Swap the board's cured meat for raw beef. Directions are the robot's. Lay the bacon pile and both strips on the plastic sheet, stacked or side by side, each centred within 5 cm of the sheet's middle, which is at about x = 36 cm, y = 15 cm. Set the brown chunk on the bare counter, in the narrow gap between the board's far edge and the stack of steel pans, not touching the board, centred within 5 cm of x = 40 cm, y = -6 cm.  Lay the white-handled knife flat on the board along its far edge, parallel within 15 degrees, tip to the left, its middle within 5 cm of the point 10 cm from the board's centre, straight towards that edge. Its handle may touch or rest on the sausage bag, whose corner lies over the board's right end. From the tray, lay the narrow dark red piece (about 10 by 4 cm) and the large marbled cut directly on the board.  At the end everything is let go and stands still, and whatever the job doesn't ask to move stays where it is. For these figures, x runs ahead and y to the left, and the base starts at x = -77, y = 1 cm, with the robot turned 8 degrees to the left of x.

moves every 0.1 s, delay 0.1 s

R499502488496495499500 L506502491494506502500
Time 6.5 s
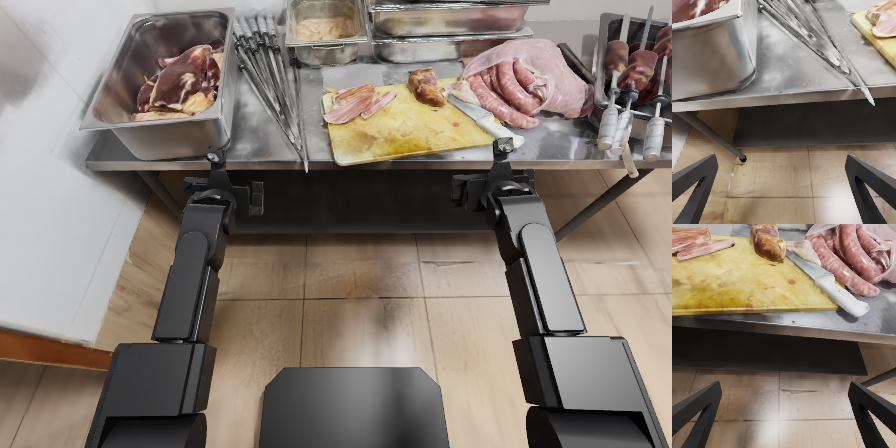C559 R573627353509553584599486499099e579606233 L440628352492552585599515500099e431606234

R496504476491491498500 L513506482488513503500
R500502459486485495492 L515502476486519505500
R497500450483480494492 L514503471484520507500
R498497447484479492491 L516503470484521507500
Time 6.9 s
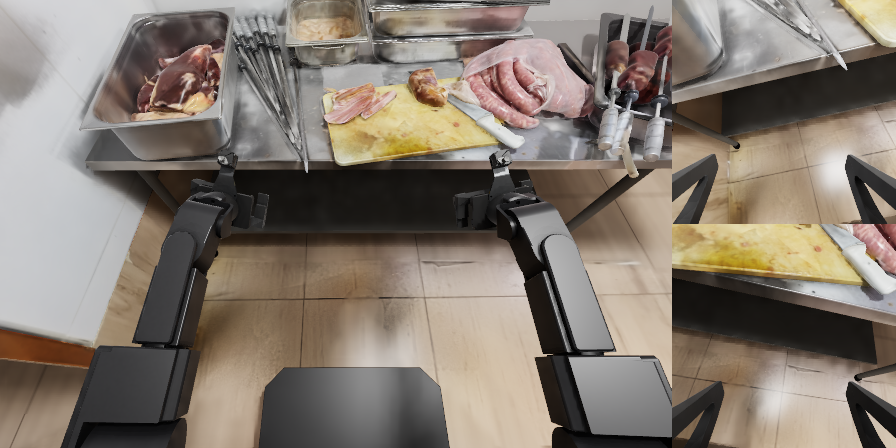C559 R571631340496568573597486518093e586604228 L445631344506568573596516478099e426604233

R495498447484478493495 L519503470484522506500
R493500446483478494492 L517504471483521507500
R495501446482478494494 L517503473483521507500
R495501447482478494492 L518500477485521506500
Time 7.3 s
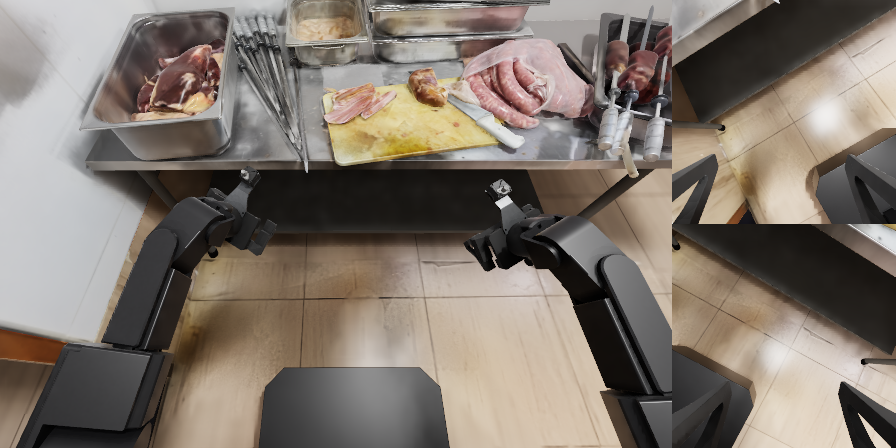C559 R568633314481588544583491555081e602596220 L454636329520588543581510442099e416600235

R496502448483478493495 L516501476485521506500
R495502458486482495495 L514503477486519505500
R496502467489486496500 L511505481487516505500
R496500483495493498500e517487504 L504506490492509504500e489491515
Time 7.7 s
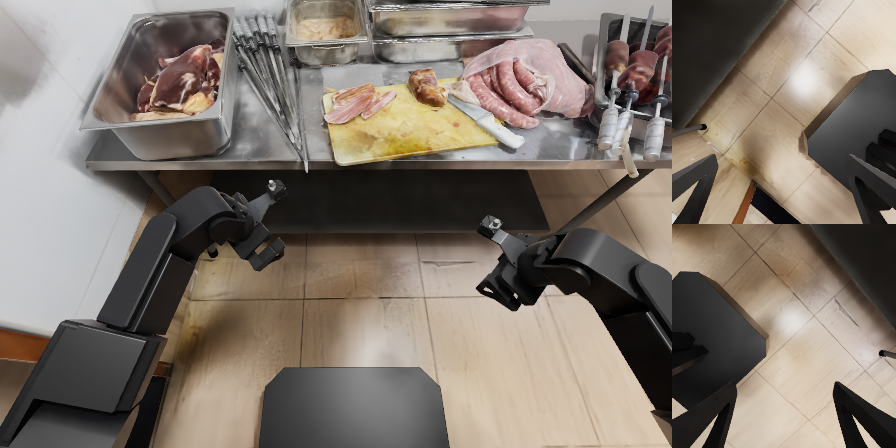C559 R567634297480596518567500575073e611590218 L462635319523595518561500421099e412597241

R498499494e512490503 L498505498498502503500e490493508
R500499497 L493504499
R497499499 L498503499
R496499499 L500503499
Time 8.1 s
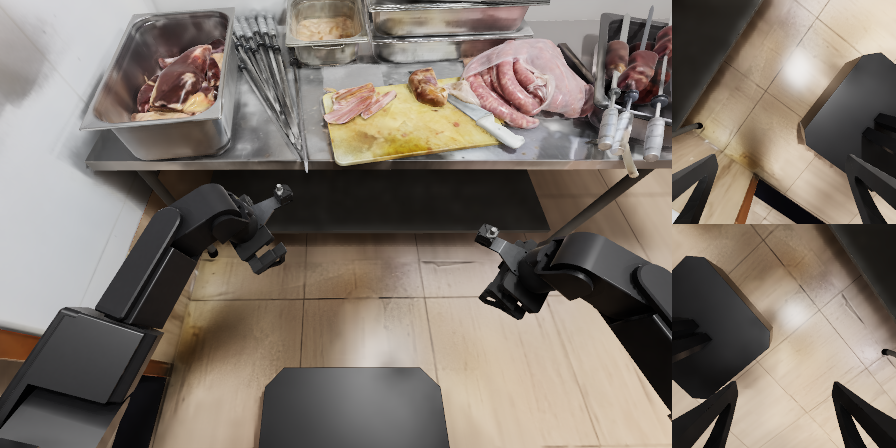C559 R567635295481597517565500576073e614587219 L461636318522596516559500419099e410595244

R497499499 L500502499
R497499499 L499502499
R498499499 L500502500
L499502500
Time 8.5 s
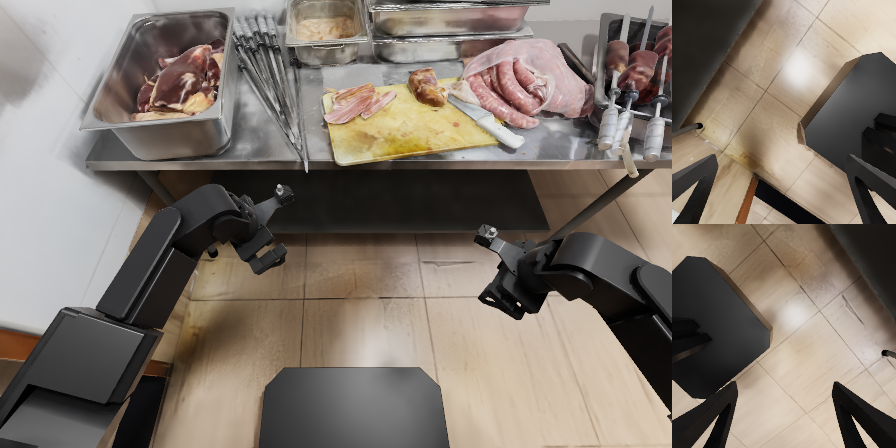C559 R567634295481597517565500576073e614587219 L461636318522596516559500419099e410595244

hold
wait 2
B505499499
B510498498
B515498498
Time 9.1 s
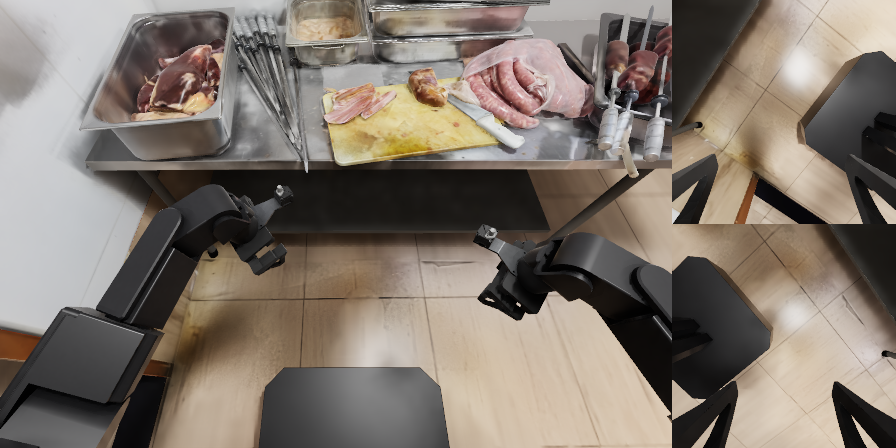C559 R567634295480597517565500576073e615587219 L461636318521596516559500419099e410595245

B518497497
B520497497
B521496497
B521496497
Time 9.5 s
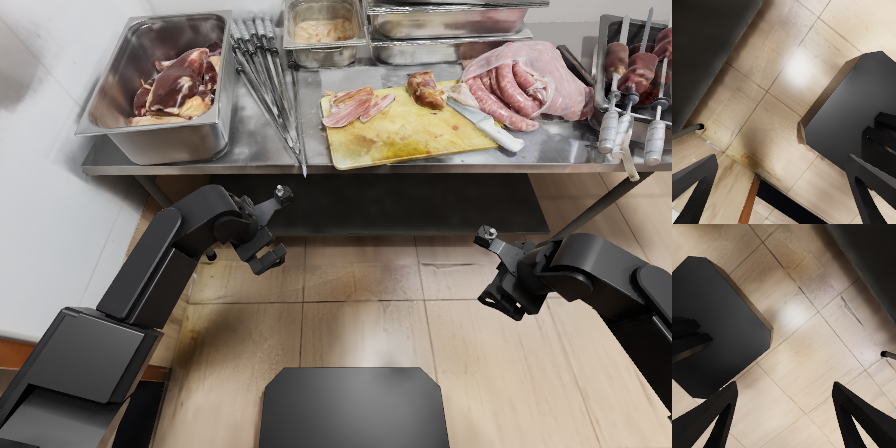C560 R567635298480597516563500578073e616587223 L461637319521596516561500421099e411595244

B521496497
B521496497
B520496498
B520496498
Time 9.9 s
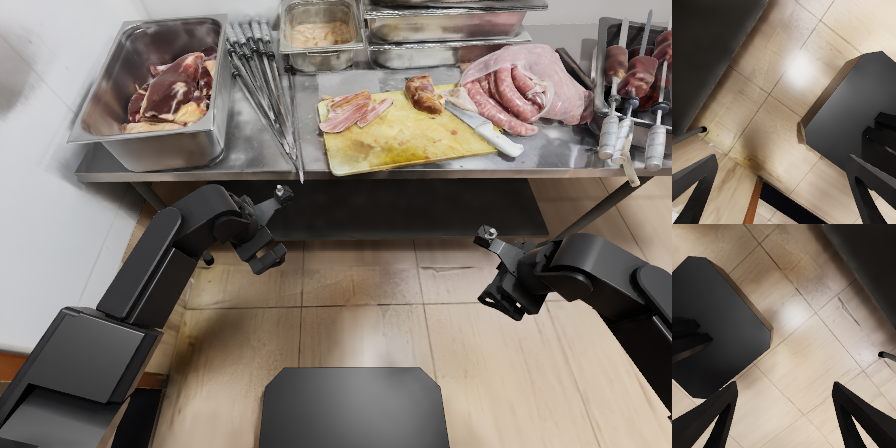C561 R566637292480597516564500577073e614589216 L460639315521596516559500420099e410597241

B520496497
B520496497
B521496497
B521496497
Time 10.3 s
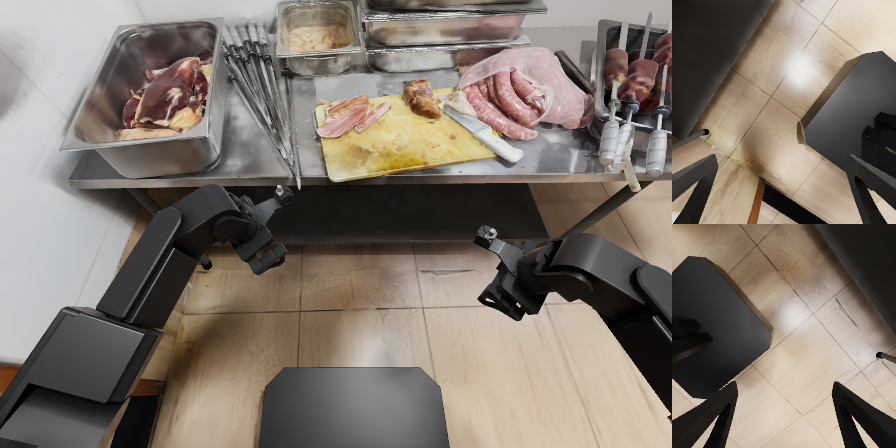C560 R574636297480597516563500578073e624588222 L468638318521596516561500421099e419596242

B521496497
B521497498
B521497498
B521497497
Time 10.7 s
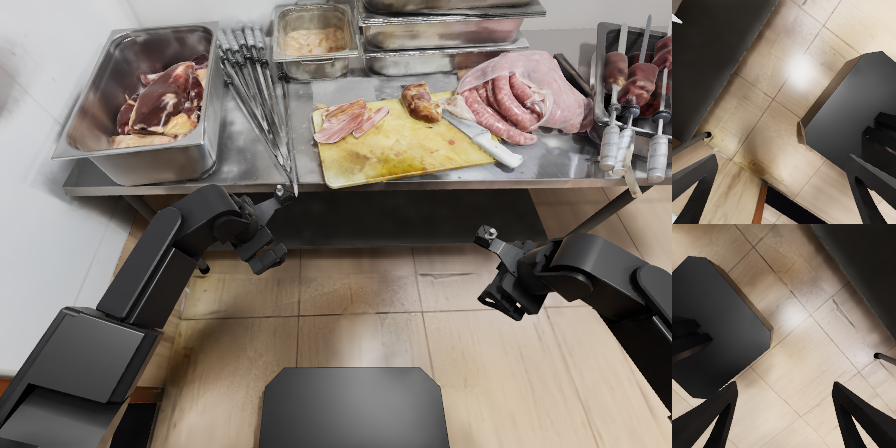C561 R567636291480597517565500576073e614588214 L461638314521596516559500419099e410596240

B521496497
B520496497
B520496497
B520496497
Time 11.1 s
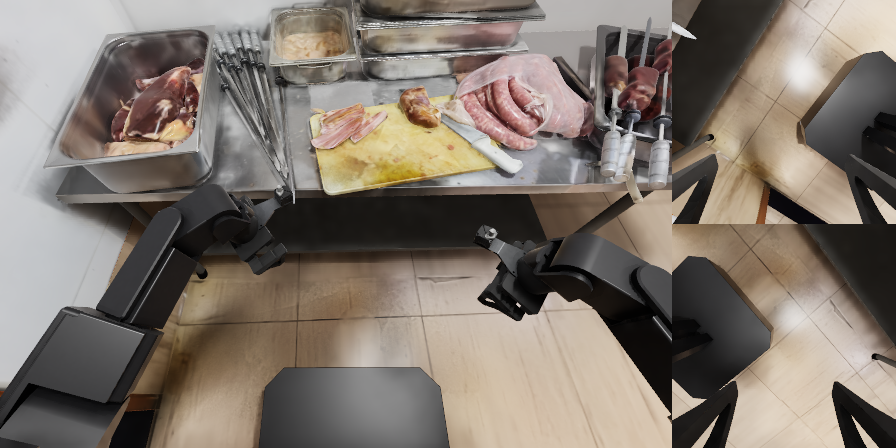C561 R570637293480597516564500577073e618590217 L464639315521596516560500420099e414598240

B520496497
B521496498
B521496498
B521496497
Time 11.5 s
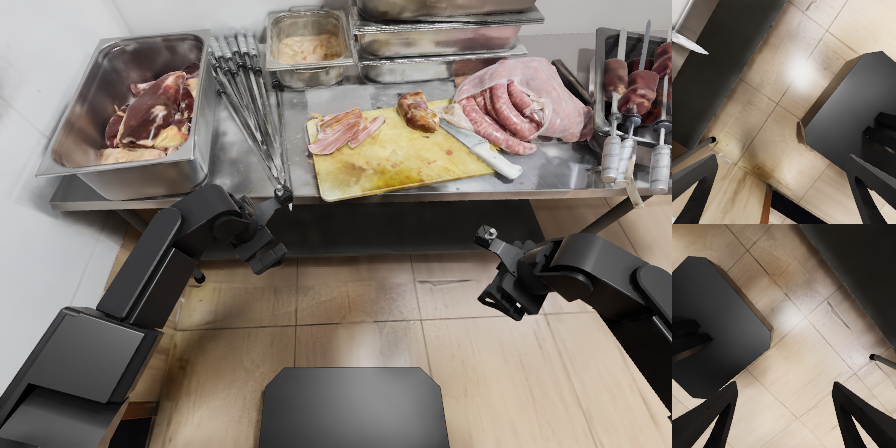C560 R569635295480597517565500576073e617587219 L463637319521596516559500419099e412595244

B521496497
B521496497
B521496497
B521496497
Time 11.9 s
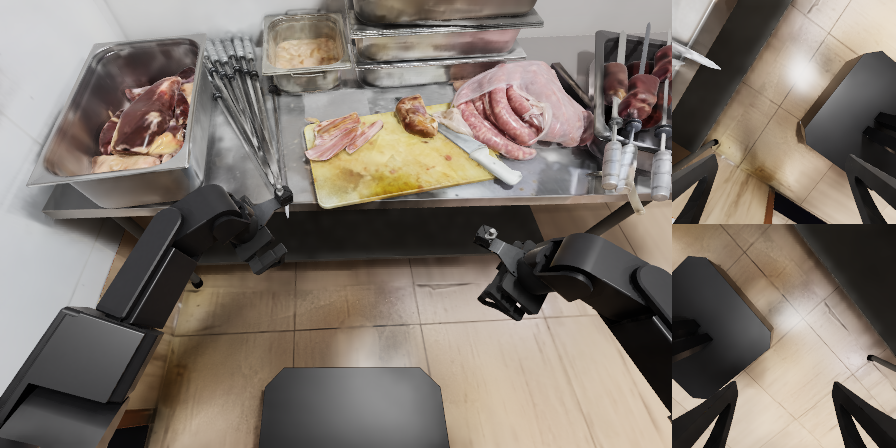C560 R568637296480597516564500577073e616589220 L462639319521596516559500419099e412597245

B520496498
B520496498
B520496498
B520497497
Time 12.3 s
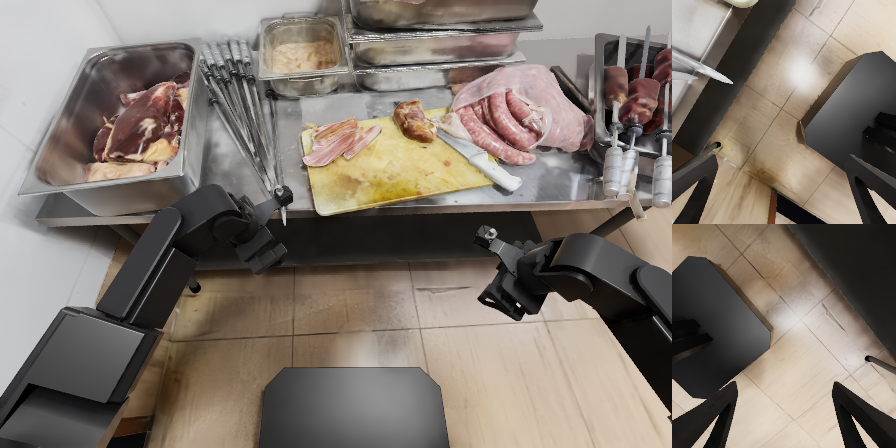C561 R569637293480597516564500577073e618589217 L464639317521596516559500419099e413597242

B521497497
B521496497
B521496497
B521496497
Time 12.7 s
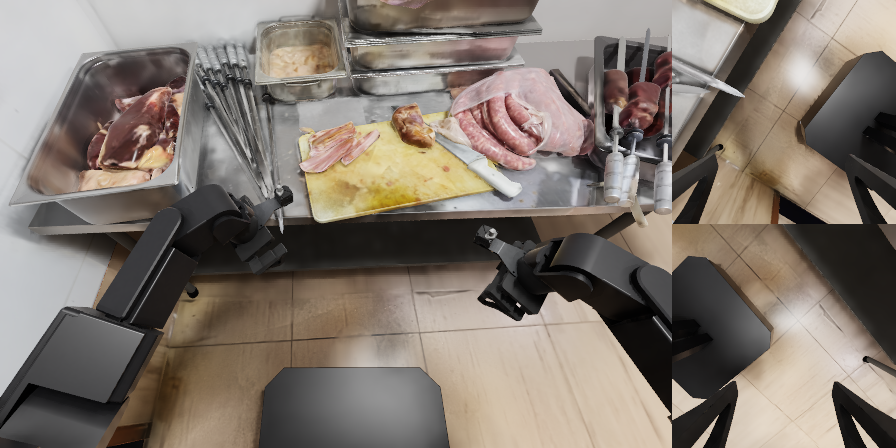C560 R568635294480597517565500576073e616588217 L463637317521596516559500419099e412596243

B521496497
B521496497
B521496497
B520496498
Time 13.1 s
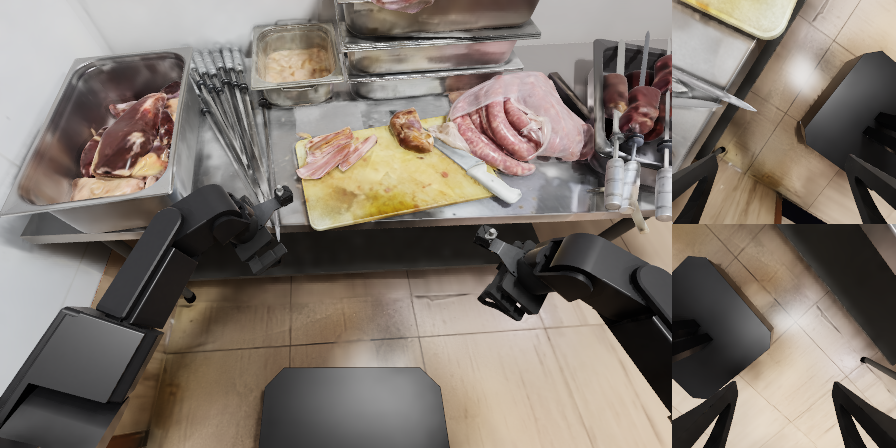C560 R571637292480597516564500577073e619590216 L465639315521596516559500420099e415598241

B520496498
B520496497
B521497497
B521497497
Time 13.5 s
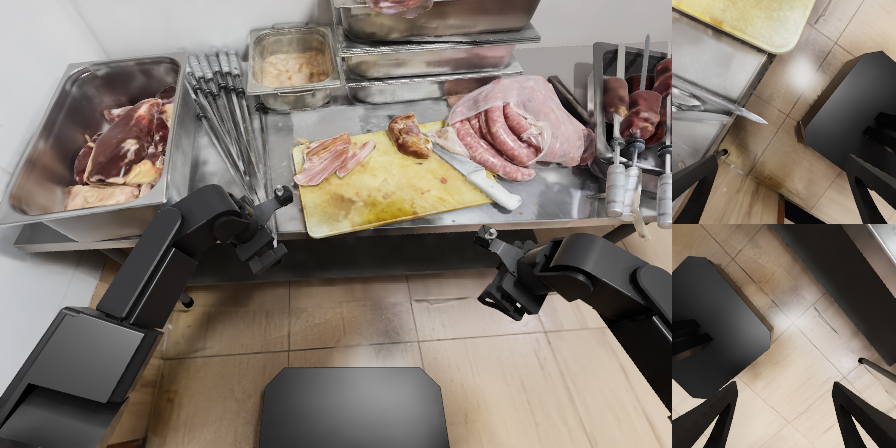C560 R569637292480597517565500576073e616590216 L463639315521596516559500419099e412598241

B521497497
B521496497
B521496497
B521496497
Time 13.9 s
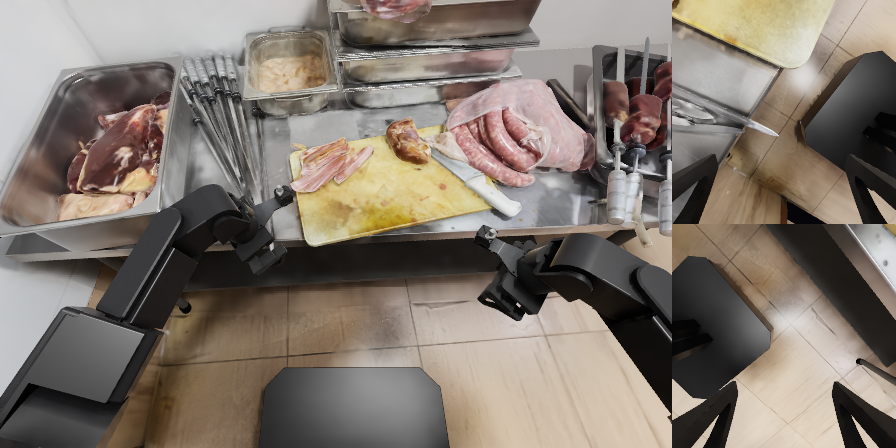C560 R568637297480597516564500577073e616590221 L463639321521596516559500419099e412598246

B521496498
B520496498
B520496497
B520496497
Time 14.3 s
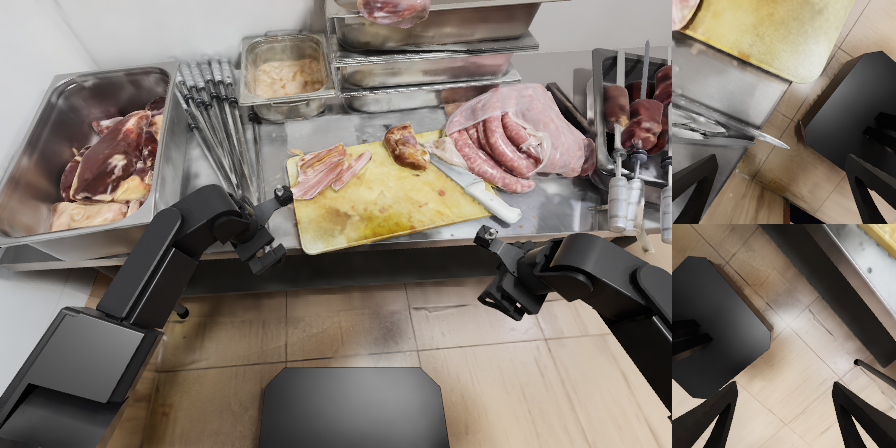C560 R566634299480597516564500577073e615587223 L461636322521596516559500420099e410595248

B521496497
B521496497
B521496497
B521496497
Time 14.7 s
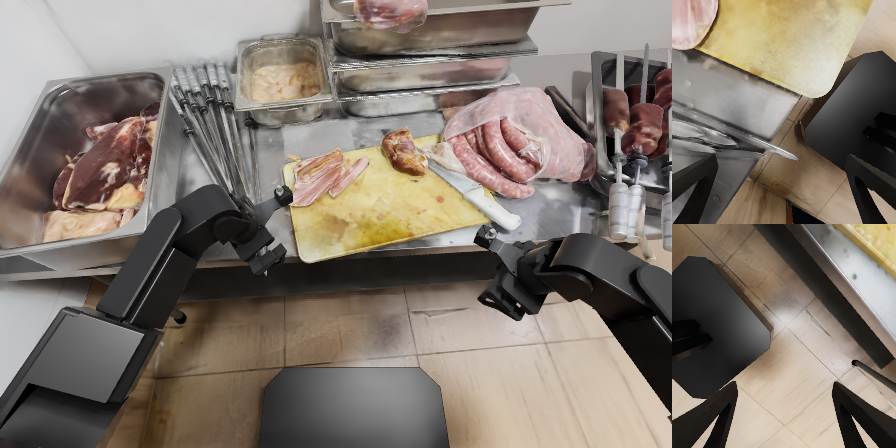C560 R569636296480597517565500576073e617589220 L464638320521596516559500419099e413597246

B521497498
B521497498
B521497497
B520496497
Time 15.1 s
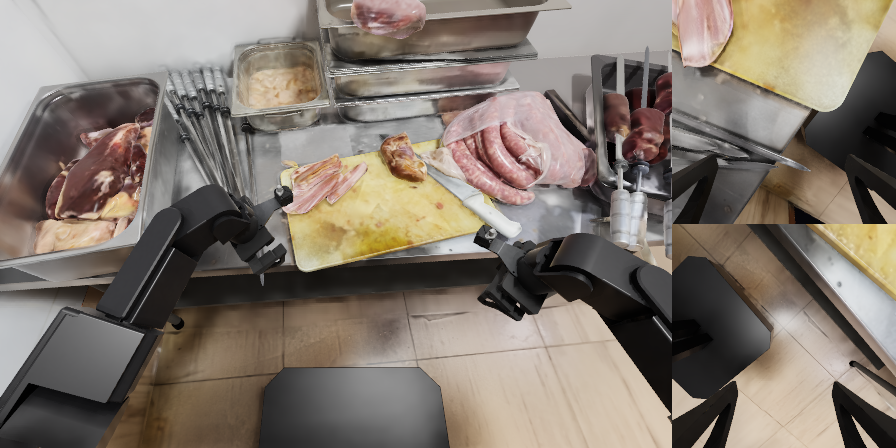C560 R565634296480597516564500577073e613586220 L459636319521596516559500419099e409594245

B520496497
B520496497
B521496497
B521496498
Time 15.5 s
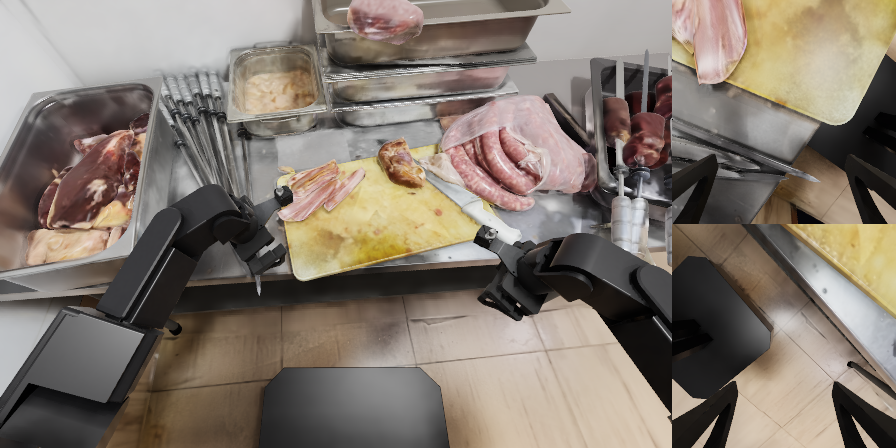C561 R568634296480597516564500577073e616587220 L462636319521596516559500419099e411595245

B521496498
B521496497
B521496497
B521496497
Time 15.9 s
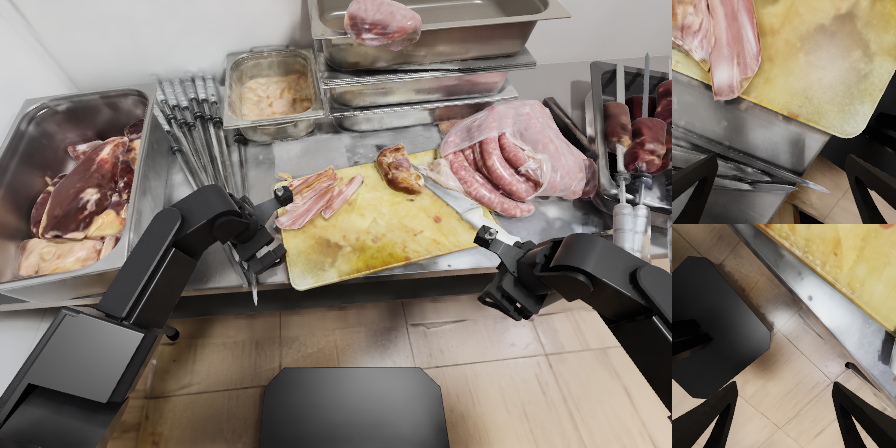C560 R572632298481597517565500576073e620585222 L467634323521596516559500419099e415593249

B521497497
B521497497
B520497497
B520496498
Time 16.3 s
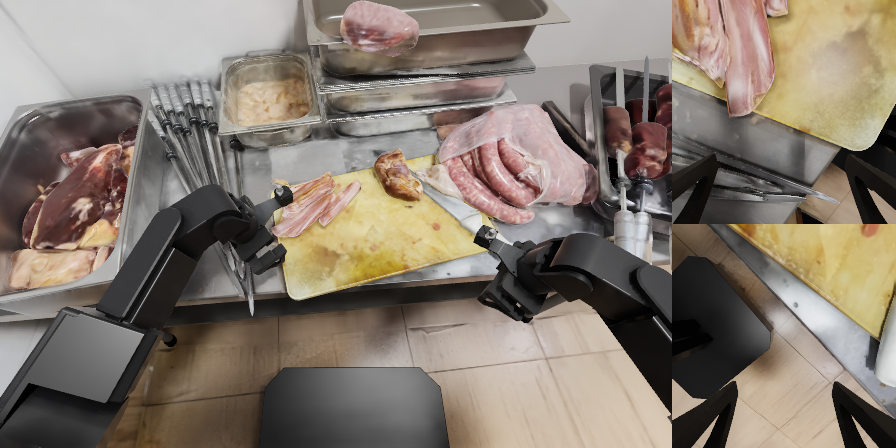C560 R567636296480597516564500577073e615589220 L461638319521596516559500420099e411597245

B520496498
B521496497
B521496497
B521496497
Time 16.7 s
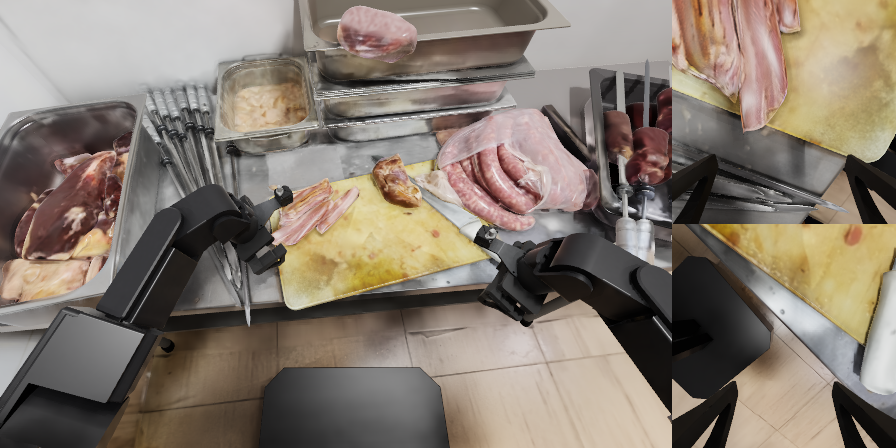C560 R564637296480597516564500577073e612590221 L458639319521596516559500420099e408598245

B521496498
B521496497
B521496497
B521497497
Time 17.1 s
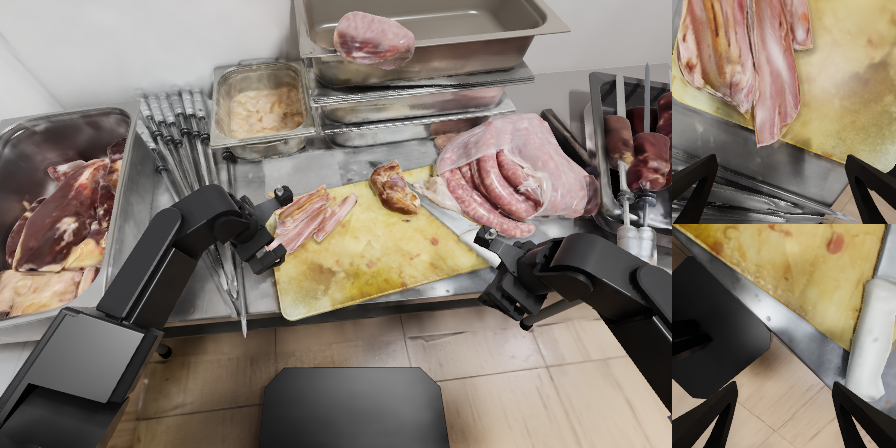C559 R566635292481597517566500575073e612588215 L460637317522596515558500418099e408596244

B521497497
B520497498
B520496498
B520496497
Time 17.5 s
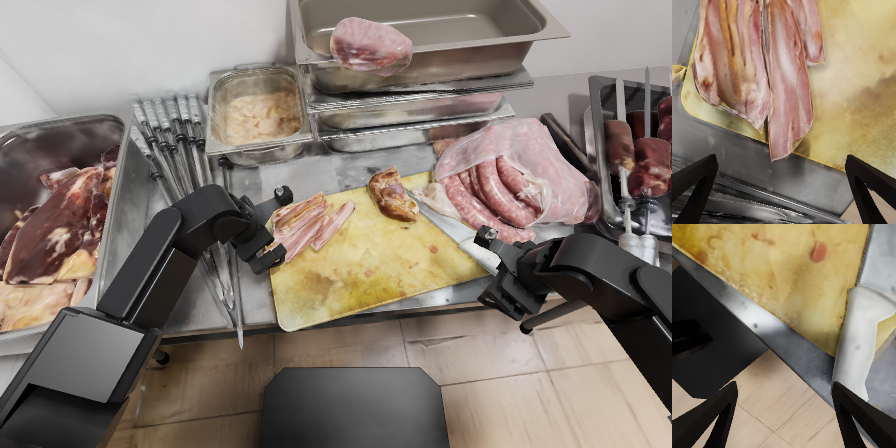C560 R569636295480597516564500576073e617589219 L463638318521596516559500419099e412597244

B521496497
B521496497
B521496497
B521496497
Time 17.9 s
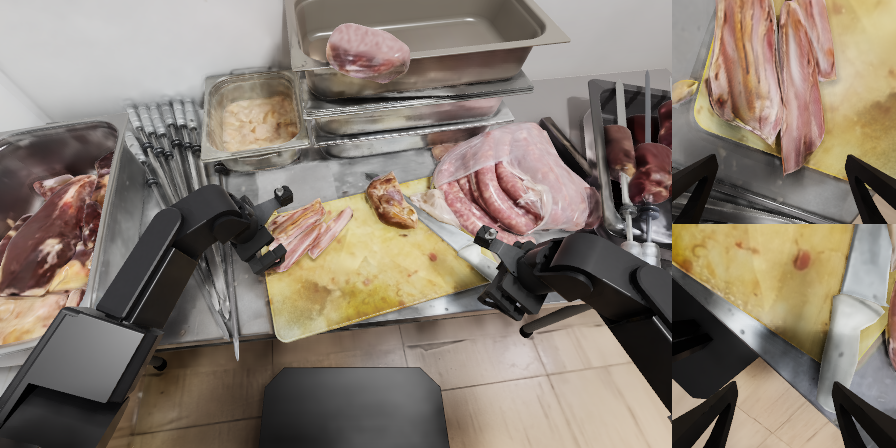C559 R565636295481597517565500576073e613589218 L460638320522596516558500419099e408597246

B521496497
B521497497
B521497498
B521497498
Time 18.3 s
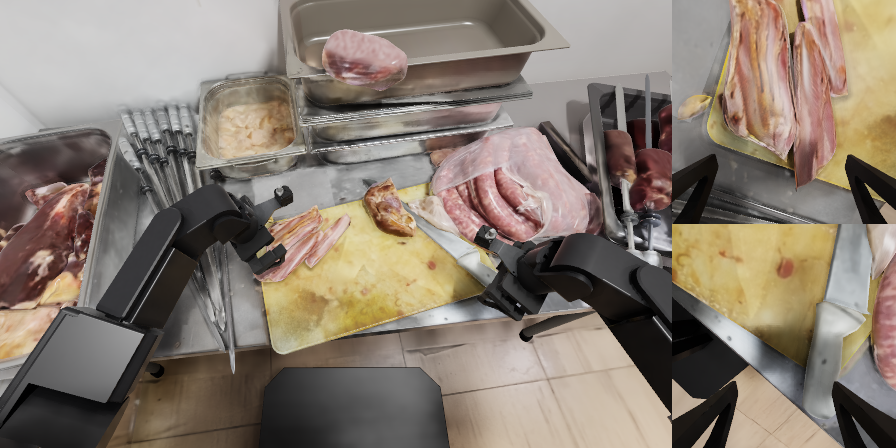C560 R570634296480597516564500577073e618587220 L464636319521596516559500420099e413595244

B521496497
B521496497
B520496497
B520496497
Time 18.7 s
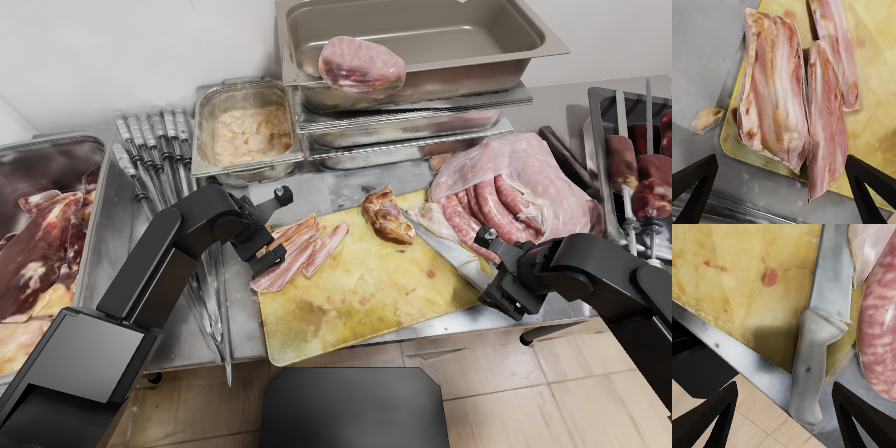C560 R574637296480597516564500577073e622590220 L468639319521596516559500420099e418598244

B520496497
B521496498
B521497498
B521497498
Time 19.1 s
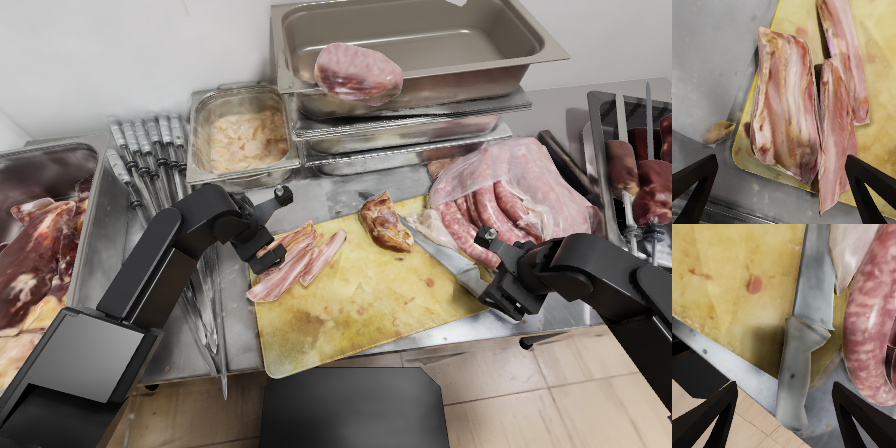C560 R569637293480597517565500576073e617589217 L463639316521596516559500419099e412597242

B521497497
B521496497
B516497498
B511497499
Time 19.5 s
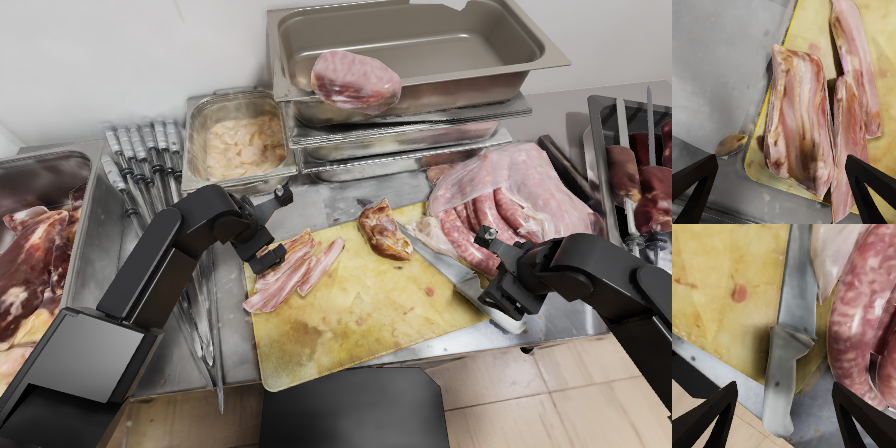C559 R569636295480597516564500577073e617589219 L463638319521596516559500419099e412597244

B506498499
hold
hold
hold
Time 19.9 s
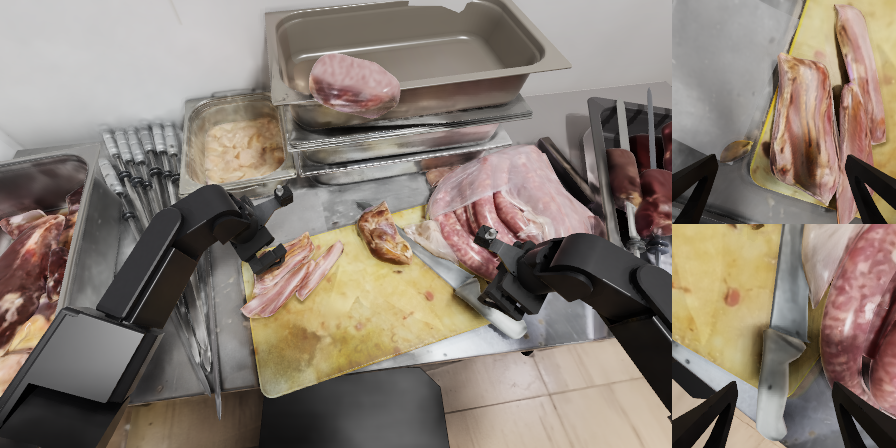C561 R568636292480597516564500577073e616589216 L462638315521596516559500420099e412597240

L505507495
L509514492
L509522489
L509528488e498500498
L507525489e496498499
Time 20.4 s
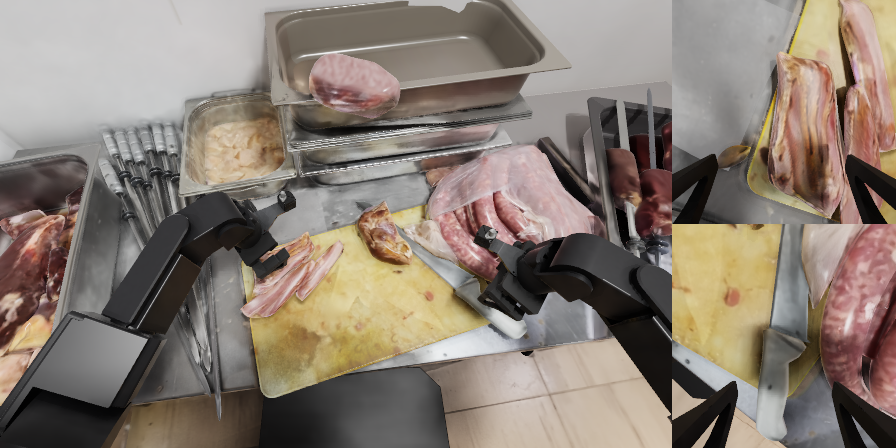C561 R568636292480597516564500577073e616589216 L465644314522596518560501420099e412598239

L503520489
L497514491
L499513488
L500514488
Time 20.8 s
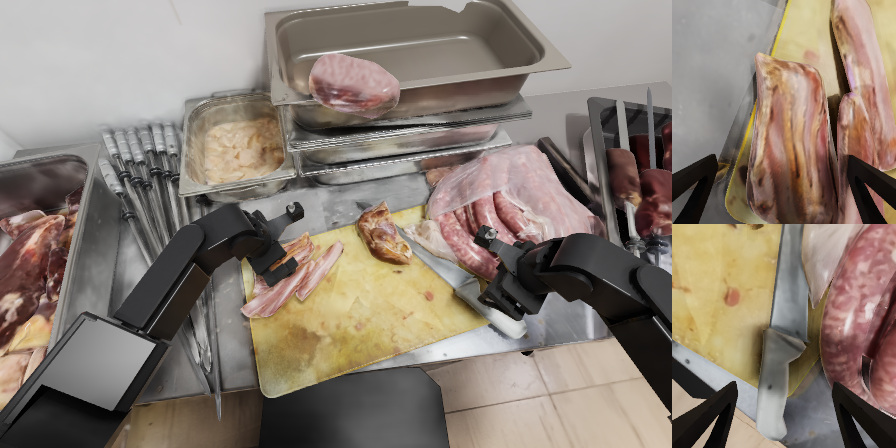C561 R568636292480597516564500577073e616589216 L466648313522596518560501420099e412598239

L500515490
L500516490
L501517488
L500515488
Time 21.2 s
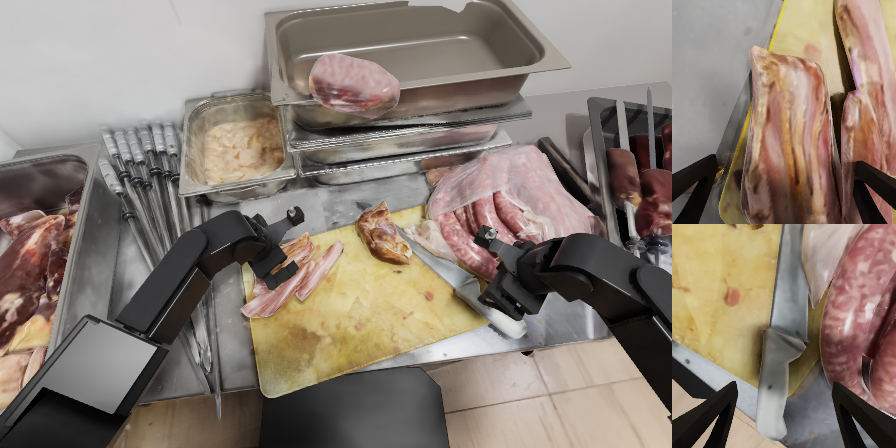C561 R568636292480597516564500577073e616589216 L466651313521596519560503420099e412598239

L501511488
L501508490
L501507491
L501507491499501501462
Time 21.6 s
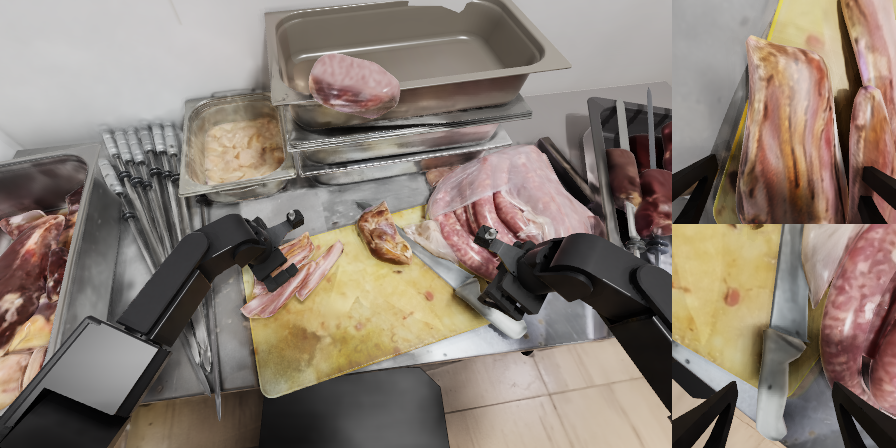C561 R568636292480597516564500577073e616589216 L466652312521596518560502420099e412598238

L501507491499501501462
L499505495499500501477e497498500
L498502497499499501488
L498502496499500501488
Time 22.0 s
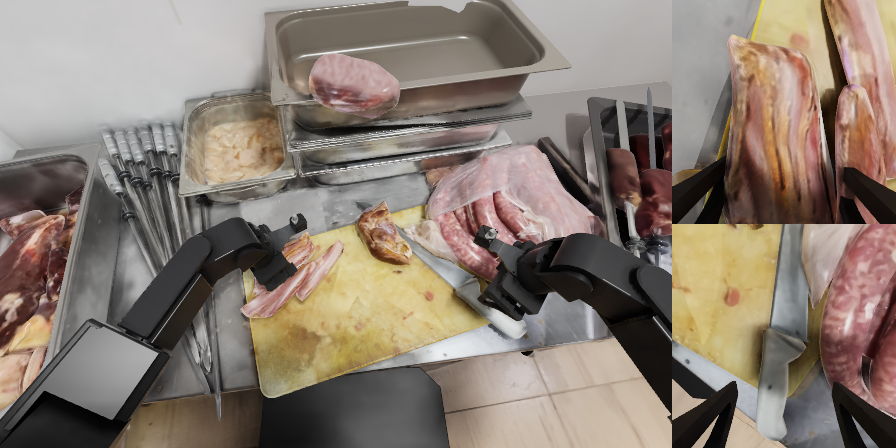C561 R568636292480597516564500577073e616589216 L467653310522596517559501419075e412598238

L499502497499500500488
L498491498
L498481500
L497472504
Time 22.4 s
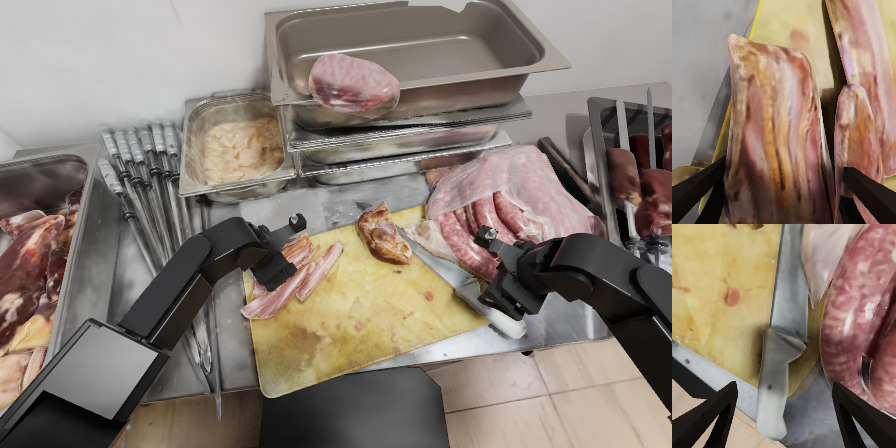C561 R568636292480597516564500577073e616589216 L466652308520597513560499420075e412598238

L500465508504501499490
L501472510505500499490
L500481510505500499490e493494506
L500488508503500499490e494495506
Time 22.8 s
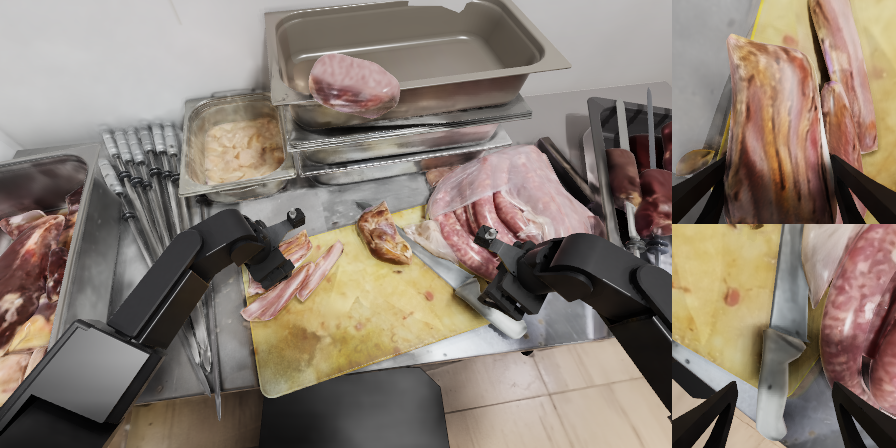C561 R568636292480597516564500577073e616589216 L466646309520597514560499420075e411597238

L499490506503501500490
L502491505
L502491505
L502493504
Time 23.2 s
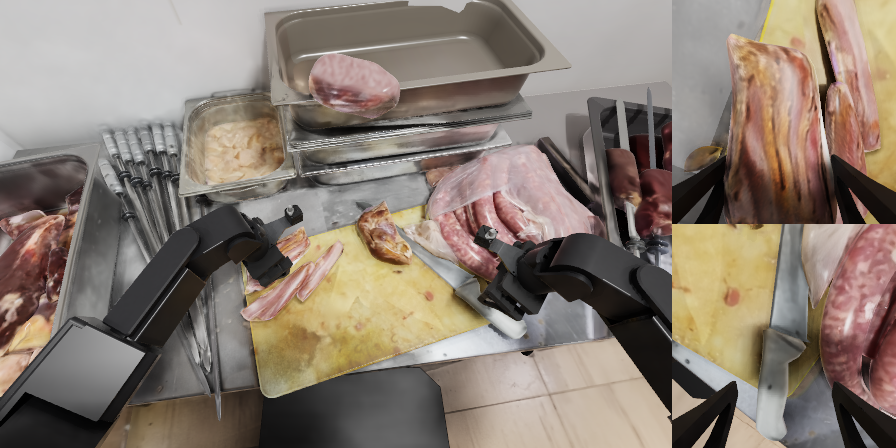C561 R568636292480597516564500577073e616589216 L466645309520597515559500420075e410596239

L500495503
L500497502
L499499500
hold
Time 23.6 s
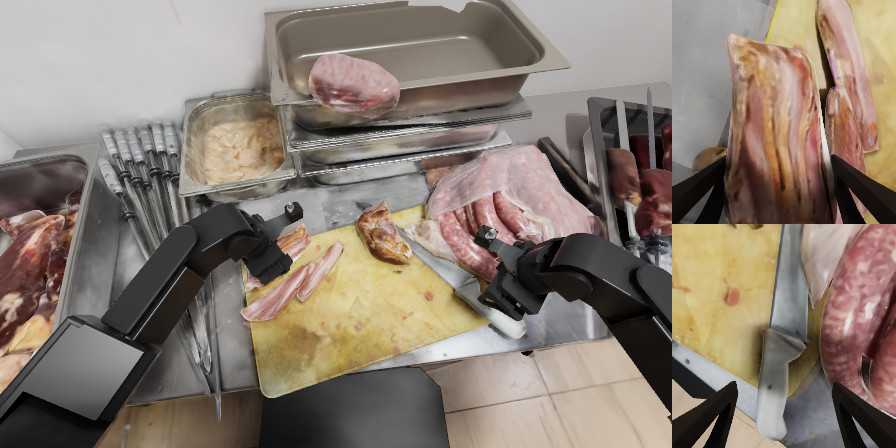C561 R568636292480597516564500577073e616589216 L466643310520596517559501420075e409595241

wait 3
L500502513503506501490
L500504526505512502490
L493508547508517506490
L489513557511521508490
L489520553508519508490
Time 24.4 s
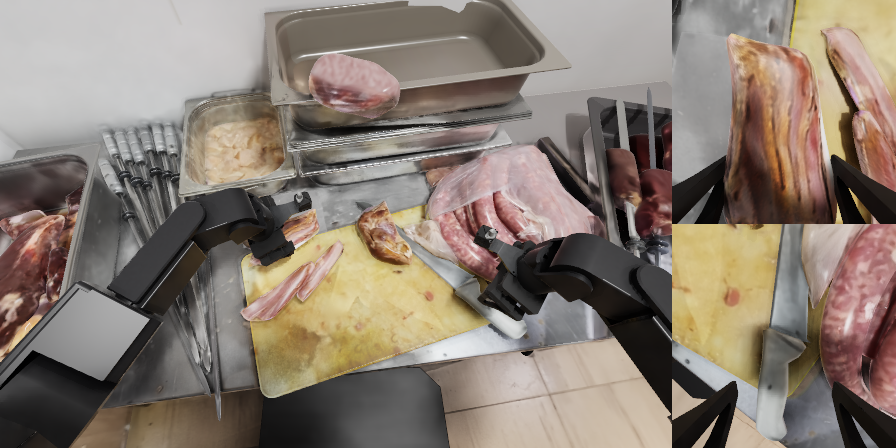C561 R568636292480597516564500577073e616589216 L469642327524593527534518408075e409591253

L491525545505515507490
L494530526501508505490
L500531511498502503490
L506523500
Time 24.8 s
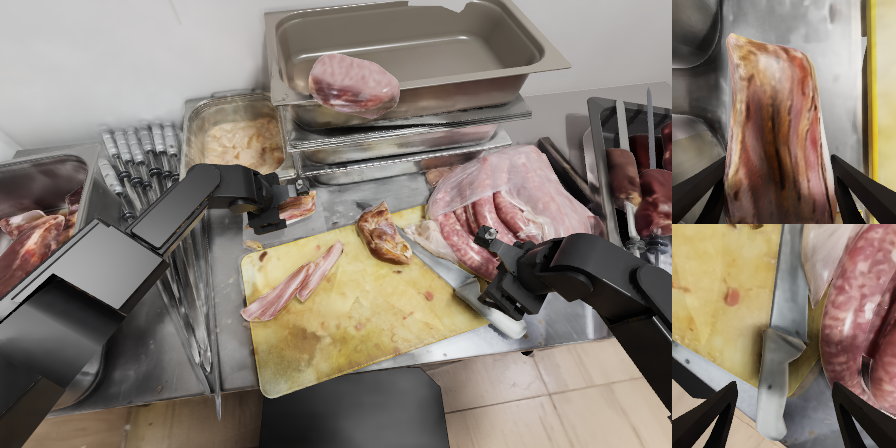C561 R568636292480597516564500577073e616589216 L465649341522592531518528406075e410584267

L506514496496499500490
L502505500
L502505500
L503504500
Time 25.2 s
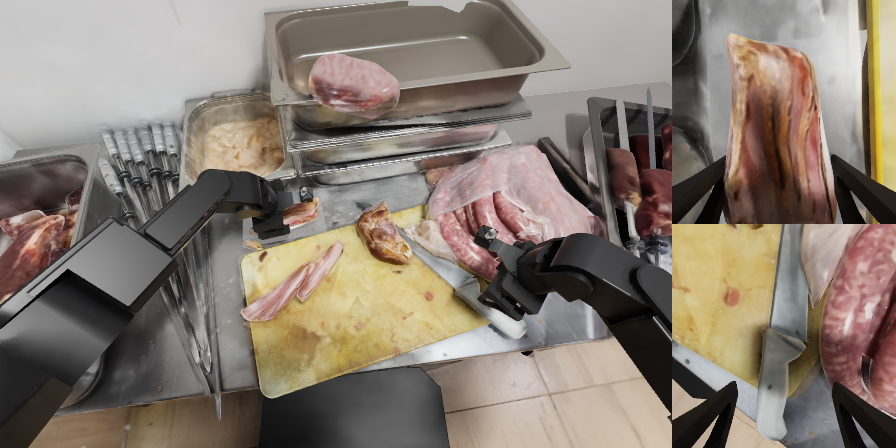C561 R568636292480597516564500577073e616589216 L466652340522593529518525405075e412585268

L503504500
L502502501
hold
hold
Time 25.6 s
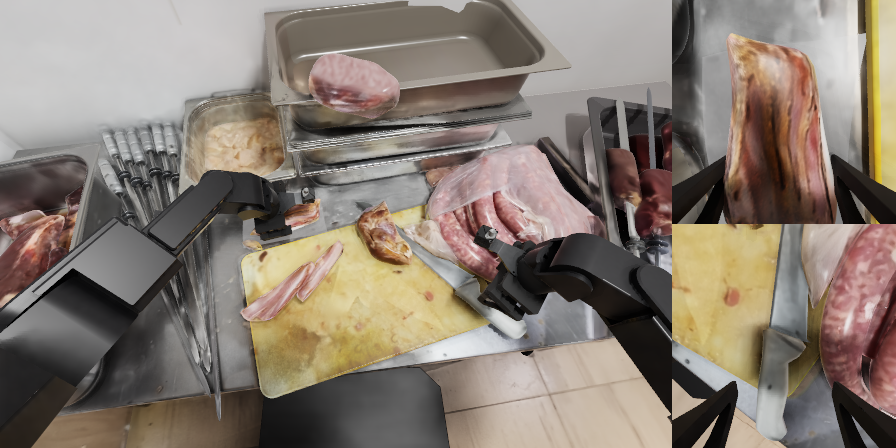C561 R568636292480597516564500577073e616589216 L466653340522593528518524405075e413585268

hold
hold
hold
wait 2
L500500500500500500514
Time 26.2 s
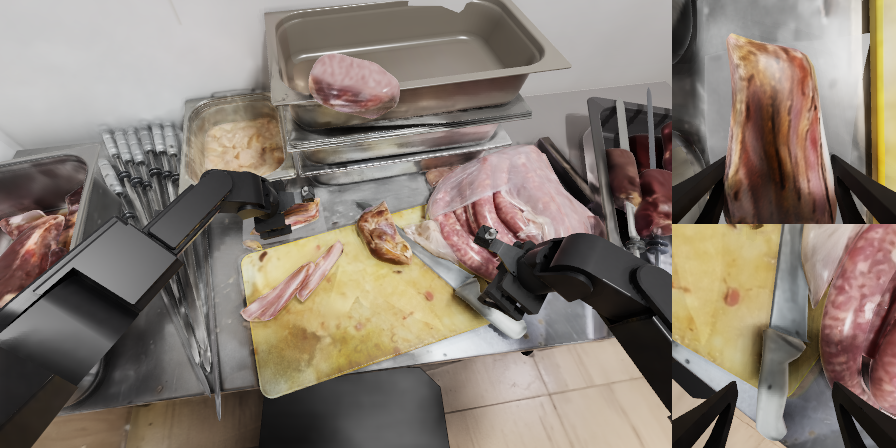C561 R568636292480597516564500577073e616589216 L466653340522593528519524405075e413585268

L500500500500500500511
L500500500500500500507
L500501498
L500502498
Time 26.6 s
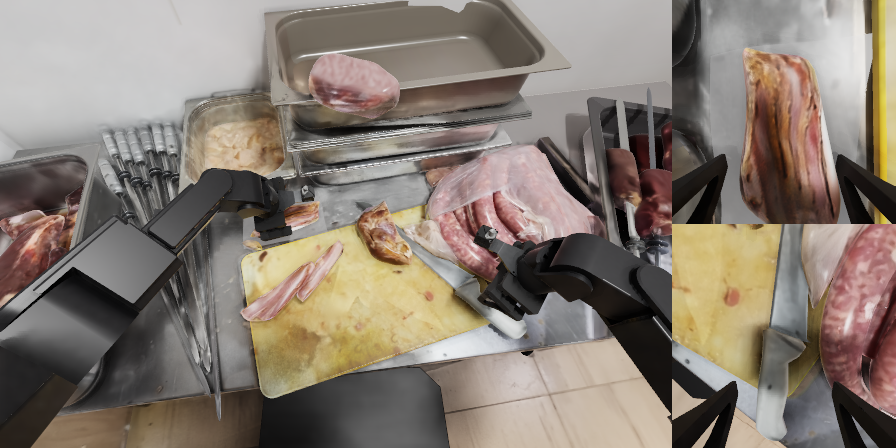C561 R568636292480597516564500577073e616589216 L466653340522593529519525405084e413585268

L500502498
L498491495
L496481492
L496471482500498498500
L492470471499495499500
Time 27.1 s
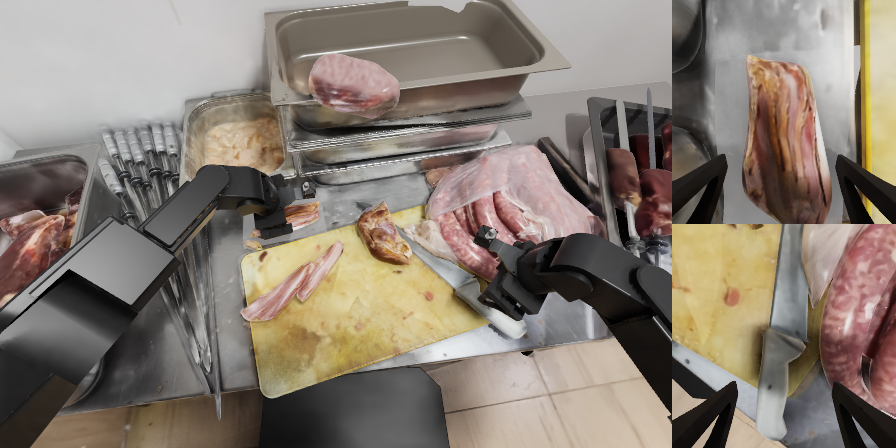C561 R568636292480597516564500577073e616589216 L467646338522594527522522405084e411586264

L494482454497491499493
L502489444495487496493
L506493437494486495490
L504492438494486496494
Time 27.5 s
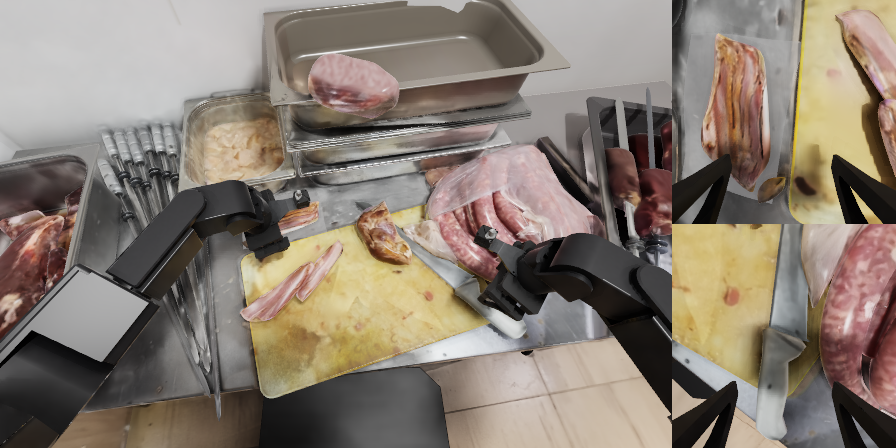C561 R568636292480597516564500577073e616589216 L467643318520596522541512410074e408592248

L504489441495486496492
L505489443495486496495
L506490452496489496494
L507491463497492497500e493498472
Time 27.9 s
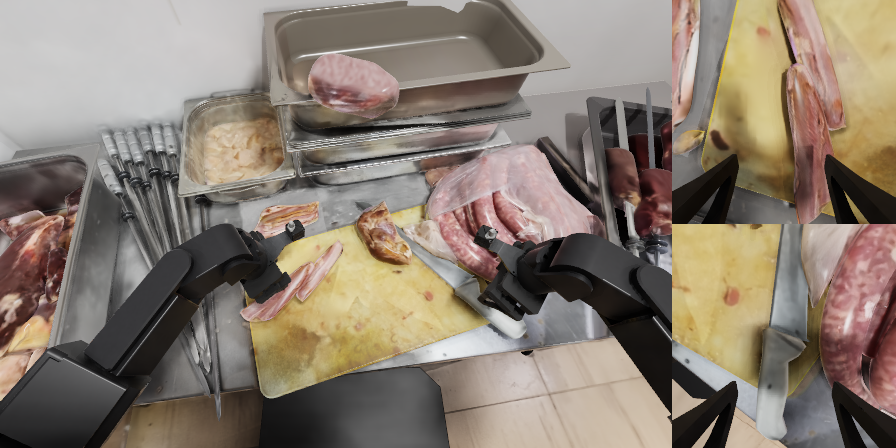C561 R568636292480597516564500577073e616589216 L467641295519597516560501420065e407596230

L505492482500497498500e493496490
L504493492501503499500
L498498496
L498499496
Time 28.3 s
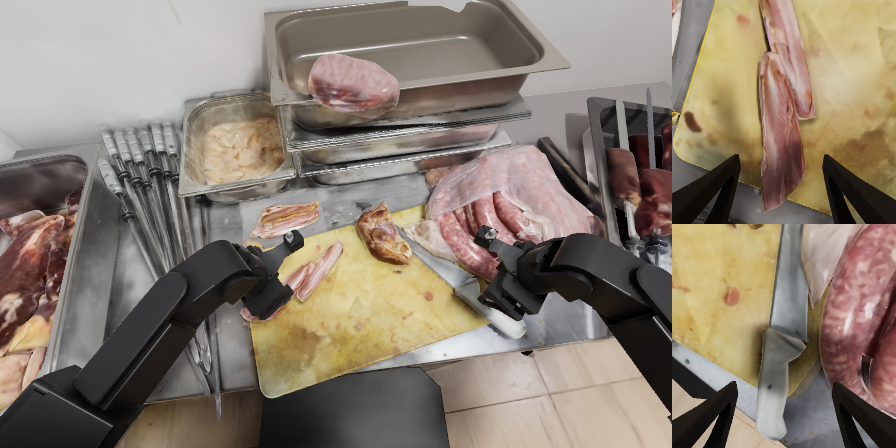C561 R568636292480597516564500577073e616589216 L469639292521596517564499423064e407596225

L498499496
L498499496
L499499496
L500500497
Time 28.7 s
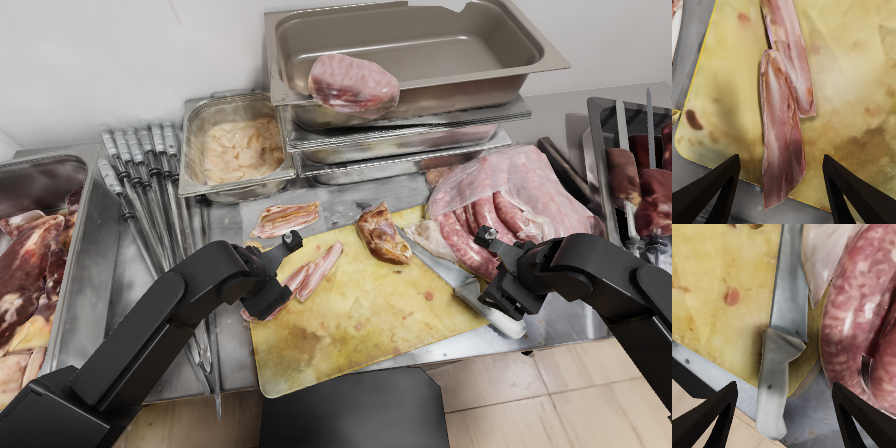C561 R568636292480597516564500577073e616589216 L468639292521596517564500423064e406596224

L500500498
hold
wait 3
L501509499500498501500
L501519497500495501500
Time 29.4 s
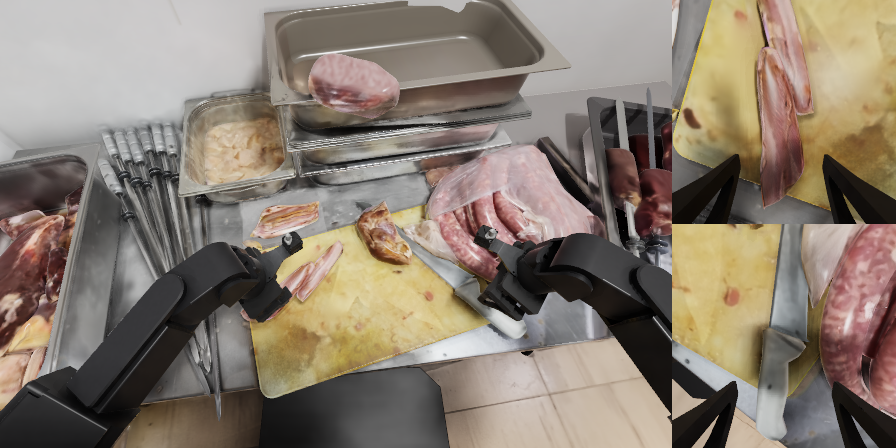C561 R568636292480597516564500577073e616589216 L468639292521596518563501423064e406596223

L502531494499494500500
L503540493497494500500e509506494
L503536494496496500500e508505499
L501528496497498501500
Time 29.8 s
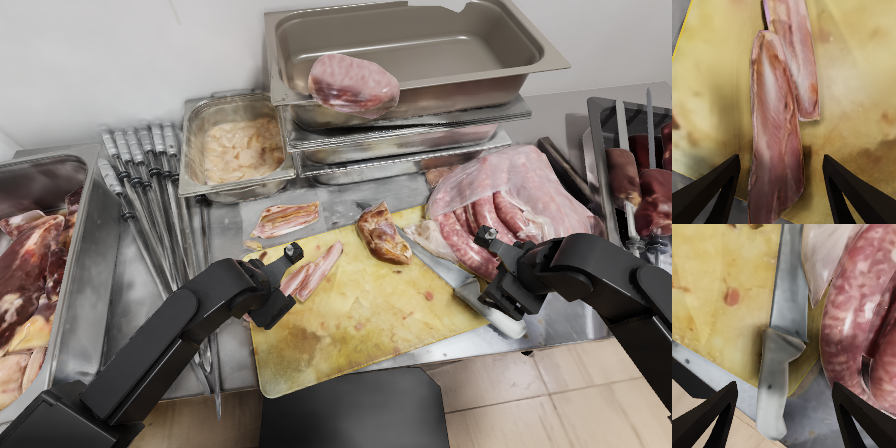C561 R568636292480597516564500577073e616589216 L468648290520596520568501427064e407597221

L500517499
L503510497
L503506499
L503505500
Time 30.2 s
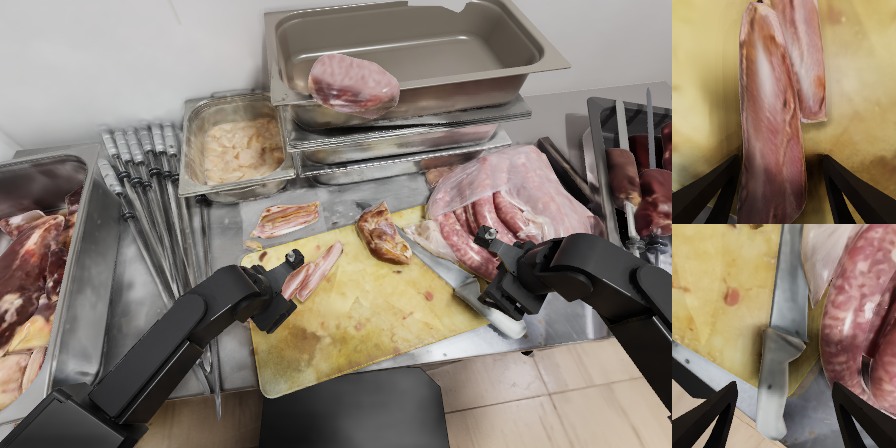C561 R568636292480597516564500577073e616589216 L468653290519596519569501427064e408597221

L503506500499499500460
L503506500499500500460
L502504500499500500472
L499504500499499501488
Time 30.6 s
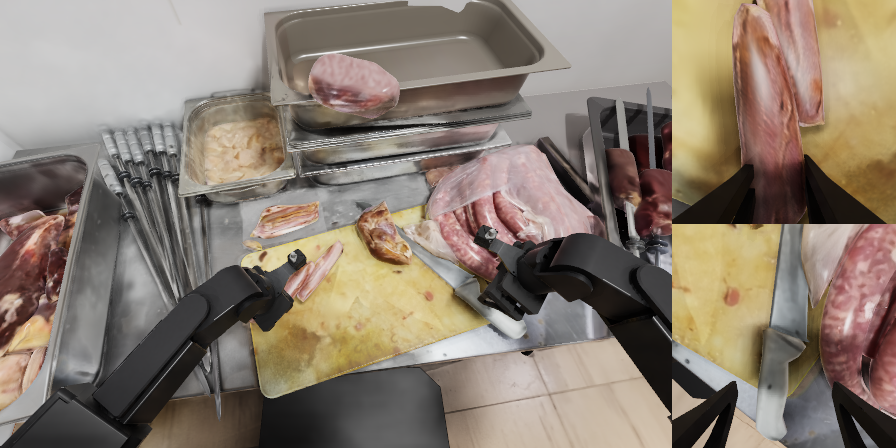C561 R568636292480597516564500577073e616589216 L469653290519596519568500427033e409598221

L499504500499499501488
L499503500499500500488
L499492500
L498480501
L500470502
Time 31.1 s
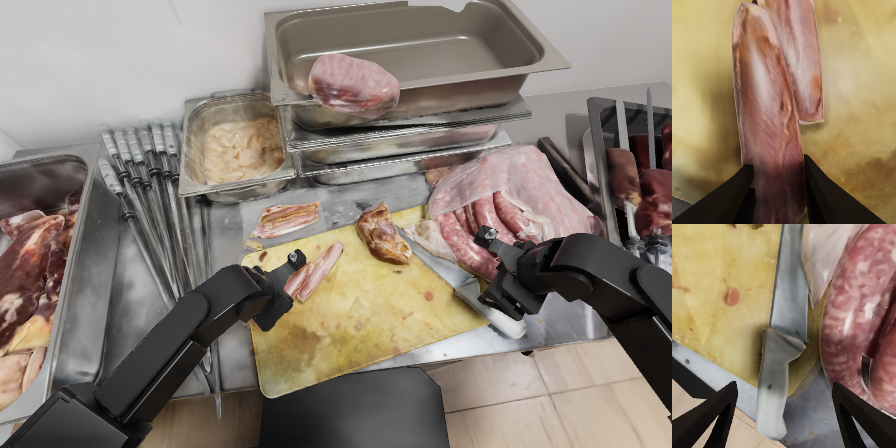C561 R568636292480597516564500577073e616589216 L468652288517597514569498427033e409598221

L502462506504500499490
L501471507505500498490
L501482506504501498490e491495505
L497491504e492495505
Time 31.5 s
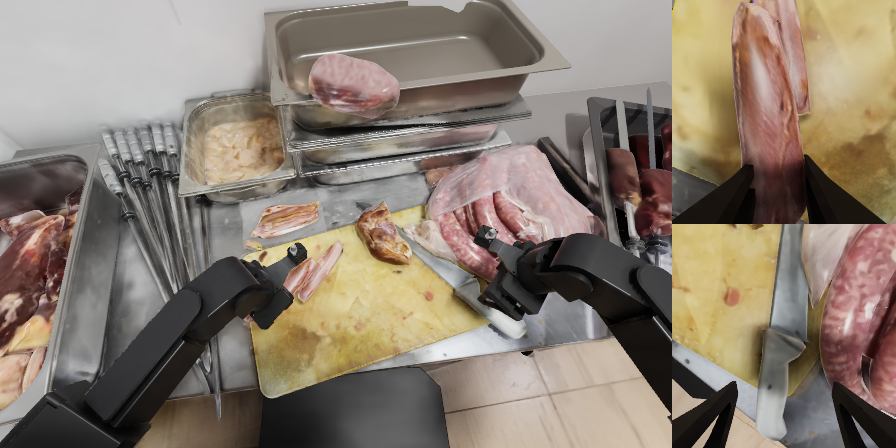C561 R568636292480597516564500577073e616589216 L469645288519597516570498429033e408597221

L497492504503502501490
L500491505503501500490
L500490505503501499490
L500492505
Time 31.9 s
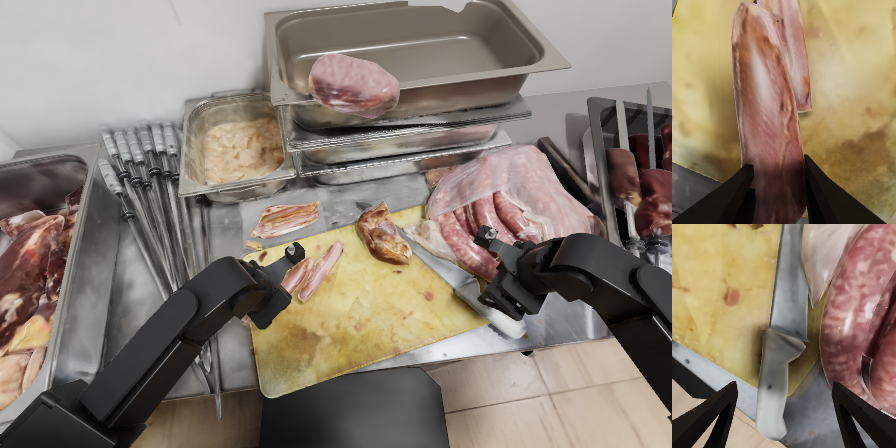C561 R568636292480597516564500577073e616589216 L469644288519597516569499428033e407597222

L498496504
L499498501
hold
hold
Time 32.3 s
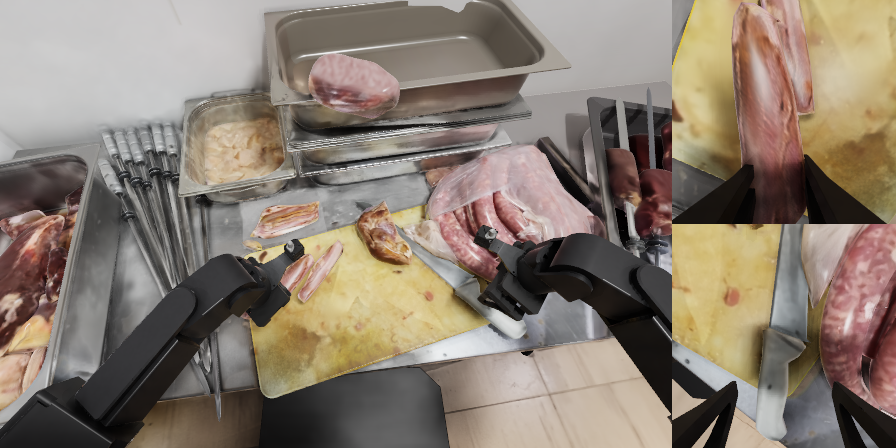C561 R568636292480597516564500577073e616589216 L469643289519597518569500428033e407596222

hold
hold
L498500512502504501490
L497500525504508502490
L492501546506512504490
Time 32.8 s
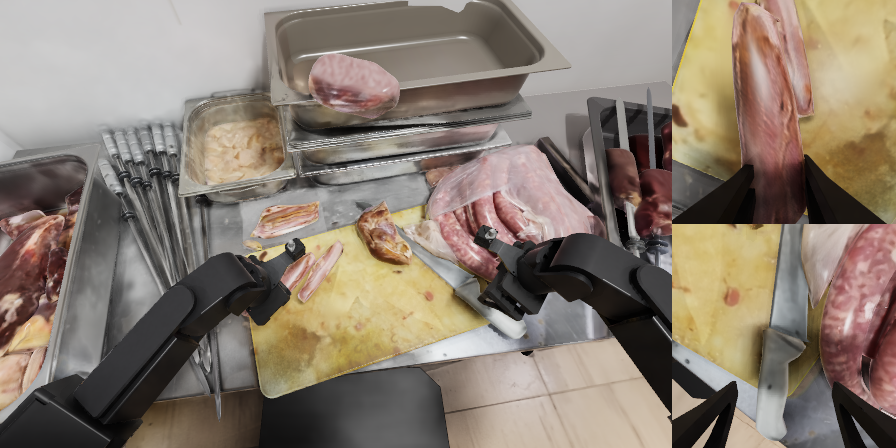C561 R568636292480597516564500577073e616589216 L469642292520596520565502424033e406596225

L489506555506515505490
L485509560507515506490
L483509560507515507490
L483510558506515508490
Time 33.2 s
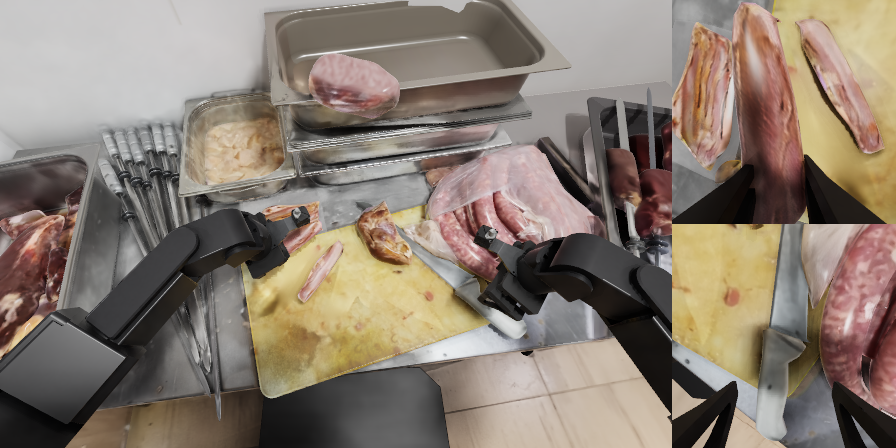C561 R568636292480597516564500577073e616589216 L468640314523593528544516412033e404591244

L483509559506515507490
L485514554505512506490
L487520548503510506490
L495527527499505504490
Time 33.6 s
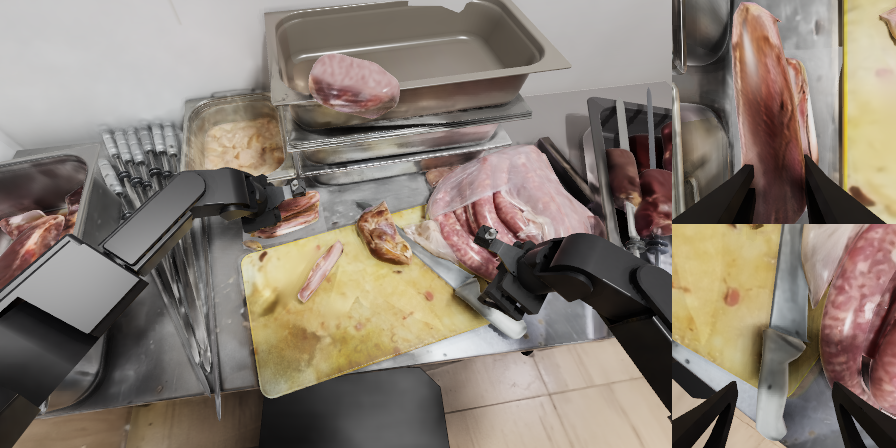C561 R568636292480597516564500577073e616589216 L462642340523591535519532407033e405583263

L504528514498500502490
L508521501
L504513497497500500490
L502506499
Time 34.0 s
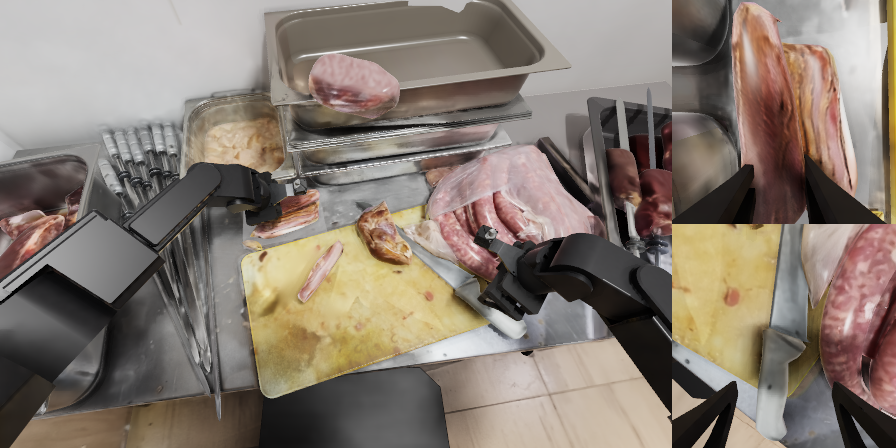C561 R568636292480597516564500577073e616589216 L463647343522591535517531407033e408581269

L501506499
L501506499
L501505499
L503504499
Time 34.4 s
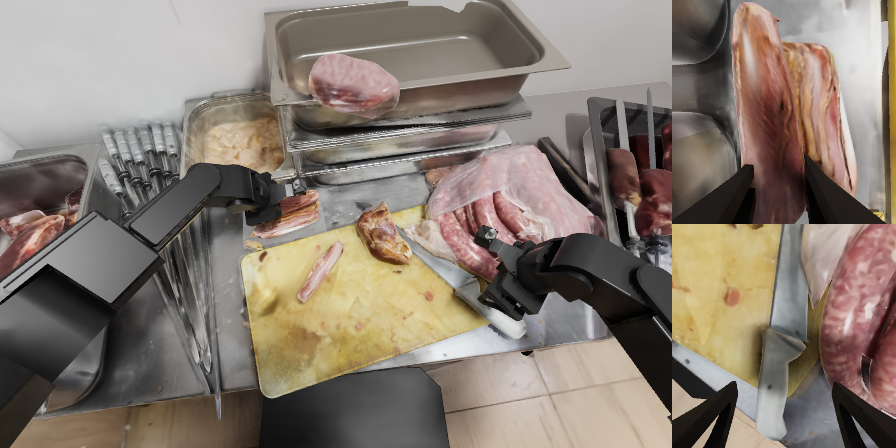C561 R568636292480597516564500577073e616589216 L462648343521592534518531406033e408581269

L504502500
L503501500
hold
hold
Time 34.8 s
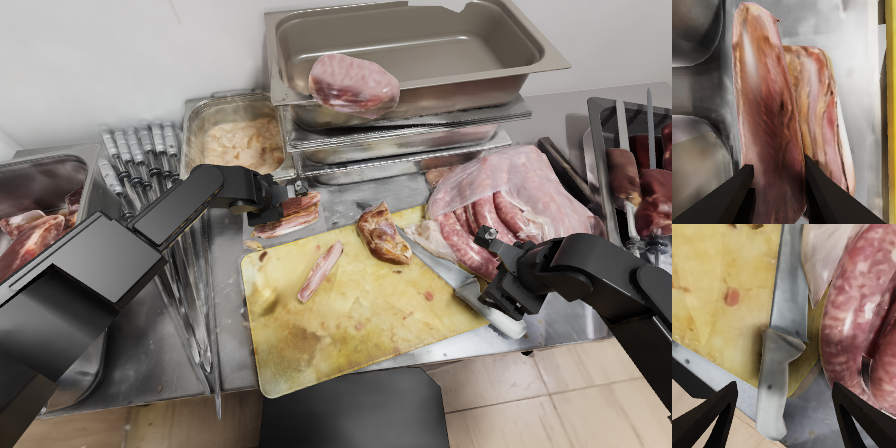C561 R568636292480597516564500577073e616589216 L463649343522592533517530406033e409581269

hold
L500500500500500500514
L500499501500500500510
L500500500500500500506
hold
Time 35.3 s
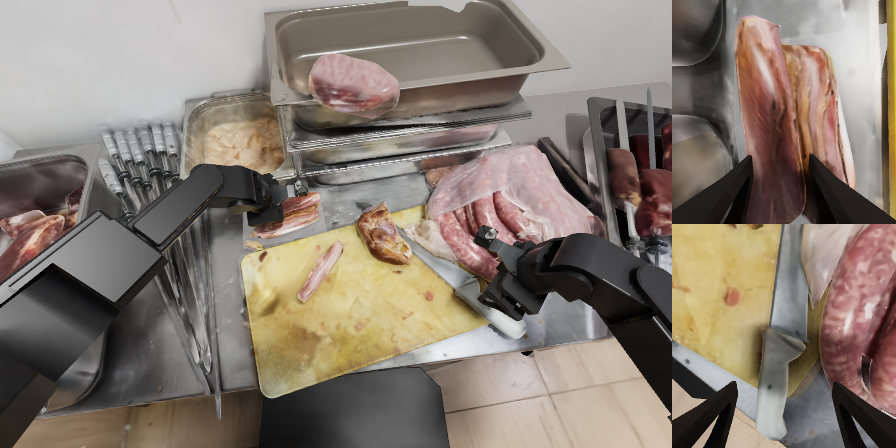C561 R568636292480597516564500577073e616589216 L463649343522592534518530406042e409581269

hold
hold
L498491496
L495482492
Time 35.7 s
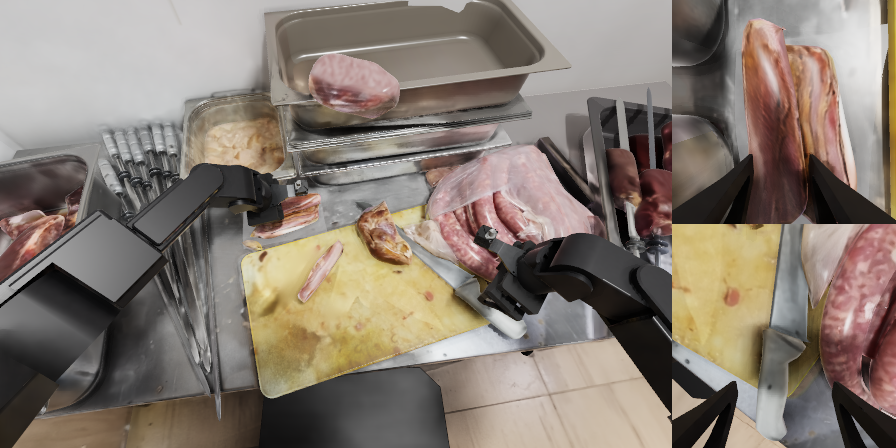C561 R568636292480597516564500577073e616589216 L463649342521592533518529406042e409582268

L503473483499495498500
L505472474498488497500
L519484463497482494506
L531492456495477493506
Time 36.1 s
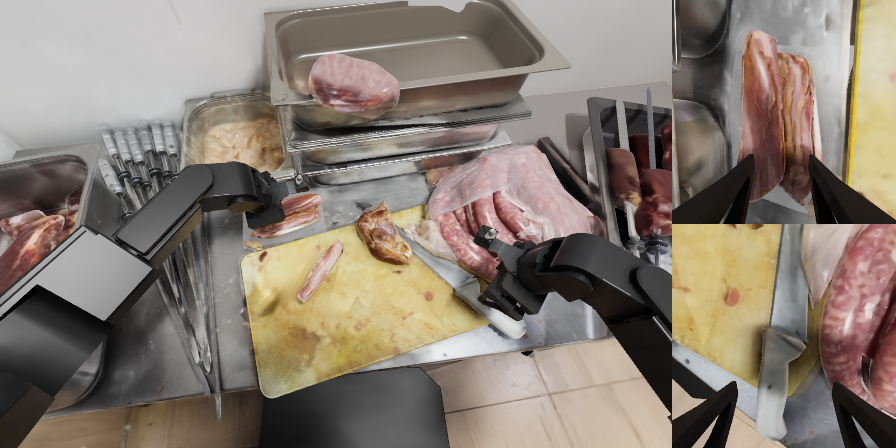C561 R568636292480597516564500577073e616589216 L464641334516594531536524410043e410587260

L541494453493477491508
L550491454494478488505
L542489459495476490507
L537491459495476491505
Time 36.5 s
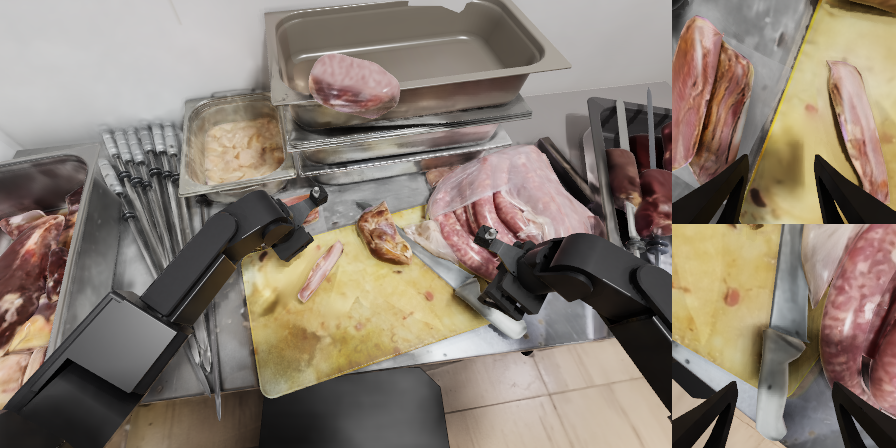C561 R568636292480597516564500577073e616589216 L478642316514596525569509428052e420600245

L532492466496482492505
L524492473497487494500
L509492490500493497500e506504490
L503492498502498498500e497499499
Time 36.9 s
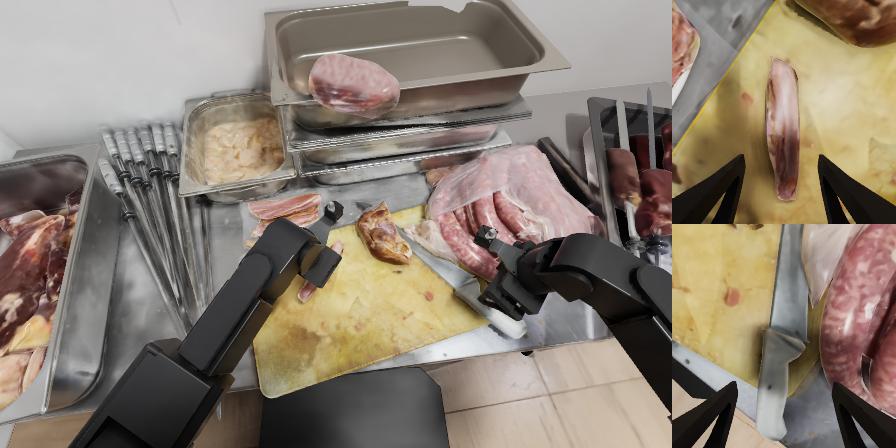C561 R568636292480597516564500577073e616589216 L488641305515596522582500443056e430606234

L499495500
L497495501
L496495502
L496495502
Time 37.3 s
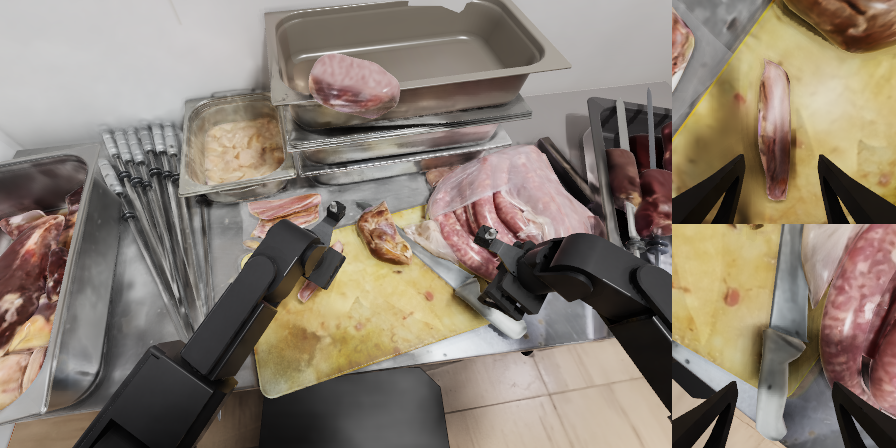C561 R568636292480597516564500577073e616589216 L489641305516596523583499444056e430607234

L496496501
L498498501
hold
hold
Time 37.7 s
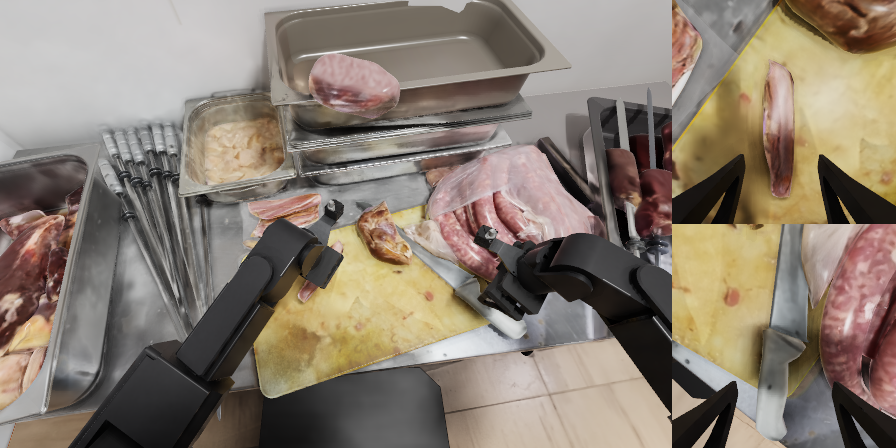C561 R568636292480597516564500577073e616589216 L488640305516596524583500444056e430606234

hold
L499509499
L498518498499500502500
L496531494497500504500
L495542493496501504500
L495539490495500504500
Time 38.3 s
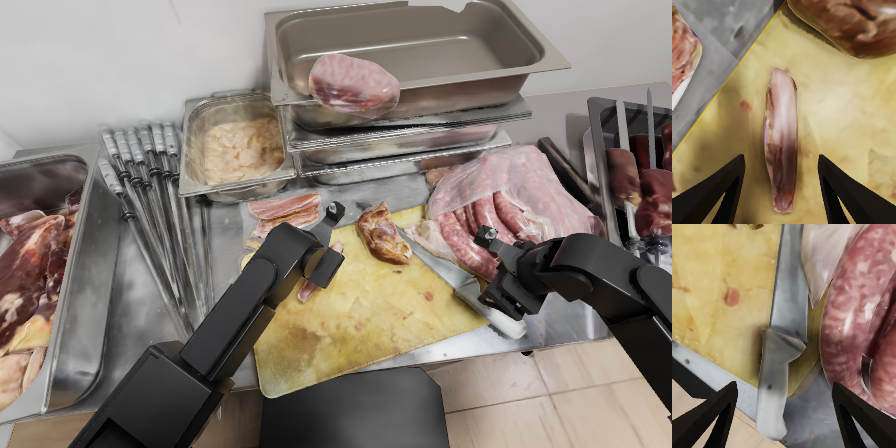C561 R568636292480597516564500577073e616589216 L489646307516595527583502444056e430606234

L495533488495499503500
L498522490496500501500e497499498
L498514491496500501500e497499500
L497510494497500502500
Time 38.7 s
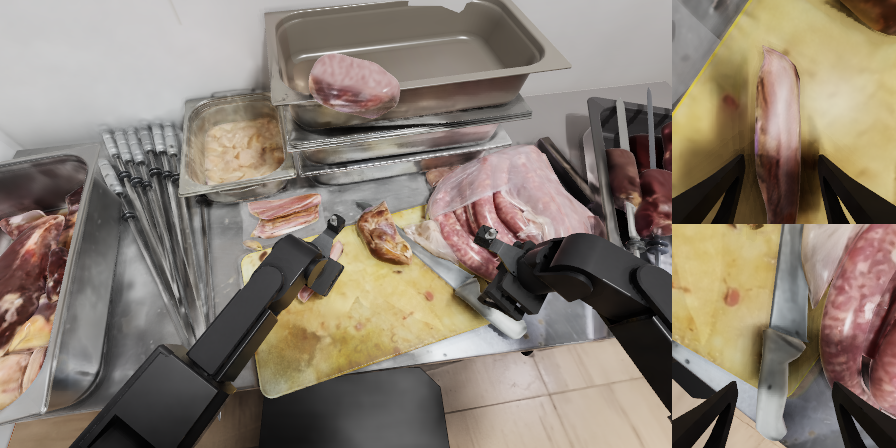C561 R568636292480597516564500577073e616589216 L488652305514596524582502443056e429606234

L496507497
L498507496498500501464
L498507496498500501464
L498506497499500501478
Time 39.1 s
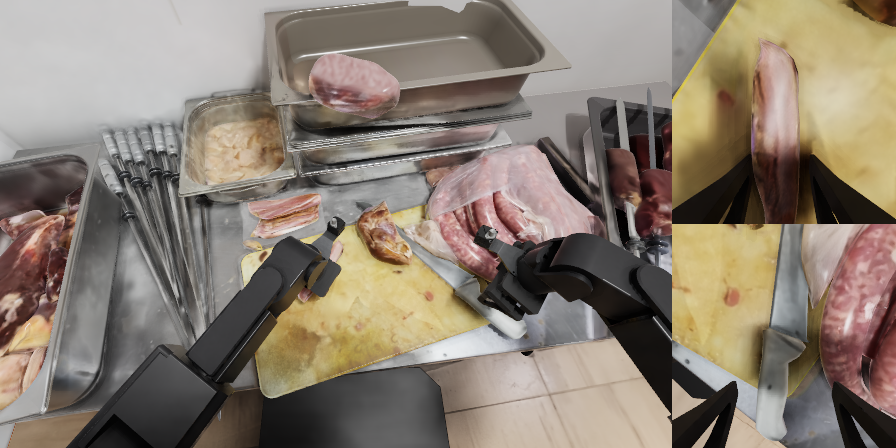C561 R568636292480597516564500577073e616589216 L488653304514596524582502443036e429606234

L498505498499500500492
L498504498499500500492
L498504498499499501492
L498497498
L499490498
L500480499
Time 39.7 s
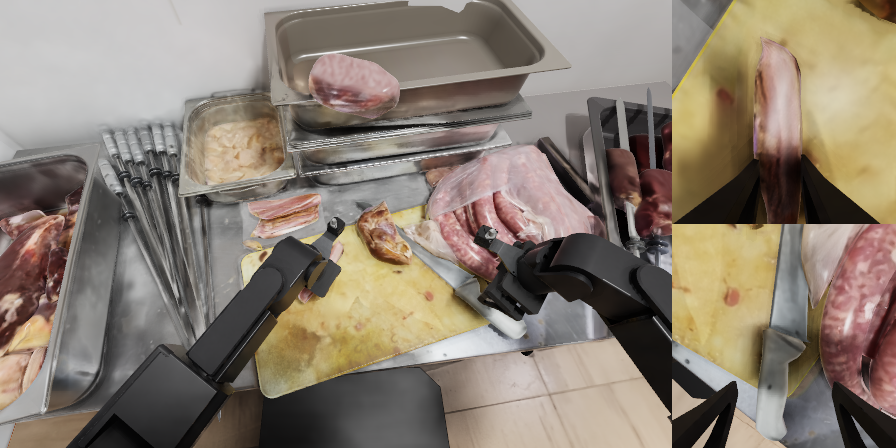C561 R568636292480597516564500577073e616589216 L488653304513597523583502444029e429606234

L501472502
L503469504503501498490
L503471505503500497490
L502479507504500498490
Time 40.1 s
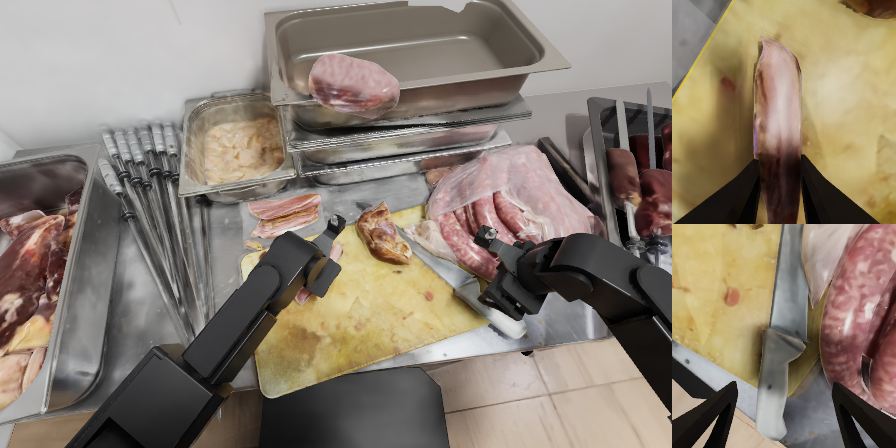C561 R568636292480597516564500577073e616589216 L488646302512597519582502443029e428606234

L501485507504500498490e494497506
L500490505503500499490e494497505
L500491504503501499490
L504491503502501498490
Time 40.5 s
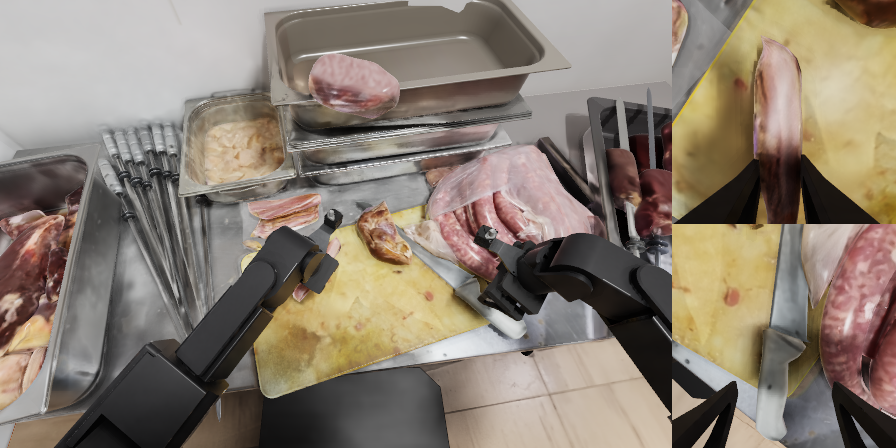C561 R568636292480597516564500577073e616589216 L486645303511597521583502444029e427605235

L504491503
L503493503
L502496502
L502498501
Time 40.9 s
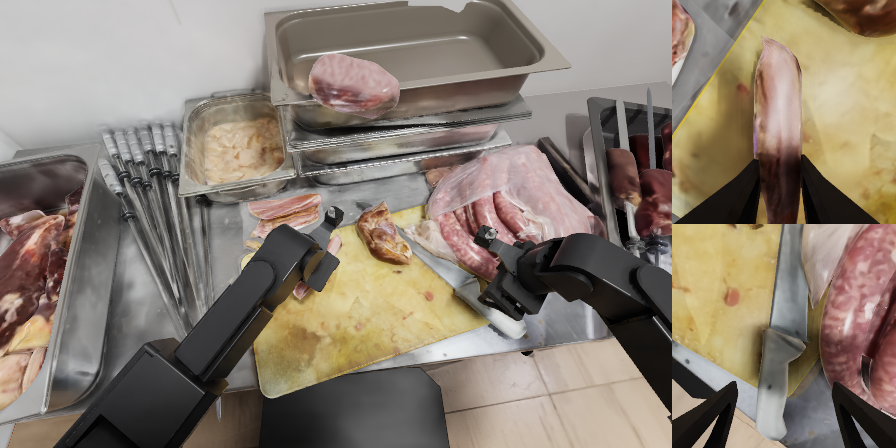C561 R568636292480597516564500577073e616589216 L487643304513597522583502444029e427605235

hold
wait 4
L492500509502507501490
L484500519504515502490
L463503534507522506490
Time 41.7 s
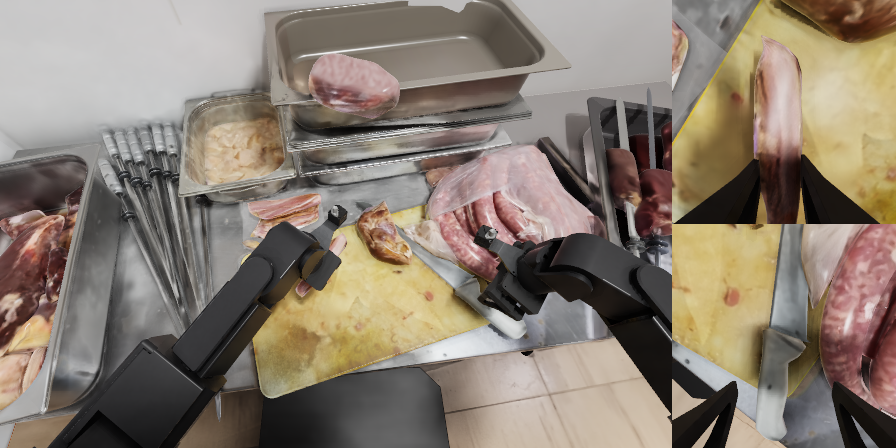C561 R568636292480597516564500577073e616589216 L488640307518595524575503434029e422602240

L454508540507527508490
L448511541506527510490
L449511540505526509490
L454516538504524508490
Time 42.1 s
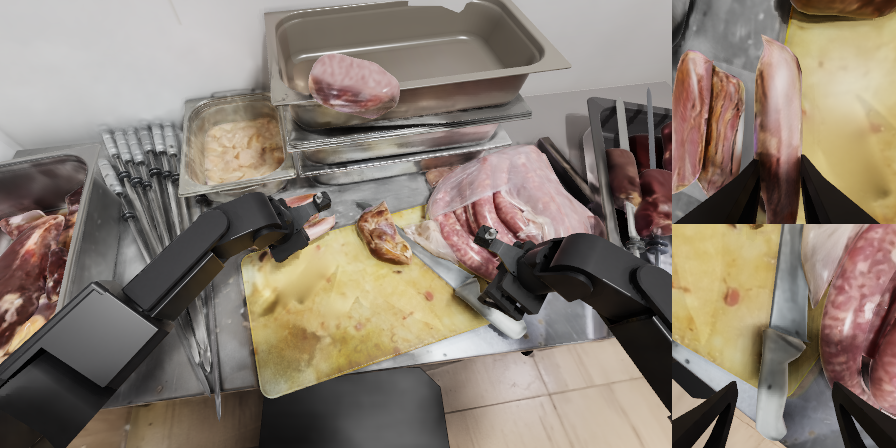C561 R568636292480597516564500577073e616589216 L476640321524593528543516411029e409591253

L456521537504521508490
L470528525501511507490
L481531513498501505490
L491525500497499503490
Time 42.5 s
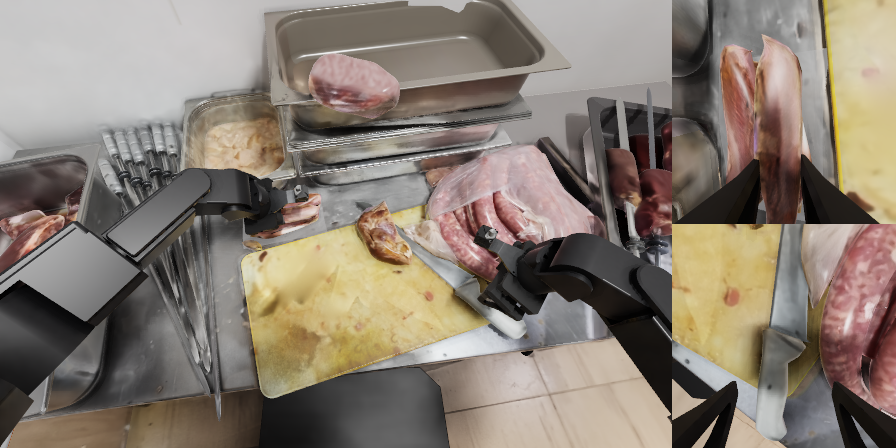C561 R568636292480597516564500577073e616589216 L464645335525592530516526405028e404580265

L496515497497499502490
L500507498
L499507498
L499507498
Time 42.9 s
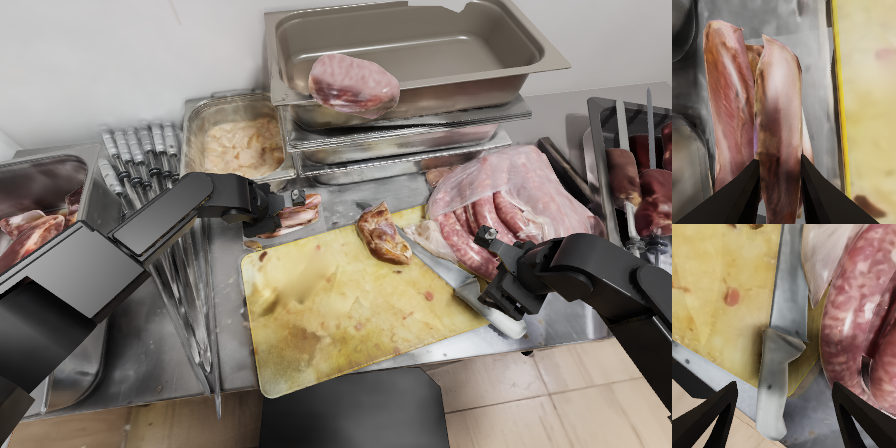C561 R568636292480597516564500577073e616589216 L464647334524593528516525405028e404580266

L499507498
L499506498
L499504498
L499503499
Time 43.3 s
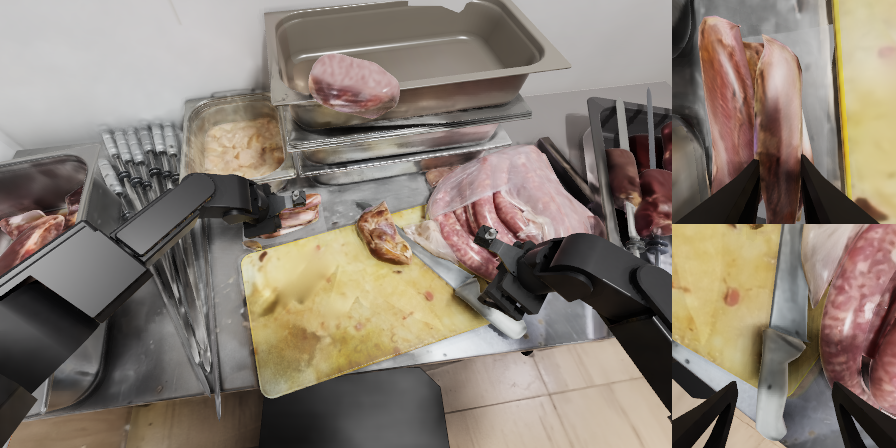C561 R568636292480597516564500577073e616589216 L463648334524593528517524404028e405580266

hold
hold
hold
hold
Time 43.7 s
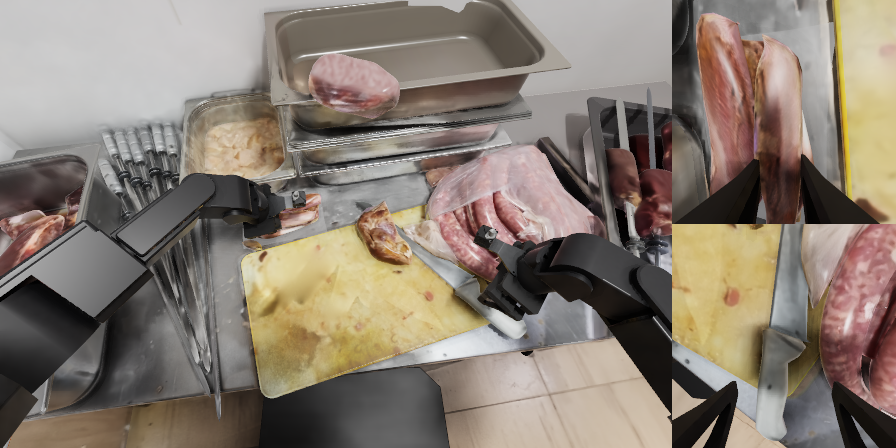C561 R568636292480597516564500577073e616589216 L463649334523593528517524404028e405580266

L500500499500500500514
L500500499500500500512
L500500499500500500508
hold
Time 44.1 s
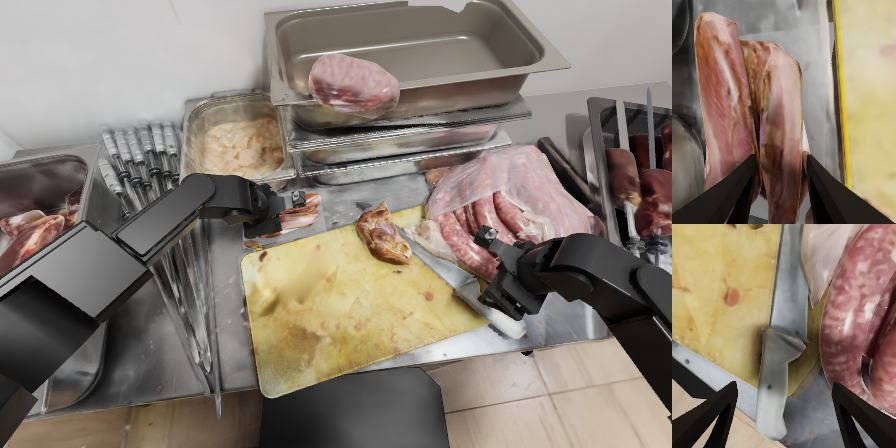C561 R568636292480597516564500577073e616589216 L463649334523593528517524404038e405580266

hold
hold
L498490497
L496480494
L506469490501507501506
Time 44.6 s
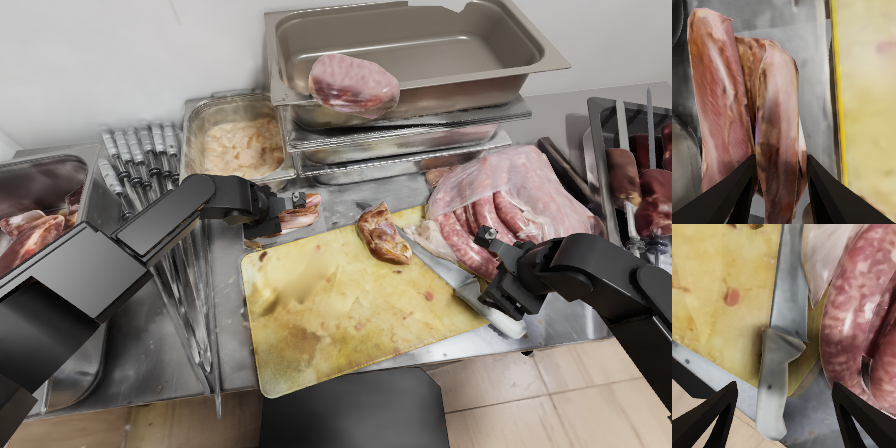C561 R568636292480597516564500577073e616589216 L464647332523594525516522404038e404580266

L508462490502512503506
L529467492503520505515
L545473496504527507512
L555481495503530507516
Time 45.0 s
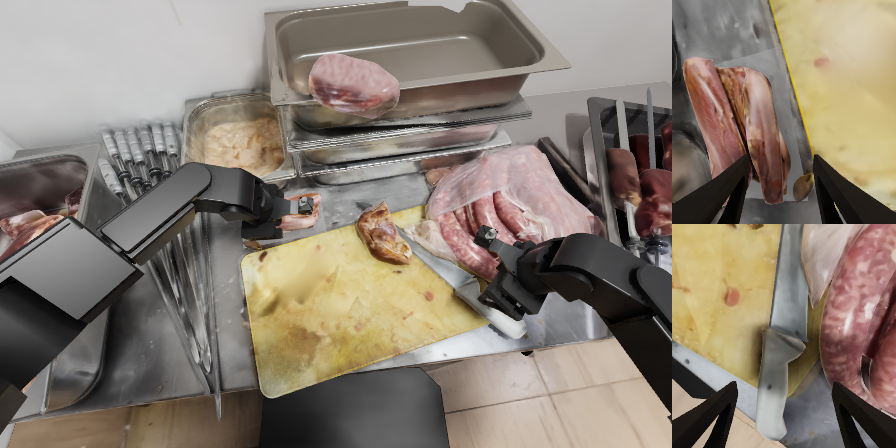C561 R568636292480597516564500577073e616589216 L469639327520596520495521402051e404578268

L561484494503531506511
L554486496504531506516
L549488500504530506511
L546491502504529506514
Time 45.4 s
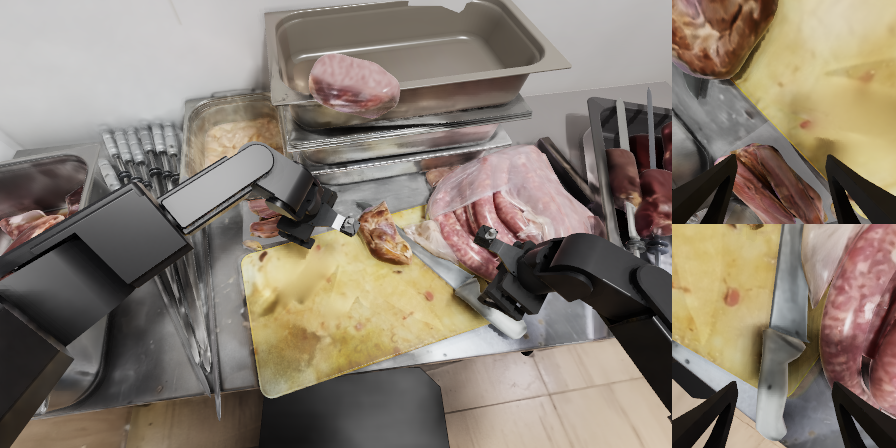C561 R568636292480597516564500577073e616589216 L490635323518597514451521416071e418575283

L544494504505528506510
L541496504504528506513
L540496505505529507509e545456540
L533496506505525507511e543455535
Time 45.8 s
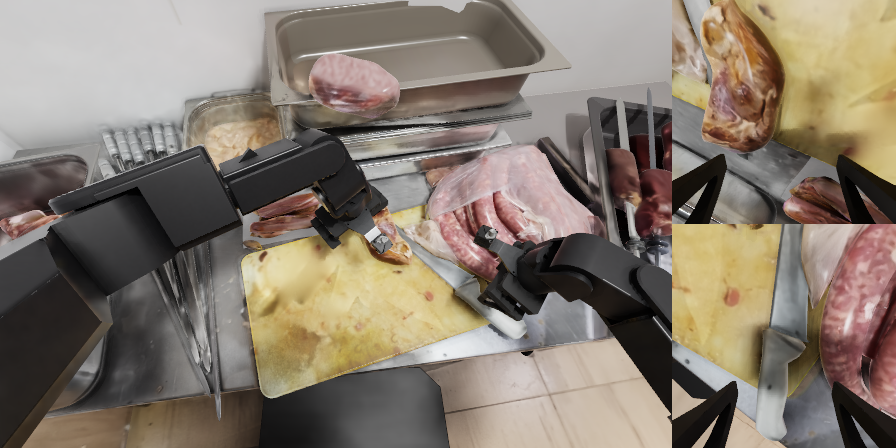C561 R568636292480597516564500577073e616589216 L511635322516598512416520450089e436565297

L526496507506521507507
L511499505503510504500
L501500503501503502500
L496500504
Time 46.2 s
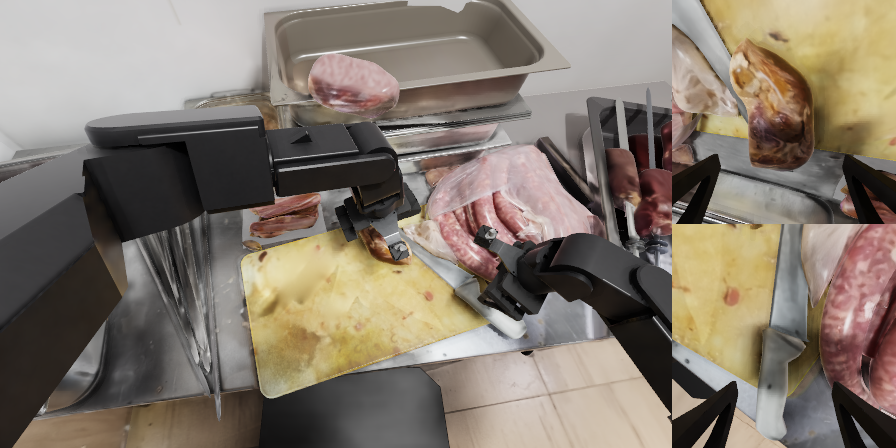C561 R568636292480597516564500577073e616589216 L519634322514598513407517468095e447555305

L496499505
L496498506
L496498506
L498498505
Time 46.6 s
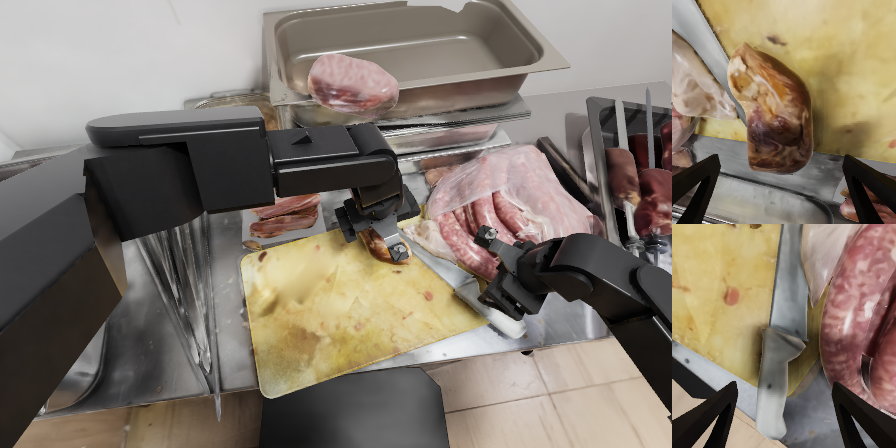C561 R568636292480597516564500577073e616589216 L518634323513598513407517468095e448555305

L499499503
hold
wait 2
L504512503500498500500
L508524504500497500500
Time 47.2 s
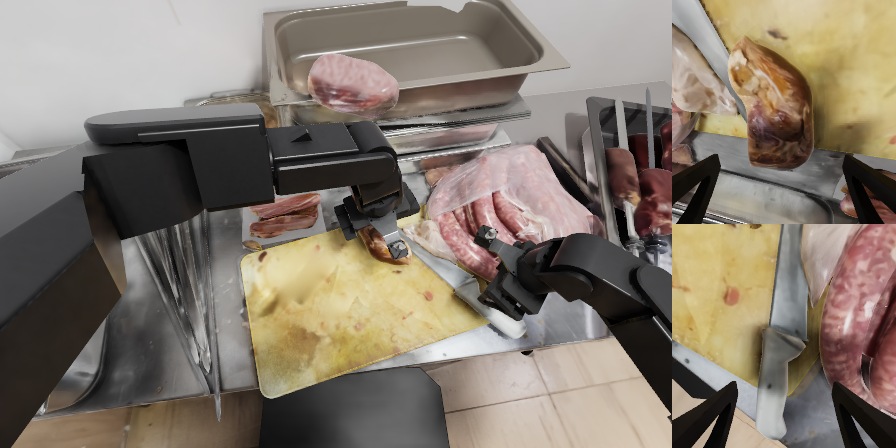C561 R568636292480597516564500577073e616589216 L518634325514598514407518467095e449556305

L509535504499496501500
L513541497498497500500
L508535497
L502527498
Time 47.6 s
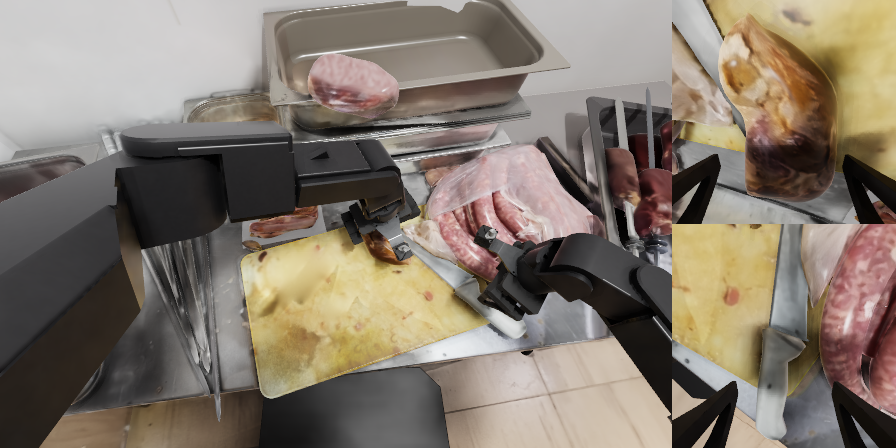C561 R568636292480597516564500577073e616589216 L521645327514598515409518463095e454559304

L501514499
L503506497
L505503494499501500465
L505502494499501500465
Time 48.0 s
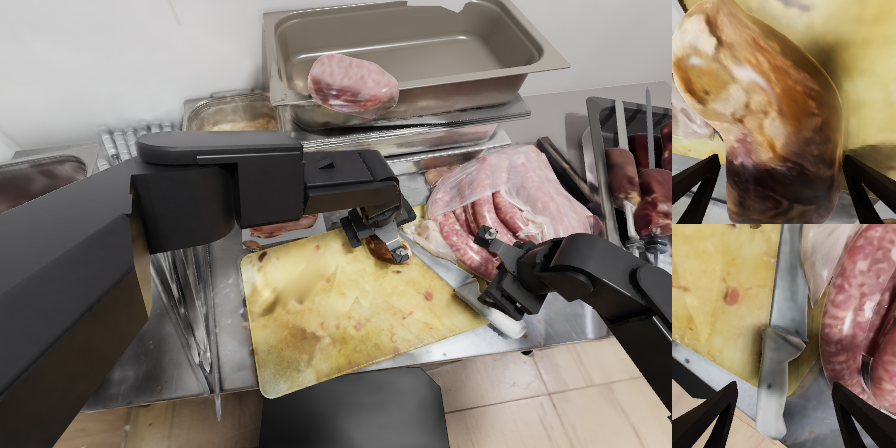C561 R568636292480597516564500577073e616589216 L520650328512598515409517462082e457560303

L505502494499501500479
L505502495499501499489
L505502495499501499489
L504502495499501500489
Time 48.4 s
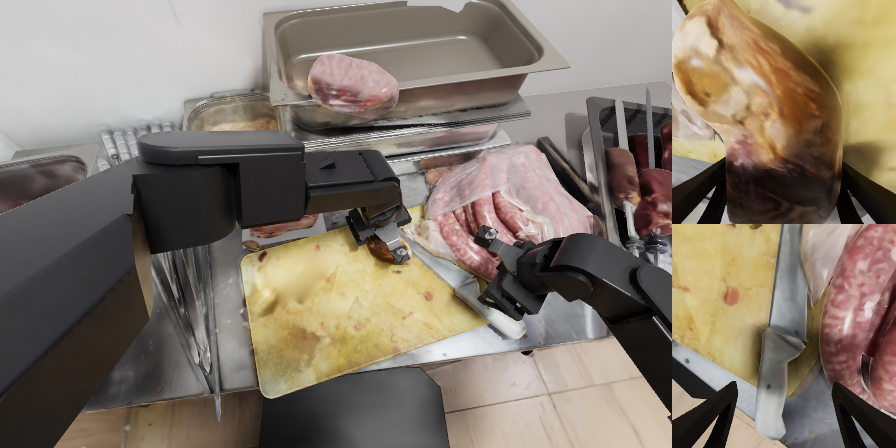C561 R568636292480597516564500577073e616589216 L520650328512598515409517462072e457560303

L503492493
L502483492
L500472492
L500463498501501497490
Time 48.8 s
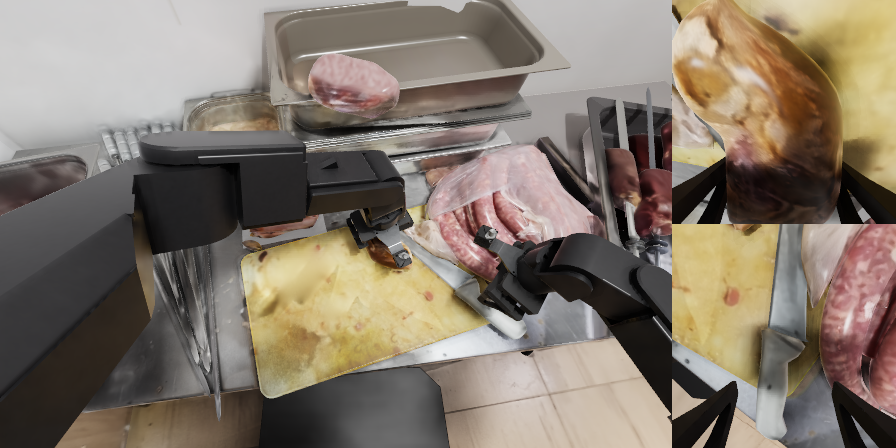C561 R568636292480597516564500577073e616589216 L521648325510599513408514463072e457560303

L495462504502500497490
L494462508503499497490
L497473509502500497490
L500484508502500497490
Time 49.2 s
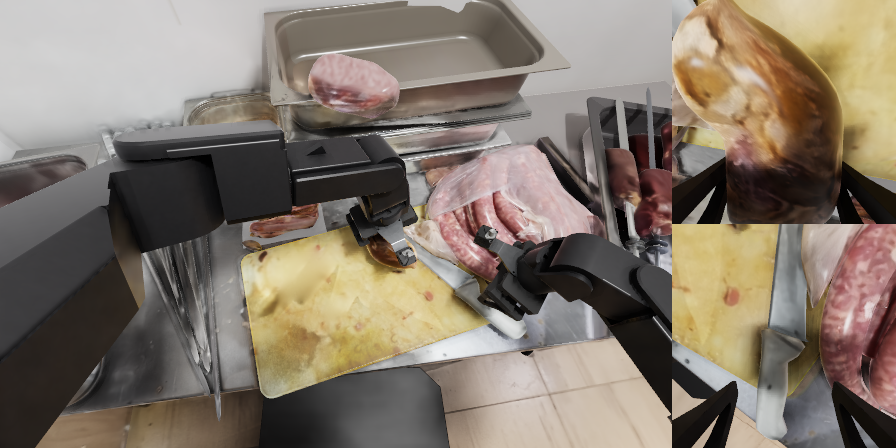C561 R568636292480597516564500577073e616589216 L521638322512599512408515463072e452559304

L497489509
L497490507
L497491507
L497491507
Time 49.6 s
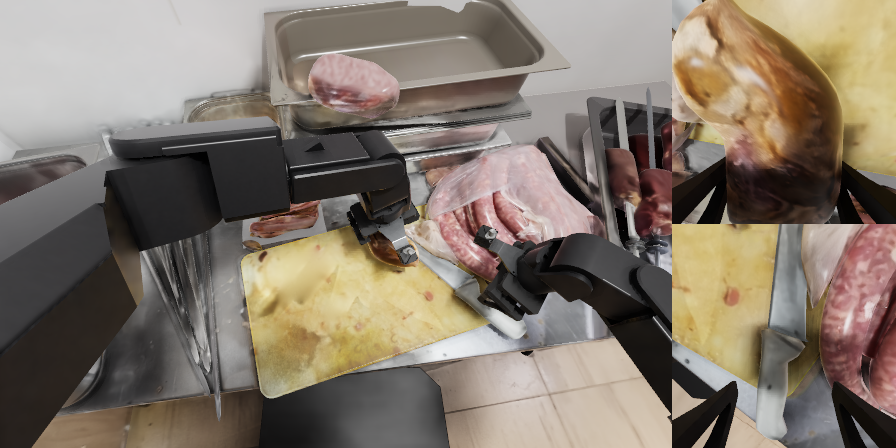C561 R568636292480597516564500577073e616589216 L521637322512598513408516463072e451558304

L497493507
L499494505
L500496502
hold
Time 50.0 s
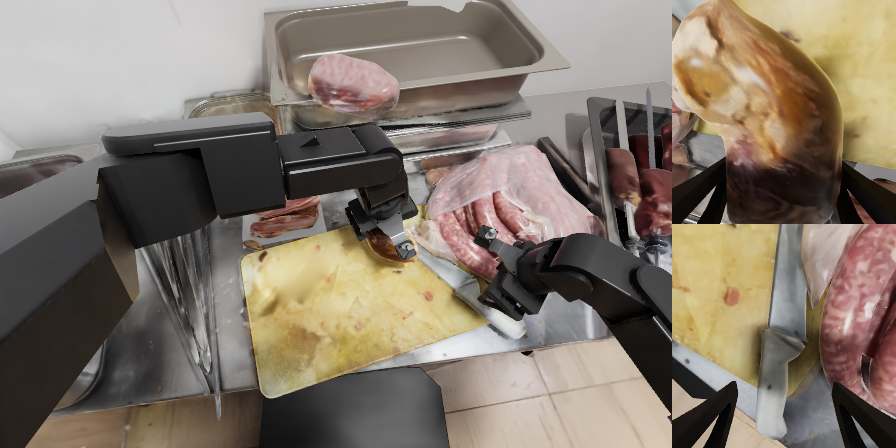C561 R568636292480597516564500577073e616589216 L520635324513598514409517463072e450558304

hold
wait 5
R499512500499502499500
R498524500498504498500
R495536497496505498500
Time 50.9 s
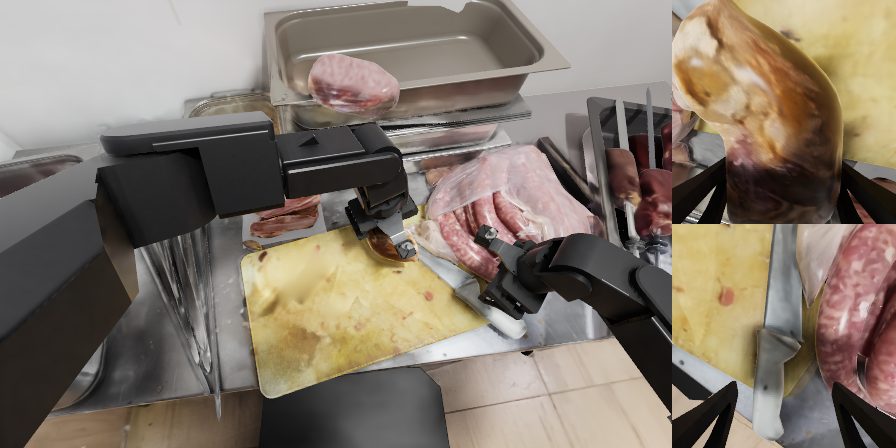C561 R569638293482597518565498576073e616589216 L520635324513598514409518463072e450558304

R492543495495505499500e489509505
R494536495496503500500e495504506
R500529495497500499500
R501515500
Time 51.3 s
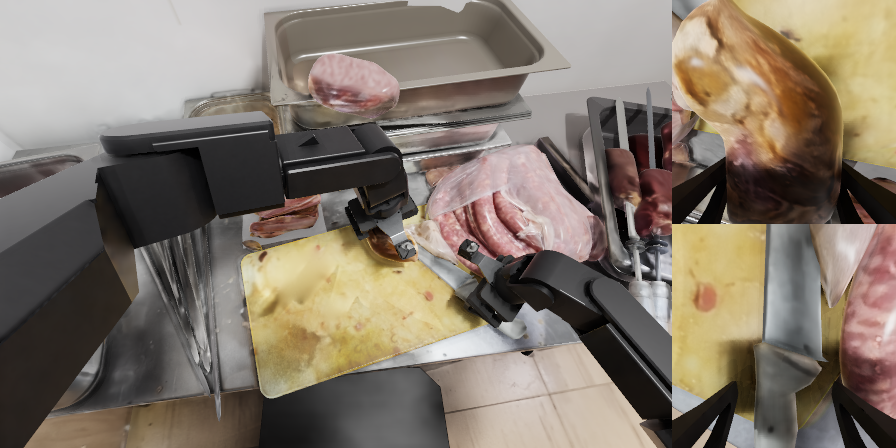C561 R567651292484597516569499572073e613592217 L520635324513598514409518463072e450558304

R500507500
R499505499498500500464
R499505499498500500464
R498504500499500500478
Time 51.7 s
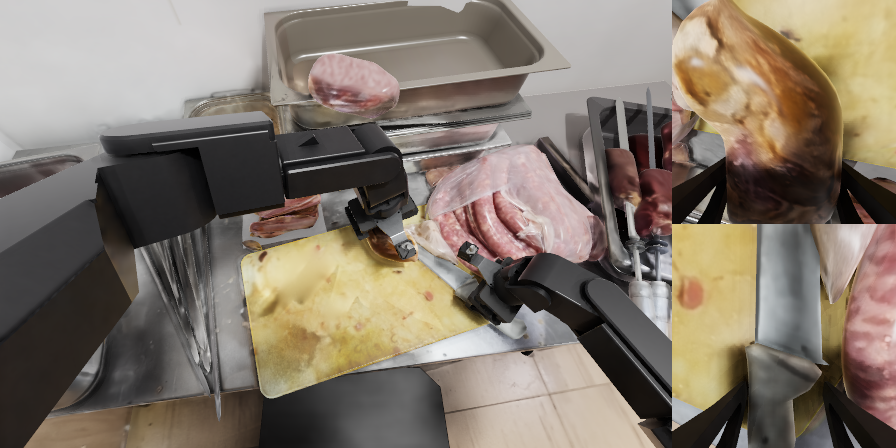C561 R567652292485598515569499572049e612592217 L520635324513598514409518463072e450558304

R498503501499500500488
R498503500499500500488
R499503499499501500488
R499495498
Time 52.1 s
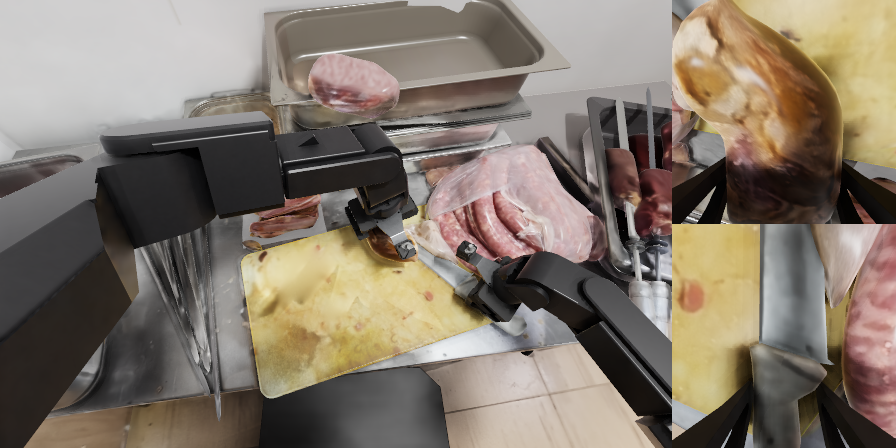C561 R567652292485598515569500573049e612592217 L520635324513598514409518463072e450558304

R500487498
R505480493
R509475489
R518477479503499500490
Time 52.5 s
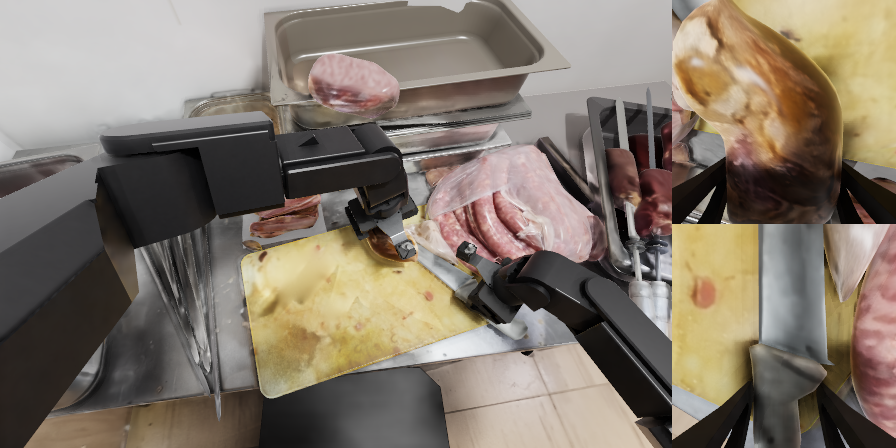C561 R566650288483598511570504572049e614590215 L520635324513598514409518463072e450558304

R527483474504499499490e530470474
R525487475503499498490e527471477
R519487480502498498490
R507487494503499500490
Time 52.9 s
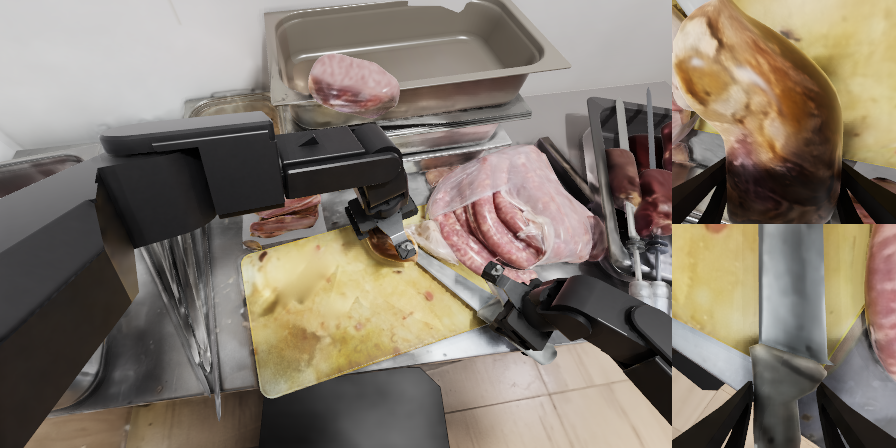C561 R575648278484598512570503571049e620584207 L520635324513598514409518463072e450558304

R503487501503499500490
R503488504503499499490
R503488504503498499490
R502488504503498499490
R503489504503499499490
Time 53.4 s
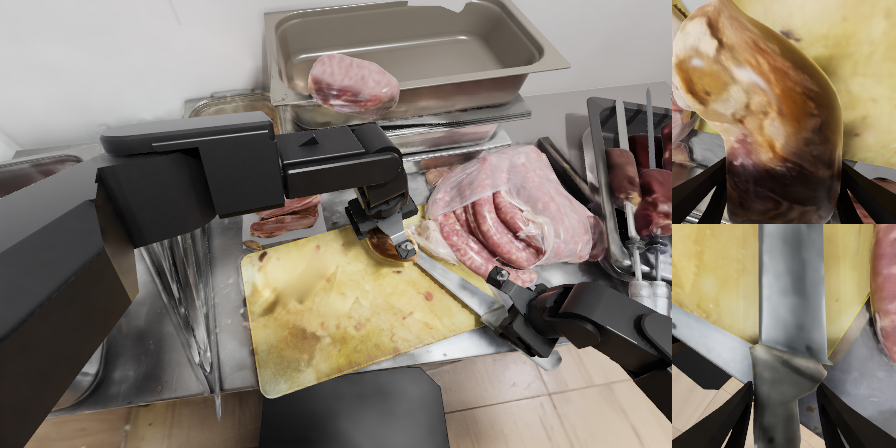C561 R575647277484598512570502572049e621582206 L520635324513598514409518463072e450558304

R502492503
R501497501
R501499499
hold
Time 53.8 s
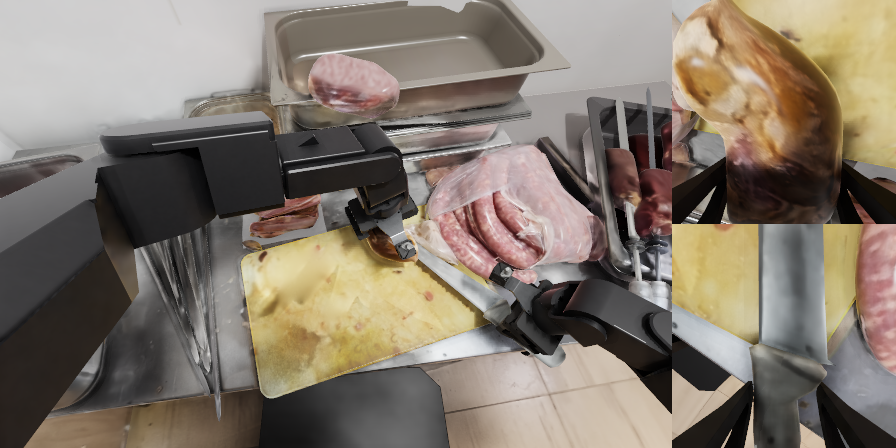C561 R575645278485598514569500572049e622582206 L520635324513598514409518463072e450558304

hold
hold
hold
L498501504501487498490
L496502508502473496490
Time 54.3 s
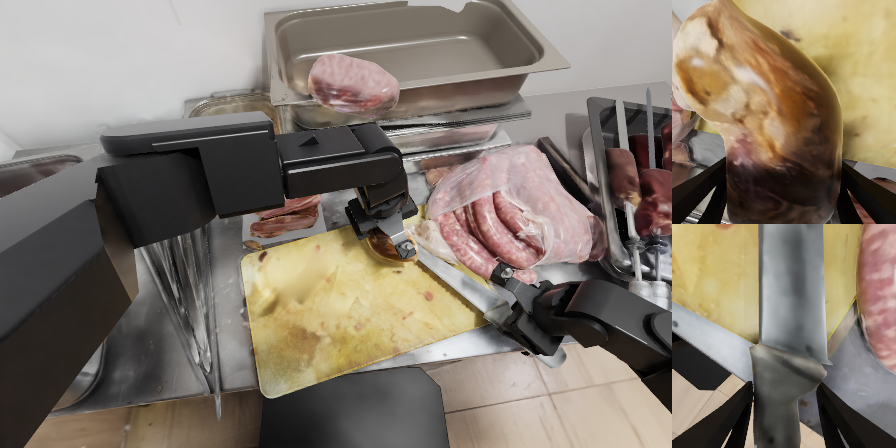C561 R576645278485598514569500572049e622581206 L520633326512598519411519458072e448562302

L495510506499466493490
L492516503497466494490
R489498506500490500490 L491514508499466495490e496534474
R477496512500479500490 L494510511500467494490e499526478
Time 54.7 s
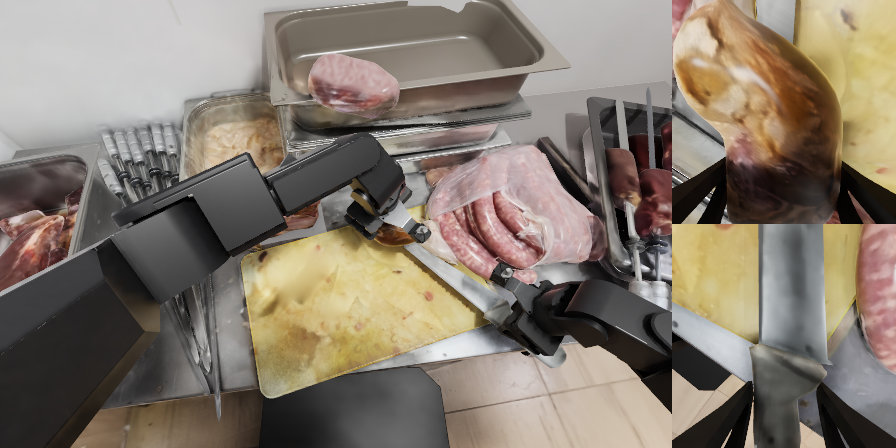C561 R575645278484598513566501575049e622582209 L518635330510596527444528422072e445576292

R467494521501472500490 L494511511501468495490
R465495522500469500490 L495514510500467494490
R464498520498468500490 L499518509500469494490
R464500521498469499490 L504517513502470494490
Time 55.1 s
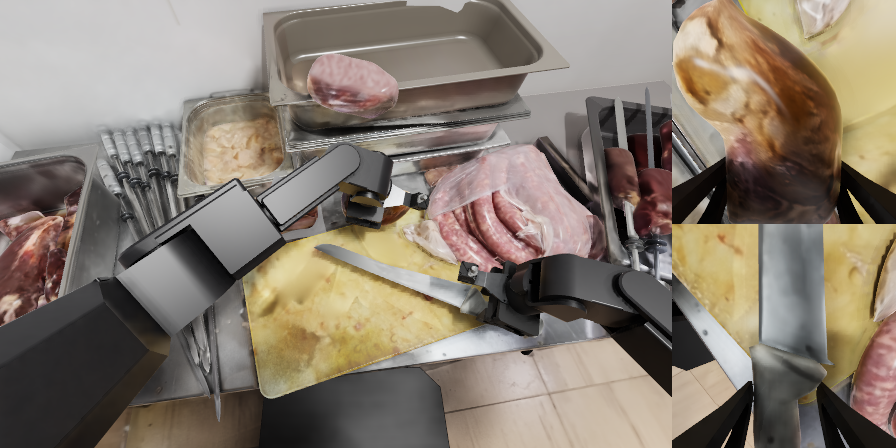C561 R561640285480598506525499597049e621583226 L513637338503593536489536407072e445584285

R462500522499470500490 L504521523504471494490
R454500520498469502490e478502566 L502526529505472494490
R459500518498472501490e478497563 L500532519501482498490
R468499519499475499490 L501534507497493500490
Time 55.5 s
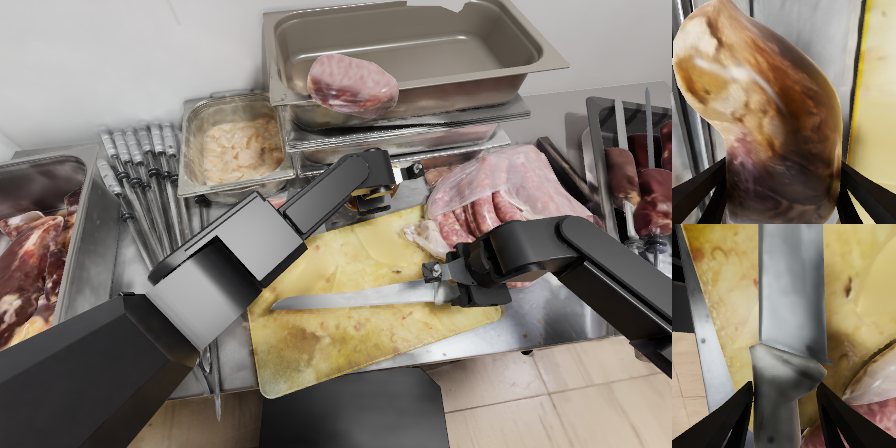C561 R547638292479598497480499598049e617584247 L513643351496590544527543414072e452588283

R480503510498487499490 L501528505498498502490
R488505503498497500490 L501520506
R495506498 L504511502
R497506498e499497506 L506506498
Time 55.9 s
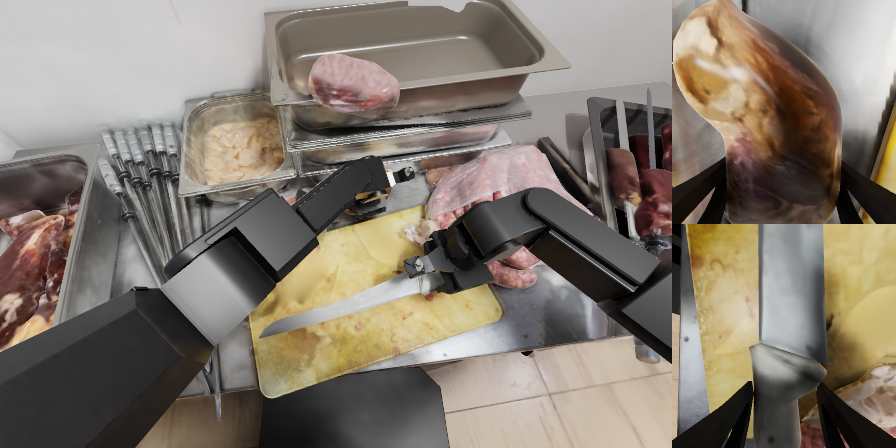C561 R543637296480598495469498595049e613583257 L510651354494590542530542414072e456587284

R497506498e499497506 L508503496
R499505499 L509502497
R500502504 L508502497
R499500503 L508502497
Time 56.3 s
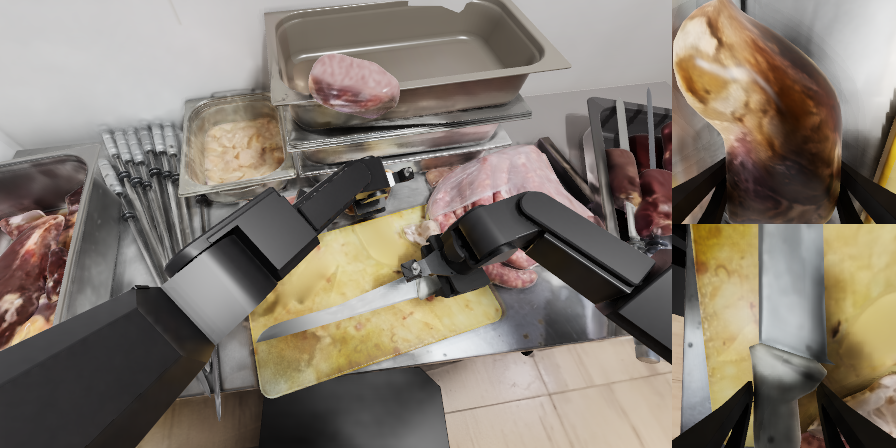C561 R542639294480598493469500595049e613582258 L511651354494590542529542414072e456587284

L506502497
L502501499
hold
hold
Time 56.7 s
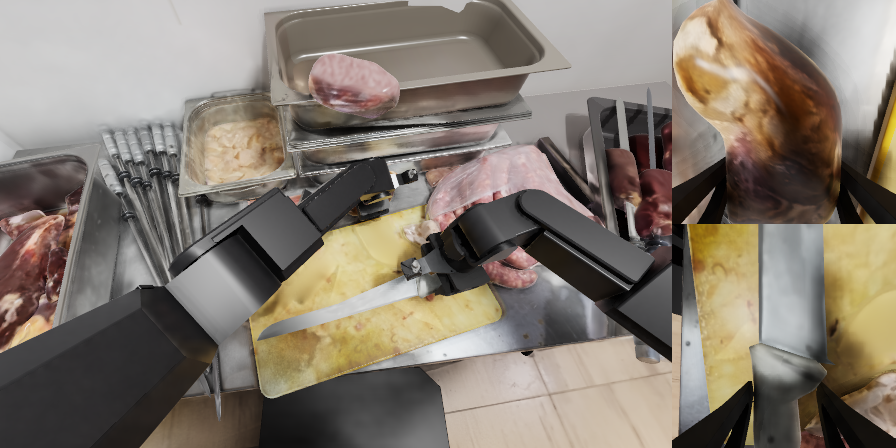C561 R542639295480598493469500595049e613582258 L513651353494590542528542414072e457586284

hold
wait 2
L501500500500500499514
L501500500500500499514
L500500499499500500510
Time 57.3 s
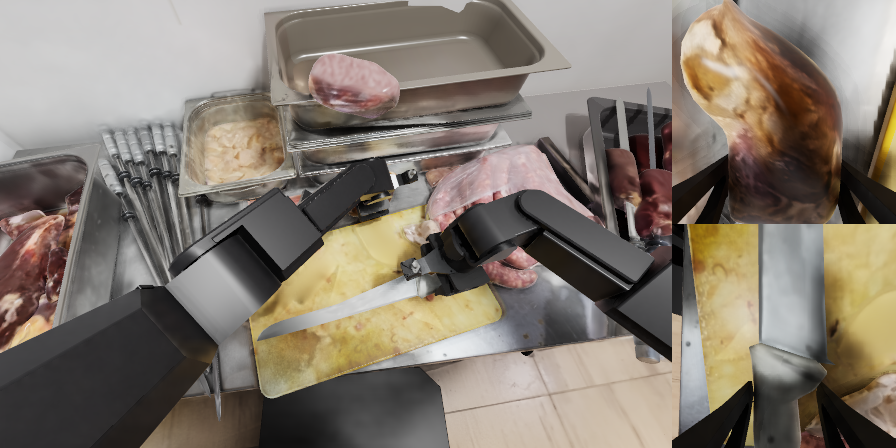C561 R542639295480598493469500595049e613582258 L513651353495590543528542414079e457586284

L499502498
L500502498
L499502498
L499502498
L499502499
L499502499
L500491494
L501481489
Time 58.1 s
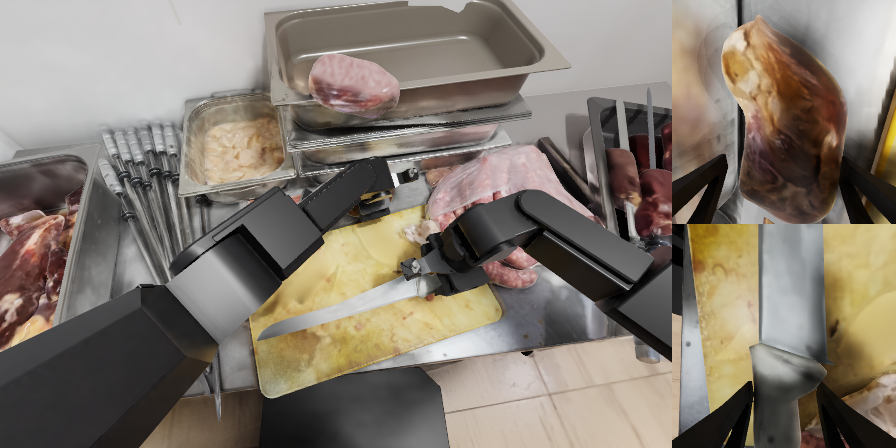C561 R542639295480598493469500595049e613582258 L512650352492591541528542413084e457587284

L505468487502501497500
L500465485502500497500
L480466478501498494500
Re503495504 L467465472500496490500
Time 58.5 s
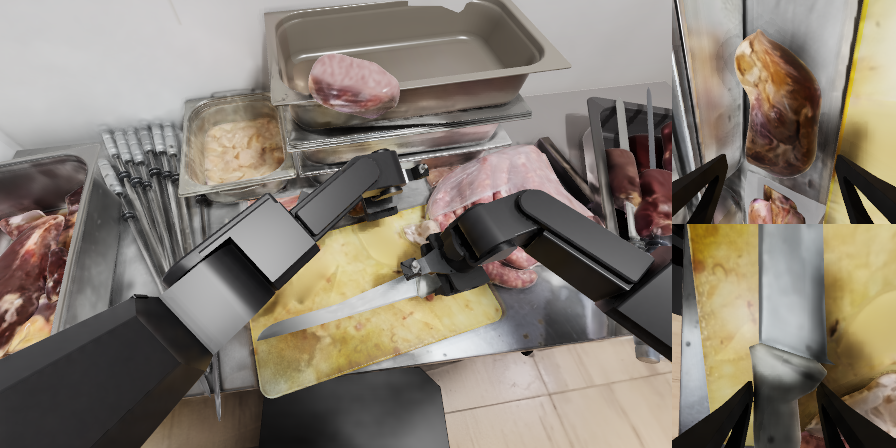C561 R542639295480598493469500595049e613582259 L515639346495591540529540413084e453590280

Re503494505 L447470467501494487500
R503500500 L440473465501493484500
R504500500 L435473463500492484500
R503500499 L436472463500492485500e433499450
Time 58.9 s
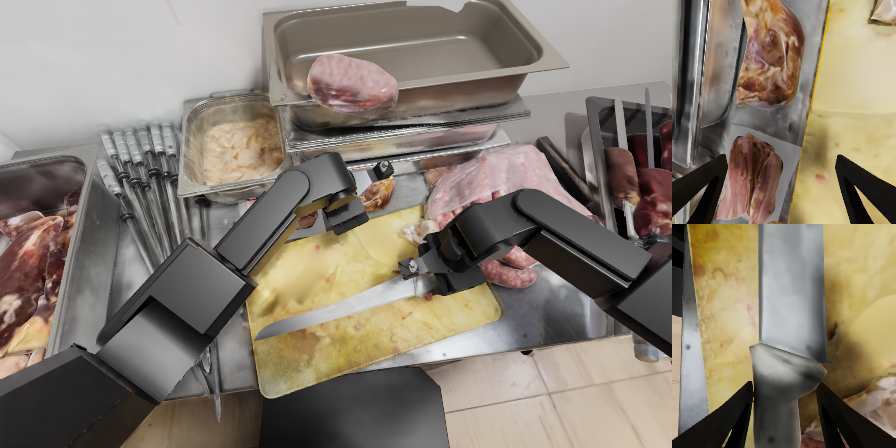C561 R541639295479598493469500595049e613581260 L496630332510593536543529415084e432596264

L436471466501492486500e433490451
L431472467502492489500
R494502511500498500490 L429475470502490490500
R488503522500497500490 L430477471502489490500
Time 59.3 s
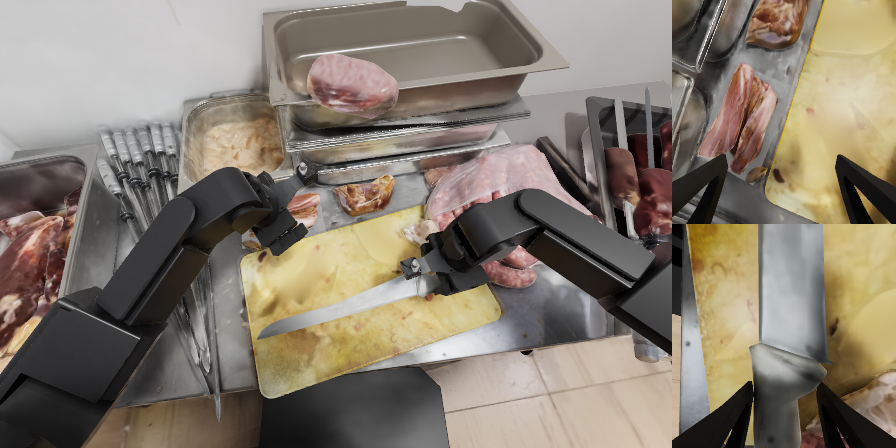C561 R542639295480598493468501595049e611581262 L469620317527589536560514421084e405591241

R481503540501497500490 L427479476502488492500e442459448
R472502546500496502490 L424481479502488495500e446453450
R470504546499496501490e463491545 L422482480501488497500
R474505547499497500490e464486545 L426482481501487495500
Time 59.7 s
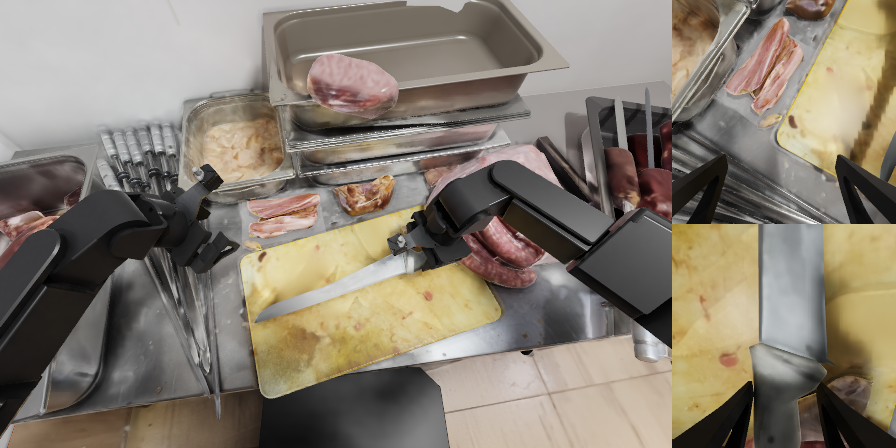C561 R535640312480598493463499593049e602579274 L441613308533584542574504433084e386577221

R478505546499496499490 L426486478500487497500
R476505545499497500490 L423489477499486498500
R475509538498497500490 L422497473497484500488
R477512534499497500490e460472538 L421503470494483503488
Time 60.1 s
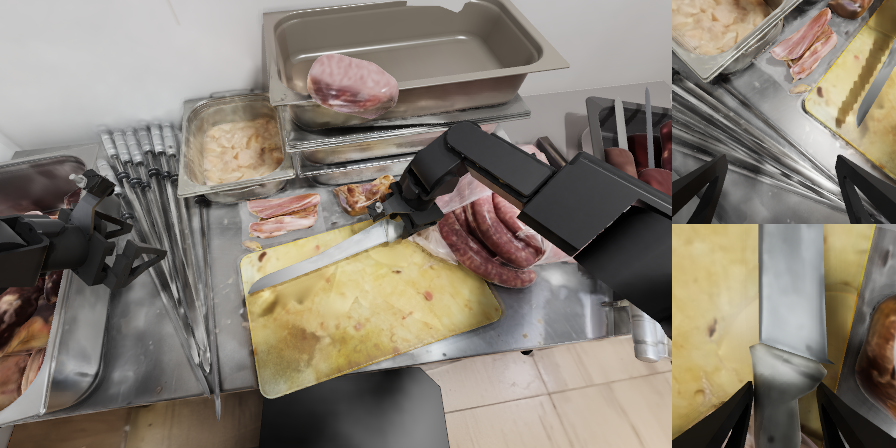C561 R528643330480598492458499591049e589572289 L413608299530582549586499449079e378561202

R486517520e470477527 L426505467493483503481
R497520509500499497490 L426505468494483505488
R499522499 L429505468494483504483
R496521497 L432505469494482502489
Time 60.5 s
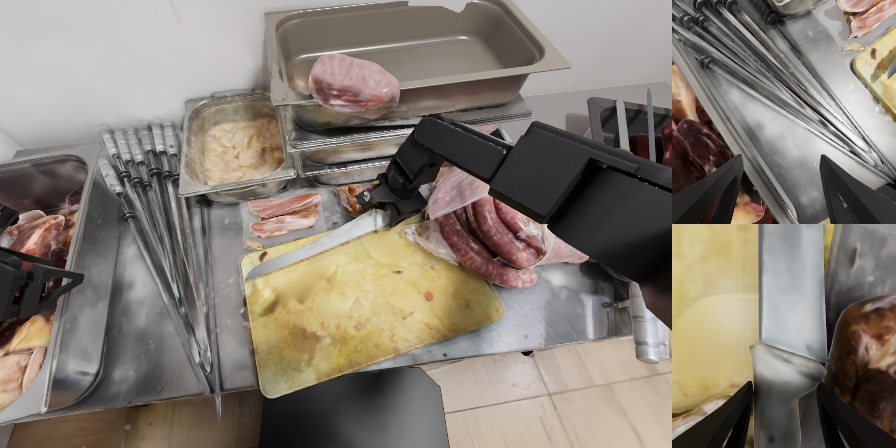C561 R526649336480598492457499590049e581567296 L389609288517586547594499467056e378553190

R492512496 L447506474495485501489
R491505495 L460506478496489501495
R491502496 L480503488498495501500
R491502496 L491502494
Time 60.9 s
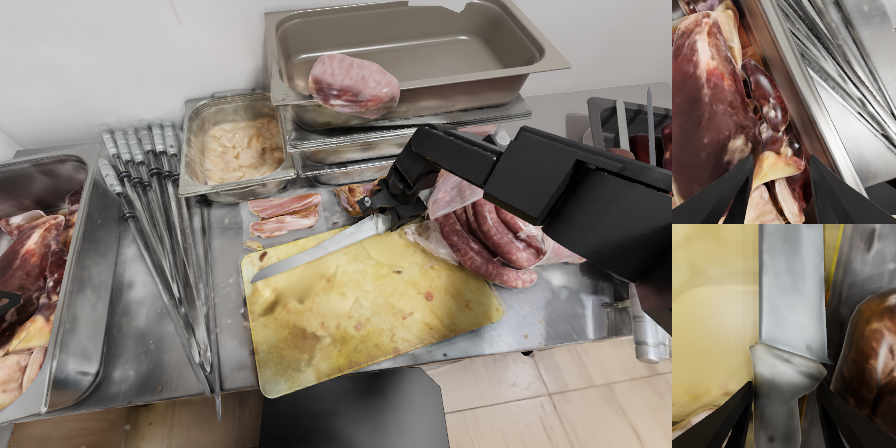C561 R526652336481598492457499590049e579567297 L370610280508589545599500484043e379550184

R491502496 L498501498
R491502496 L498501498
R492501497 L498501498
R495501498 L498501498
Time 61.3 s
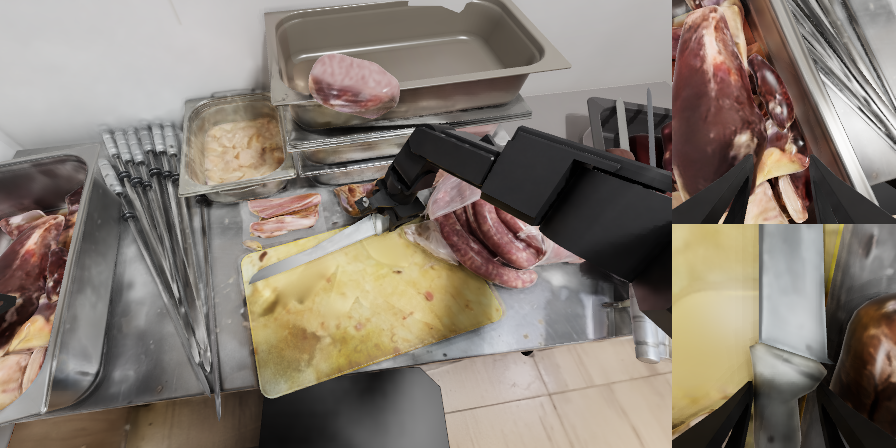C561 R525652335481598492457499590049e578567297 L370610280508589545599500484043e379550184

R499501498 L498501498
L498501498
hold
hold
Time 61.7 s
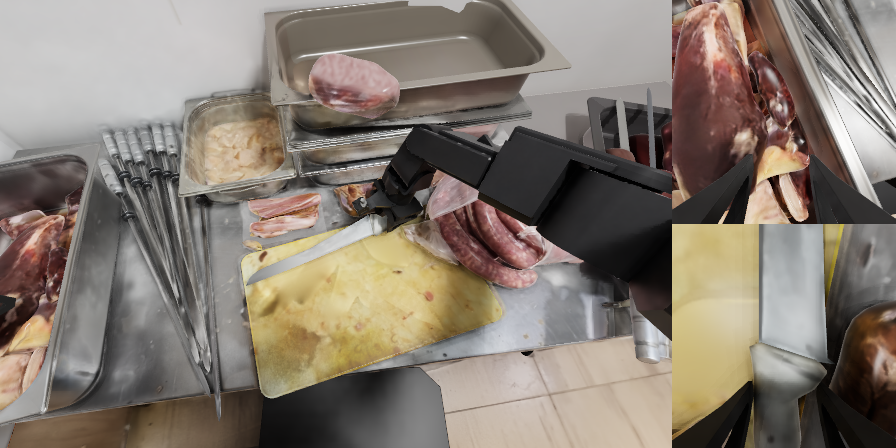C561 R524652335481598491456499590049e578567297 L369611279507589544599499484043e379550184

hold
hold
R500501499499500500514 L501504511498490499500
R500501499499500500513 L503508521495480499500
R501501500500500499511 L515509536497478497500
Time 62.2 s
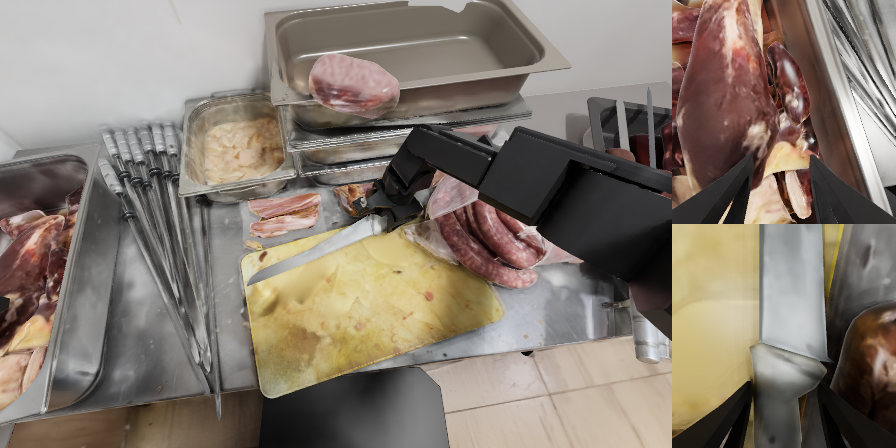C561 R524652335481598491456500590055e578567297 L366613280500591541600500499043e379552186

L520508542497478498500
R498488500 L517513533499488499500
R498477500 L516517524502498498500
R501464502501501502500 L506522509
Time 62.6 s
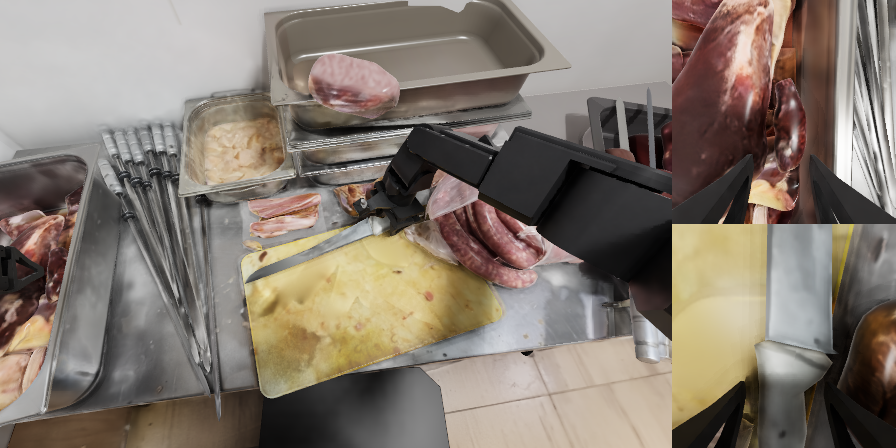C561 R525650334484598489457503590061e580567296 L370618293492593536597498525043e380563197

R504457502502502503500 L501523507
R528464495503511504500e552502478 L499519506
R544472484503518505500e568504464 L500517507
R564482476503520501500 L501517506
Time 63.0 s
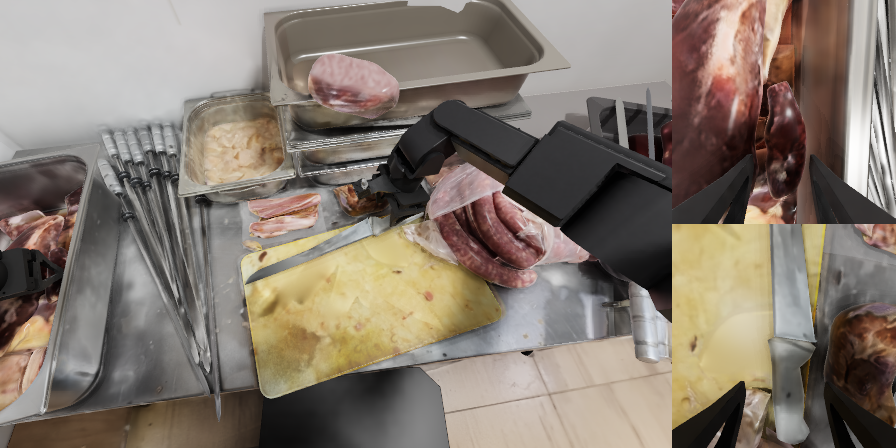C561 R529636330478597492470501595061e593568289 L369626294492593536596498527043e381566200

R560483472502522503500 L500517506
R553480472503520504500 L500512504
R551476473504520505500 L500507501
R553476474504521503500 L501505500499500500479
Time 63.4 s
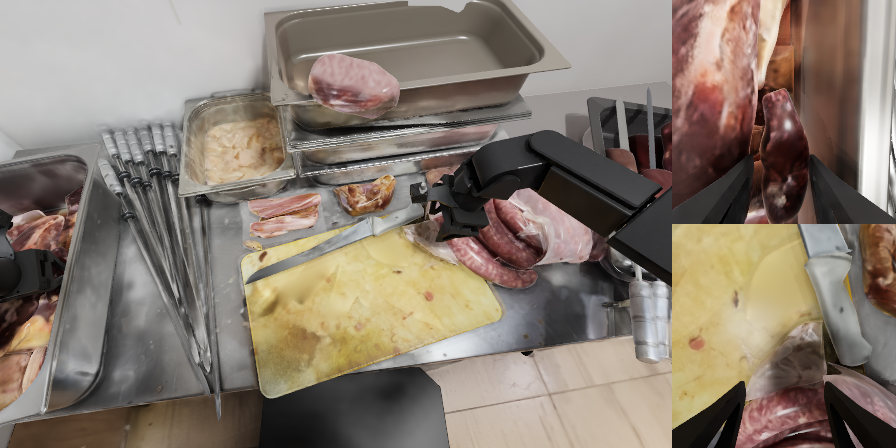C561 R552632319471596501504501600061e618568268 L369629296493593536596497526042e381568202

R555477472503520503500 L502505500499500500479
R553477472503520503500 L501504500499500500490
R555477472503521502500 L501503500499500500492
R553477472502520502500 L501503500499500500492
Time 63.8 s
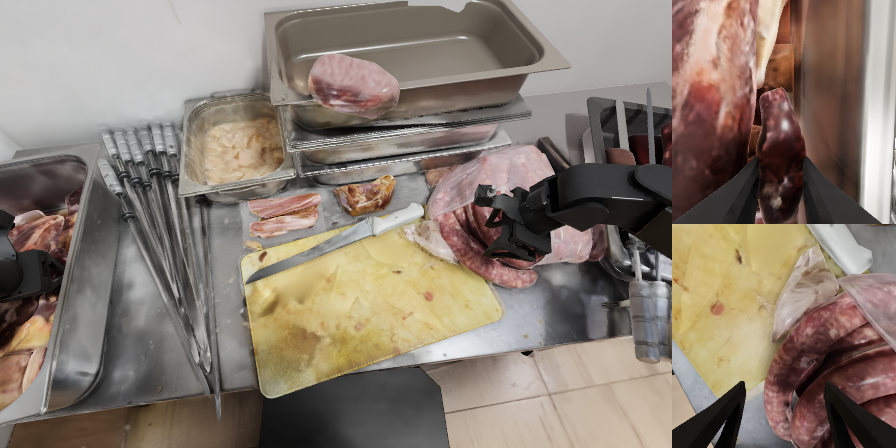C561 R573626308468594512537501593061e635558247 L369630296492593536596498526030e381568202

R553477472502520502500 L501502500500500500492
R544479478503516501500 L502491498
R536482481501511499500e515461472 L502481494
R515486492501505499500e507481486 L503464493
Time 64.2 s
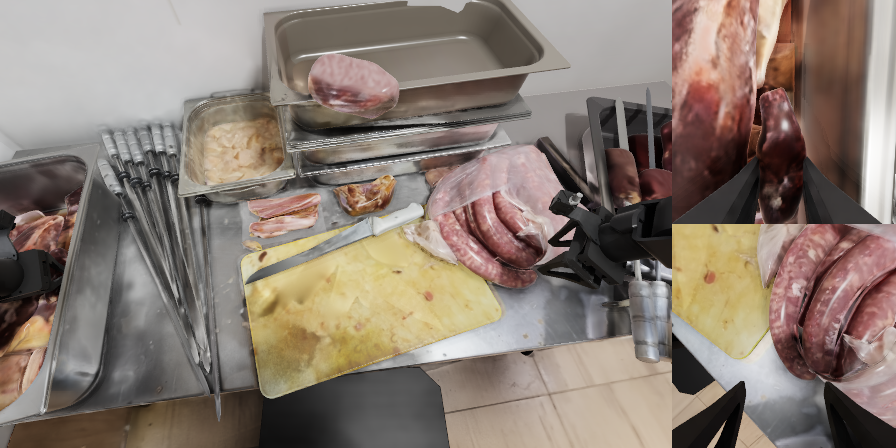C561 R589622299468593519558503581061e644545233 L369630295492594535596498527030e381567202

R504490499 L504450495
R498490504503498500500 L503446504504503503490
R499491505503499500500 L501448508505504504490
R501491505 L503467507504504502490
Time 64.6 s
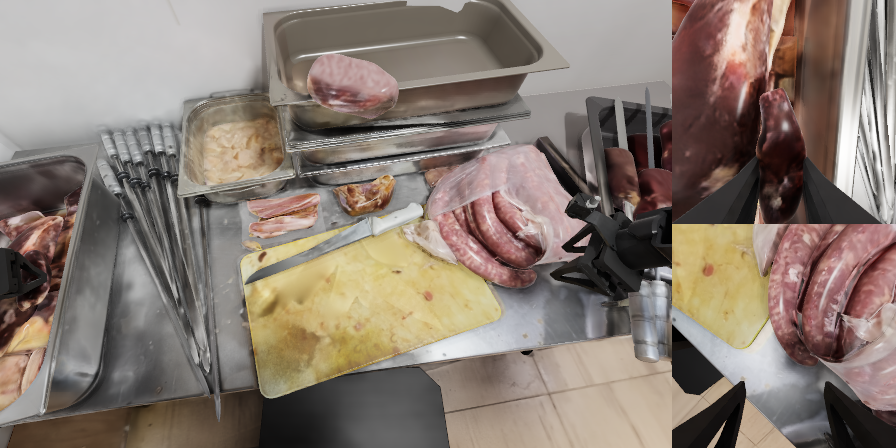C561 R591621297469593520561503579061e645542230 L369616291493594533596497529030e380563197

R500491504 L503481505502503502490
R501493503 L503488505502503501490
R502496502 L503487506502503502490
R502497501 L502487506502502502490
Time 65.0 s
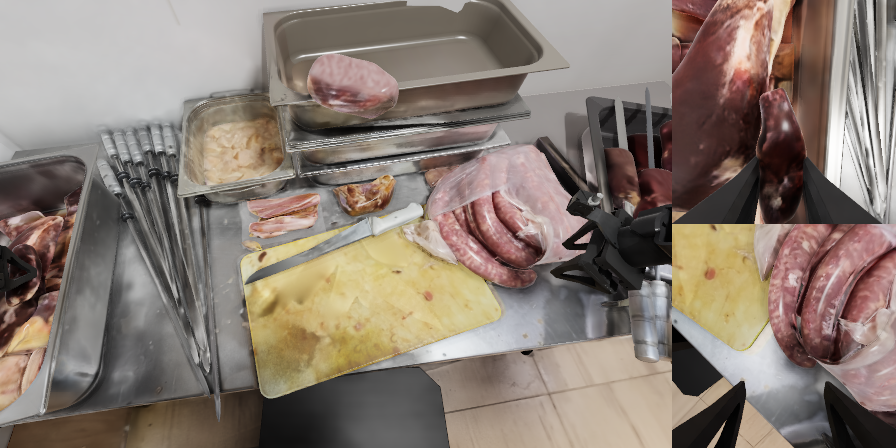C561 R591620297469593521560502580061e645541230 L369615290493594533596497529030e380562197

R501498501 L503487506502503502490
L502490504502502501490
L500494502
L500498501
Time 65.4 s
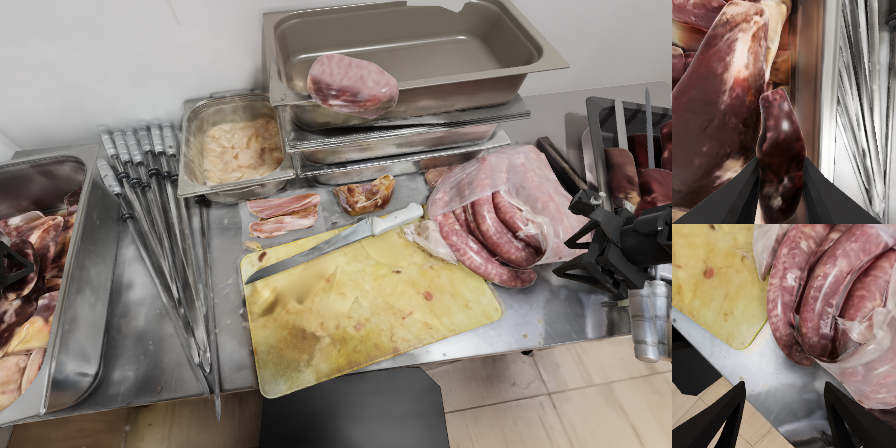C561 R591619297469593521560502580061e645541230 L370612291492593535596498527030e379561197

hold
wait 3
L513499500502504501490
L525499499503507501490
L547500497506512501490
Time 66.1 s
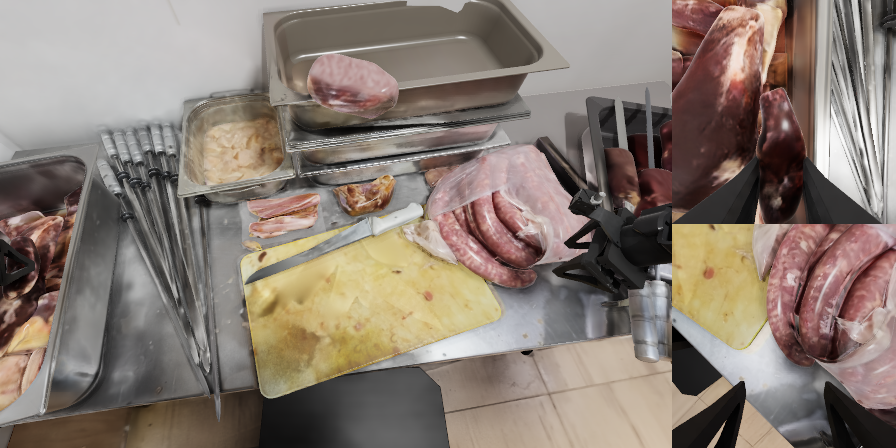C561 R591619298469593521560502580061e645541230 L372611292493593537597498524030e380561196

L563503496508515500490
L577506492508517498490
L580506492508518499490
L579509491506516499490
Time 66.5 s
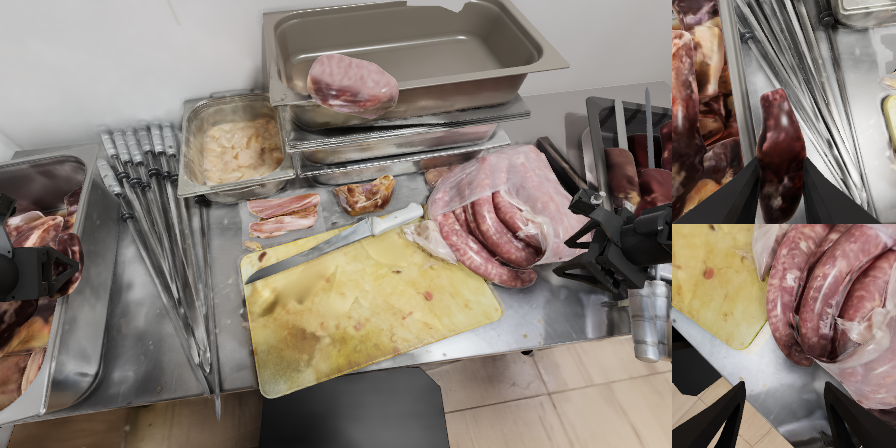C561 R591619298469593521560502580061e645541230 L398610291499587550600501501030e385567191

L579513490504514499490
L578521489501509498490
L577524490499506496490
L576529491497503496490
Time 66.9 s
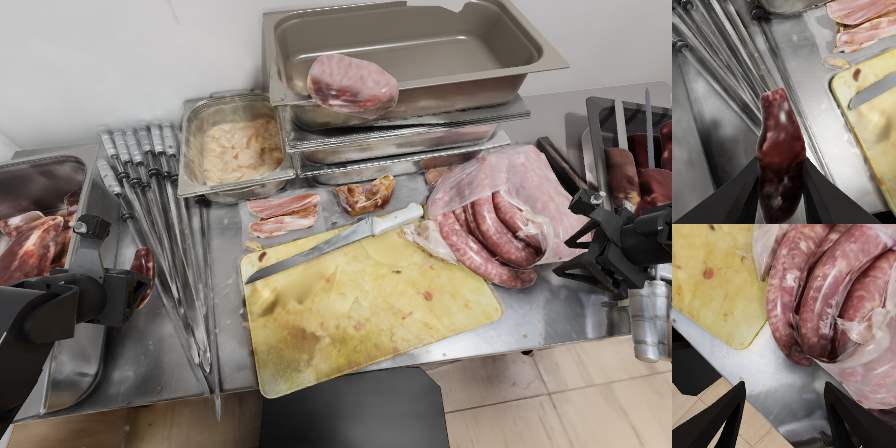C561 R591619298469593521560502580061e645541230 L425618287504586550599503487030e394578190

L571533489495500497490
L574536488493499495490
L570538487492499497490
L565542488492499497490
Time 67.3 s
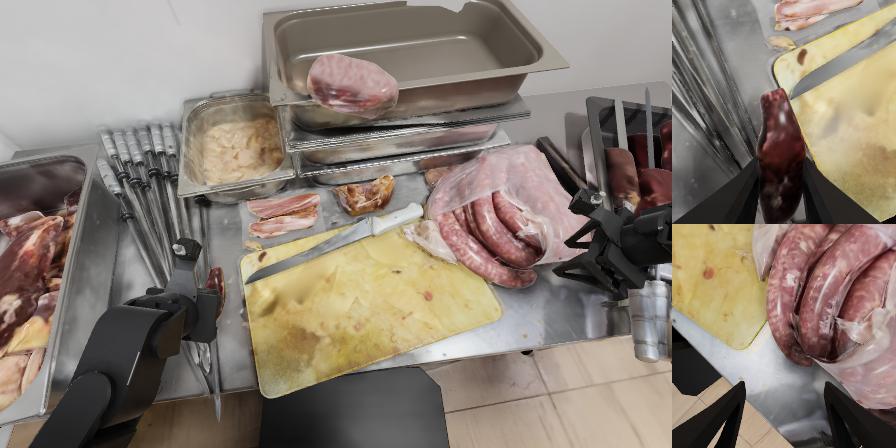C561 R591619298469593521560502580061e645541230 L451629282503589545599503488030e411593192

L561545488492499498490
L541543491494500499490
L524539495496500498490
L507532497496500500490
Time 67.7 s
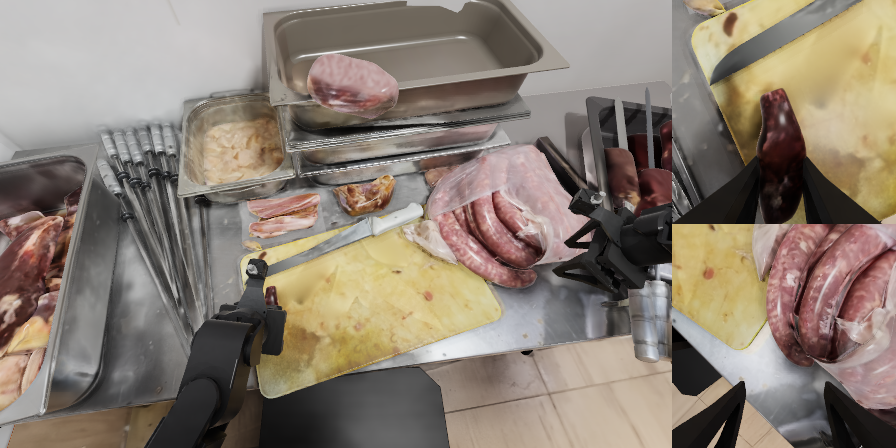C561 R591619298469593521560502580061e645541230 L466643279505591540599500488030e425601193

L504528498497500500490
L504517501
L505510500
L506505501
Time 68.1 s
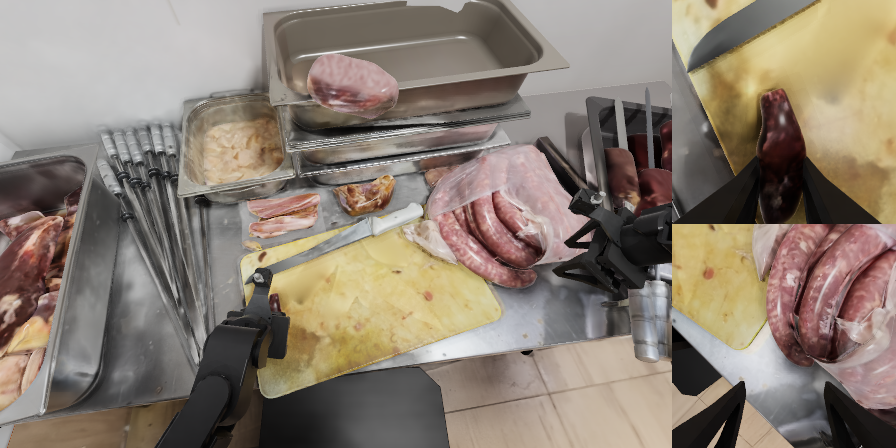C561 R591619298469593521560502580061e645541230 L465649278503592538599501489030e426601193

L506504501
L506504501
L506504501
L504503501
L502503499
L501503499
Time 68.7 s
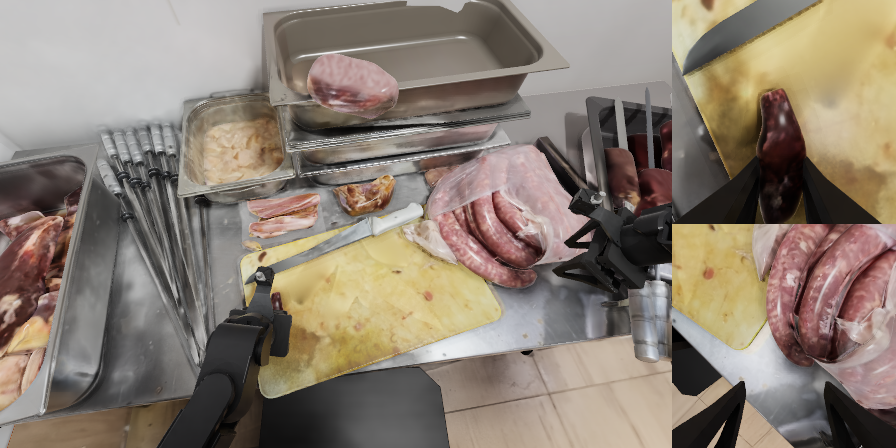C561 R591619298469593521560502580061e645541230 L466650279504592538599500489030e427601193

L501502499
L501502499
L501501499
L501501499
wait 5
L500501499499500500519
L501501499499500500519
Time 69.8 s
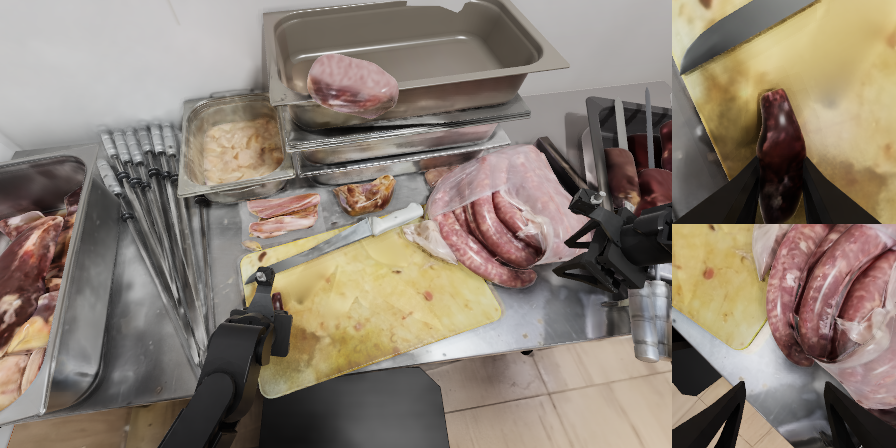C561 R591619298469593521560502580061e645541230 L467650279504592538599500489034e427602193

L500500500500500500513
L499497502
L499497502
L499497502
L499497502
L499486502
L499475501
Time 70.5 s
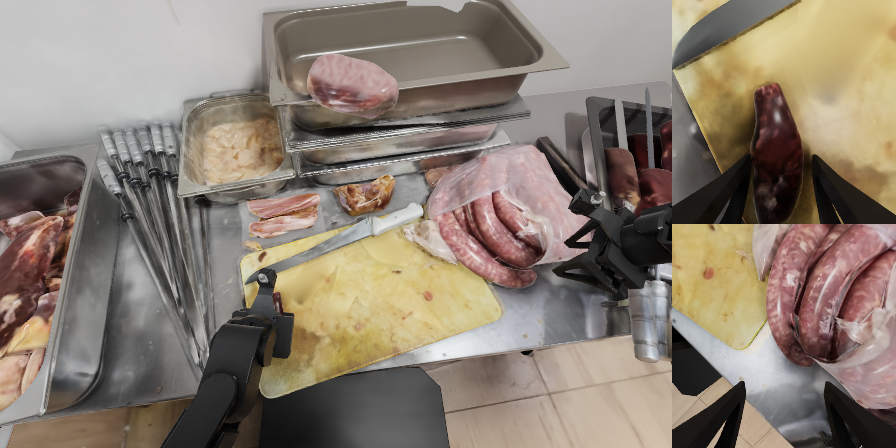C561 R591619298469593521560502580061e645541230 L467651278504594535599500489046e427601193

L492459506504501500500
L485452508505501499500
L461452515508503499510
L442455520510505500510
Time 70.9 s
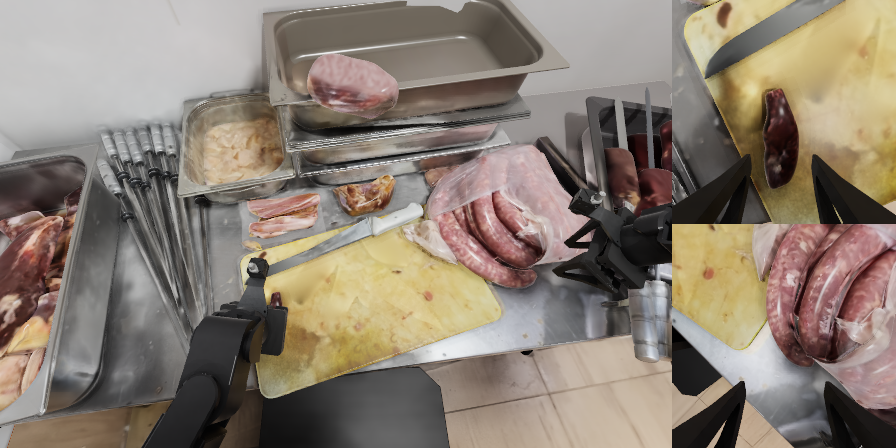C561 R591619298469593521560502580061e645541230 L464636279511592537599494486051e420598194

L426456522511504504513
L432457519510504502509
L433459517509504502512
L432461515508505502509
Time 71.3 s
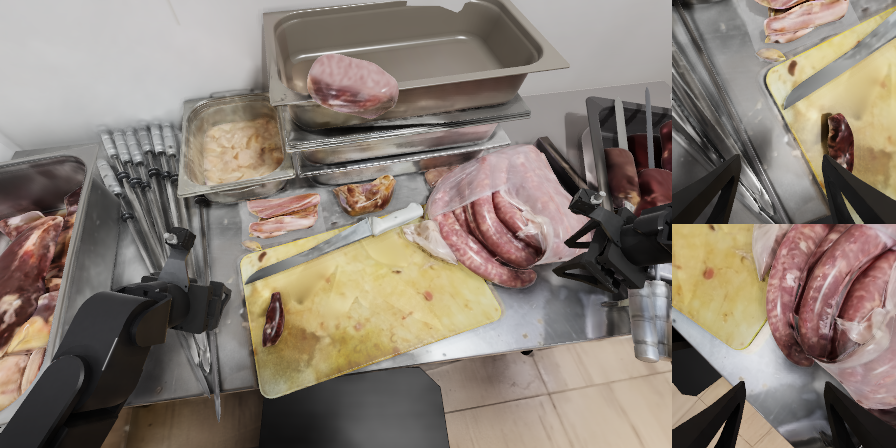C561 R591619298469593521560502580061e645541230 L439620288515586548598495479066e398583195

L428465516506503504511
L424474515503501505508
L419487514498498504510
L415495511495495505507
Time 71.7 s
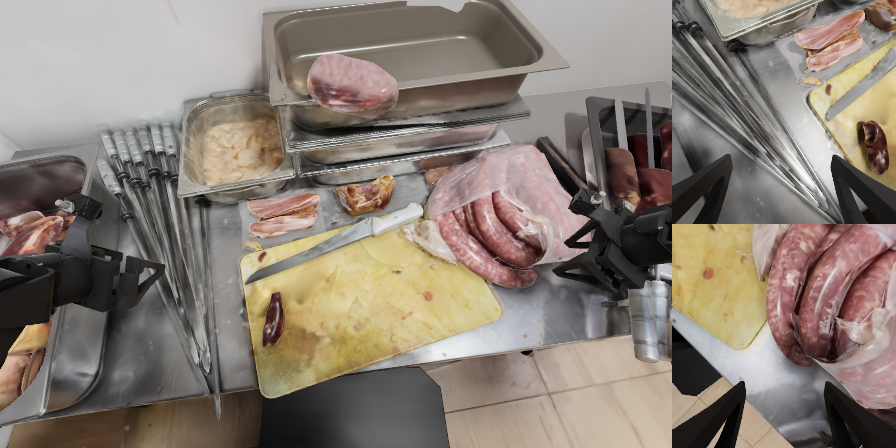C561 R591619298469593521560502580061e645541230 L414608294518583553596496473079e382565195

L413503511492493505509
L415508509489491504506
L413510510489491505508
L415506513490491504506
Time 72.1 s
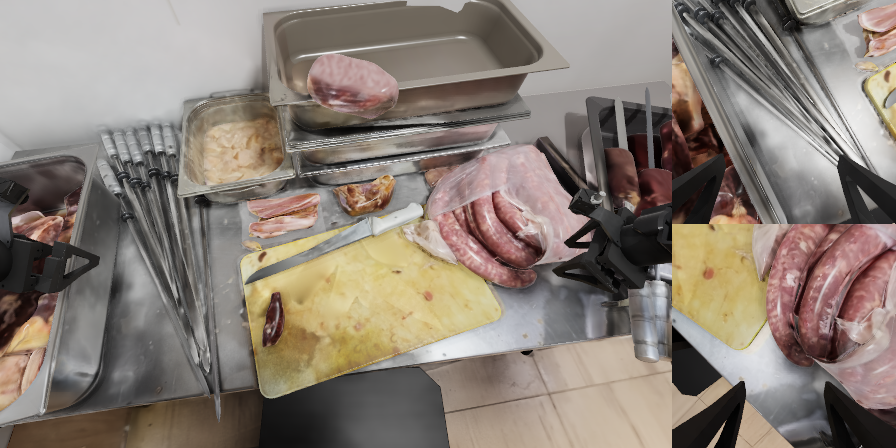C561 R591619298469593521560502580061e645541230 L385609298512589544598497479089e374552201

L417507511490491504508
L420509508489491504506
L436508503491492503505
L449504502493493503500
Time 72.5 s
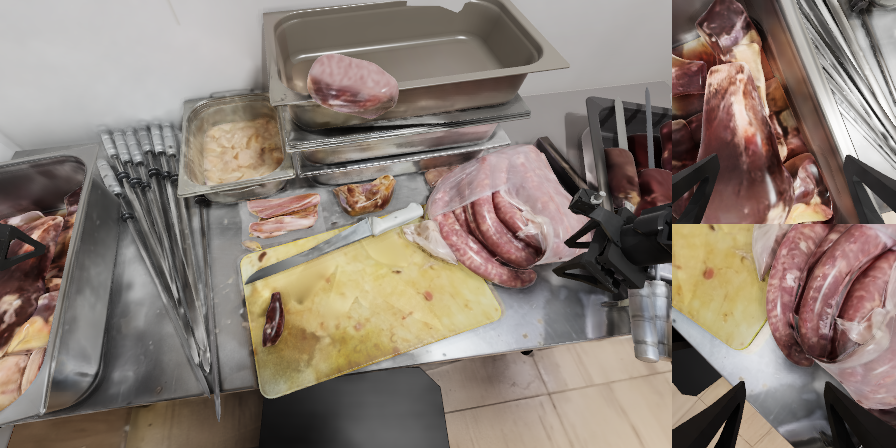C561 R591619298469593521560502580061e645541230 L358611303505594534599499488097e370546212

L472503499496496501500
L485500499499497501500
L493499497
L495499498
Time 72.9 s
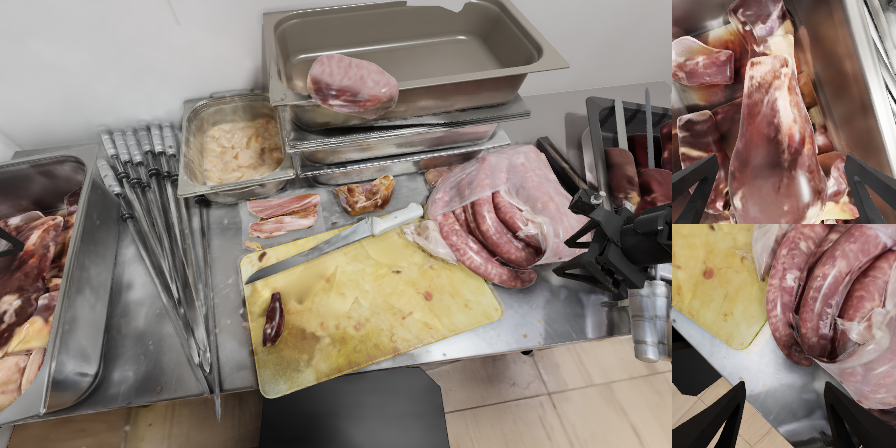C561 R591619298469593521560502580061e645541230 L352612303504595532600499491098e369544216

L496499498
L495499498
L496499498
L497500498
L499501498
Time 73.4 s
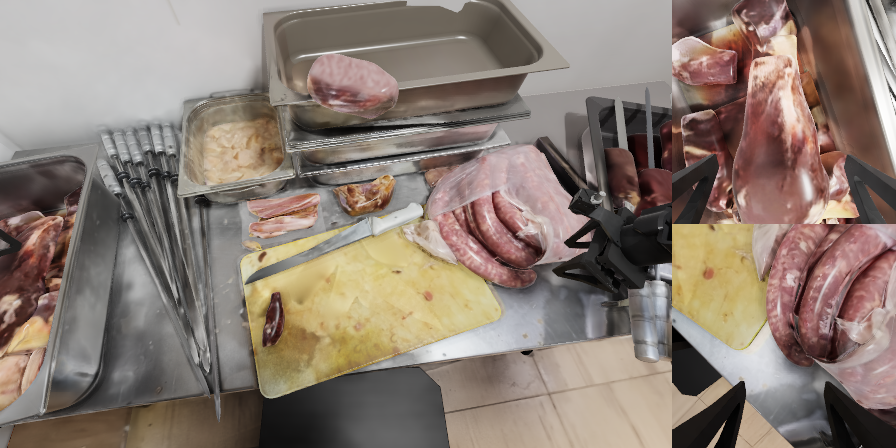C561 R591619298469593521560502580061e645541230 L351612303503595532600500491098e369544216

hold
hold
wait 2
L500512504
L499524507
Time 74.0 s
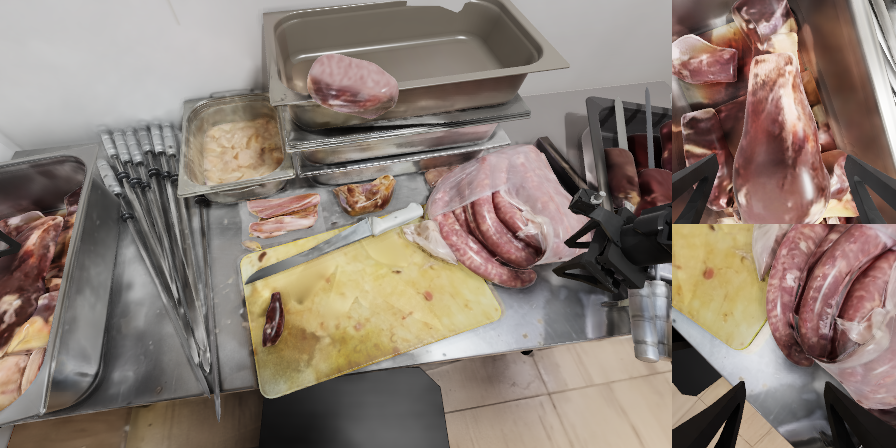C561 R591619298469593521560502580061e645541230 L350613302502595530600501491098e369545218

L499534512
L504545512501498498500
L505540506500497497500
L506529503500498497500
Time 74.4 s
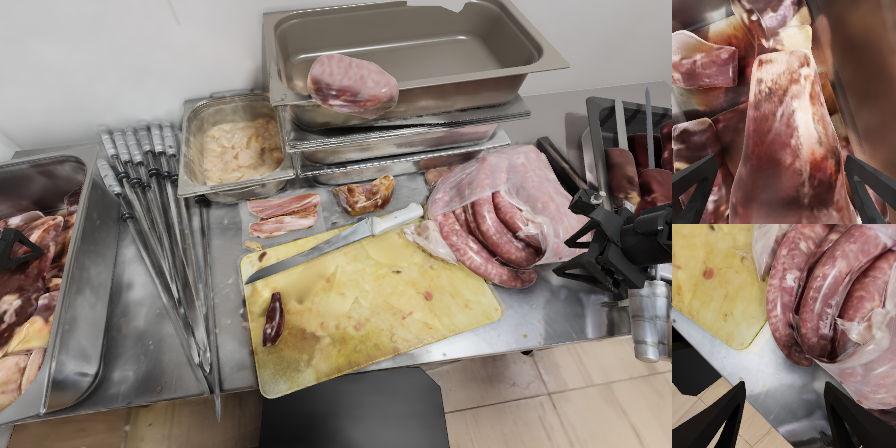C561 R591619298469593521560502580061e645541230 L349627306501595531600501492098e371552222

L502520503
L501522502
L502518499
L502511498
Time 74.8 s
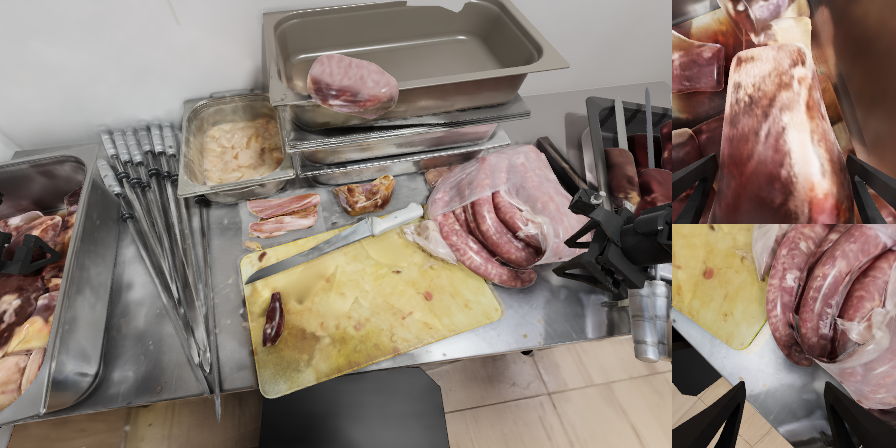C561 R591619298469593521560502580061e645541230 L349632307502595532600501492099e373555225

L503507499499499499460
L503506500499500499460
L503506500500500499470
L503506500500499499470
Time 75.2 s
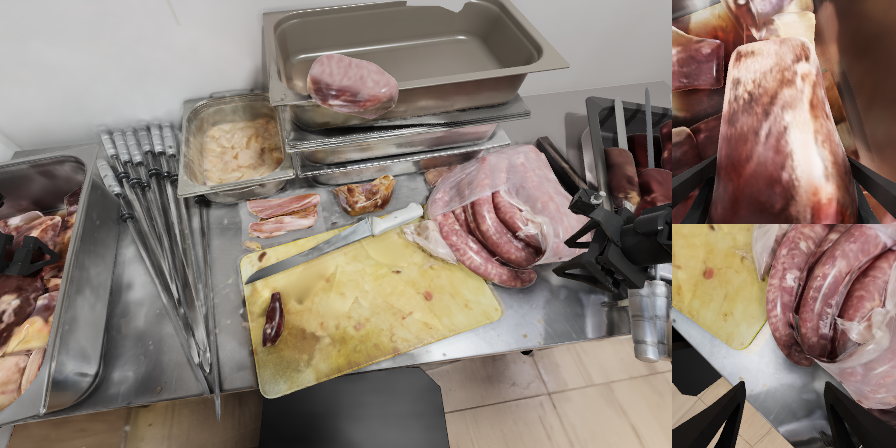C561 R591619298469593521560502580061e645541230 L349632307502595532600501492091e373556225

L503505500499499499470
L503494499505500499490
L504483498511500498490
L503471494514501499490
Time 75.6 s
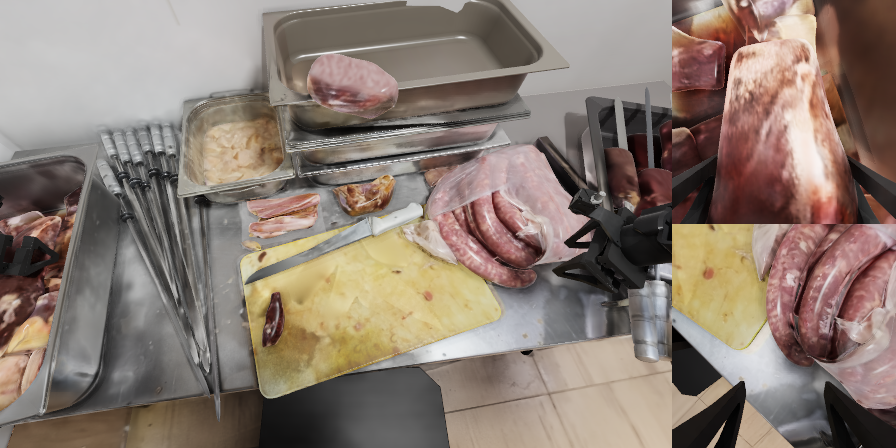C561 R591619298469593521560502580061e645541230 L349632306503592539600499495091e373555221

L504461496515503500490
L503448500516503500490
L502438506517504502490
L501429509516504503490
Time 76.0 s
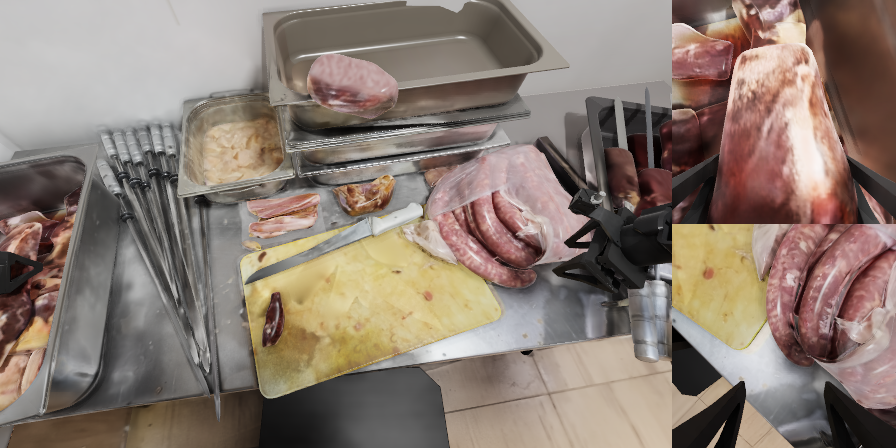C561 R591619298469593521560502580061e645541230 L349623298504585552600498496090e372550208

L504427508515504502490
L507437508513505502490
L508445509512505501490
L510463511508504501490
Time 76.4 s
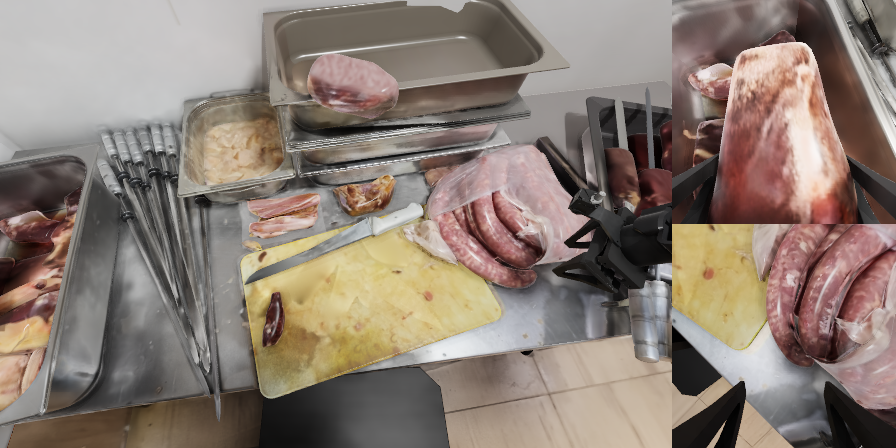C561 R591619298469593521560502580061e645541230 L347606297503579562600499496090e372544199

L509477511506503501490
L511486510504504500490
L509486510504503500490
L508485510504503500490
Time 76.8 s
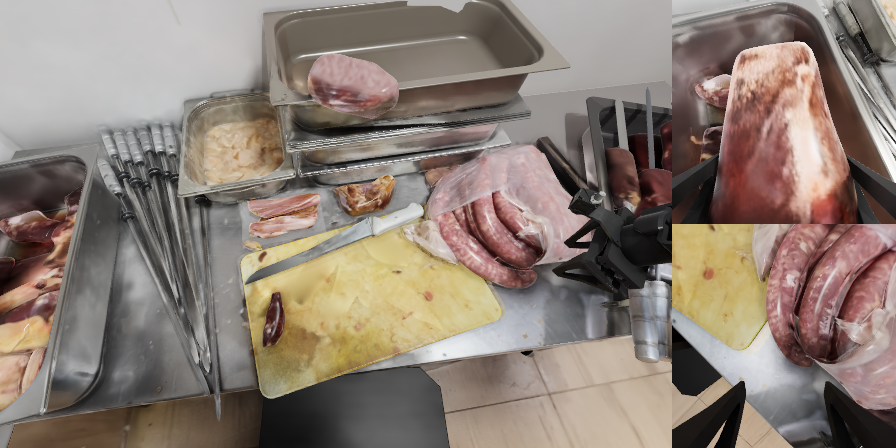C561 R591619298469593521560502580061e645541230 L348602297503577564600499495090e372544197

L508485511504503500490
L506487509503502501490
L504490507
L502492505
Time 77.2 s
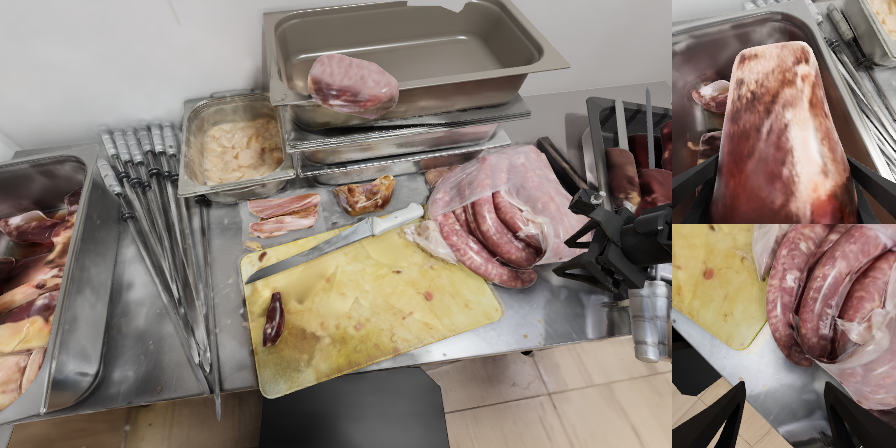C561 R591619298469593521560502580061e645541230 L350599299505575566600499493090e372544197

L500496503
L499497502
L499497502
L499498502
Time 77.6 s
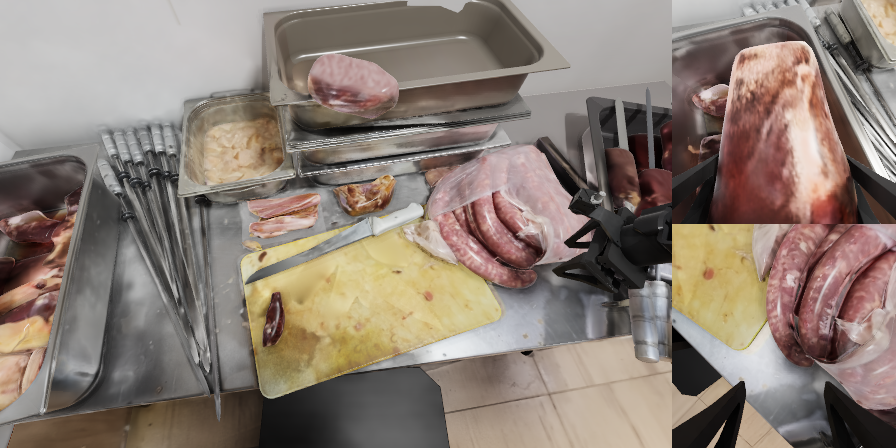C561 R591619298469593521560502580061e645541230 L350599299505575566600500493090e372544197

L500498501
hold
hold
hold
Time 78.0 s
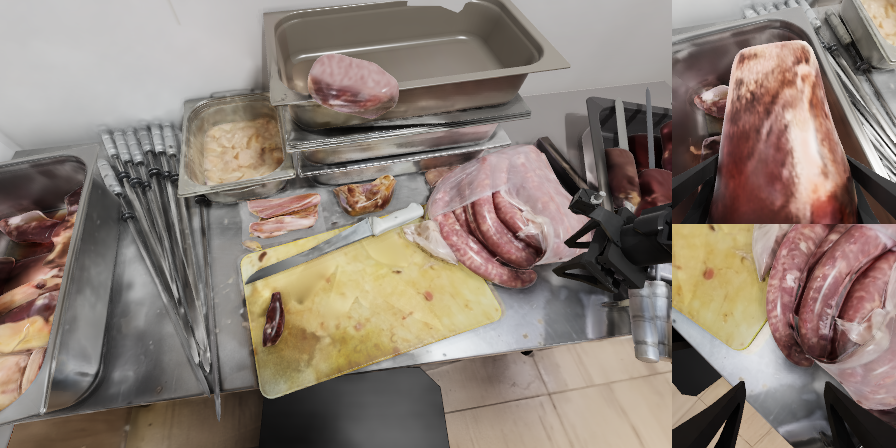C561 R591619298469593521560502580061e645541230 L350598299505575566600500493090e372543197

hold
L512495496500507500490
L523490492500513500490
L539484486500520500490
L550482481500525500490
L561486488500523500490
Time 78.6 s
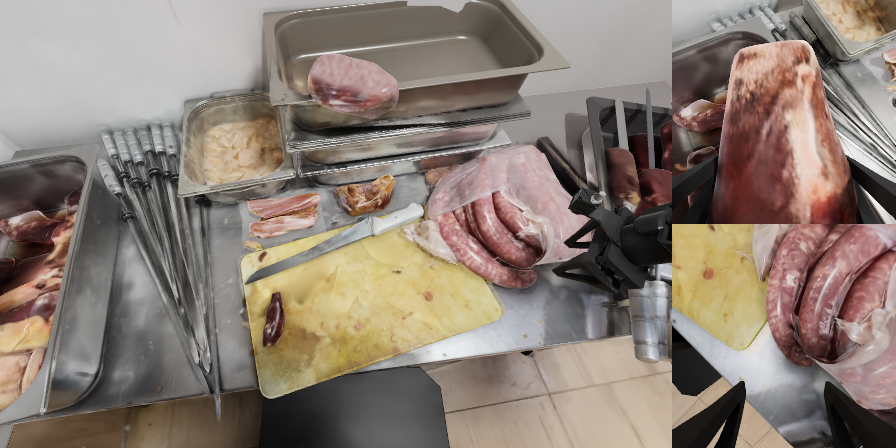C561 R591619298469593521560502580061e645541230 L364591295523574563594500465090e372541195

L567493495500519500490
L577499500500518499490
L580505501499516498490
L581505503499516498490
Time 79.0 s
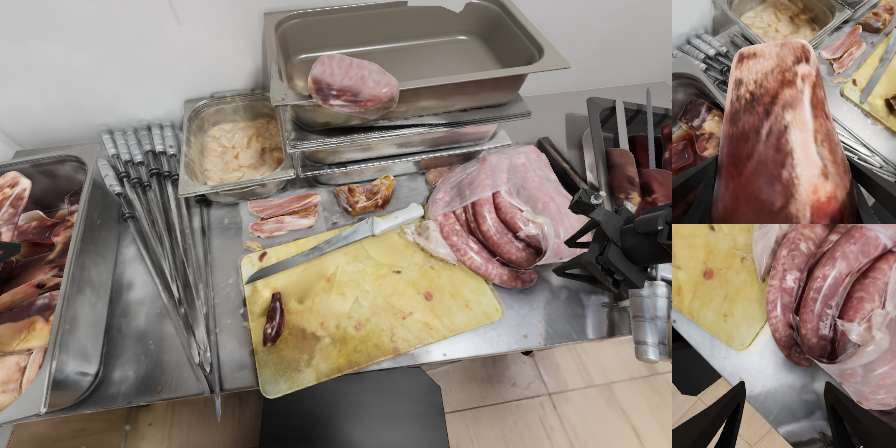C561 R591619298469593521560502580061e645541230 L391589296537574556583501445090e372540196

L582503504499516499490
L581502505500517501490
L581503503500518501490
L579508499499516500490
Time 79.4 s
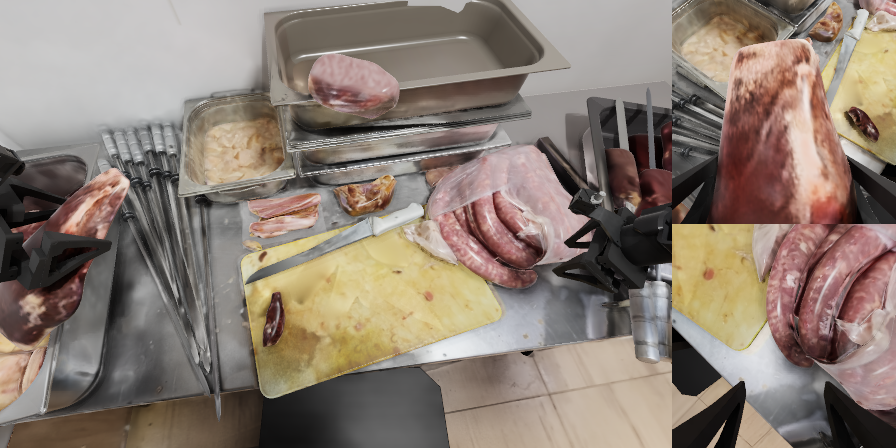C561 R591619298469593521560502580061e645541230 L417589299546574549573500432090e370542205

L577511497499515500490
L577514494499514499490
L579516495500513497490
L581520491499513495490
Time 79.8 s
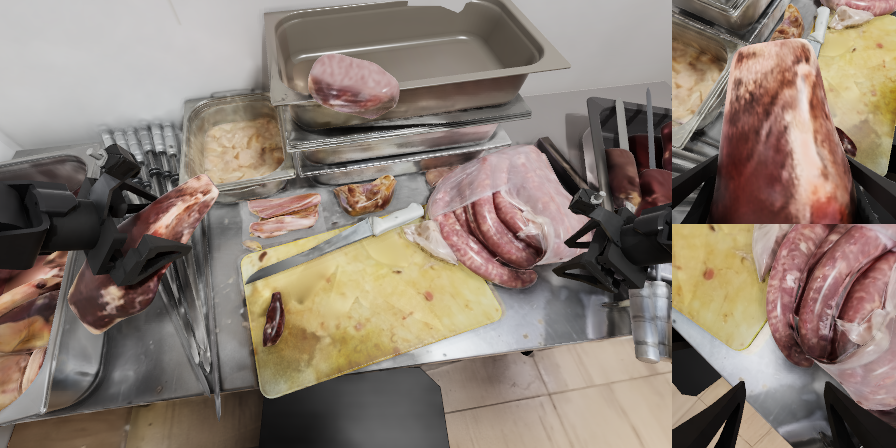C561 R591619298469593521560502580061e645541230 L448595300551577538558502419090e373554222

L578520491500512496490
L575520491499511497490
L577519490499511497490
L577519491499511497490
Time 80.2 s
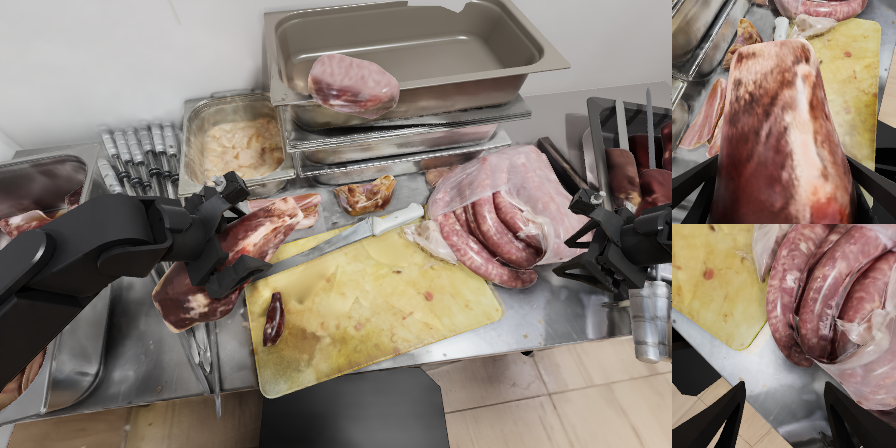C561 R591619298469593521560502580061e645541230 L471602298556577532547502412090e385575233

L576521491498511497490
L573525493498511499490
L572526493497511499490
L573525493497510499490
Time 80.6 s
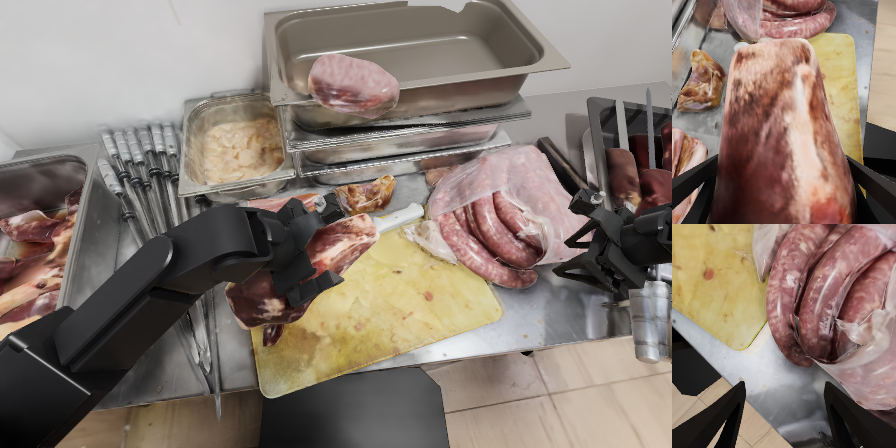C561 R591619298469593521560502580061e645541230 L498609296560576524535502406090e405591244

L574525492497510500490
L565532491497509502490
L555538493497508504490
L534545494496505507490
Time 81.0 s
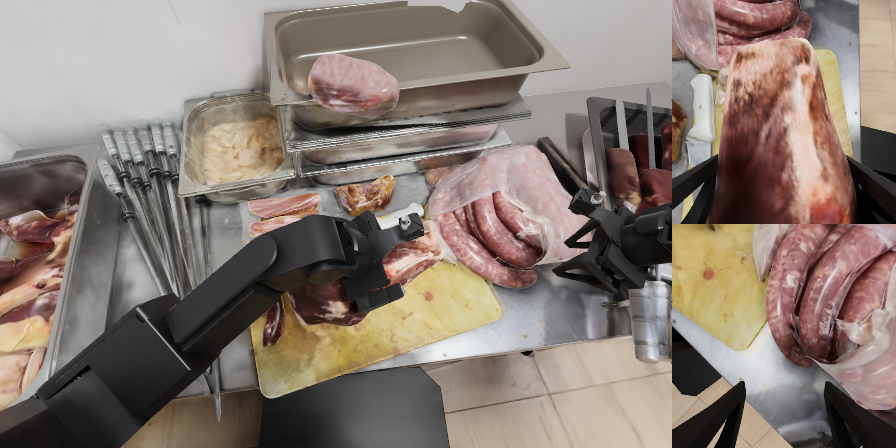C561 R591619298469593521560502580061e645541230 L522619294561577516523502403090e424599252

L521546497496502509490
L514546496496501509490
L515545496496502509490
L516540494496502512490
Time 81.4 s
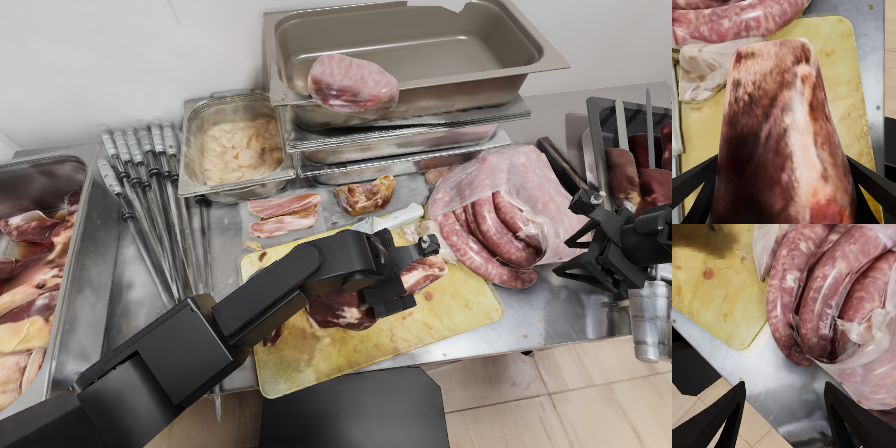C561 R591619298469593521560502580061e645541230 L527639295550586512522501403090e433601255

L516537495496502515490
L516528494496502512490
L514524495497502510490
L512515494498502506490
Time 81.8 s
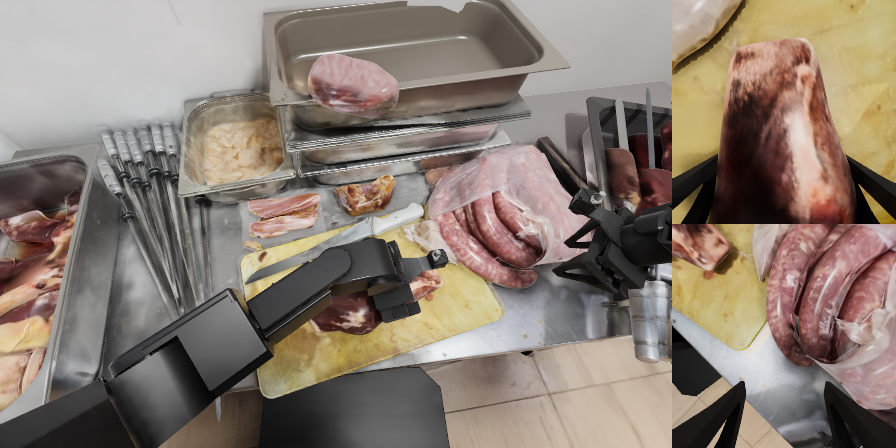C561 R591619298469593521560502580061e645541230 L528650295534594508522501402090e440602258

L511507494498502502490
L510502494
L510502494
L510502494
L510502494
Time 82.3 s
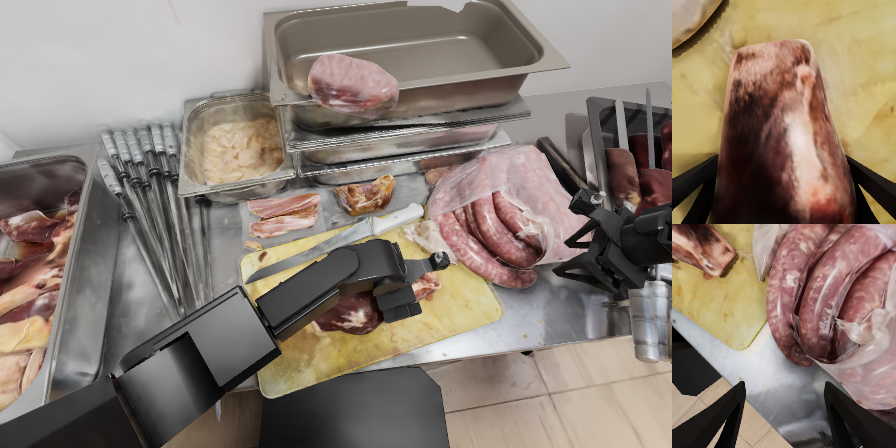C561 R591619298469593521560502580061e645541230 L528652295532595507522500402090e442602259

L510501494
L507501495
L503501496
L500501498
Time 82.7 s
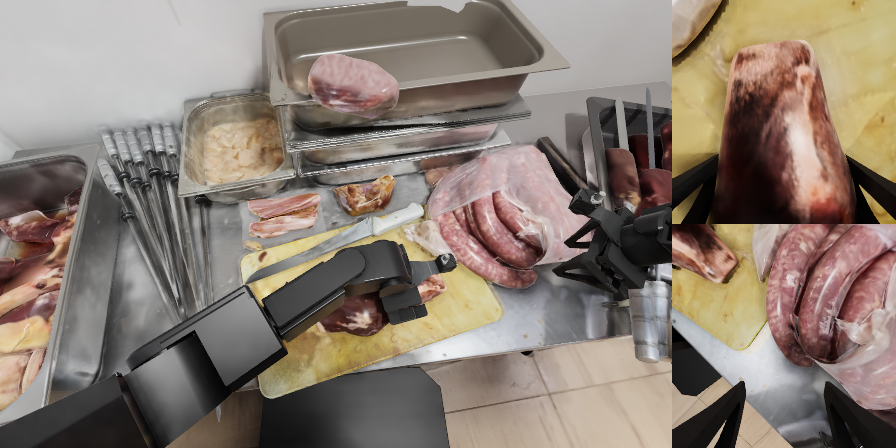C561 R591619298469593521560502580061e645541230 L531652294532594506520500402090e444602259

L500501498
L500501498
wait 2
L500501499500500500514
L500501499500500500510
L500501499500500500509
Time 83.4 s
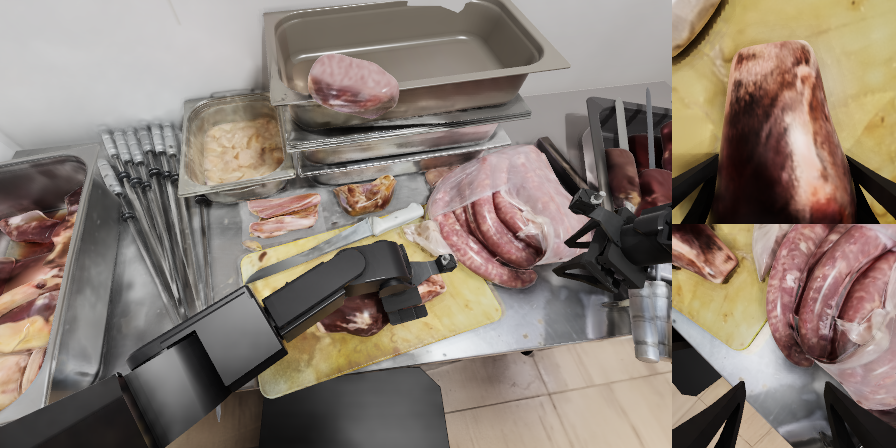C561 R591619298469593521560502580061e645541230 L531652294533594506520500402097e444602259

L498501500
L497502500
L498501500
L498501500
L499492500
L499482500
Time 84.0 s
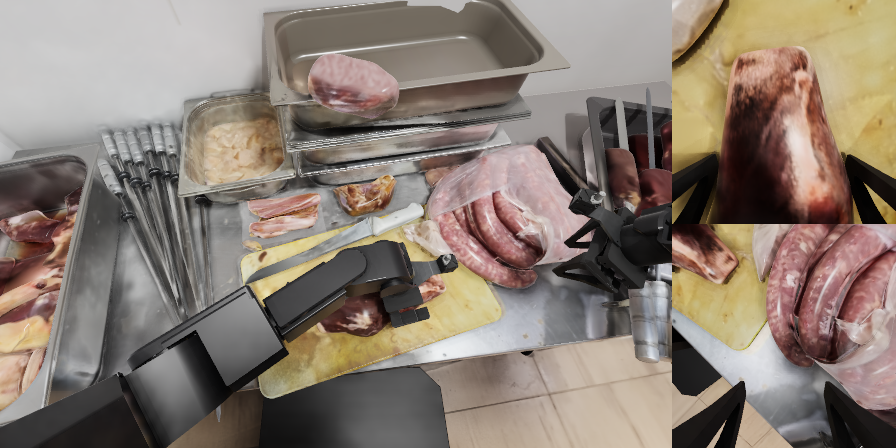C561 R591619298469593521560502580061e645541230 L531652294531595506520500402098e444602259

L502470501
L504462502501500497500
L497456503503498494500
L490453503504497491500
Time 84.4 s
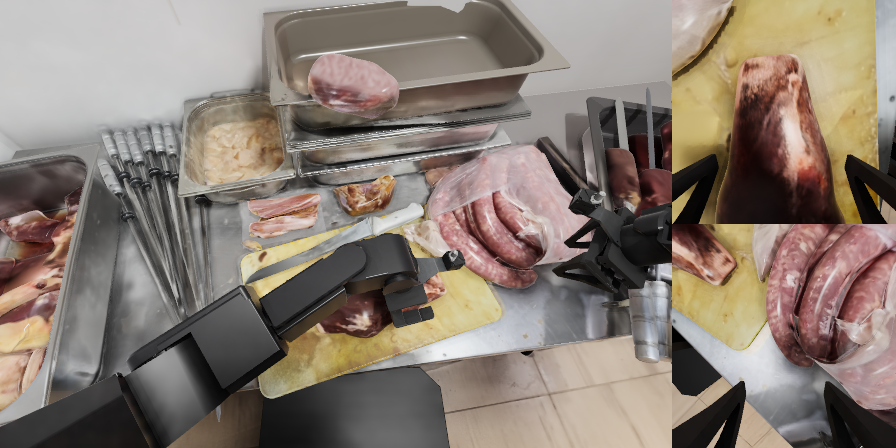C561 R591619298469593521560502580061e645541230 L532640293532594506520499402099e441602258

L479453499504495487500e463495493
L467458497504493486500e451493488
L467467497505496490500
L478472496504497491500
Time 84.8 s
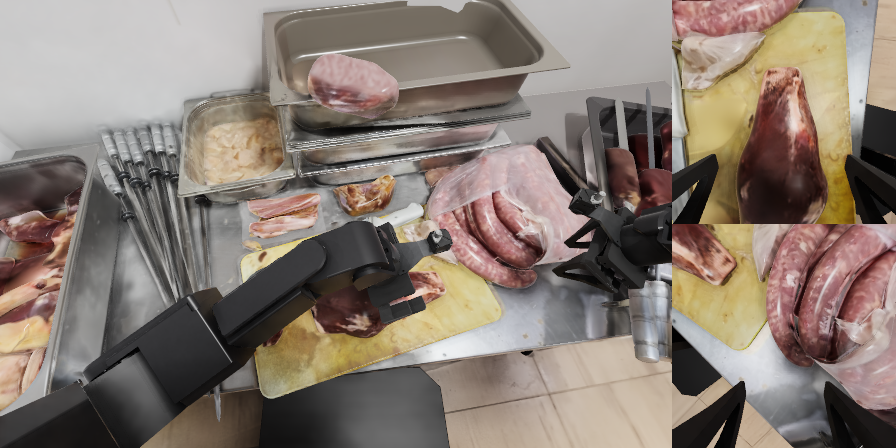C561 R591619298469593521560502580061e645541230 L522625291546588513527500404099e431601256

L490483498502498495500
L495491500
L497496502
L497497502
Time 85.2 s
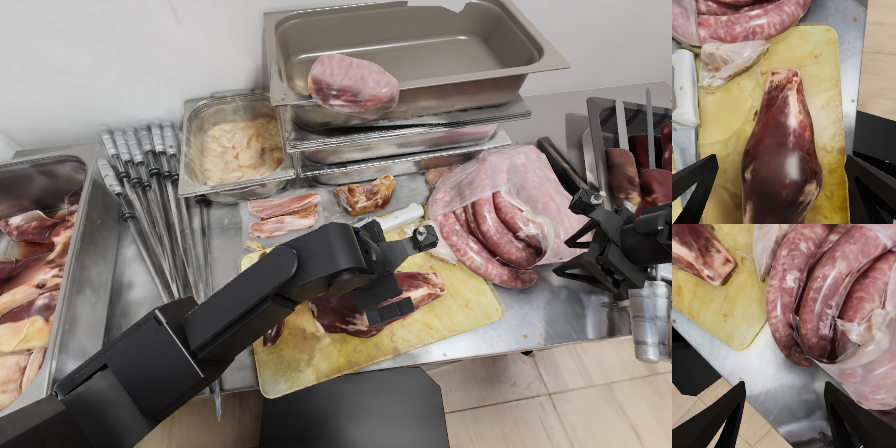C561 R591619298469593521560502580061e645541230 L521621291550585515528500404099e427600253

L497497502
L497497502
L497498502
L498499501
L498499501
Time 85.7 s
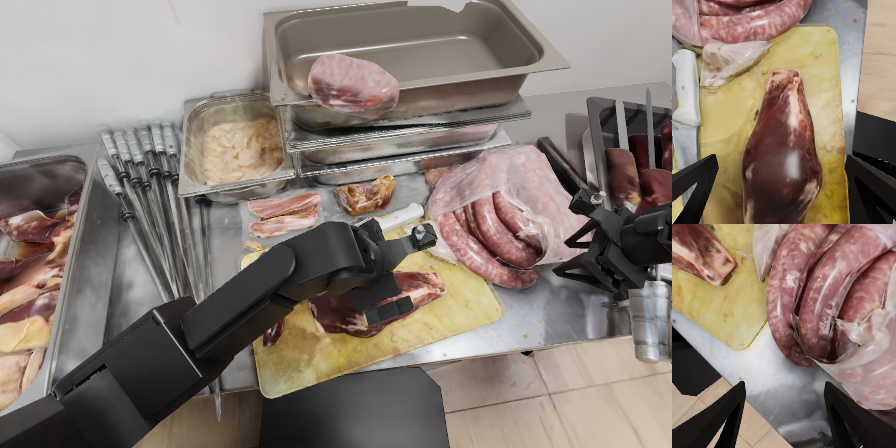C561 R591619298469593521560502580061e645541230 L520621291551585515528500404099e426600253

hold
hold
hold
hold
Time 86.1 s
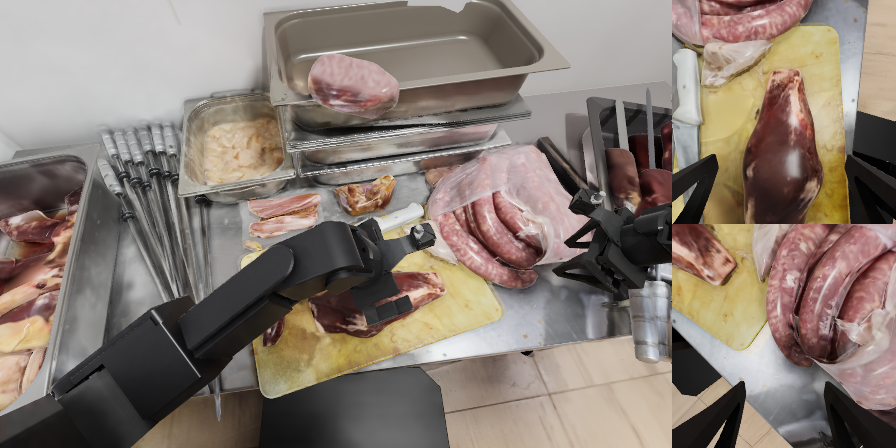C561 R591619298469593521560502580061e645541230 L520621291551585515528500404099e426600253

hold
hold
hold
hold
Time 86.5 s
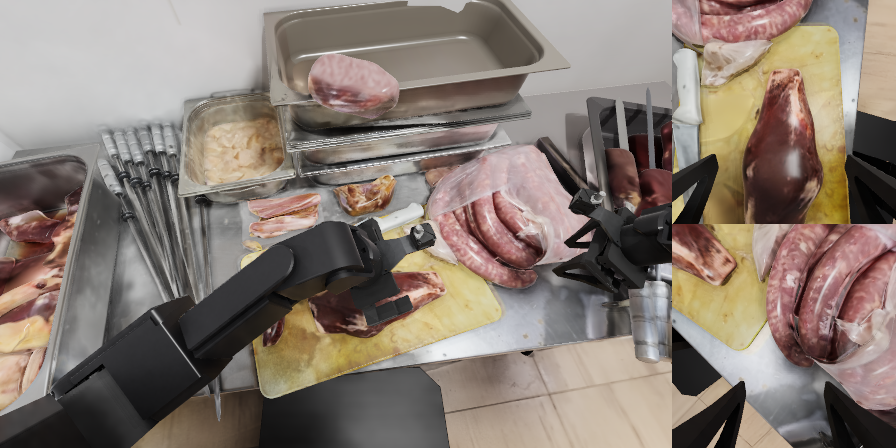C561 R591619298469593521560502580061e645541230 L520621291551585515528500404099e426600253

hold
hold
hold
hold
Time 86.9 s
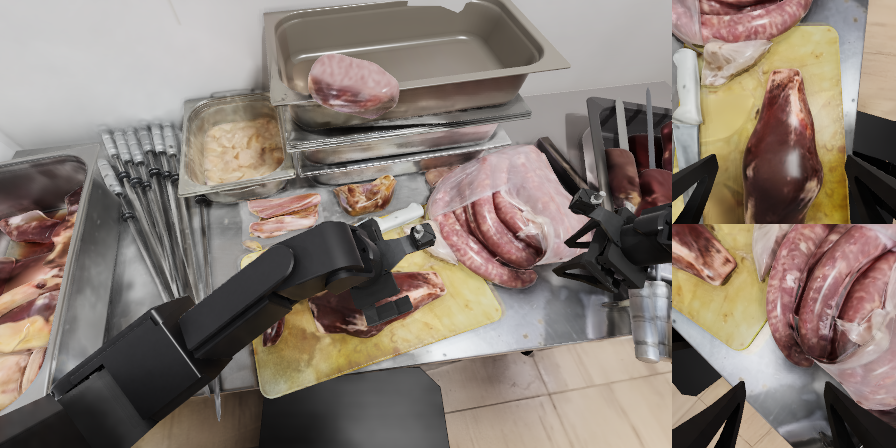C561 R591619298469593521560502580061e645541230 L520621291551585515528500404099e426600253

hold
hold
hold
hold
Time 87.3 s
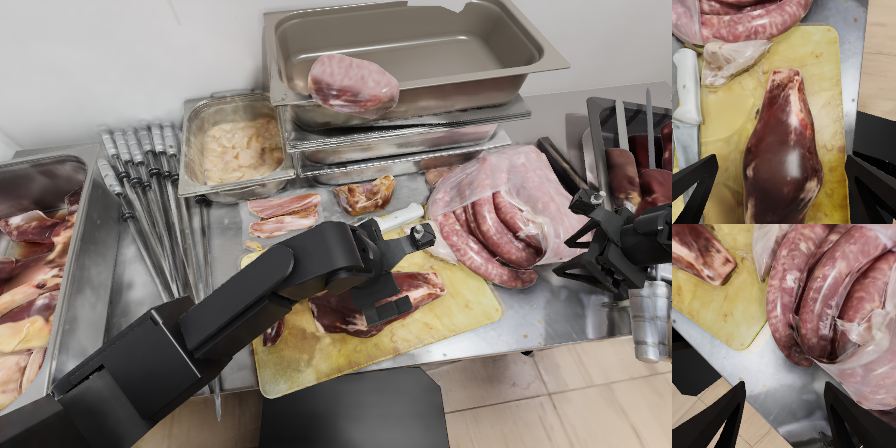C561 R591619298469593521560502580061e645541230 L520621291551585515528500404099e426600253

done
